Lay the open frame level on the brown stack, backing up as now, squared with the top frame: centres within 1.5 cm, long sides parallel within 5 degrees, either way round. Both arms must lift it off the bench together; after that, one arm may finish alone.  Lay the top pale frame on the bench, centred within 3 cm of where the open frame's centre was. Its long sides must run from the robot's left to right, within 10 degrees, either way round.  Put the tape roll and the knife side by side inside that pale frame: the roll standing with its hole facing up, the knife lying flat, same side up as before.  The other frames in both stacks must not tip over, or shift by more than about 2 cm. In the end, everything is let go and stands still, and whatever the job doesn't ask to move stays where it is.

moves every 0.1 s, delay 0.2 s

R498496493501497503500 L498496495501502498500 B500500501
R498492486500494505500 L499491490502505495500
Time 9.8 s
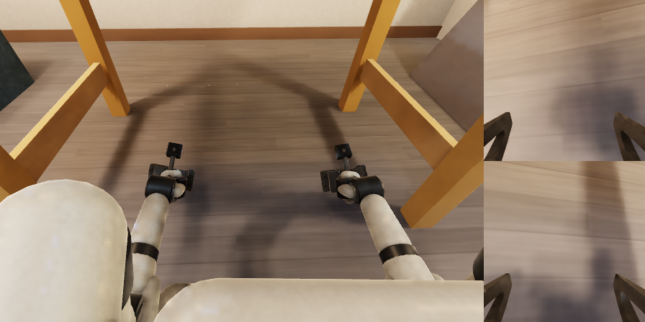C546 R581655383511565575598480503090e574604263 L442655383487565575597522498089e452603264

R497486473501489510500 L495485479502508490500
R498481463501487513500 L493482470502510487500
R498480457501486513500 L492480466503511487500
R494481457500485514500 L494480465503511487500
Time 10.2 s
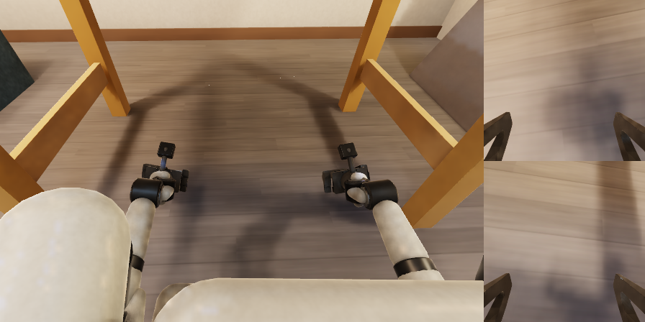C546 R578647375491562578598493516090e579605253 L439647377501562578599511490089e446604256

R495479457501485514500 L495479465503511486500
R495476458502485514500 L495476465504511486500
R494474457502485515500 L495474464505510486500
R494472457502485515500 L496473464505510486500
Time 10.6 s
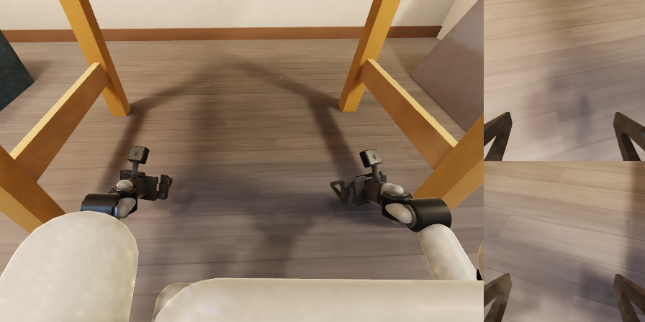C546 R575636359463554576592512537090e586603236 L433637363524556579597492476089e440603241

R496469457503486516500 L495472463505510486500
R496468457503486516500 L494469462506509486500
R498465456504487517500 L494466460506508486500
R499461455504487517500 L493464459507508485500
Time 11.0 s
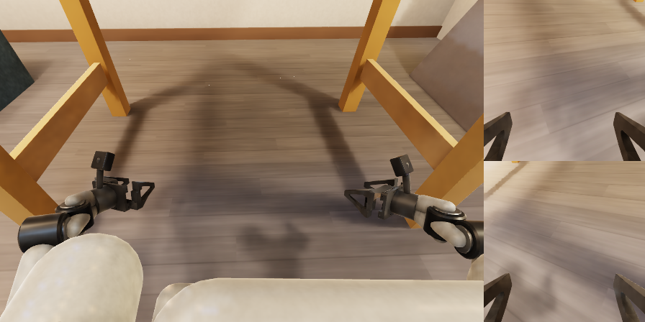C546 R574622341438538568578530555090e587601222 L428625349543543579590476464089e438601228

R502458455504489518500 L492461458507507485500
R504455455504490518500 L491460456507506484500
R508455456503492518500 L490458456507504485500
R511454458503494517500 L490458456508502485500
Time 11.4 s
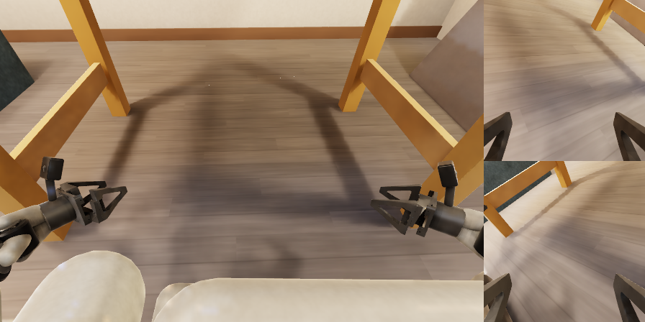C546 R575604323420516558559542569090e584598212 L423607332557525578580463453089e441600219

R515453461504497516500 L489457456508500486500
R518453463504498516500 L489457457507499486500
R521454465503500515500 L488456458508498488500e517505497
R525454467503503514500 L488456458508497488500e517505500
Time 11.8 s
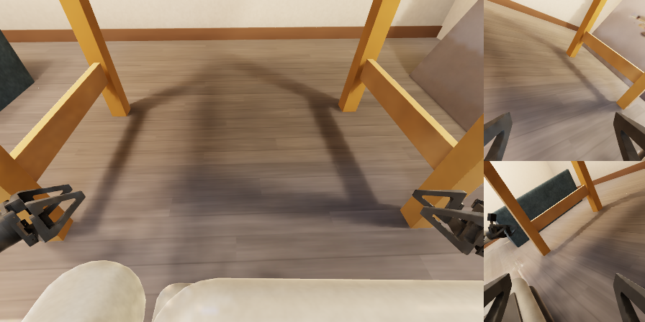C546 R579584307415495552544549576090e580597206 L418587315560505580572454448089e446599213

R528454468503505513500 L488453459509495488500
R530454469503506513500 L489451460510495490500
R531455471504508511500 L491452459511494491500
R531455472504509510500 L490453457511494491500
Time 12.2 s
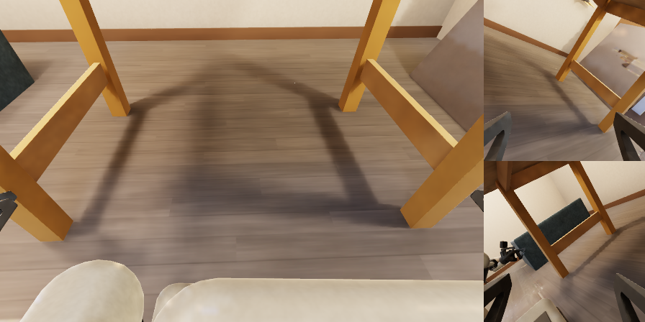C546 R590566294421478557539554574090e577597205 L412569297554488583569449448089e450600212

R531458472505510508500 L492454455512495491500
R532461473505511507500 L493455454512495492500
R528466471506510506500e502497499 L495458452513498493500e501495492
R524469469508510504500e501495495 L496461451514499494500e500492485
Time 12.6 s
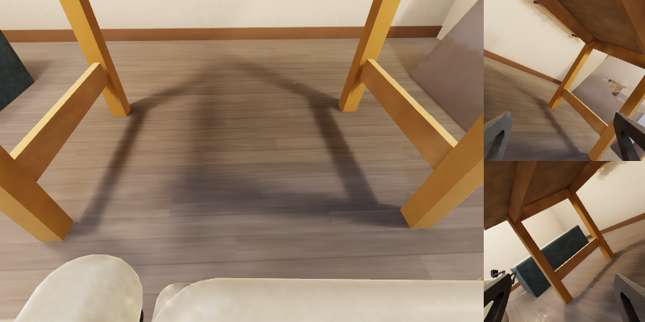C546 R602549283433467566543555572090e577597207 L408549278544470585567448447089e452599212

R517479472507508502500 L496473457511501495500
R511485474507505501500 L498479462510503496500
R506490479507502501500 L500485471508505497500
R504491480507502500500 L502488476507504498500e503490480
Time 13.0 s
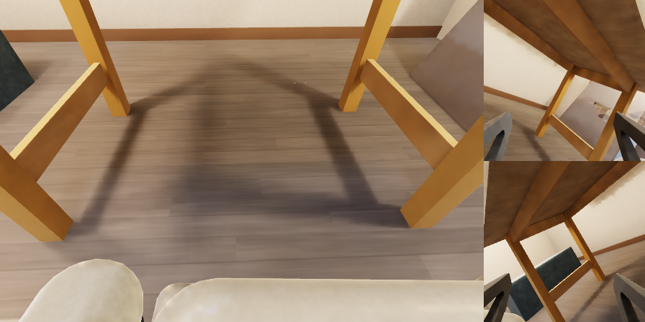C546 R609541272441458570549550571090e576596206 L406536260541451577563454437089e453597208

R501495488504501500500 L502495488503503499500e504493483
R501497493 L499501497
R501497496
R501497496
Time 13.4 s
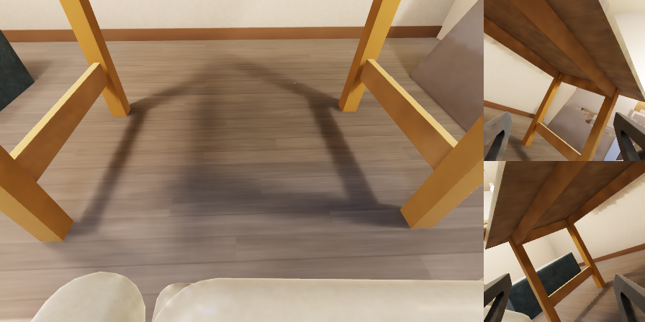C546 R610539268443455569551546573090e574596205 L406533254543447573560456433089e453594204

R501497496
R501497496
R501497497
R500498498
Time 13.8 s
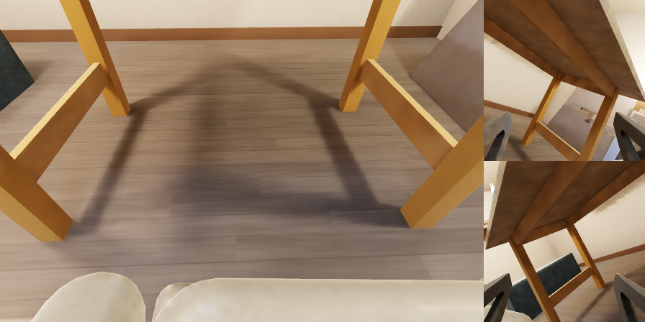C546 R610539268443455568551546573090e574596205 L406533254543447573560457433089e453594204

hold
hold
R500493500e501493500 L500493500e500494501
R500486500e500486500 L500486500e500487501
R501485502e499481501 L500483501e501481501
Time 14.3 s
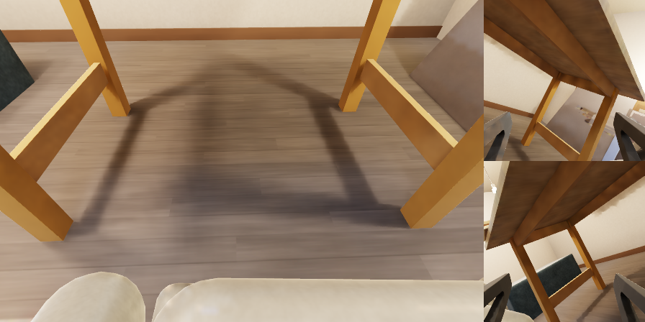C546 R610537266443453567550545574090e574595205 L406532254544446572559457432089e452593204

R501481503e498477502 L500479501e503477502
R500479502e499476501 L502477500e502476501
R500481502e498477502 L500480501e503477502
R501480502e497475502 L500478500e503475502
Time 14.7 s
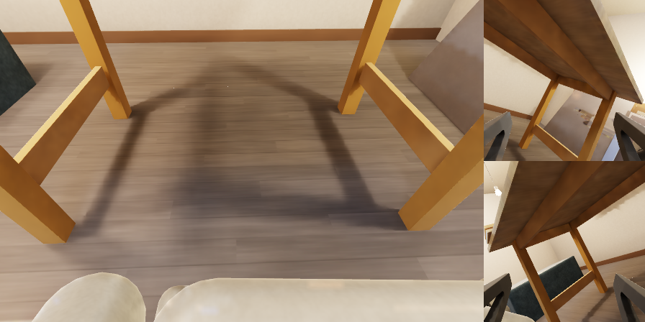C546 R610537266443453567550545574090e575596203 L407533254544446572559457432089e453595203

R500479502e498476502 L502476500e502476502
R500479502e499477501 L502476500e501478501
R500481502e498477502 L501480502e502478502
R500480502e498475502 L501478501e502476502
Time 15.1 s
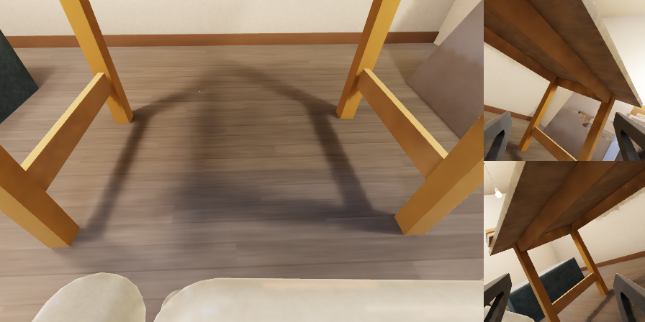C546 R611533266443453568551545574090e576591204 L408528255544446572559457431089e453590204

R500478502e499476501 L502476500e502476501
R500479502e499478501 L502476501e501478501
R500481503e498478502 L501480502e501478502
R500480502e497476502 L500479501e503476502
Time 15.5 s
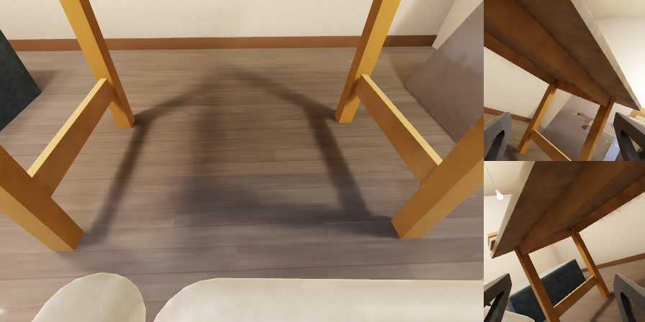C546 R612536268443453567550545574090e576594206 L408531256544446572559457432089e454593205

R499479502e498476501 L501476500e502476502
R500479502e499478501 L502476501e501478502
R500481502e498478502 L501479502e502478502
R500480503e498475502 L501478501e503476502
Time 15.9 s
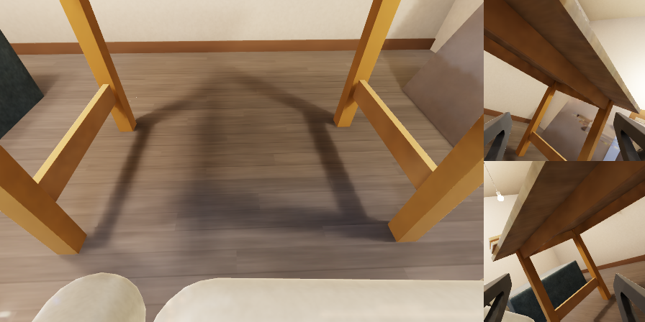C545 R611536268443453567550545574090e576594206 L408531256544446572559457432089e454593205

R500478502e499476501 L502476500e502477502
R500479502e499478501 L502477501e501478502
R500482503e498478502 L501480502e502478502
R500480502e497476502 L501478501e502476502
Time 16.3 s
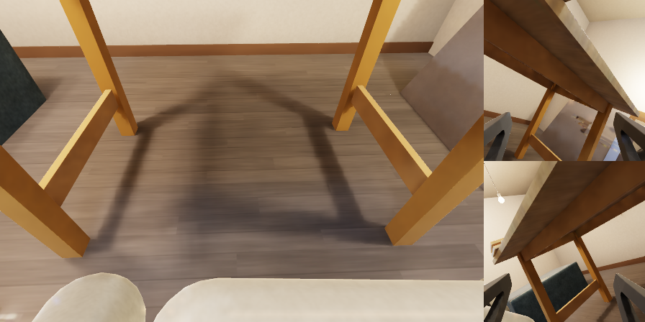C546 R610537268443453567550545574090e575595206 L406532255543446572560457432089e452594205

R500478501e498476501 L502476500e502476502
R500481502e497477502 L501479502e502477502
R501481502e497475502 L501478501e503475502
R500479502e498476501 L501476499e502476502
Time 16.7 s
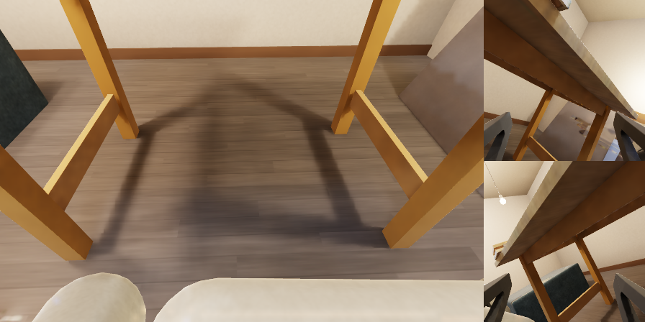C545 R612535269442454567550545574090e577593207 L408530256543447573560456433089e454592206

R500479502e499477501 L502476501e501477502
R500481503e498478502 L501479502e502478502
R500480502e498476502 L501478501e503476502
R500478501e498476501 L502476500e502476502
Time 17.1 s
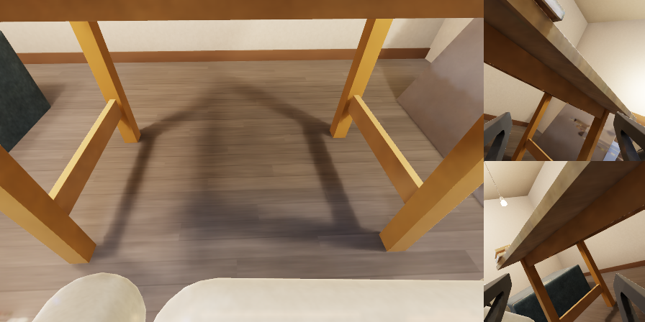C546 R610535268443454568550545574090e575593206 L406530256543447573560456433089e452592205

R500479502e499478501 L502477501e501478502
R500480502e500479501 L502477501e501479501
R500482503e498478501 L501480502e502478502
R500480502e498476502 L501479501e503476502
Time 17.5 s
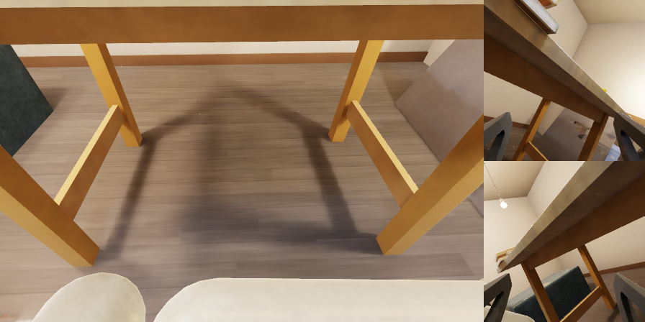C546 R610537268443453568551545574090e574595206 L406533257544446572559457432089e452594206

R499479502e499477501 L502476500e502477501
R500479502e499478501 L502477501e501478501
R500481503e498478501 L501480502e501478502
R500480503e498475502 L501478501e502476502
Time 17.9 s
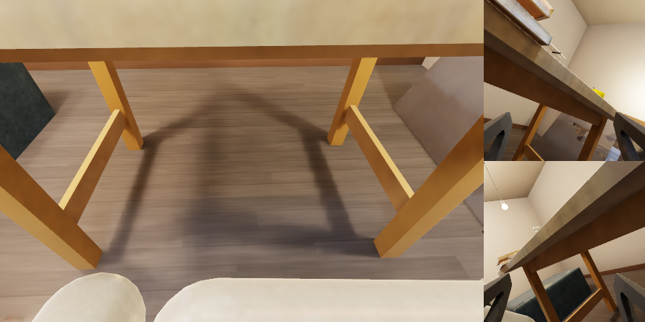C546 R611535268443453567550545574090e575593206 L407531256544446572559457432089e453592205

R500479501e499476501 L502476500e502477501
R500480502e499478501 L502476501e501478501
R500481503e498478502 L501480502e501478502
R500480502e498476502 L501479502e503476502
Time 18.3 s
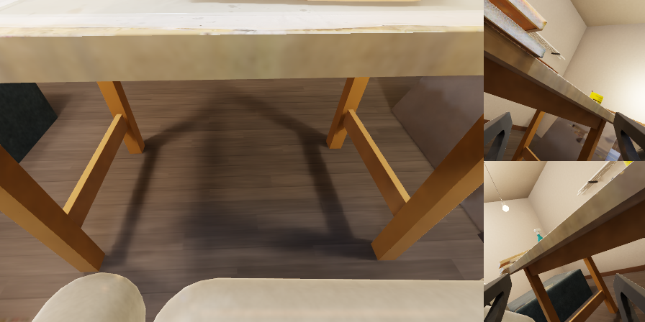C546 R612535269443453567550545574090e577593207 L408531257544446572559457432089e454592207

R499478501e498476501 L502476500e502477501
R500479502e499478501 L502477501e501478501
R500488503e498484502 L501486502e501484502
R500494503e498489502 L501491501e502489502
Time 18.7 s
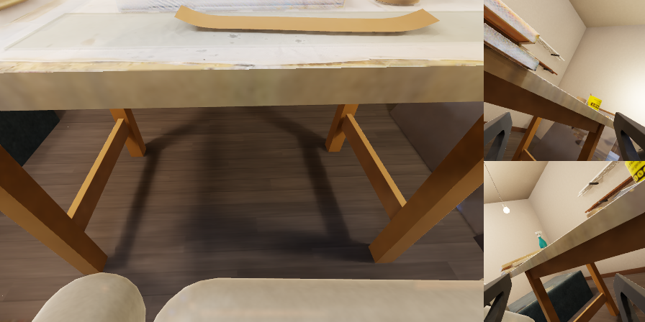C546 R611537270443453567550544574090e576597208 L408533258544446572559457432089e454595207

R500498502e497494502 L501496501e502494502
Re498496502 L501498501e502496502
Re497496502 L502498501e503496502
Re497496502 L502498500e503496502
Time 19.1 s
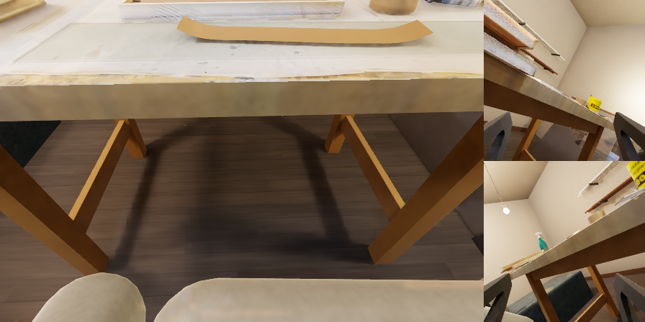C545 R610533270443453568551545574090e575591207 L406528257543446572560457432089e452590206

L501498500
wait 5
R500492500e500492500 L500492501e500492501
R500485500e500485500 L500485501e500485501
R500481499e498479501 L500481500e501479502
R500478498e496476501 L499479499e502476502
R499476498e497476501 L500477499e502476501
R500477498e498478500 L500478499e501478501
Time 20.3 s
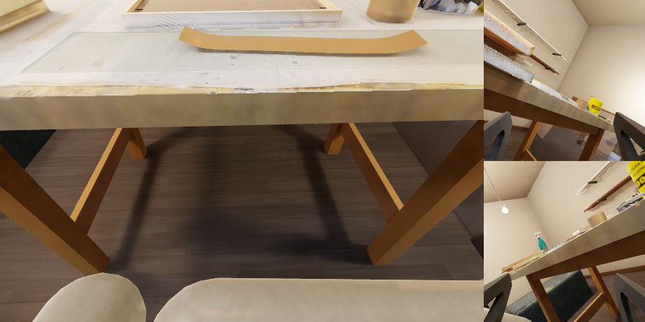C546 R612536271442455568550546573090e578594207 L408531257543447574561457434089e454593206

R500479499e497478501 L499481500e502478502
R500478498e497476501 L500479499e503476502
R499476498e498476501 L500477499e502476501
R500477498e498478501 L500477499e501478501
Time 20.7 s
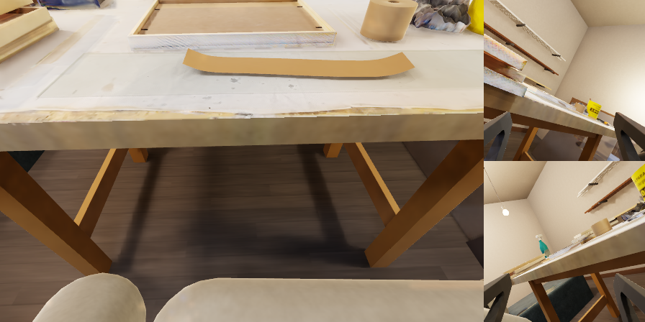C545 R614535267443455569552546573090e579593204 L410530256544447573560457433089e455592205

R500477498e499479501 L501478500e500479501
R499479499e498478501 L500481501e502478502
R500477498e497476501 L499480500e503476502
R500476498e498476501 L500477499e502476501
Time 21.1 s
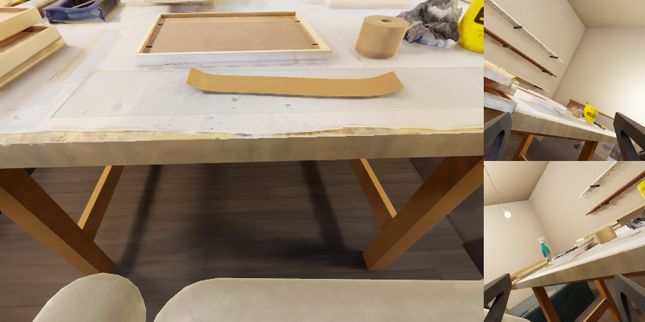C546 R610536272444455569552546572090e575594209 L406530262544447573560457432089e450593210

R500477498e498478501 L501477500e500478501
R500479499e497478501 L500480501e501478502
R500478498e496476501 L499480500e503476502
R499476498e497476501 L500478499e502477501
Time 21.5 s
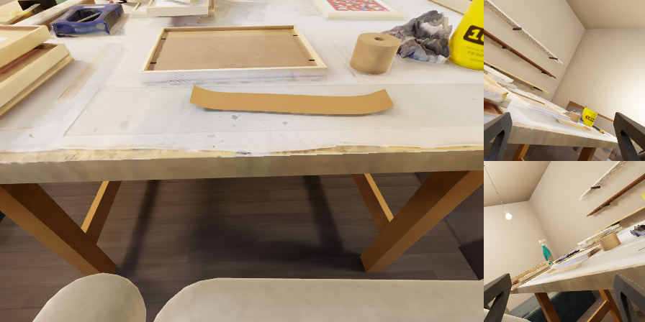C546 R611534270443455568551546573090e577592207 L407529257543447573561457433089e452591206

R500479498e496477502 L499480500e502477502
R501477498e496475502 L499479500e503475502
R499476498e497476501 L500477499e502476502
R499476498e498477501 L500477499e501478501
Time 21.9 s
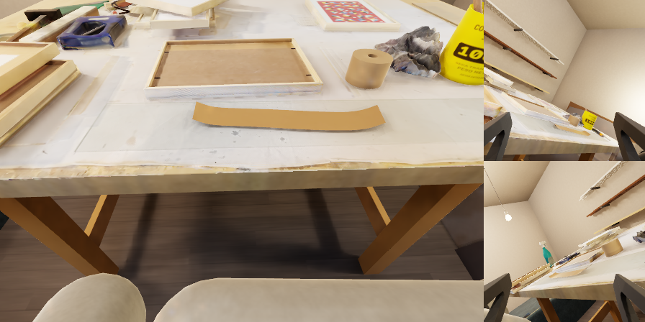C545 R613536271443455568551546573090e578594207 L409530258543447573561457433089e454593207

R500479499e497478501 L500481501e502478502
R500478499e497476501 L500479500e503476502
R500476498e498476501 L500477499e502477501
R500479499e497477502 L499480500e502477502
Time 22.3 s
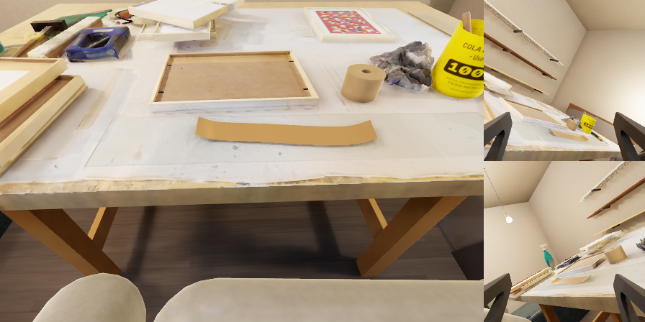C545 R610530270442454568550545574090e576588207 L406524256543446573561457433089e452587205

R500478498e496475502 L499479499e503475502
R499476498e497476501 L500478499e502476502
R500476498e498477501 L500478499e501478501
R500479499e498478501 L500481501e502478502
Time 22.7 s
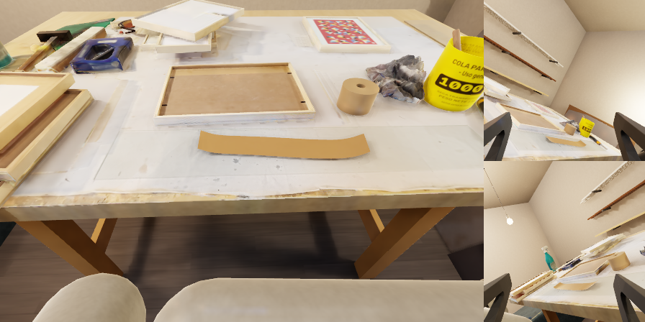C546 R609538266443454568551545573090e574596203 L405532253543447573560457433089e450595202

R500478499e497476501 L500479500e502476502
R499476498e498476501 L500477499e501477501
R499477498e498478501 L501478500e500478501
R500477498e499479500 L501478500e500479501
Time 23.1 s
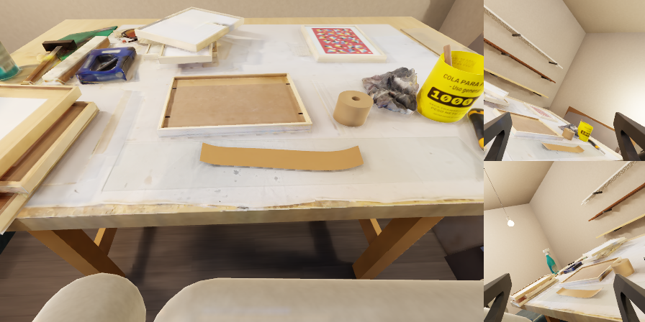C547 R612537267444454569552546572090e576596204 L407532257544447573560457433089e453595205

R499478498e499479500 L501478500e500479501
R499479499e497478501 L499481501e501478502
R500478498e497476501 L499479500e502476502
R500476497e497476501 L500477499e502476501
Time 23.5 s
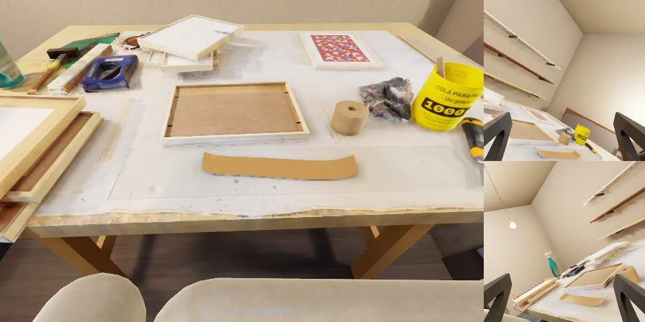C546 R612534269443454569551546573090e578593206 L408529257544447573560457433089e453592206

R500479499e497477502 L499481500e503477502
R501477499e496475502 L499480499e504475502
R499476498e497476501 L500477498e503476502
R499476497e498478501 L501477500e501477501
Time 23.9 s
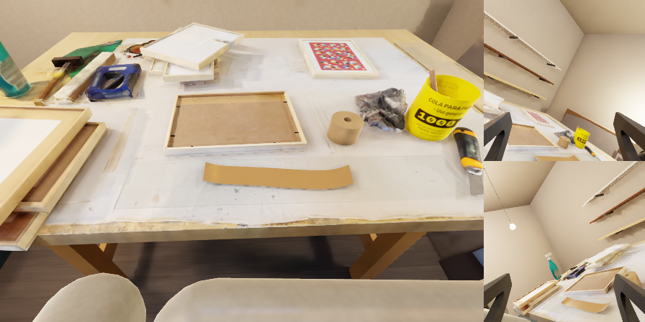C546 R613536268444455569552546572090e578594205 L409531257544447573560457433089e454593206

R500479498e497478501 L500481501e501478502
R500477499e497476501 L499480500e502476502
R499476498e498477501 L501477499e501477501
R500479499e497477502 L500480501e502477502
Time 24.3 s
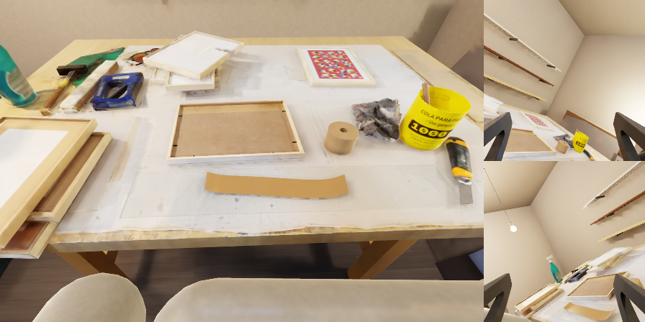C545 R610535269443454568550545573090e575594206 L406530255543447573560457433089e452592205

R500478498e496475501 L499479500e502475502
R500476497e497476501 L500477499e502476501
R500477498e498478501 L501478500e501478501
R499479499e497478501 L500481501e502478502
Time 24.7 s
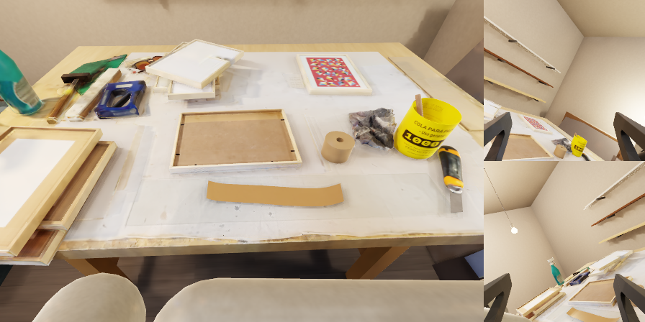C546 R609533267443454568551546573090e575592204 L406528255544447572560457432089e451591204

R500477499e497476501 L499479500e502476502
R500476498e498476501 L500477499e501476501
R500479499e497477502 L499480501e502477502
R500478498e496475502 L499480500e503475502
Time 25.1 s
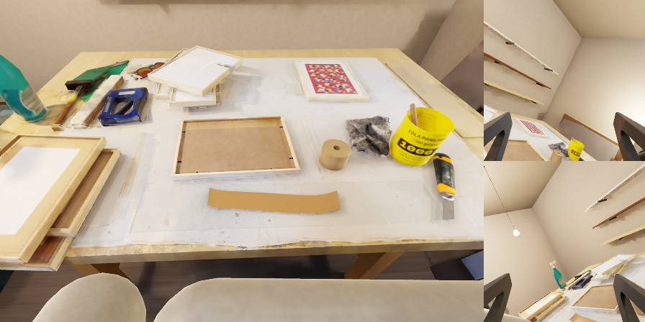C545 R610534268443454568550545574090e576593205 L407529255544447573560457432089e452592204

R499476497e497476501 L500478499e503476502
R499476498e498478501 L501478499e501478501
R500479499e497478501 L499480501e502478502
R500485499e497483501 L499486500e502483502
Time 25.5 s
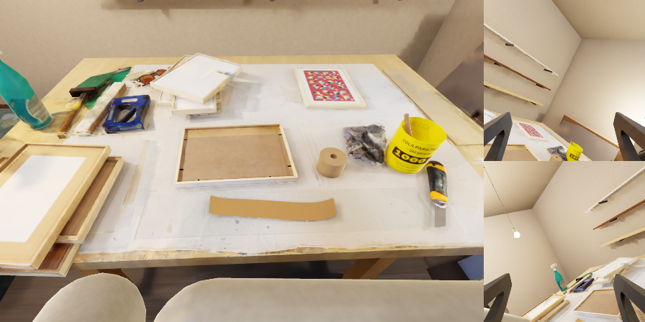C546 R611535270443454568550545574090e576593207 L407529257543447573560457433089e453592206

R499490498e498490501 L500491499e502491501
R500496498e498497501 L500497499e502497501
R500498498e498499501 Le501499501
R499498498e498499501 Le502500501
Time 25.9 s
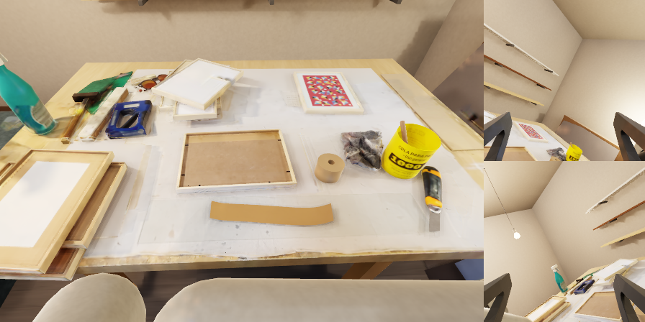C545 R610537271443454568551546573090e575595208 L406532258543447573561457433089e452594207

R499498498
R499498499
R499498499
hold
hold
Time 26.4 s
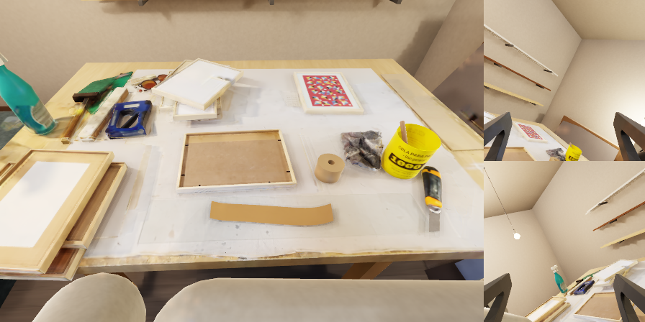C545 R610537271443454568551545573090e575596209 L406532258543447573560457433089e452594207

hold
B504502504
B509504508
B513506511
B516508513
B517509514
B517510514
B517510513
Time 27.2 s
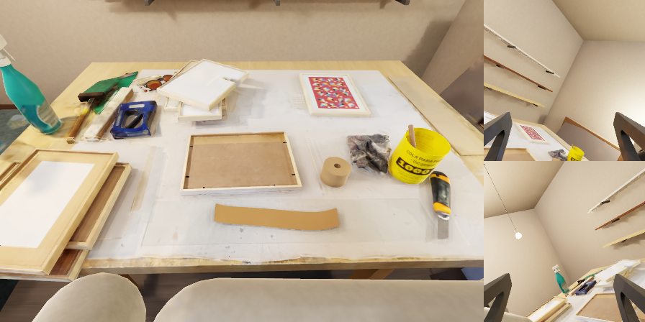C546 R610537269443454568551545573090e575595207 L406532256543447573560457433089e452594206

B517510513
B517509513
B517509513
B517509514
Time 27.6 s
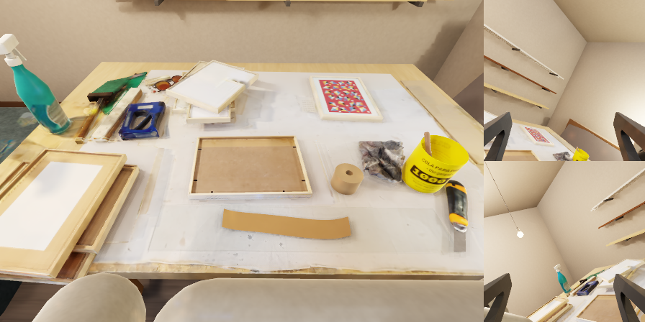C545 R610539274442454567550545574090e576597211 L406533258542447573561457434089e452596208

B517509514
B517509514
B517509513
B517509513
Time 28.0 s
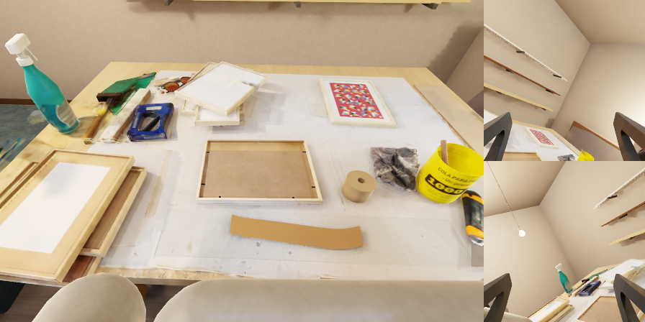C545 R610536271443454568550545574090e576594208 L406531256543447573561457433089e452593206

B516510513
B516510513
B517510513
B517509513
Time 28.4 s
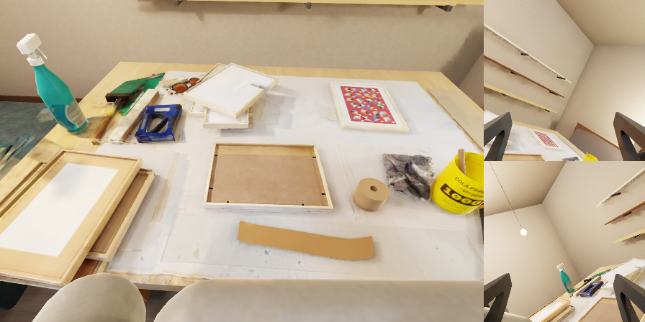C546 R608537270443454568551545573090e573595207 L404532256543447573560457433089e450594206

B517509514
B517509514
B517509514
B517509513
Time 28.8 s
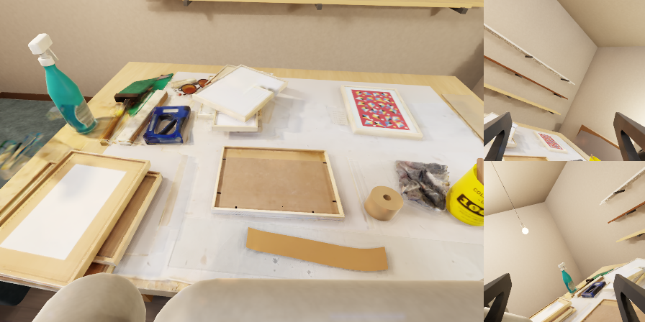C546 R609542271443454568550545573090e575601208 L405537257543447573560457433089e451599207

B517509513
B517509513
B517509513
B517509513
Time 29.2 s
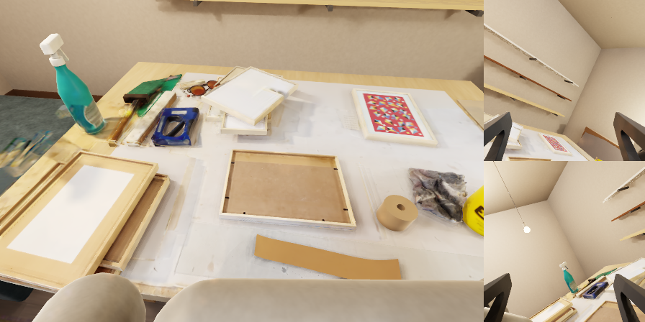C546 R611535268443454568551545573090e576594205 L407530255543447573560457433089e453592204

B517510514
B517510514
B513507509
B508505505
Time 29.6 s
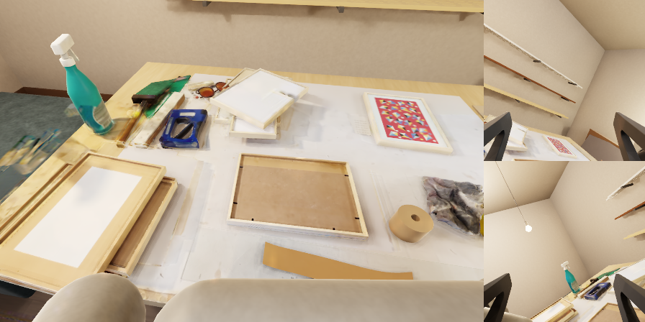C546 R610537271443454568550545574090e575595207 L406531257543447573560457433089e452594206

hold
hold
hold
hold
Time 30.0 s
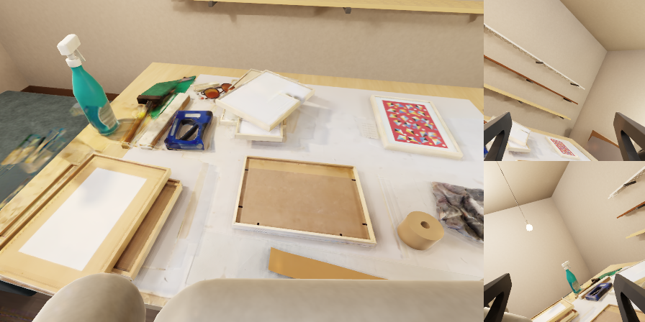C546 R611537267443454568551545573090e576595204 L407532255544447573560457433089e452594204

R496500511499498500460 L505501510501503500460
R491502523498496499460 L510502521502505500460
R482504543497493498462 L518504539503509502461
R477504556496491496483 L523505550504511503481
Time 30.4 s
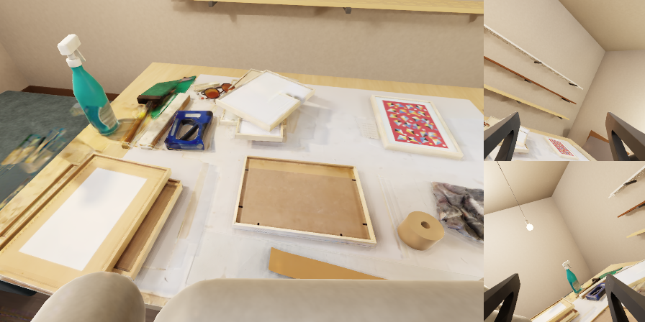C546 R609538271442455568549546574054e577596207 L409533258546446570557457430055e452596207

R473504562495490495500 L527506556505512504500
R473503560495492494500 L527506554505510504500
R473504559495493494500e525493519 L527506554504510505500e494506520
R472504559495493493500e529489518 L528506555503511506500e489503518
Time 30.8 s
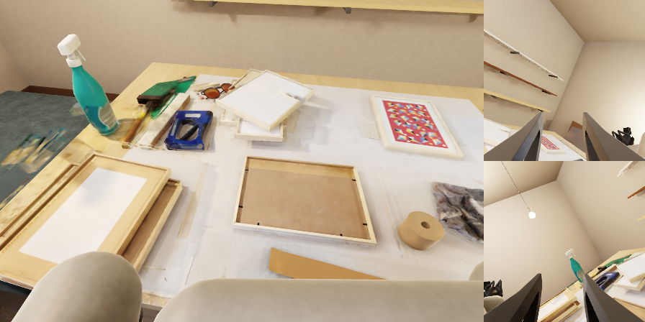C546 R600542295431463562541551576036e585598217 L420536280560444557544463418035e450601217

R471508559493493491500 L530507556502511508500
R472507559493494490500 L532506556503511509500
R472508558493495489500 L534507554503511511500
R471509556493496488500 L536507553503511512500
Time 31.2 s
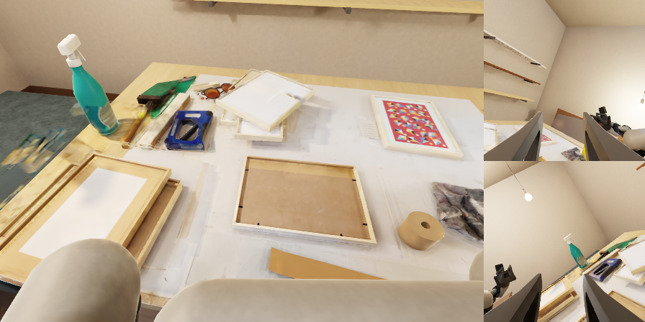C546 R588546319422475557537555575036e595594227 L432541303573448544532470410035e445602226

R471511554492497485500 L538506551503510514500
R472512552492498484500 L539507550502510515500
R472514549492499482500 L540507549502509518500
R474517547492501481500 L540508548502508520500
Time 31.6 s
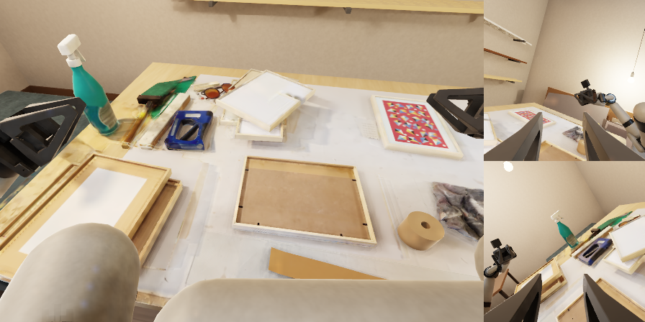C546 R574553341415497552542557571036e606586241 L448547325587462530522476405035e435598238

R475518541493502479500 L537508544501506521500e466467532
R476518535494502478500 L537508540500505522500e469463532
R479519528495502478500 L534508535500503523500
R481518524497502477500e502470531 L533507531500502523500
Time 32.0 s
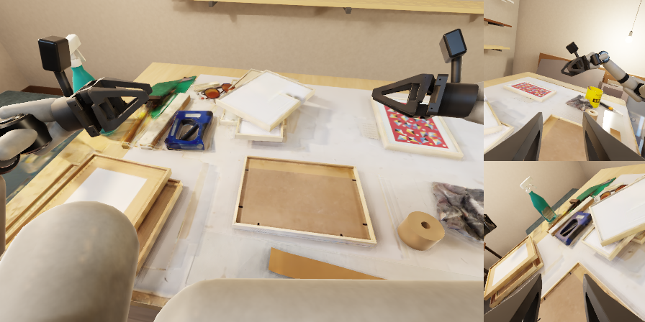C546 R561564356418528549556553564036e614572255 L465552343598488518516481403035e424588251

R482518519498502477500e497477529 L530506526501501523500
R482518514498501479500 L528505523501500523500
R482519509500500480500 L527505520501499523500
R483520507500500479500 L527505518500499523500
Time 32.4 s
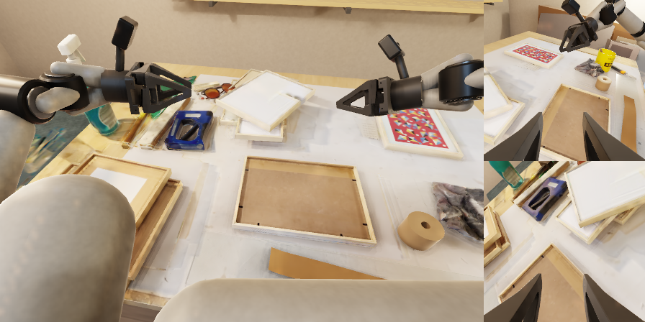C546 R551575362431555546570537561036e614562267 L479558353597520514517485403035e417573263

R482521503500498479500 L527503514501500523500
R481520502501496480500 L525502513501500523500
R483523501502495480500 L524501513502500523500
R482525498502494481500 L524501513502500522500
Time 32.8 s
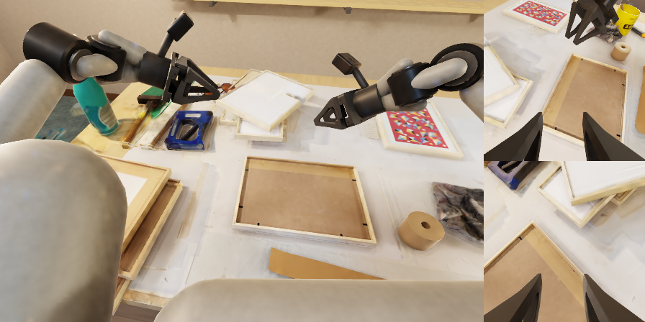C546 R544586362449574543576515564036e610560276 L491564358585551512520489403035e416558275

R483525495502492481500 L524501514502499521500
R484525494502490481500e488487516 L525502513502500521500
R485524492502488483500e490481514 L525503512501501520500
R486522491501487484500 L525503511501502519500
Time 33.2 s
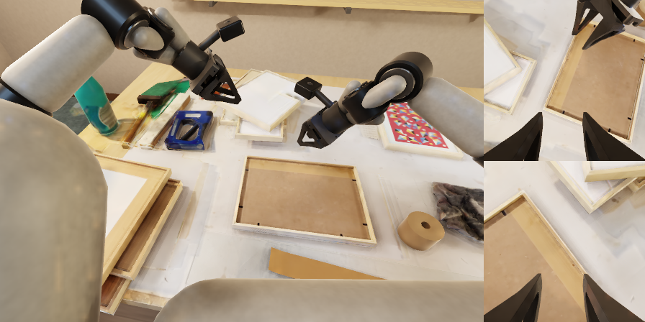C546 R536599358467586538568494573036e604558283 L500569362564576511523496403035e423545286

R487520491501485485500 L525505511500504518500
R487520488500484486500 L525507510500504518500
R492516486499484487500 L523511511500505517500
R493512484498483488500e490468509 L524514510500506516500
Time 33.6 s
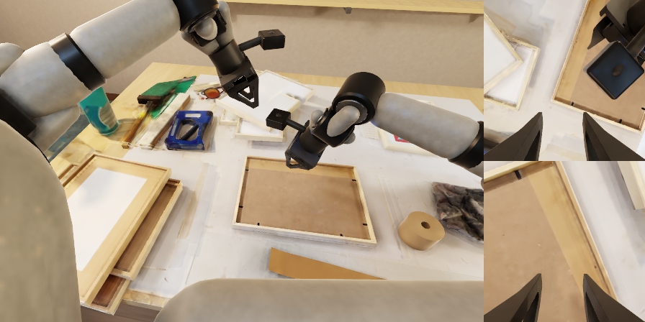C546 R531611351480593530547482586036e600551288 L509574366541591508520500402035e436535297

R499507477496483489500e493463505 L525520510499508517500
R505501473495483489500 L527524509499510517500
R515492464493487490500 L527530507500512516500
R522486454491490490500 L526535505500514516500
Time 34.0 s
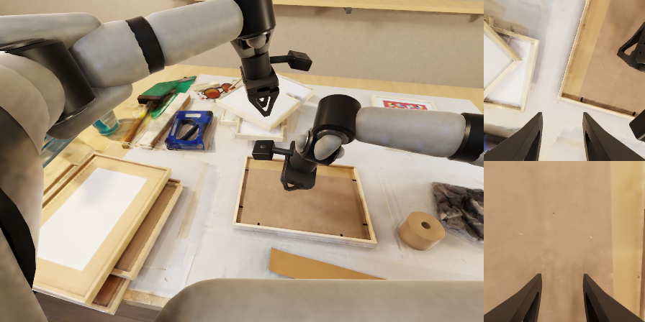C546 R530617340490598518521484597036e598539289 L516584370516599504511502401035e453529304

R528481453491495492500 L521535501499513514500
R531479456493500493500 L519530498499511512500
R527481465495503495500 L514522497499508508500
R521485471495503496500 L510518496499506506500
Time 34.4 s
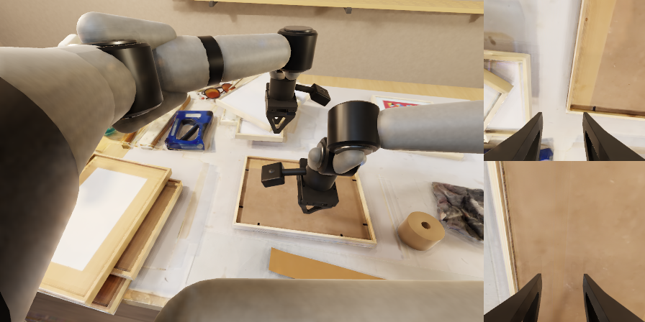C546 R539611320500600505510495599036e601527284 L524599371495600503494502400035e468530307

R516488479497503497500e502474484 L507513497500505504500
R512490484498502498500e499473486 L504513496499504503500
R506492497 L503508497e507497499
R502495505 L502504499e505495499
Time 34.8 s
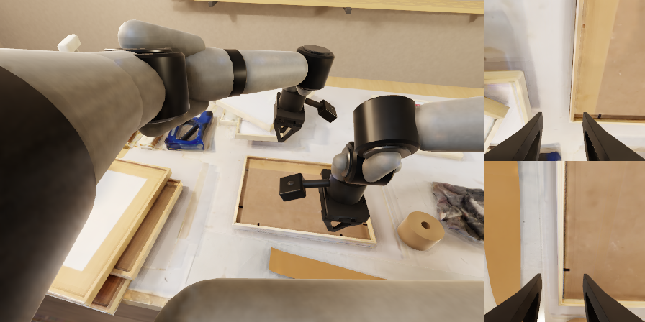C546 R546608308504600497513503599036e604519278 L526604370488599504487502401035e474531307

R500498504 L501499502
R499499503 L503496503
R499499502 L503497502
R499499502 L503498502
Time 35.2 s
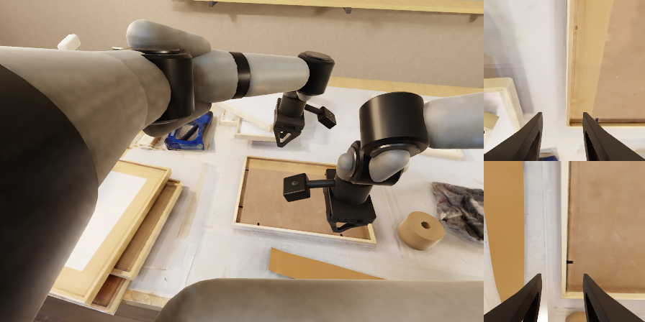C546 R546606309505600498514501599036e603516276 L526606369487599501487500401035e476531307

R500499502 L502498501
L501498501
L501498501
L501498500
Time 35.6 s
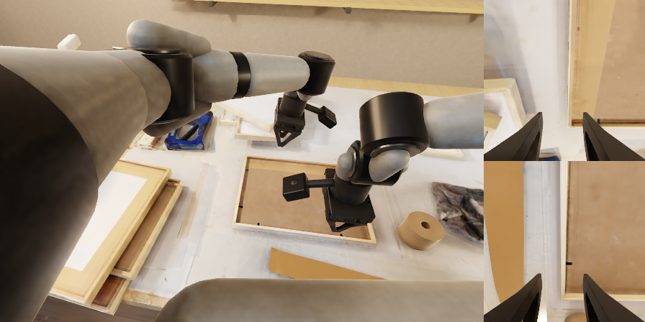C546 R546606309504600499513501599036e603516276 L526606370487599502486500401035e476531307

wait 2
R501501500 L500501499
R501504500 L500504498
R501505500 L499505497
R501506499e495493501 L499507496
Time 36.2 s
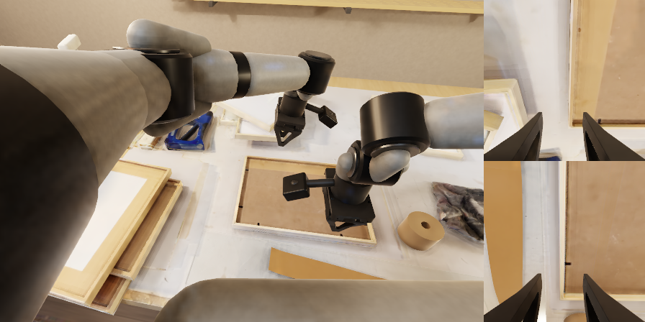C546 R546607310504600500513500599036e603516276 L527606370488599503486501401035e476531307

R501506499e494491502 L500509495
R500502502 L499509494
R497501503 L499509494
R498504501 L499510495
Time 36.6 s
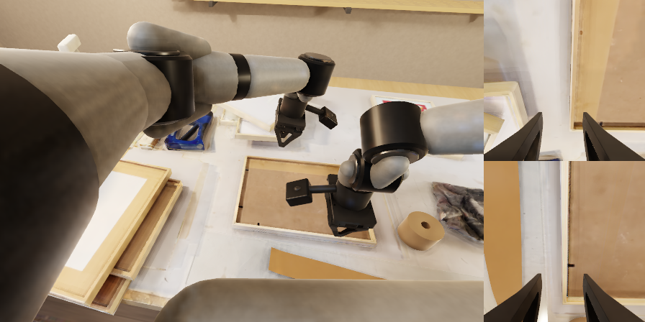C546 R548610309504600499514500599036e603516276 L527607370488599504486502401035e476532307

R498504500 L498510495
R499506498 L497511496
R499507498e495498504 L498511496
R499506499e495496504 L498510496
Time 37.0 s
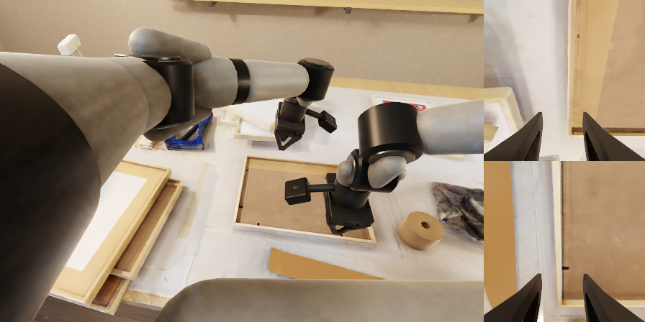C546 R548611310504600500514500599036e602516277 L527609369489599503485502401035e475533308

R498503501 L498510496
R497503502 L498510497
R498505499 L498510497
R498506499 L497510498
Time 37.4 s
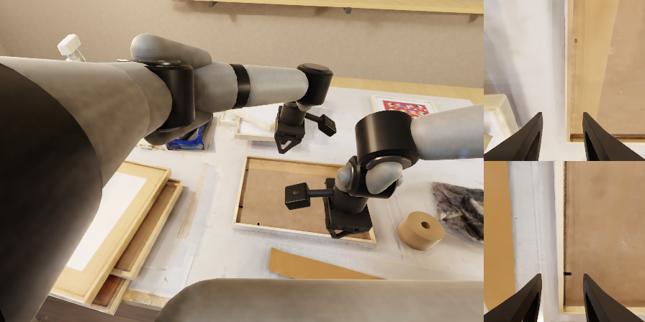C546 R548614310505600500514499599036e601516278 L527612368489599503485501401035e475535308

R498506499 L497510498
R498505499 L497510498
R498506498 L497510498
R498507499 L497510498
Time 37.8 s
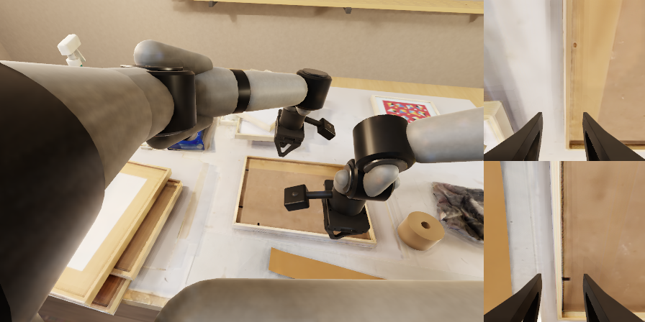C546 R548616310504600500515500599036e601518279 L527614368489599503485501401035e476536308

R498506498 L497510498
R498506499 L497510498
R498507499 L498511499
R499506499 L498510498
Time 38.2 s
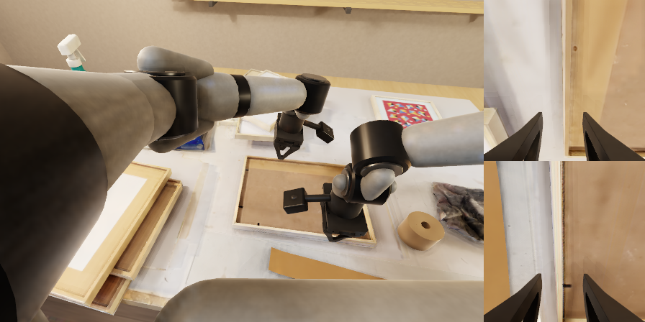C546 R548618310504600499515500599036e601519280 L527617368489599503486501401035e476538308

R498504499 L498508497
R498503500 L498507498
R498504500 L498507498
R499504500 L498508498
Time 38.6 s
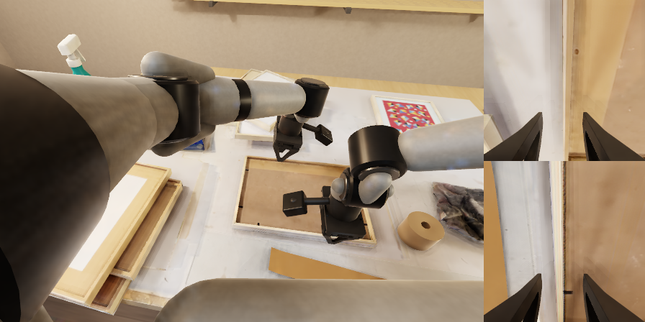C546 R548620309504600499515500599036e601521280 L527619368489599503486501401035e476539308

R499504499 L498508498
R498504499 L499508498
R498503500 L499508498
R498503500 L498508498
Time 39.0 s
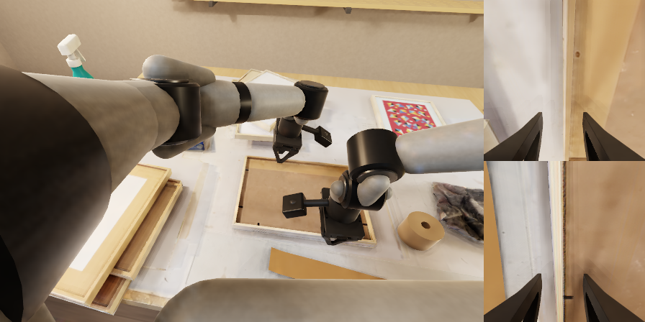C546 R548622309504600499515500599036e601522281 L527620368489599503486501401035e477540308

R500500500 L500500500500500500500
L500500500
R500499499
L499502499
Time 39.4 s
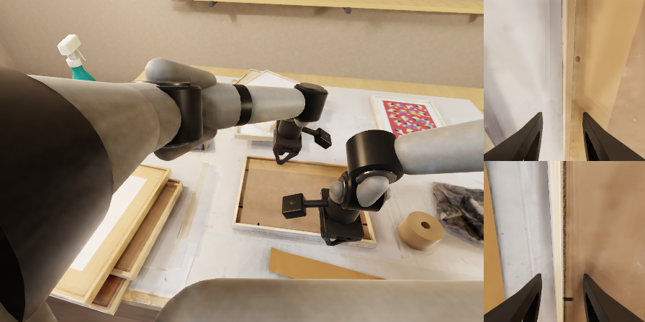C546 R548622310504600499515500599036e601522281 L527621368489599503486501401035e477540308

R499498499
R499497498
R499498498
R500498497500500500464 L499500498500500500465
R499498496500500500464 L500500496500500500465
R498498496499500500480 L500500496500500500480
R498498498500500500495 L499500497499500500494
R499496497499500500495 L499497497499500500494
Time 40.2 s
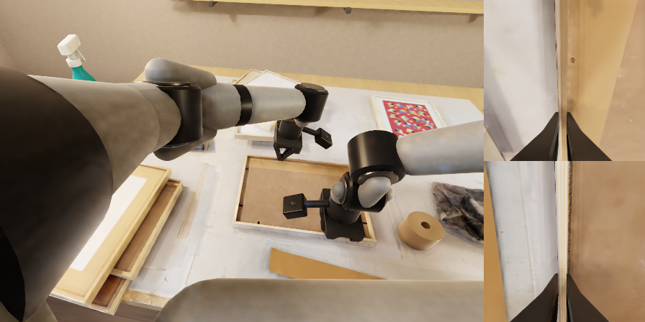C546 R548622309504600500515500599007e601522281 L528621368489599504486502401007e477540308

R499492498499500500495 L499495497499500500494
R499485498 L499487497
R499479499 L499480498
R498471501 L498471500
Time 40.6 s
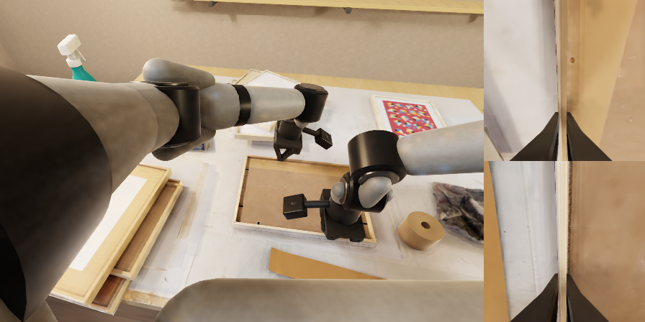C546 R548621308504600499515501599007e601520280 L528620367490599503485501401007e476539308

R499467501 L498468500
R500465501 L499466500
R500465502 L499465501
R500477502 L499477501
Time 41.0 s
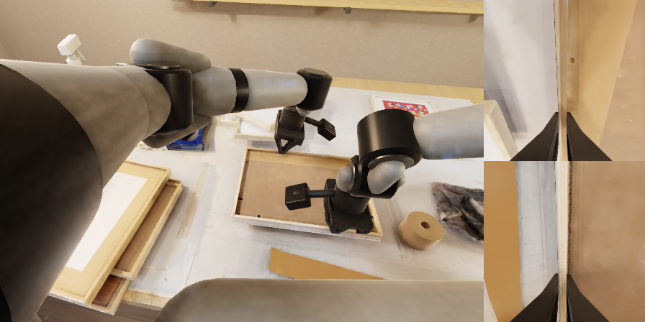C546 R548610308504600498515501599007e602514276 L527610367489599503485501401007e475534308

R500489501 L499489500
R500496499 L498497498
R500497499 L498497498
R500497499 L499497498
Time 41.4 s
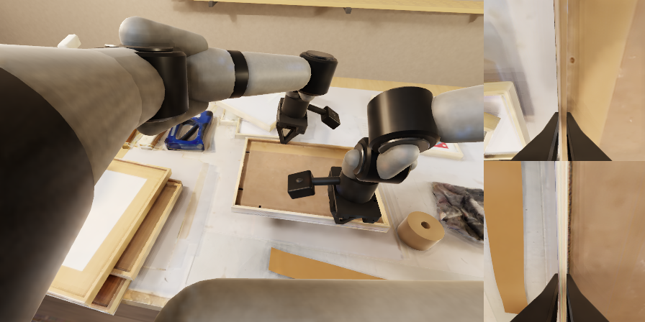C546 R548605309504600499515501599007e602510273 L527605368489599503485502401007e474530307

R500497499 L499497498
R500497499 L499497498
R500497500 L499498499
R500498500 L499498500
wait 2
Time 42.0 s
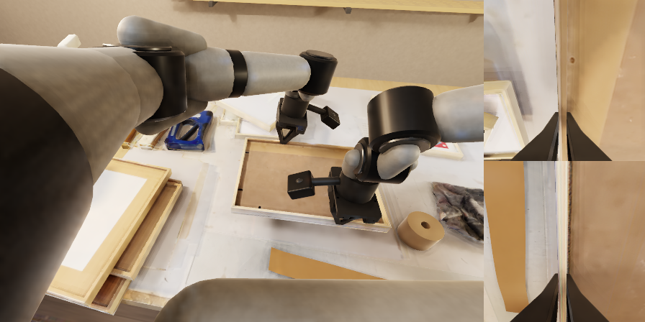C546 R548605309504600499515501599007e601510274 L527605367489599503485501401007e473530307

R494496504500498500494 L490496502500498500494
R488493507500496500494 L480493504500496500494
R477490512501492500494 L461490507500492501494
R468489517501489500495 L448488509501489501494
R464489517501488500494 L441487507501487500494
R464490516501487500494 L441488504501487500494
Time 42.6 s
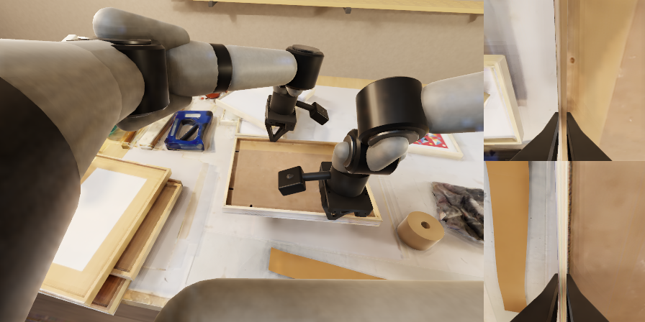C546 R540602312504600498506502600007e597509278 L515602368488599501494500400007e465528306

R466492515501487500495e473491518 L442490501501487500494
R466492515501487500495 L442490500502487500494
R466493514501486500495 L443491497502486500494
R466494513501486500495 L443492495502486500494
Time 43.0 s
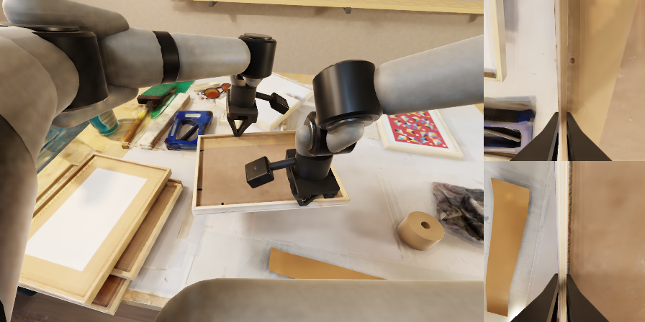C546 R527598317504600499488502599007e587507285 L491598368488599498512500401007e451524301

R466495512501486500495 L443493493502486500494
R465495512501486500495 L443493492501486500494
R465496511500485500495 L444495489501485500494
R465497510500485500495 L444496486501485500494
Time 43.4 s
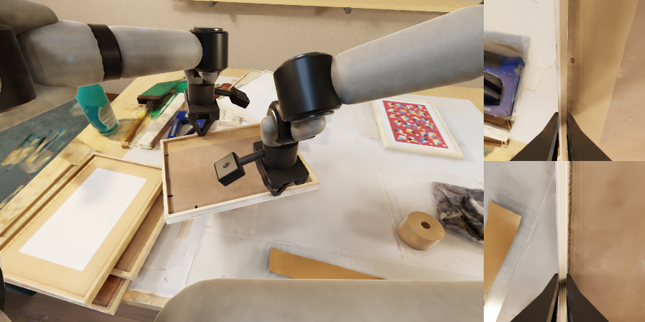C546 R513596321504600500469501595007e578505290 L469596364489599496531500405007e439521294

R464498508500485500495 L445497484501485500494
R464499507500485500495 L446498482501485500494
R464499507500484500495 L447499479501484500494
R463499506500484500495 L447499478501484500494
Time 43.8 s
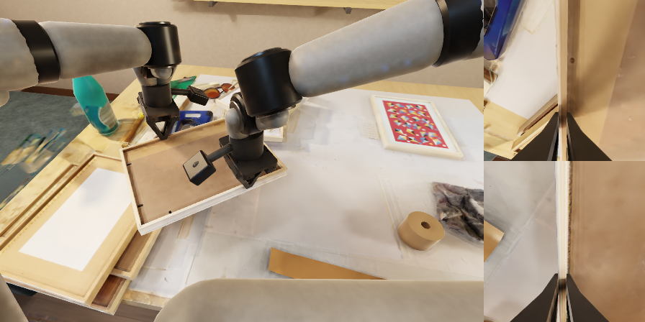C546 R500595324504600501450501587007e568505294 L447594357489599495551501414007e429518284

R462500506500484500495 L448499476501484500494
R461501505500484500495e475511510 L449500474501484500494
R460502503500483500495e475513510 L450501471501484501494
R459503503499483500495 L451503469500483501494
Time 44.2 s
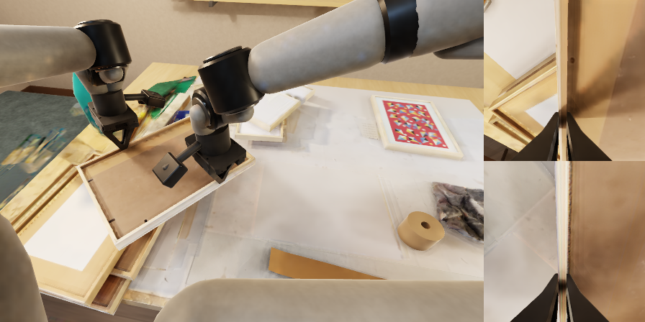C546 R485595327504600503432500573007e558506297 L427594348491599494569501427007e421516274

R459504501499483500495 L453504467500483500494
R458504500500483500495 L454503466500483501494
R458505498499483500495 L456505463500483501494
R458507497499482500495 L458507461500483500494
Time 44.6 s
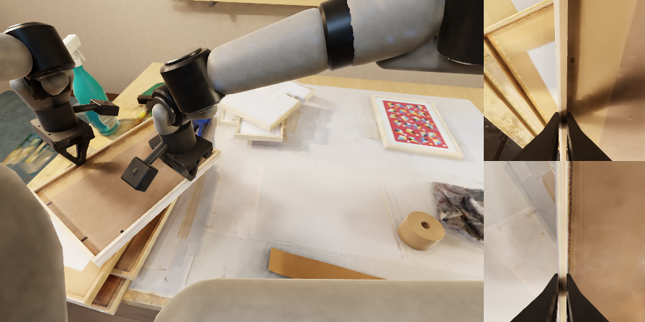C546 R469596329503600504416500555007e547511300 L408595335493599492584502446007e416514263

R460509495499484500495 L463509461500484500494
R463511493500485500495 L467511463500485501494
R473512494500489500495 L477513473500489500494
R480513494499492500495 L485514479500492500494
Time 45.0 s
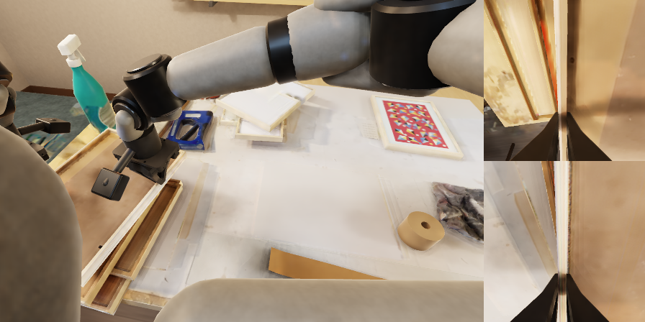C546 R454599328503600505406501534007e536517301 L393598319494599490594502467007e414512254

R489514495499495500495 L492515487500496500494
R494514495499497500495 L496515493
R497512498 L498512498
R497510499 L499510500
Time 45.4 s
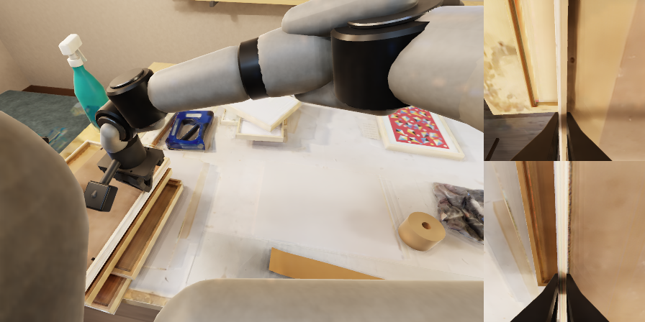C546 R450604326503600504404502527007e531521300 L389602313495599490596502473007e413512252

R498506500 L499507500
R498503500 L499504500
R498502500 L499502501
R499501500 L499502501
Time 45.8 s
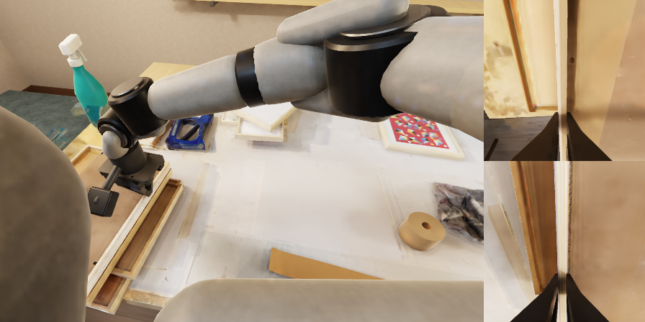C546 R449606326503600504404501527007e530522300 L389604313495599490596502474007e413513252

R499501500500499501529 L499502500500500500528
R499501500500499501529 L499502500500500500528
R499500499500499500521 L500501501500500500521
L499500500
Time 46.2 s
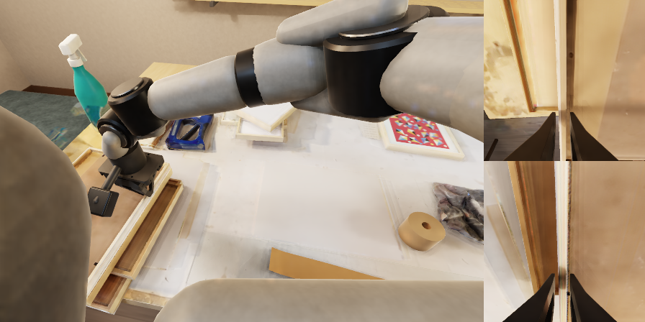C546 R449606326502600504404501526031e530522300 L388604313495599490596502474030e413513252

R500494499 L500494500
R500489498 L499489499
R500478498 L500478500
R501469499 L500468500
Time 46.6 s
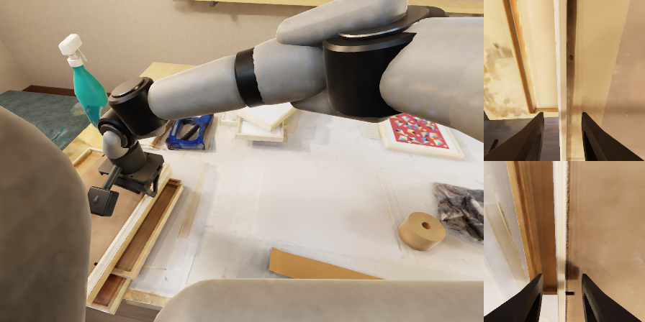C546 R448605327502600505404500526034e530521300 L388604313495599490596502473033e413512252

R502466499e509486500 L500463501
R503468499e509487500 L501464500
R503481499 L501476501
R503493501 L501488502
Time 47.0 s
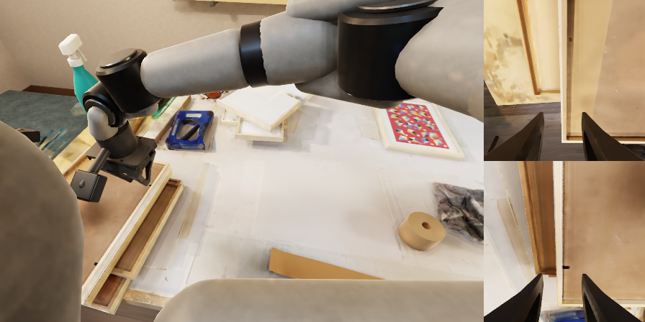C546 R448593326501600504403500526034e532518300 L388593313496599489596501474033e414510249

R503498499 L501495500
R503499498 L501497499
R503499498 L502497500
R502499499 L501497500
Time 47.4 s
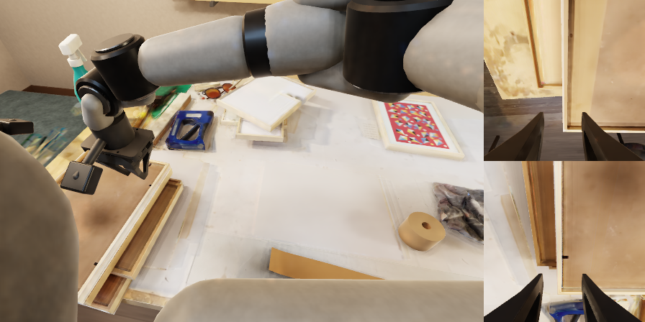C546 R448591327501600505403500526034e532516300 L388591313495599490596502474033e414508248

R502499499 L501497500
L500497501
L500497501
L500498500
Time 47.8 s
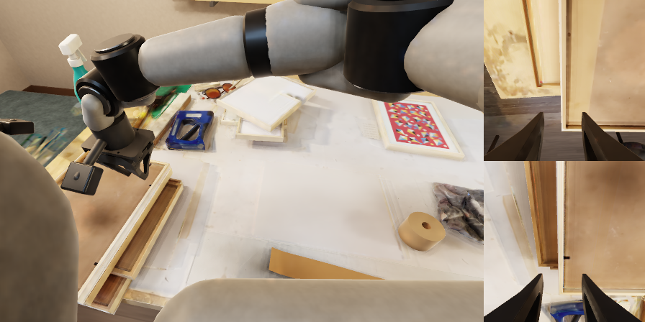C546 R448591327502600505403500526034e533516300 L389590313496599490596502474033e414508248

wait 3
R505499504499501502509 L508499509502500497509
R509499507498501503509 L515500519503500495509
R518499515496502506505 L528501536506501490505
R522498519494502510500 L537503547507501487500
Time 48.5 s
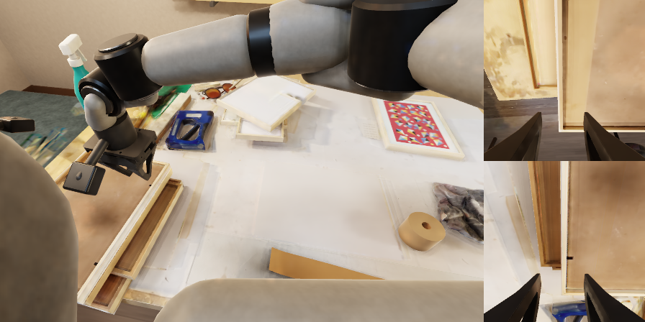C546 R451591328501600504404500527042e536516301 L392590316500600492596498474041e414509250

R526498522494503510500 L541504552508501486500
R527498523495503510500 L543508550508502486500
R525499520495501509500 L543508549508502486500
R525499520495500509500 L542507549509501487500
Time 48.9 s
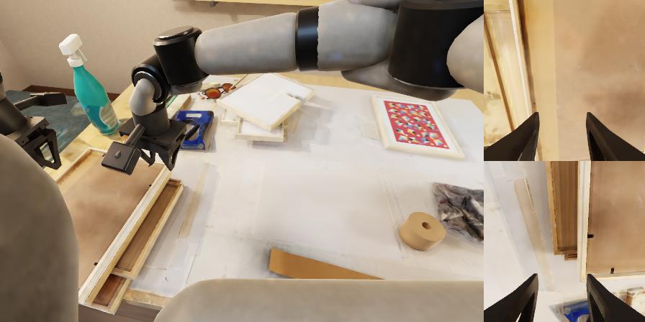C546 R461591335490599497405492530042e548518303 L408589336519598504594483472041e415513260

R526499522497500509500 L542506550509500488500
R528499523498501508500 L543506549509500489500
R529500525499500506500 L543506549510500490500
R529500526500499506500 L544506548511500491500
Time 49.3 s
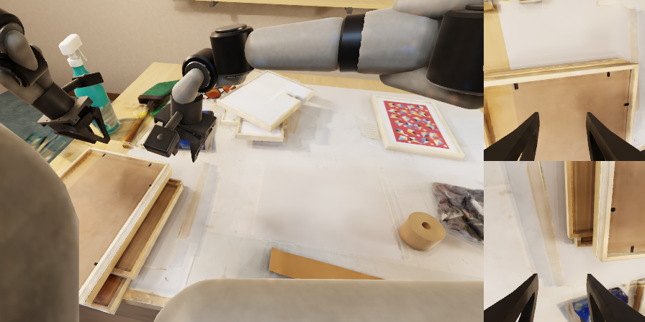C546 R472591342480598491406484530042e559520304 L425590356536592516590471468041e416520271

R533501529503499504500 L544506548511500493500e508527525
R535502530504498502500 L545505548512499494500e510529525
R537502533507498499500e515505499 L546507546513498497500
R539503534510499497500e514503498 L545508545514497500500
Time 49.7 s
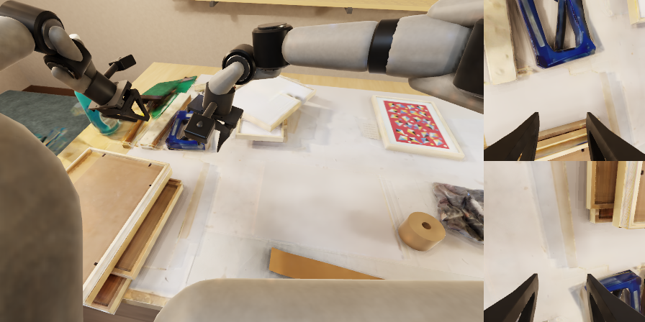C546 R485592351477597492406479526042e566522303 L443588377545583533587468462041e420529281

R545505536513500493500 L546504546516497503500
R548504540515502491500 L547502546518497506500
R550503541515506489500 L548503545518499507500
R550501542514510489500 L548505544518500507500
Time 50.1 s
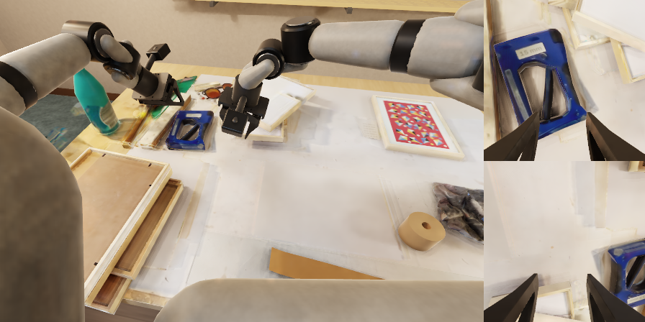C546 R502594366486599509404485523042e571522302 L460589396539575553590482460041e427538290

R547500541512512490500 L544506542517500505500e532525523
R544500538510513492500 L540508538514501504500e534523522
R533499529507511495500 L531508530510501502500
R525499522505509497500 L527506523508502500500
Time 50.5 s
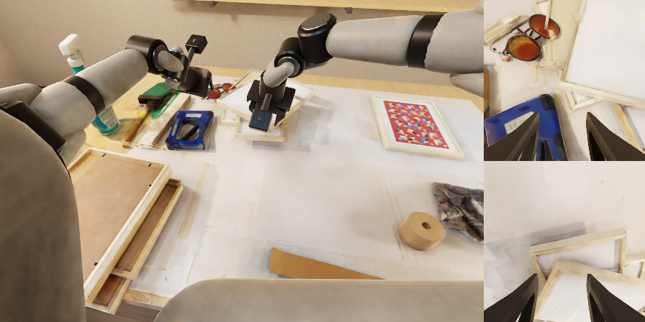C546 R521595381504597525407494536042e572521301 L478590413533563570590501456041e438545299

R518500516504507498500 L520503517506502499500
R514500513503505498500 L514505513504501499500
R507500508 L508503507
R502500504 L505502502
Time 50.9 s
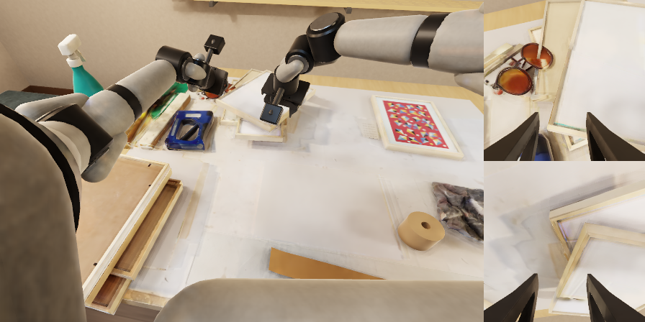C546 R530595388511595530411496545042e572521301 L485591421534556575589506455041e447549303

R497500501 L501502500
R497500501
R497500501 L500502500
R498500502 L500502500
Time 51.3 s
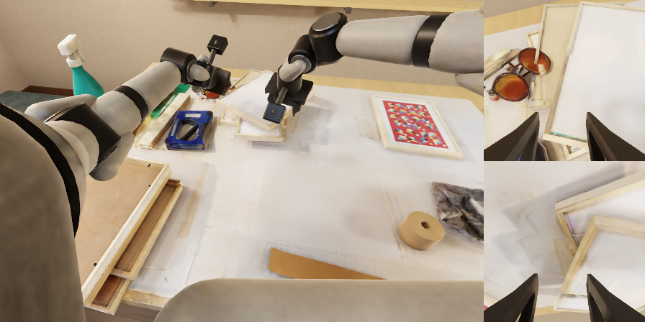C546 R531595388512595530411496546042e572521301 L487591422534556576589506455041e448549304

hold
hold
hold
hold
hold
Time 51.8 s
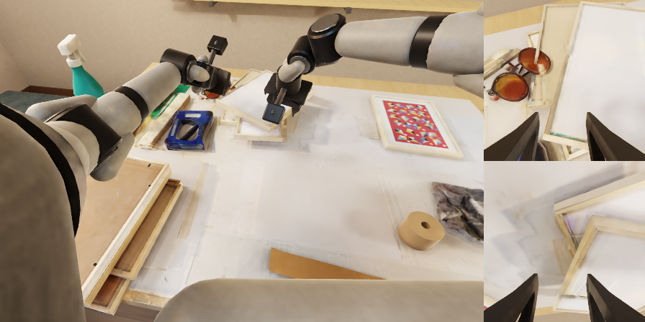C546 R531595389512595530411496546042e572521301 L487591422535556575589506455041e448550304

B502505496
B504510492
B505514489
B506517488
B507517487
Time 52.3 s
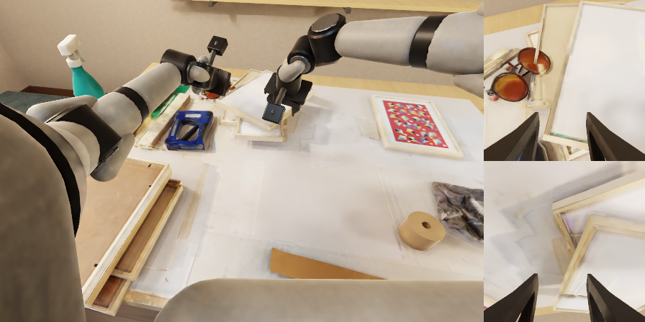C546 R531595389512594531411496546042e571521301 L487592422535556575589506454041e448550305

B507518487
B507518488
B506518488
B506518488
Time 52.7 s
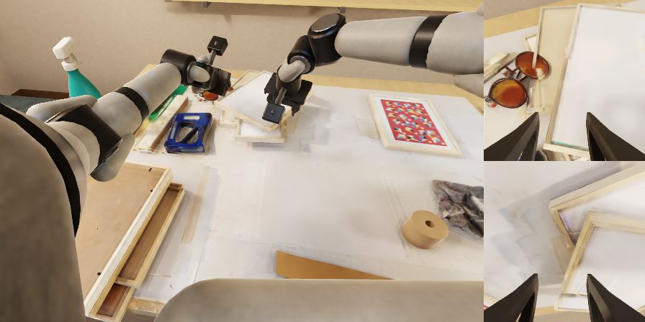C545 R529593391512594531411496546042e569519303 L485590424535556575589506455041e446548306

B506518487
B507518487
B507518487
B507518488
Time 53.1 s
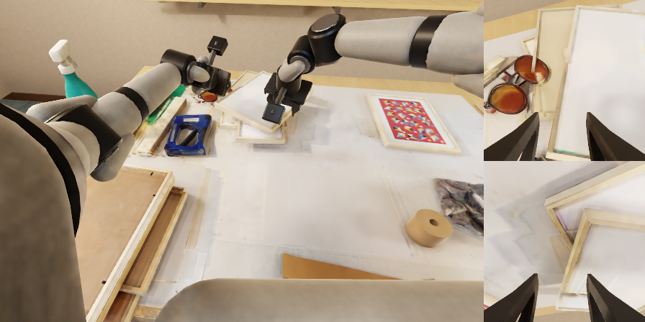C546 R535597390511594531411496545042e576523302 L490593422534556576589506455041e453551304

B506518488
B506518488
B506518487
B506518487
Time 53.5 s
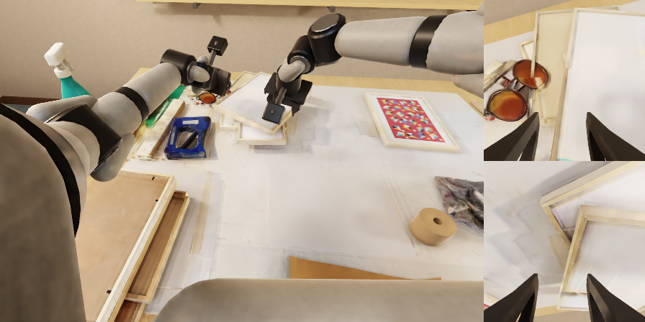C546 R533595392512594531411496546042e574520305 L489591425535556575589506455041e450549308

B507518487
B507518487
B507518488
B506518488
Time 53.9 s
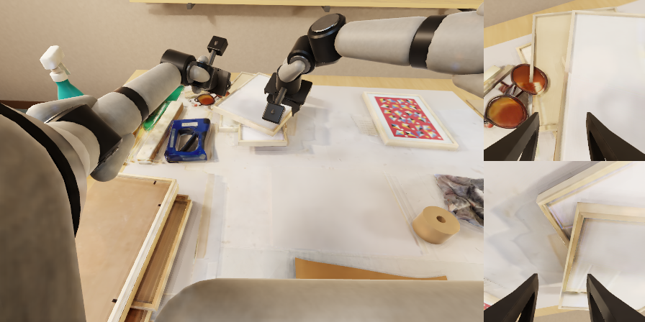C545 R534595392512594531411496546042e575521305 L490591425535556575589506455041e451549307

B506518488
B506518488
B506517487
B506517487
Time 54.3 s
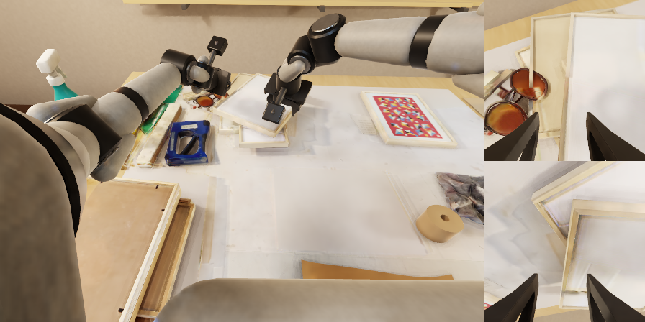C546 R532595390512594531411496546042e573521302 L488591423535556575589506455041e449550305

B507518487
B507518487
B507518488
B506518488
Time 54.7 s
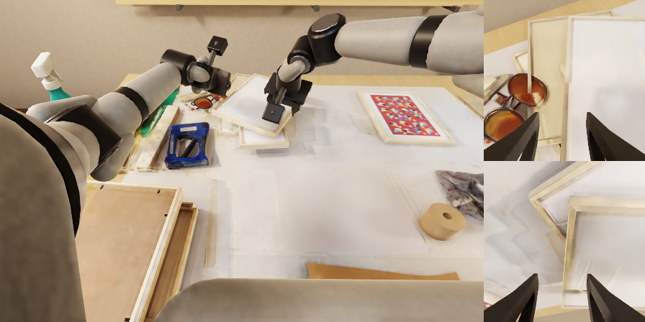C546 R531596392511594531411496545042e572522305 L486592424534556576590506456041e449550306

B506518488
B506518488
B505513491
B503509495
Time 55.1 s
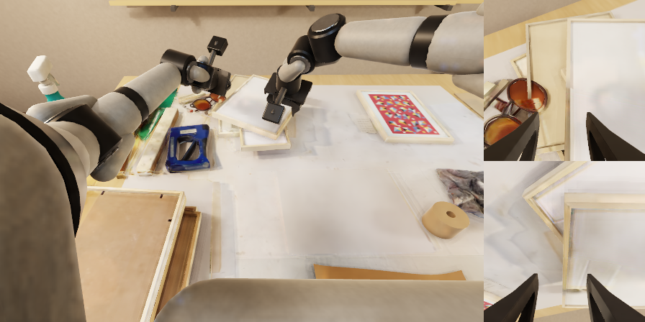C545 R536592391511594531411496545042e577518303 L491589423534556576589506455041e454547305

B502505498
hold
hold
hold
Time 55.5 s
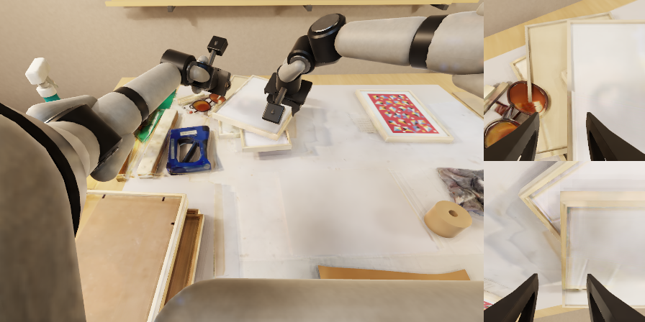C545 R531594391512594531411496546042e571520303 L487590424535556575589506455041e448549306

hold
R499502499 L501502499499500501500
R498504499500500501500 L501504498
R498505499 L502504497
R498505500 L502505497
R498506500501500501500 L502507497500500501500
R498505500 L503505497
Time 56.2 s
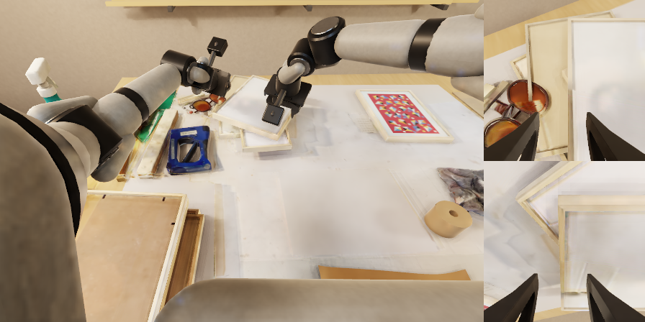C545 R530596391510595530411495546042e572521303 L487592424535556575589505455041e448549306

R500506499 L503505498
R501506500 L501505499500500502500
R500506499 L501505498
R499506499 L501506498
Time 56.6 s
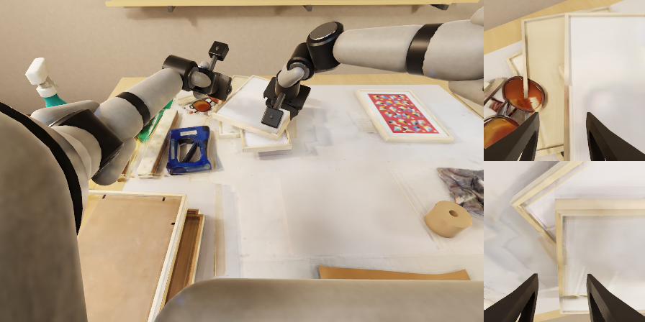C545 R530598391509595531411494546042e572522304 L487594423535556575589506454041e448550306

R498506500 L501507498
R498506499 L501506499
R500506500 L501506499
R501507500 L501507499
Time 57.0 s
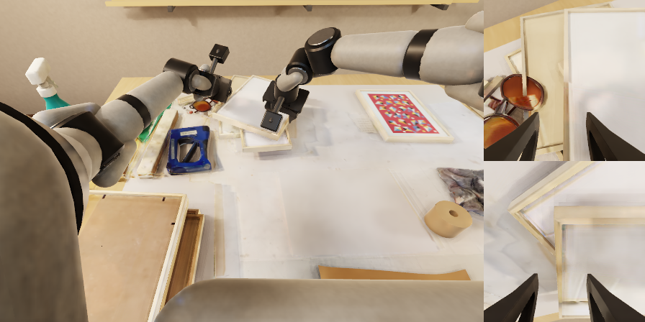C545 R529600390509595531411494545042e571523304 L487596423535557575589506454041e448551306

R501506500 L501507499
R501506500 L501508498
R501506501 L502507499
R501505500 L502506499
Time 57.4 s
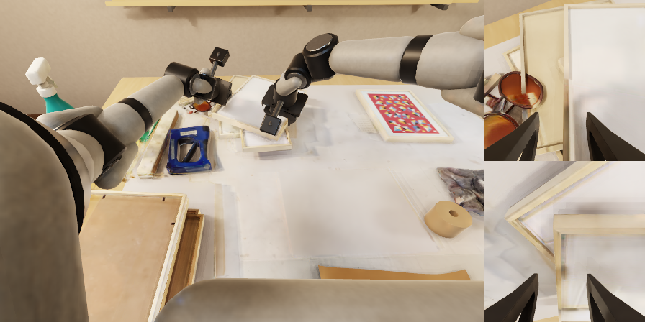C545 R529603390509595531411494545042e571524304 L487598423534557575589506454041e448552306

R500506500 L502507499
R500507500 L501507499
R500506500 L501507499
R501504500 L501506498
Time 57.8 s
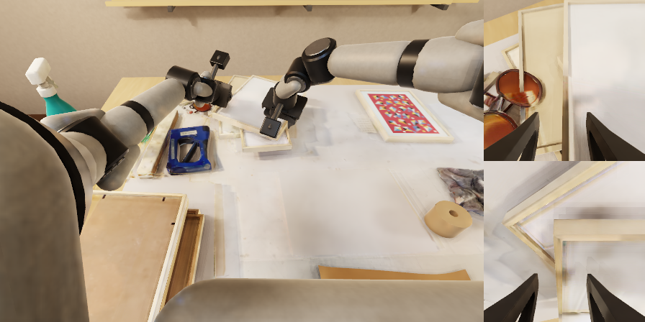C545 R529605390509595531411494545042e571525304 L487600423534557575589507455041e449553306

R501503501 L502505499
R501503501 L503505499
R501504500 L502505499
R501504500 L502505498
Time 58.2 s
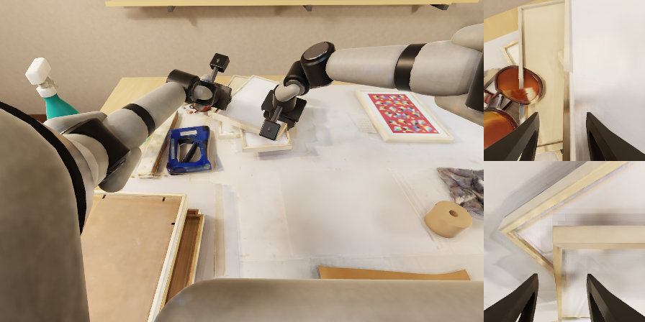C545 R529607390509595531411494545042e571526305 L487602423534557575589507455041e449553306

R501504500 L502505498
R501504500 L502505499
R501504500 L502505499
R501504501 L503505499
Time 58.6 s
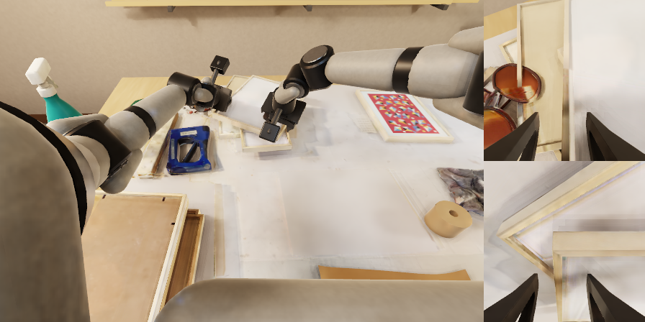C545 R529608390509595531411494545042e570527305 L487603423533557575589507455041e450554306

R501504501 L503505499
R501504500 L503505499
R501504500 L502505498
R501504500 L502505498
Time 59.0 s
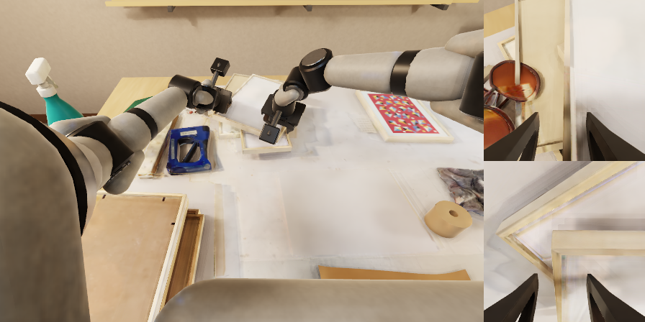C545 R529609390509595531411494545042e570528305 L487605423533557575589507455041e450555306

R501504500 L502506498
R500500500 L500500500
L500500500500500500500
hold
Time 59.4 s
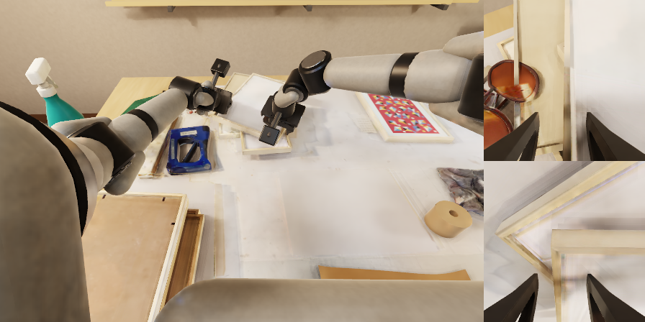C545 R529610390509595531411494545042e570528305 L487605423534556576589507455041e450555306

hold
R503501499500500500460 L502501498500500500460
R505501497500500500460 L505502497500500500460
R505501497499500500474 L504502497500500500474
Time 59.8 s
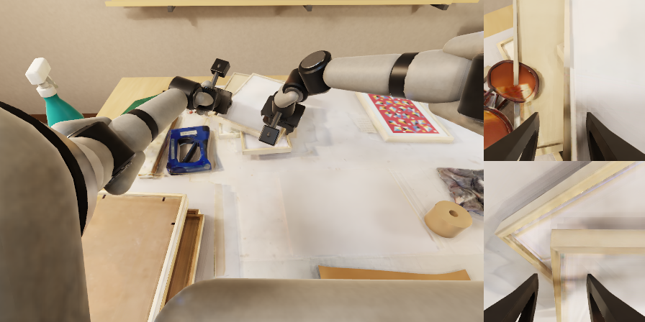C545 R529610391509594532411493545027e570528305 L487605423534556576589507454026e450555306

R500500500500500500504 L500500500500500500504 B500500500
R500500500
hold
hold
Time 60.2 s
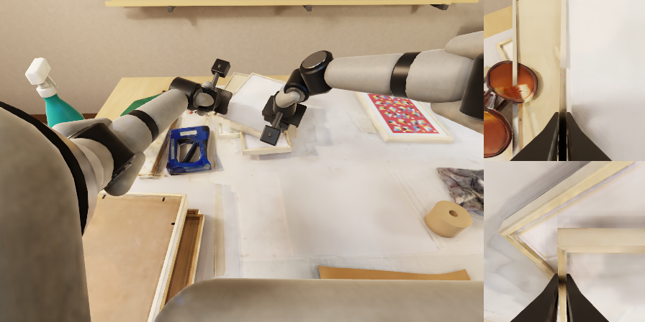C545 R530610390509594532411494545009e570528305 L488605423534555576589507455009e450555306

hold
hold
R500500499500500500490 L501499500500500500490
R500500499500500500490 L501499500500500500490
R500499499499500500495 L500499500500500500494
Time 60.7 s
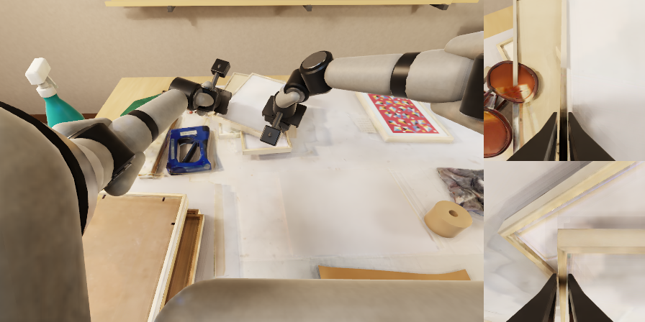C545 R530610391509594532411493545007e570528305 L488605423534555576589507455007e450555306

R500499499499500500495 L500499500500500500494
R501498499500500500495 L501497499500500500494
R500496499 L501496499
R499493500 L500493500
R500490500 L501490500
R499486500 L501486500
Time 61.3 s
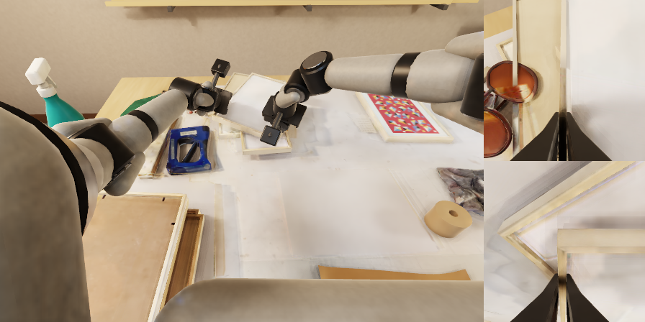C545 R530610390509594532411493545006e571528305 L488605423534555576589507455007e450555305

R499482500 L501482500
R500477502 L501475502
R500473503 L501470503
R500471503 L501468503
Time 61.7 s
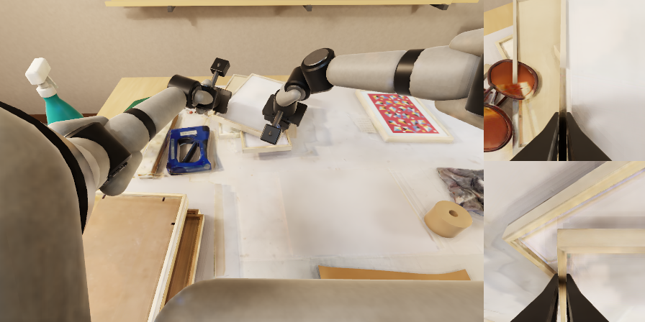C545 R530608389509595531411494545006e571526304 L488603422534557575589506455007e449554305

R499470503 L501467503
R500471503 L501468503
R500472503 L501469503
R500479503 L502477503
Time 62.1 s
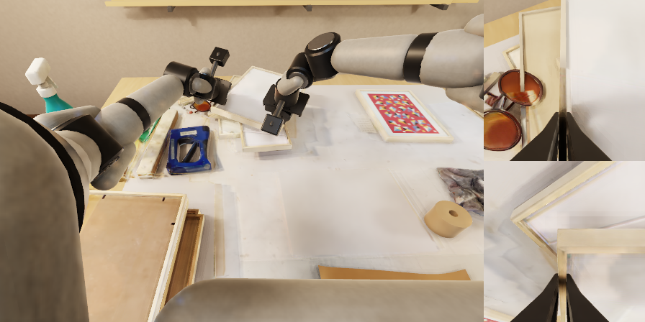C545 R530600389509595531411494545006e572523304 L487595422534557575589506455007e447551305

R500486503 L502484503
R500490502 L502489502
R500491502 L501489502
R500492502 L501489502
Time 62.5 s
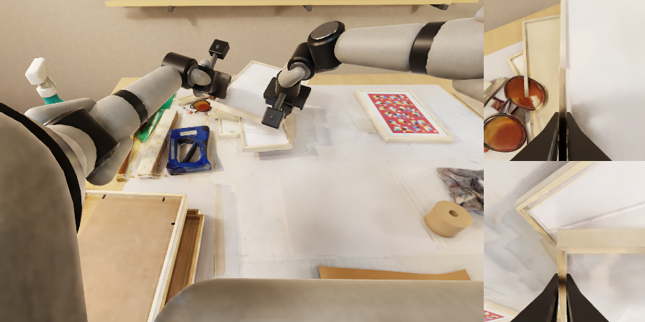C545 R530597390509595531411494545006e572521303 L488592422534557575589506454007e447549305

R499494502 L501491502
R499496501 L501494501
R499498500 L501496501
R499498500 L500496501
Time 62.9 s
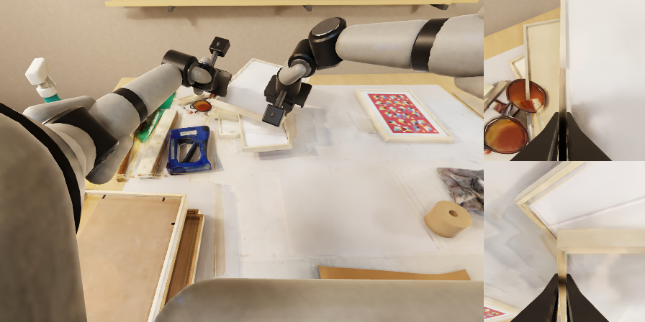C545 R530595390509595531411494545007e572520303 L488590422534556575589507455007e447549305

L500497500
L500497500
L500498500
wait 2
B497498495
B494495490
B492493485
B490491483
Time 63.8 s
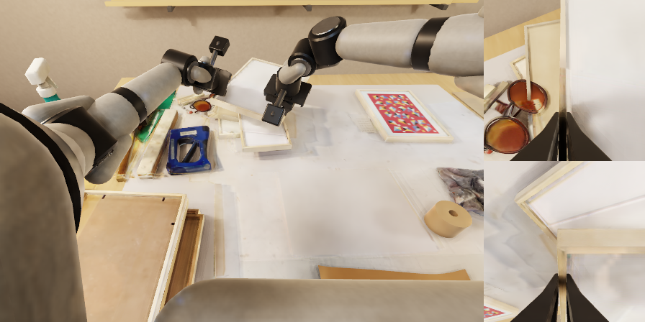C545 R531595390509594531411494545006e573520302 L488590422534556575589507454007e448549305

B490490482
B489490482
B489490482
B489490482
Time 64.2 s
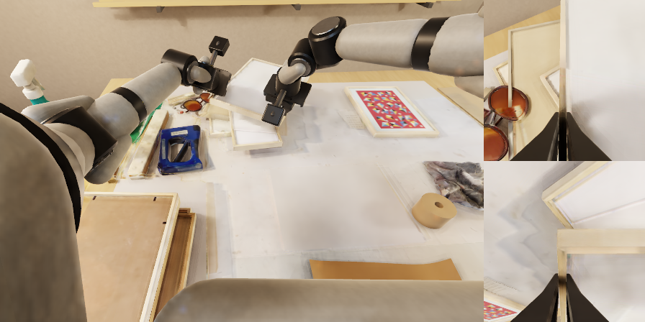C545 R531595390510594531412494547006e572520302 L489590423535556575588507453007e446549307

B489490482
B489490482
B490491482
B490491482
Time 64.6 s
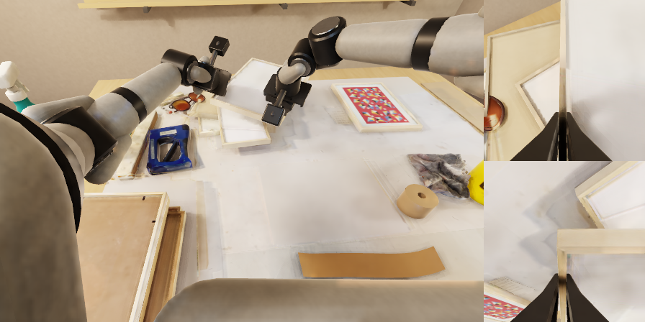C545 R533593388509594531411494546006e575518300 L491588421535556575588507454007e449547304

B490491482
B489490482
B489490482
B489490482
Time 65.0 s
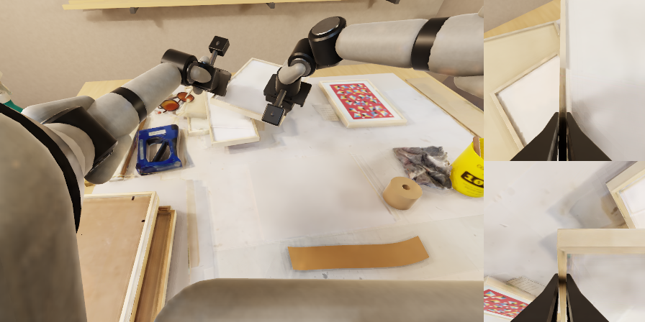C546 R534593386509594531411494546006e575518299 L492588419534556575588507454007e450547302

B489490482
B489490482
B490490482
B490490482
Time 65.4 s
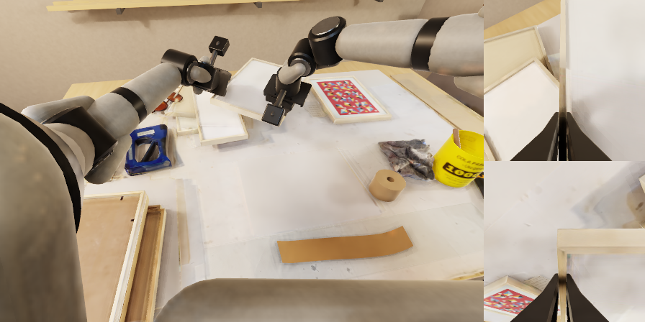C545 R534595395509594532411494545006e576520308 L491590427534556576589507455007e451549310

B490490482
B489490482
B489490482
B489490482
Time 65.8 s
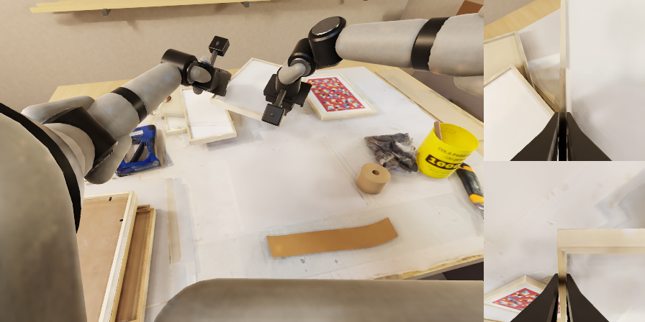C545 R532596388509594532411494545006e574521301 L489591420534556575589507455007e448550303

B490490482
B490490482
B490490482
B490490482
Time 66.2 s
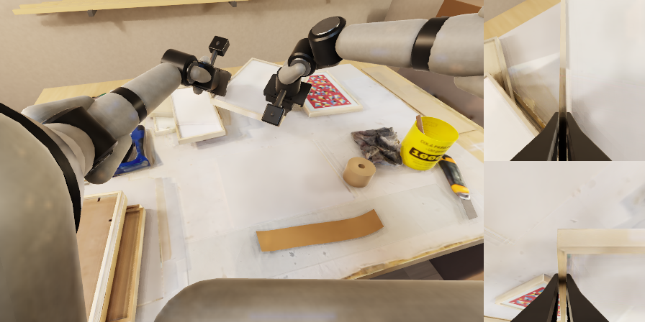C545 R532596391509594532411494545006e574521303 L489591423534556576589507455007e448550306

B489490482
B489490482
B489490482
B490490482
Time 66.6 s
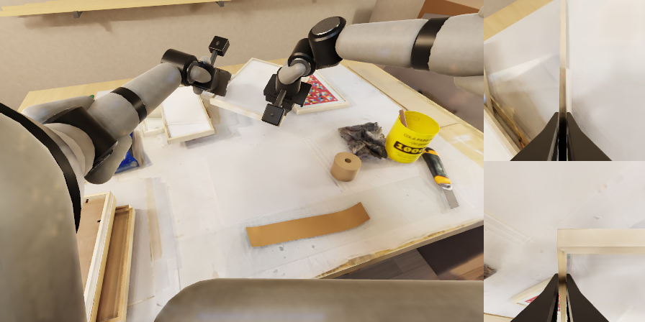C545 R532596390509594531411494546006e574521302 L490591422534556575589507454007e448549306

B490490482
B490490482
B490490482
B489490482
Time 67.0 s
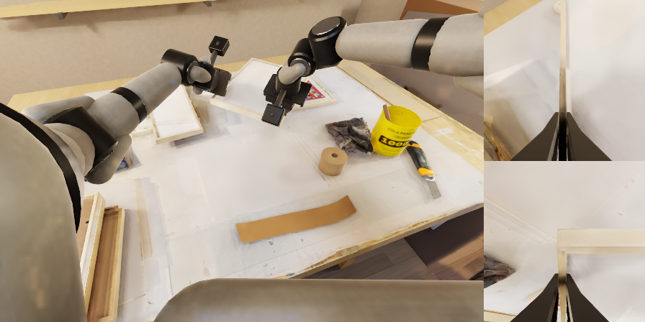C546 R531598387509594531411494546006e573523300 L489593420534556575588507454007e447551303

B489490482
B489490482
B493493488
B496495494
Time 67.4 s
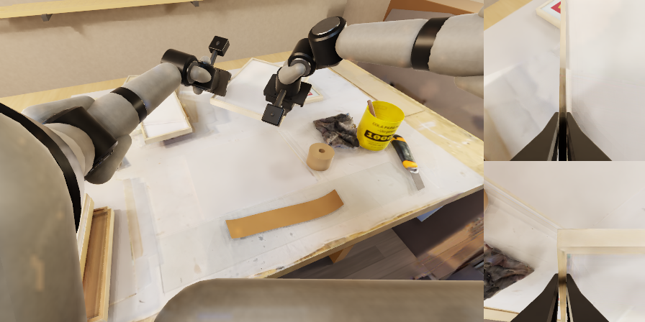C546 R530596391509594532411494545006e573521304 L488591422534556576589507455007e447550305

hold
hold
hold
hold
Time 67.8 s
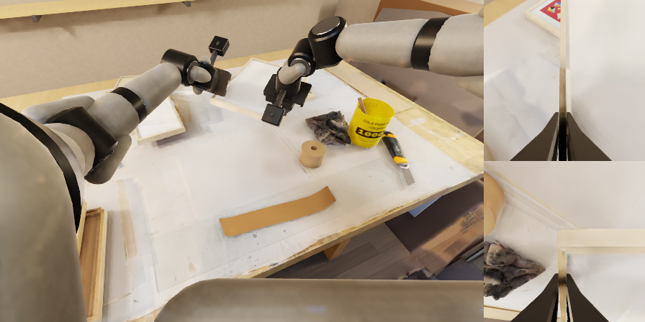C546 R530597390509594532410494544006e573522303 L487592422533556576589507456007e447551304

R496499494499502500495 L498499497500502500494
R492498488499504500495 L495499493500503500494
R481498476499507500495 L490501485499507500494
R475498466499509500495 L487503480498510500494
R471497464499510500495 L483503478498511499494
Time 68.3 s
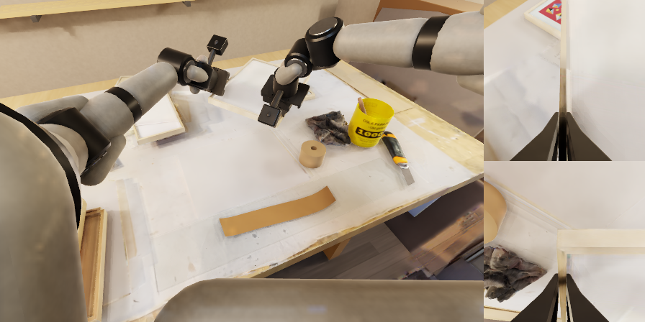C546 R526597385510595530413494550006e573521303 L485591419537556574587508451007e443550302

R471496465499510499495 L483502478498510499494
R470497465498510499495 L483503478498510500494
R470498465499511499495 L483506477498511500494
R469500465499511500495 L483507476497511500494
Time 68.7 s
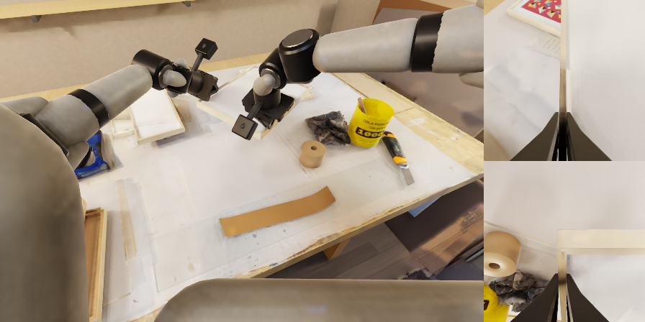C546 R515596371515595526422495562006e572518302 L480591411548557567578506438007e433548296

R469500466499510500495 L483508476497511501494
R469501467499510500495 L483509477498511501494
R468502467498511499495 L483510476498511500494
R467505466498511499495 L483514475497511500494
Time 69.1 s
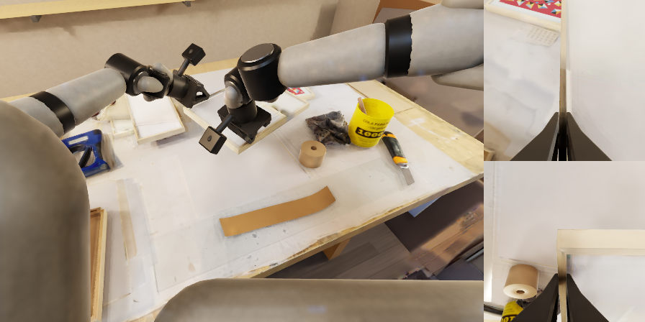C546 R502597357519596522433496574006e564517303 L474592402558558557567505426007e426545290

R466507465498511499495 L484515474497511500494
R467510467498511500495 L485518474497511501494
R466513467498511500495 L484521475497511501494
R467518469498510500495 L485526476497511501494
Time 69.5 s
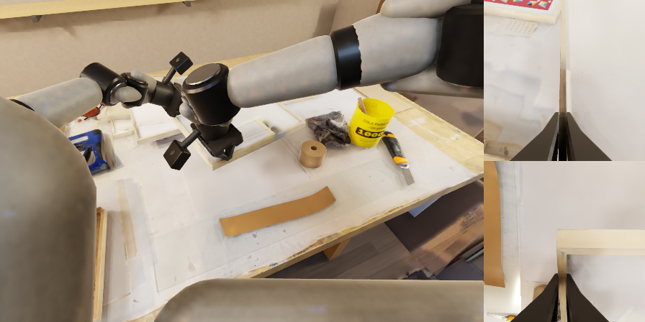C546 R489599344522596517446497584006e552519305 L469595393567558545554504416007e422544286

R468522470498510500495 L487532475496510500494
R472529474498508500495 L488538478496509500494e497518494
R475533478498507500495 L489541480496507500494
R484531486499505500495 L491539486497504500494
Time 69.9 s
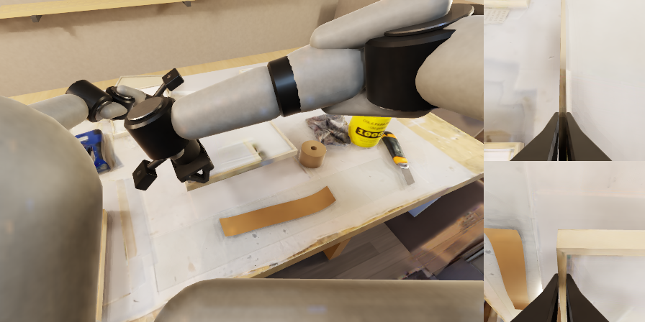C546 R477607333525596511460500591006e538527305 L465605385573560533540502408007e420547283

R490526491500503500495 L495533490498503500494
R494519496 L498523496
R497514499 L497518498
R498510500 L497513499
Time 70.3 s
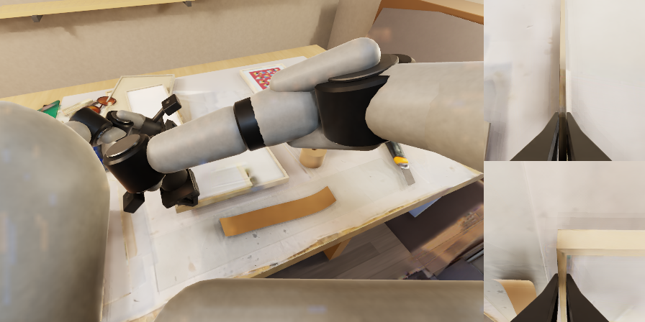C546 R473619328526596508464502593006e531535304 L463617381575560528535500406007e421553283

R498508500 L497511499
R498504501 L497508498
R498502500 L497506498
R499501500500500501527 L497504498498500501526
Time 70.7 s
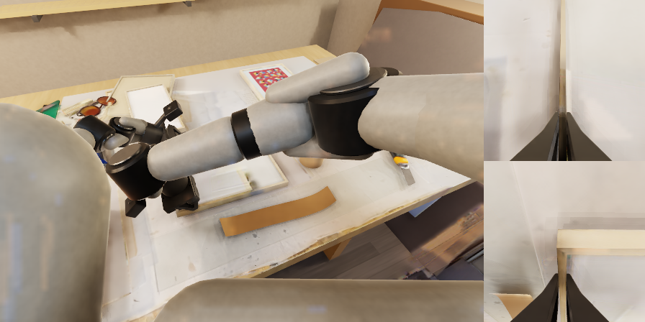C546 R473621328526596509465501594006e530538304 L463620381575560529535501406007e422555283

R499500500500500501527 L496504498498500501526
R499500500500500501520e497495499 L497504498498499500520
R499499501e497493498 L496504498
R500491501 L497498498
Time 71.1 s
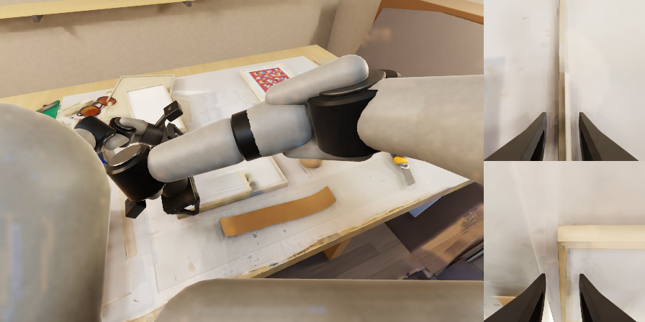C546 R472622328525597509465501594032e530537304 L463620381575560528535501406031e422555283

R499485500 L497492499
R509474502 L499481494
R520466504 L504470490
R537464512 L504466485
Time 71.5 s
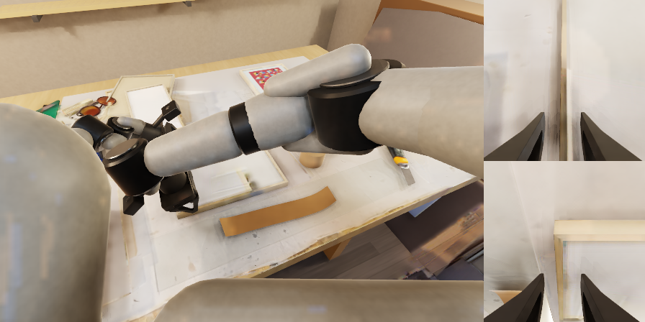C546 R472616329524597510463500593032e533533304 L463617380575560528535499406031e420553282

R546466515 L502468481
R552471516 L500482487
R552474516 L498495496
R532485509 L499502499
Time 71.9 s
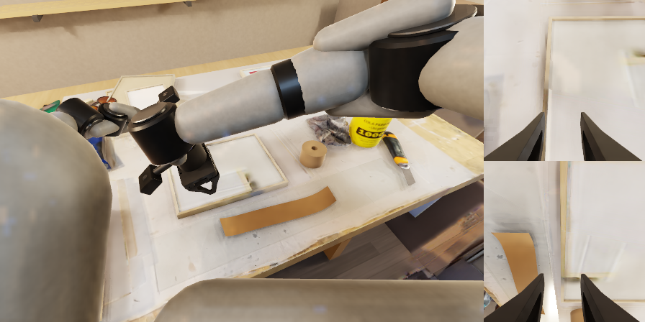C546 R488604334525596510463500593032e545523305 L465605374575560528535501406031e416545277

R512493502 L500503499
R498498495 L500503498
R497499495 L500503498
R498499495
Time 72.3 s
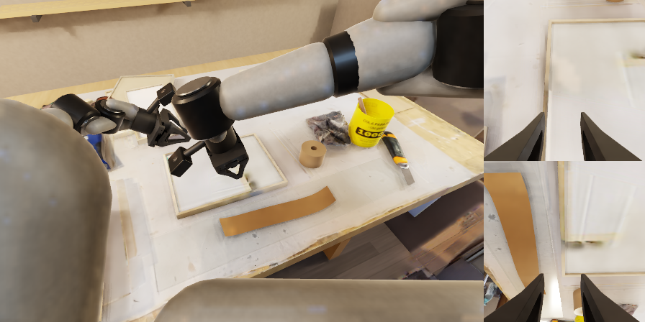C546 R497600338526596510465499594032e554518304 L465605374575560528535501406031e415543276

R498499495
R498498498
R498498499
hold
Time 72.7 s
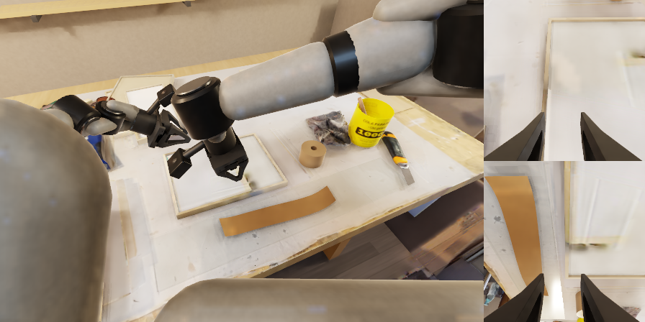C546 R497600336526596508466501594032e554518304 L465605374575560528535500406031e416543276

hold
hold
R504496507499499503532 L509498500499502501540
R509492514497499507533 L518497500498504501540
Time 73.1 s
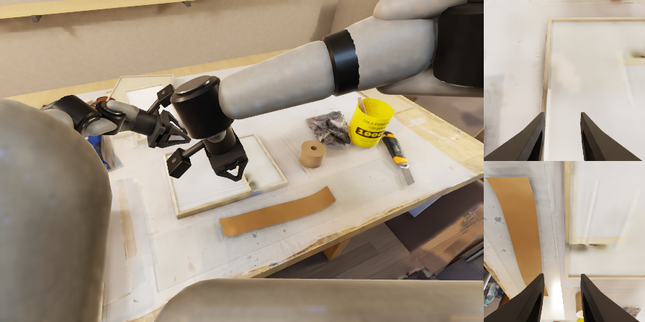C546 R497600336525596508465501594032e556517304 L465605374575560528535500407031e416544277

R524487529496501514518 L536493500496509502540
R535486539495502519500 L548490499494513504525
R546488540498501520500 L555488500493514505513
R550491536502499520500 L554489501492513505500
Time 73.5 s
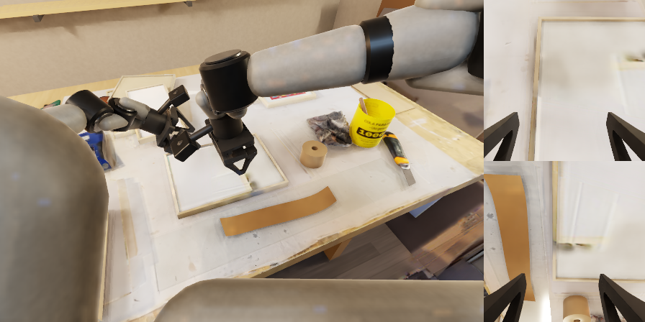C546 R500594345506600505460498592063e569518302 L475606373574565517528494404086e420544282

R555496525507497517500 L547493501492510507500
R560499522512496513500 L544494500493509508500
R565504515515493507500 L540494500495507508500
R568507512517492503500 L537494502497505509500
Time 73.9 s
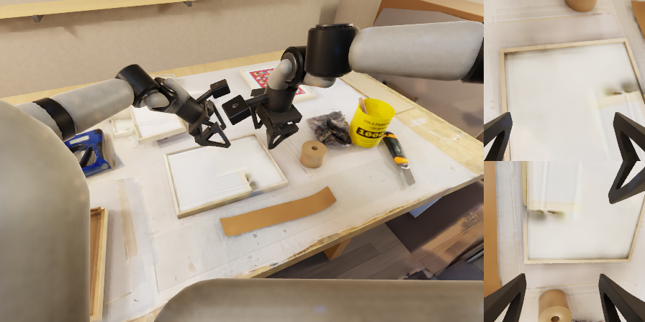C546 R518591357479597514456478587063e593520292 L494605373568573499515484402089e429544292

R571510507516491498500 L534495501498503509500
R572513505515490494500 L534494501499502508500
R572512507513489491500 L534493502501501508500
R574511508512488489500e516500475 L534493503503500508500
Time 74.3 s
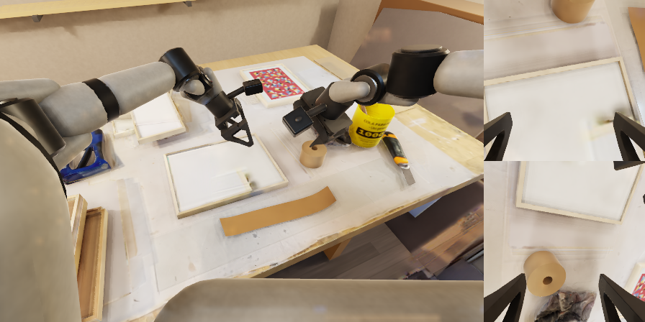C546 R542593360473591533442458570063e607519277 L508604373559581493514481403089e439543300

R577512511509488487500e512503483 L536492502503499508500e525500513
R576514511506488486500 L538491502504499507500e528501513
R573512514504488484500 L541490502504499506500
R570510515503488484500 L542489502505499506500
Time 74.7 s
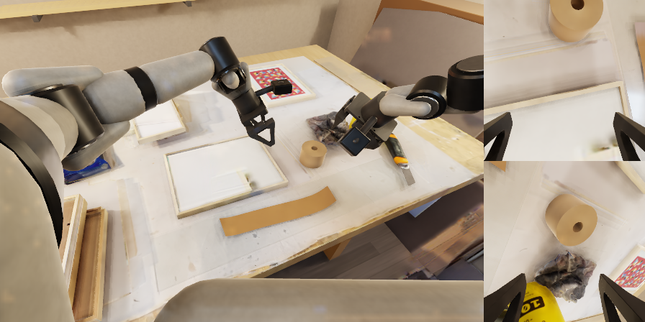C546 R569597365480589541422460548063e611519270 L521603373549587496518486403089e450542305

R567509517501487484500 L542489503506499505500
R561511516499487483500 L542492501505500505500
R554511517498488484500 L539494501504500505500
R548511517497488486500 L538493501505500504500
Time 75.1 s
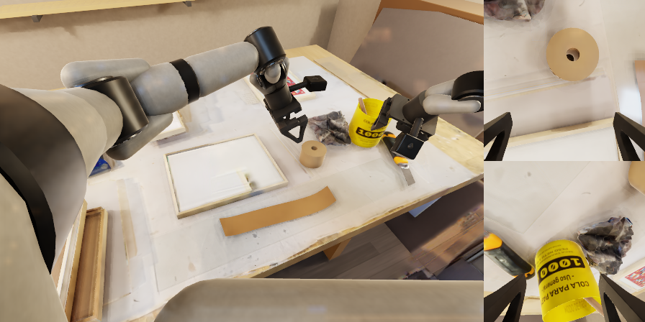C546 R597599372494591542407480530064e611522274 L538600374542591503521493402089e462542309

R537511514496491489500 L531494501504500503500
R527512510496494491500 L524497500503500502500
R516514506497496494500 L515502501
R512515504498498496500 L509507501
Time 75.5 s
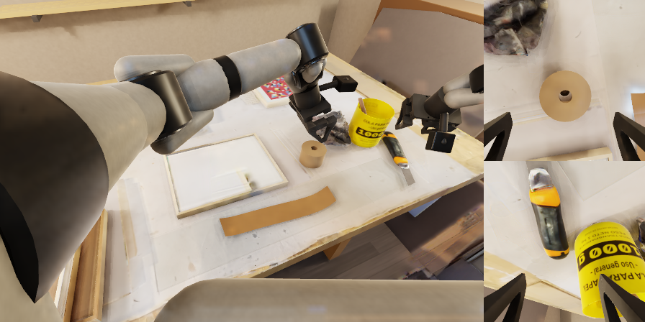C546 R613602378504592538401497517064e607527282 L551599373538592507521498402089e473541311

R507511500 L504505502
R504506498 L501503501
R504502498
R504502498
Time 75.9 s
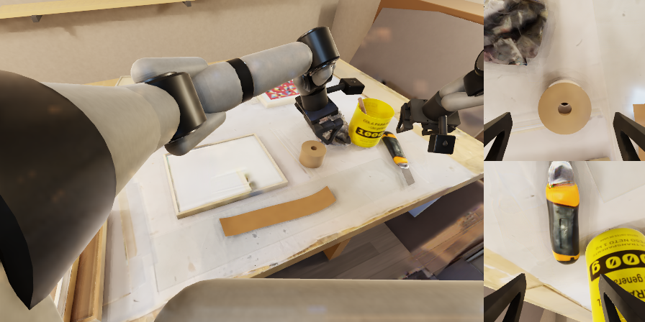C546 R615605379506593537401500514064e605530286 L552601374537593508522500402089e477542311

R504502498
R504501498
R504500499
R502501499
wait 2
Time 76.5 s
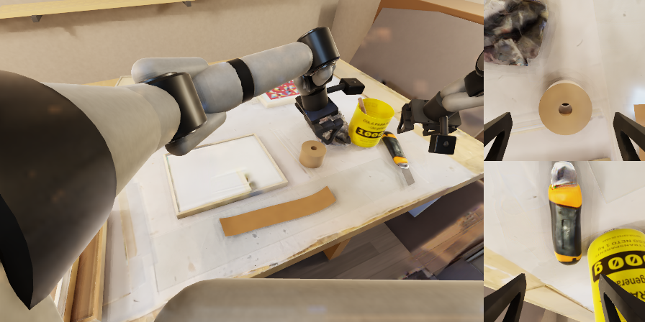C546 R616605379506593537401501515064e605530286 L553601374537593508522500402089e477542311

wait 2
R498504499500497501500 L499505498501499501500
R496510498500494501500 L497510497
R495520498500495501500 L497520496
R496525500500497500500 L497526497
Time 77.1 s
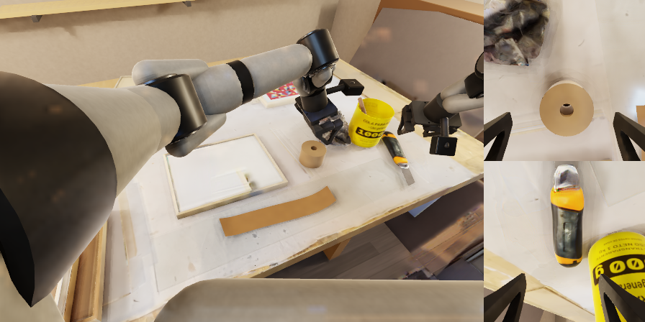C546 R616607378505593536401500512064e605532286 L553603374537592509522501402089e477544311

R495528500 L496529498
R495528501 L497527499
R500523500 L498522500
R500518500 L500517500
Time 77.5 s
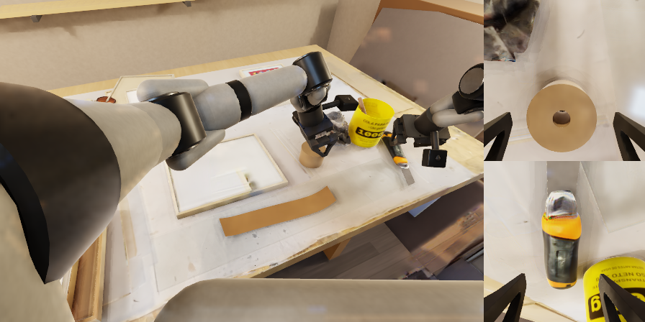C546 R615618378504593536400500508064e605536287 L551614373536593509522501403089e476549310

R500512501 L501512500
R500508502 L501509500
R500503502 L500504500
R500499503
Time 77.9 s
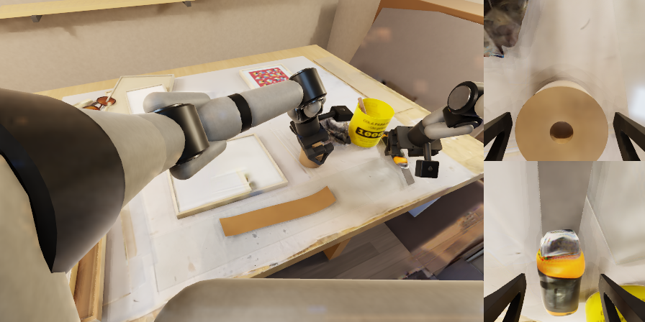C546 R615625377504593535400501508064e604540288 L552619373536593509523500403089e477552310

R500497503501500501460 L500499500501500500460
R500497503501500501460 L500499500501500500460
R501498502501500500460 L499500500500500500460
R500498501501500500464 L500499500500500500460
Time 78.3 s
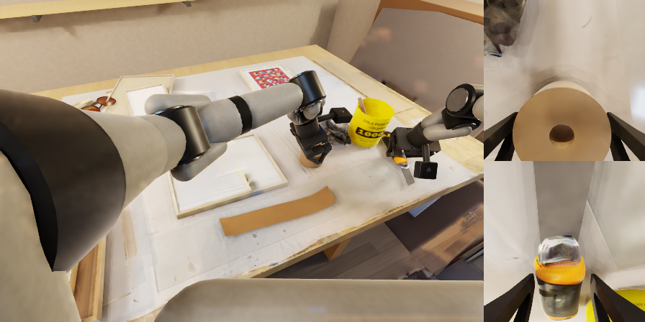C546 R615625378503593536400500508037e604541289 L551620373536593509523501403068e477552310

R500498501501500500465 L501499499500500500460
R501498501501500500465 L501499499500500500460
R500493501 L500494500
R501488501 L500489500
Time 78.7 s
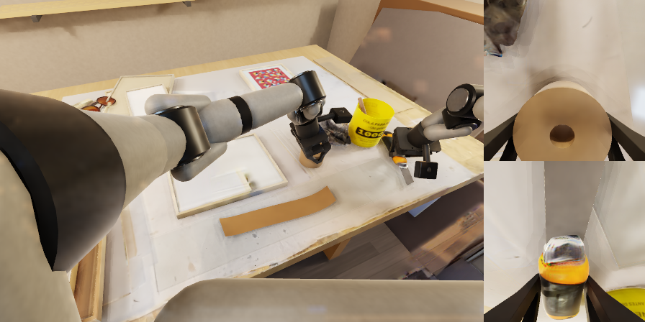C546 R615625378503593536400500509037e604540289 L551620373536593509523501403068e477552310

R502478495 L500477500
R504467491 L499467501
R508457486 L501459502
R509455480 L502456502
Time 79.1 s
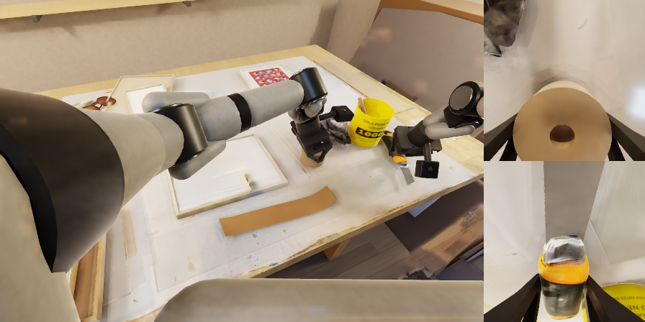C546 R613620376501593536400499507037e606537286 L551615372536593509523501403068e476550310

R507471486 L501469503
R507487495 L500484502
R503496499 L499495500
R502498498 L500496499
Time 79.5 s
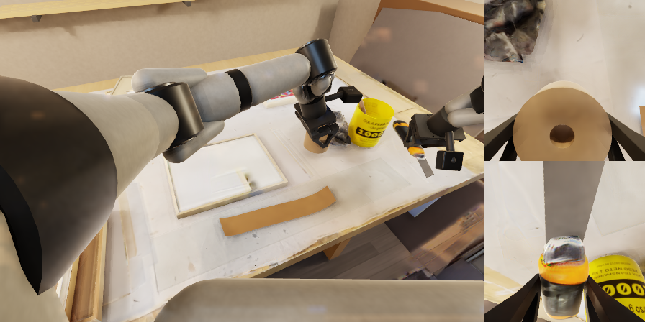C546 R616609371502593537400499508037e609529279 L552605373536593510522502403068e476545311

R502498499 L500496499
R502498499 L500495499
R500498500 L501496500
R500498500 L501496500
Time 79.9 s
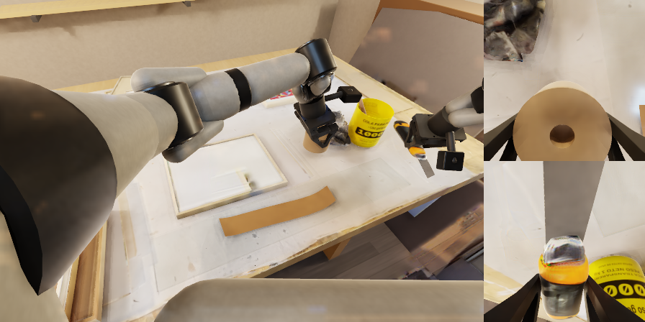C546 R616609371502593536400500508037e609529279 L552605373536593509522501403068e475544311

R500498500 L500497500
R500498500 L500498500
R501498500 L500497500
R500498500 L500498500
R500498500
L500498501
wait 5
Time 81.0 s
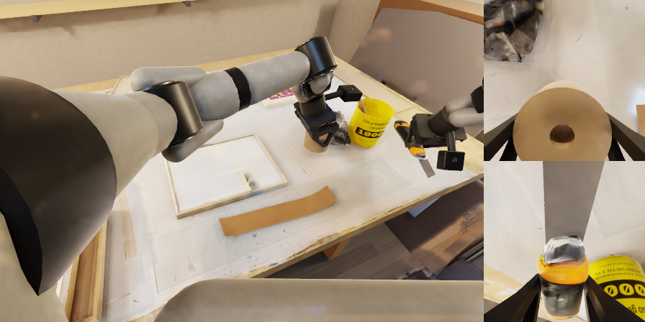C546 R616609371503593536400500508037e610528279 L552604373536593509523501403068e474544311

R498494496499503500490 L487496500498502500490
R496489492499506500490 L474494500496503501490
R491487487498509500490 L452502503494501502490
R488490484496511500490 L442512501491499502490
R486492484496512500490 L436515502494492502490
R484493486496512501490 L437511504499486502490
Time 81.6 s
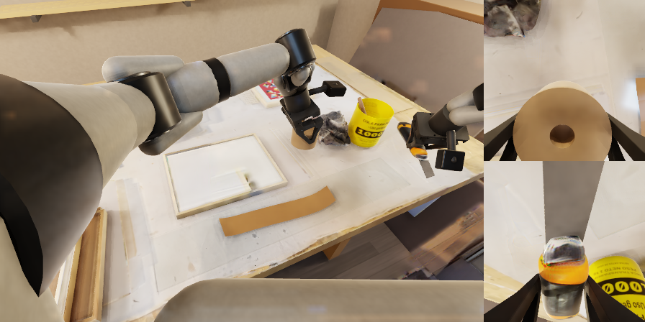C546 R612606365507595531402500521037e610524276 L536604373536593500521491403068e465541309

R482494486495512501490 L438506504504489501490
R481494487495512500490 L436504504506495500490
R477494488495512501490 L437506506506498500490
R474495488494511501490 L441509506506500500490
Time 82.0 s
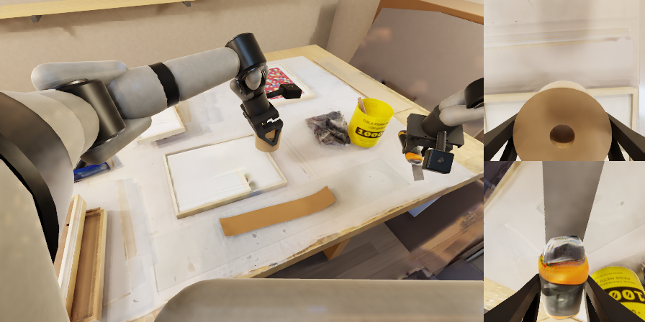C546 R605605358510597521408502538037e611520272 L512606374535594507533495406068e449541304

R472496488493511501490 L459515502504501500490
R468497489493511502490 L473519500502501500490
R463497490492510503490 L488520498
R458498491492509503490 L494520498
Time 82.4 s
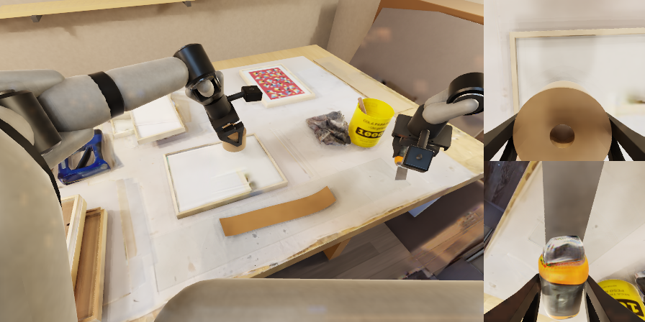C546 R595604352511599509416505554037e610518272 L494609377535593513533501406068e437541298

R455498494493508502490 L497516499
R454498494493508502490 L498514499
R453498496493507502490 L500509499
R453499497494506502490 L501507499
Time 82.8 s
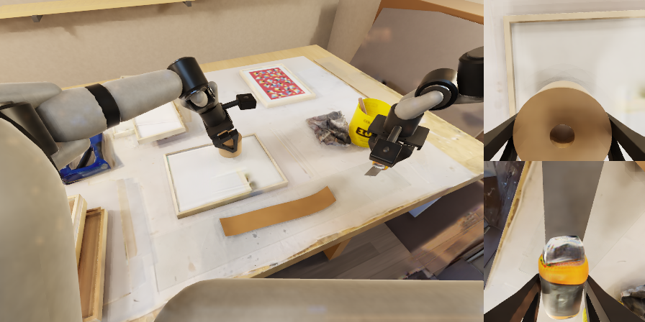C546 R579603349508600497425508565037e608518275 L492614377536593513532500405068e436543297

R453499498496505501490 L500505499500501501522
R453499498496504501490 L500505499500501501522
R452499499497504501490 L500504498500501500520e499505499
R452500500497504501490 L500504498e498505499
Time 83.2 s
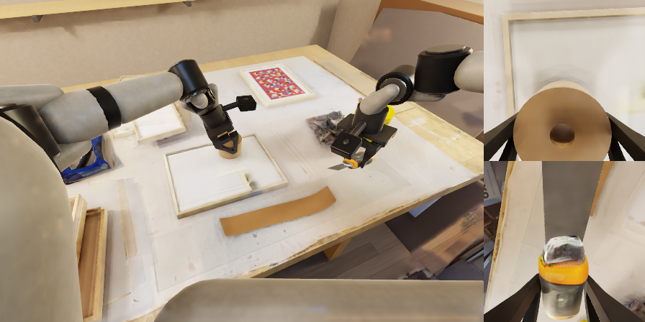C546 R562603348505599489431512572037e604519281 L493614377535593513532501405085e436544297

R452500500498504500490 L500491496499500500500
R452500501500503499490 L499475497500500502500
R452499501501503498490 L489456495501500508500
R451500501501503498490 L480442494502501513500
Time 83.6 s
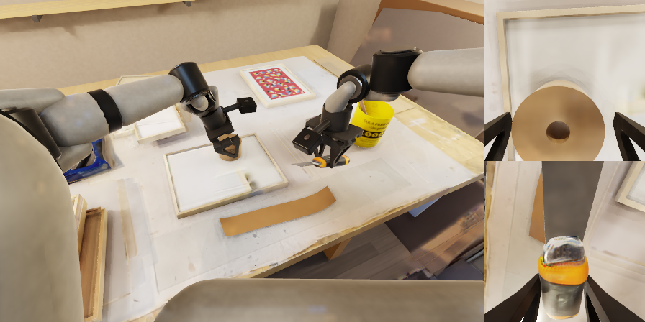C546 R546604349505599487437513577037e597522289 L493613376535593512532500405089e435541297

R452502501502503498490 L470446491501502517500
R453503501503503497490 L464456490500502519500
R454503502504504495490 L454464485496502517500
R455503504506504494490 L449466482494503515500
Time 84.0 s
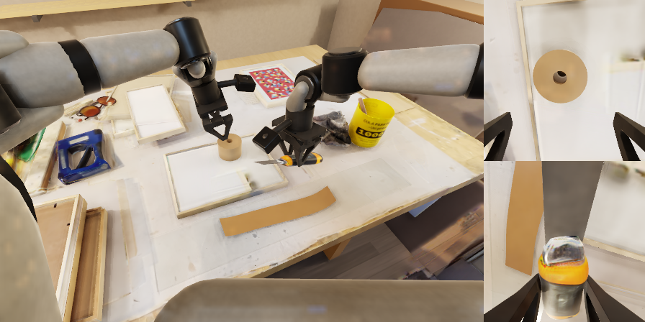C546 R527604349507599489442513581037e587524297 L482594372514598511528507404089e434526293

R455504504508504493490 L442467484493503508500
R455506503508505493490 L441470484492502501500
R457507502509505492490 L435477483493499493500
R460508501509505491490e445500509 L435482480495497488500
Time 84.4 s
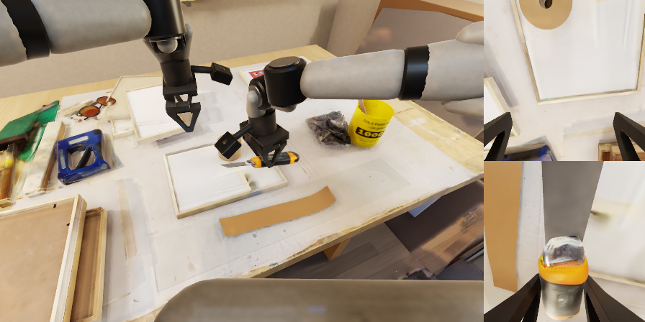C546 R511606351516599497451510587037e571526304 L463582364504600499522498402089e430514284

R465510500508505492490e448500505 L437487478500495485500
R468508501509504494490 L438494477504494484500
R475509500508503495490 L445501478507493487500
R481512499506503496490 L452503481509492490500
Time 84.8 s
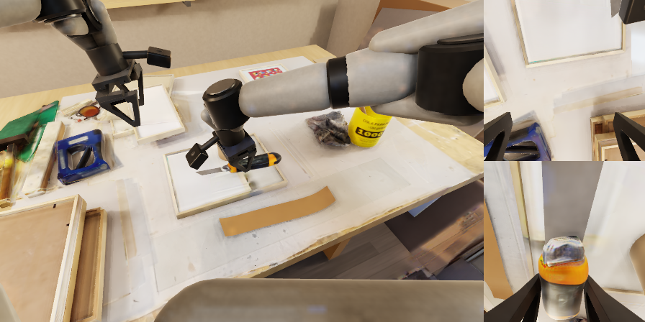C546 R499611352528596506460506591037e553528307 L439576355525597498523492403089e421511268

R486513500505503497490 L464503486508494493500
R489514500504502497490 L474504488507496495500
R491512500503500499490 L487503494504498498500
R493510500 L494503497
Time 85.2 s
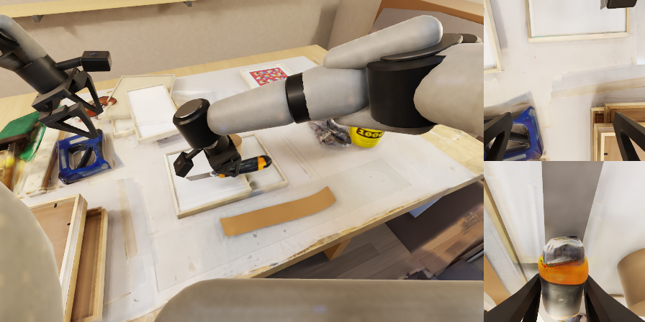C546 R494616352534593511464502593037e544531307 L424577350536593512530500405089e416510256

R497508501502500500490e491502498
R498507502e491501498
R496505500
R495503501
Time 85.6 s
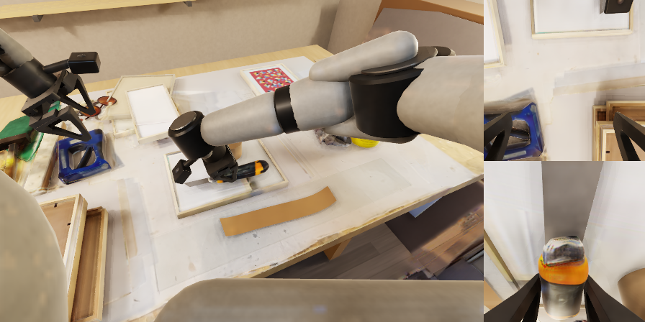C546 R494620351535593511464502593037e541533307 L423577349536593513532501405089e416510254

R496502501
R497500501
R497499502
R497499501
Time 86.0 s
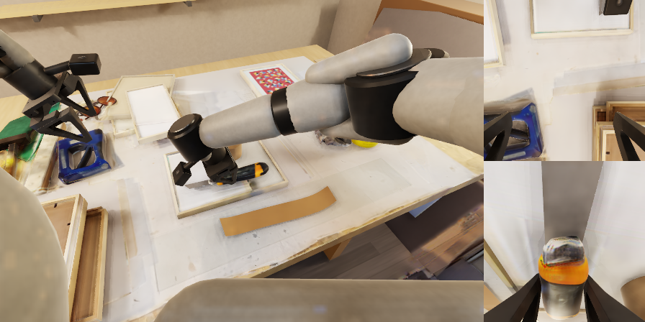C546 R493621351535593512464502593037e540534306 L423578349536593513532501405089e416510254

R497500501
R497499501
hold
hold
hold
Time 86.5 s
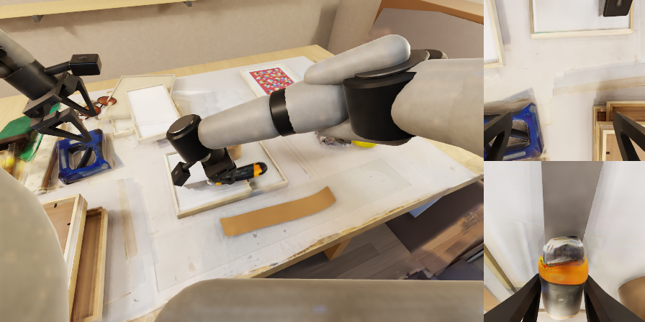C546 R492621351534593513463501593037e539534306 L423578349536593513531501405089e416510254

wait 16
R500500500 L500499499
R500500500500501499490
R500499500500501499525
R500499499499500500525
R501499499499500500522
R501499499
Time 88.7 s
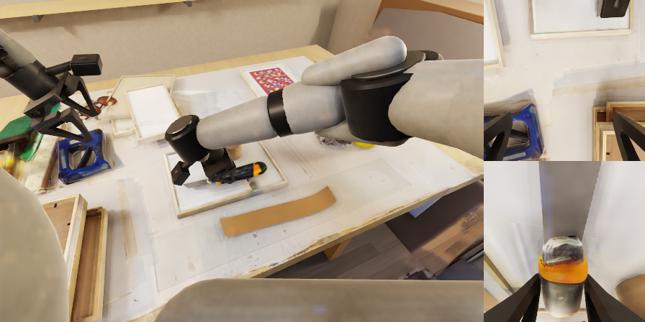C546 R492621352535593514464500593056e539534306 L423578349536593513531501405089e416510254

R500490499
R500482498
R500467500
R501457500
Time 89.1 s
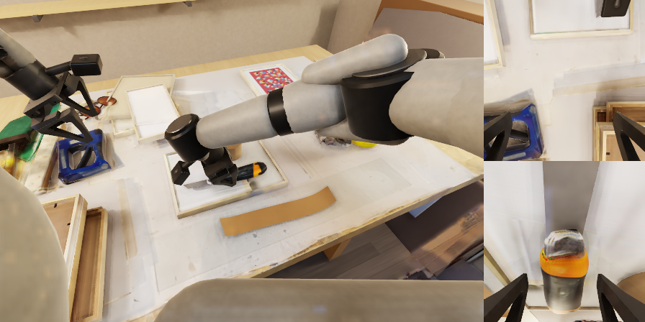C546 R492618352535593514464500593060e539531306 L423578349536593513531501405089e416510254

R502455501
R502459501
R501477499e499479494
R501492500e498489496
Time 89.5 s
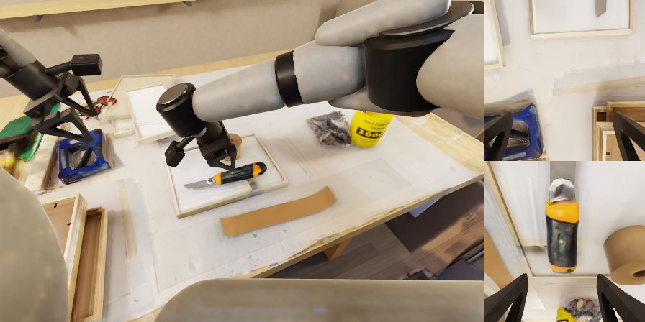C546 R492602352535593514464500593060e541522305 L423578349536593513531501405089e416510254

hold
hold
hold
hold
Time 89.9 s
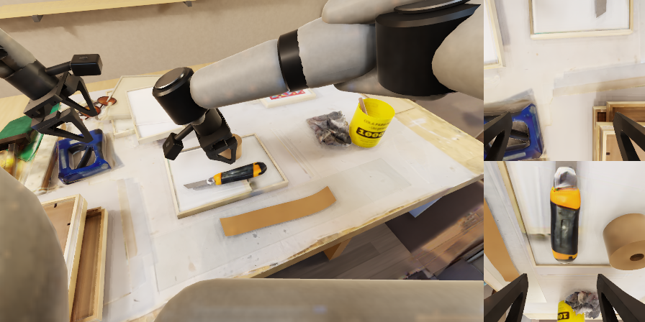C546 R492600352535593513464500593060e541519304 L423578349536593513531501405089e416510254

hold
hold
hold
hold
hold
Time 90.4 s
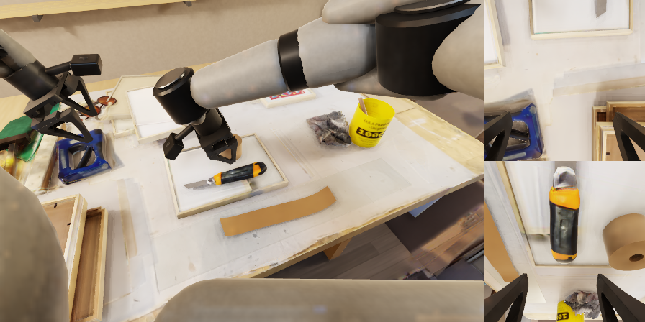C546 R492600352535593513464500593060e541519304 L423578349536593513531501405089e416510254

hold
hold
hold
hold
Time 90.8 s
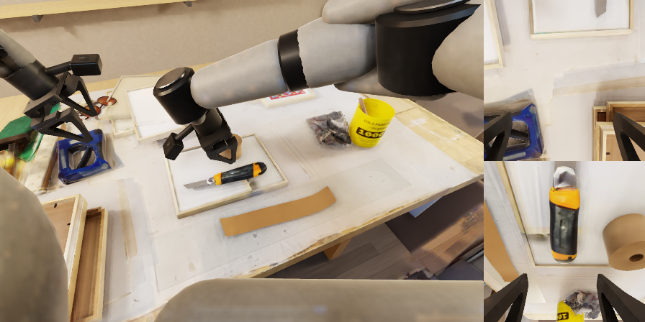C546 R492600352535593513464500593060e541519304 L423578349536593513531501405089e416510254

hold
hold
hold
hold
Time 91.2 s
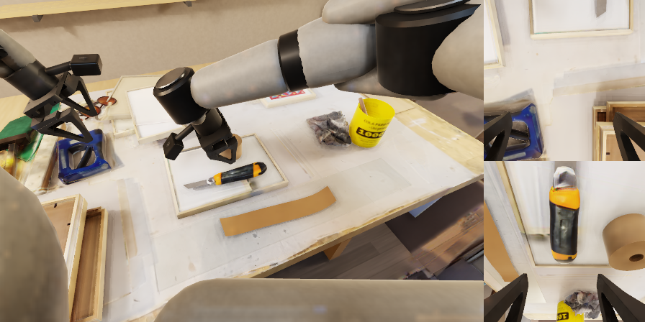C546 R492600352535593513464500593060e541519304 L423578349536593513531501405089e416510254

done
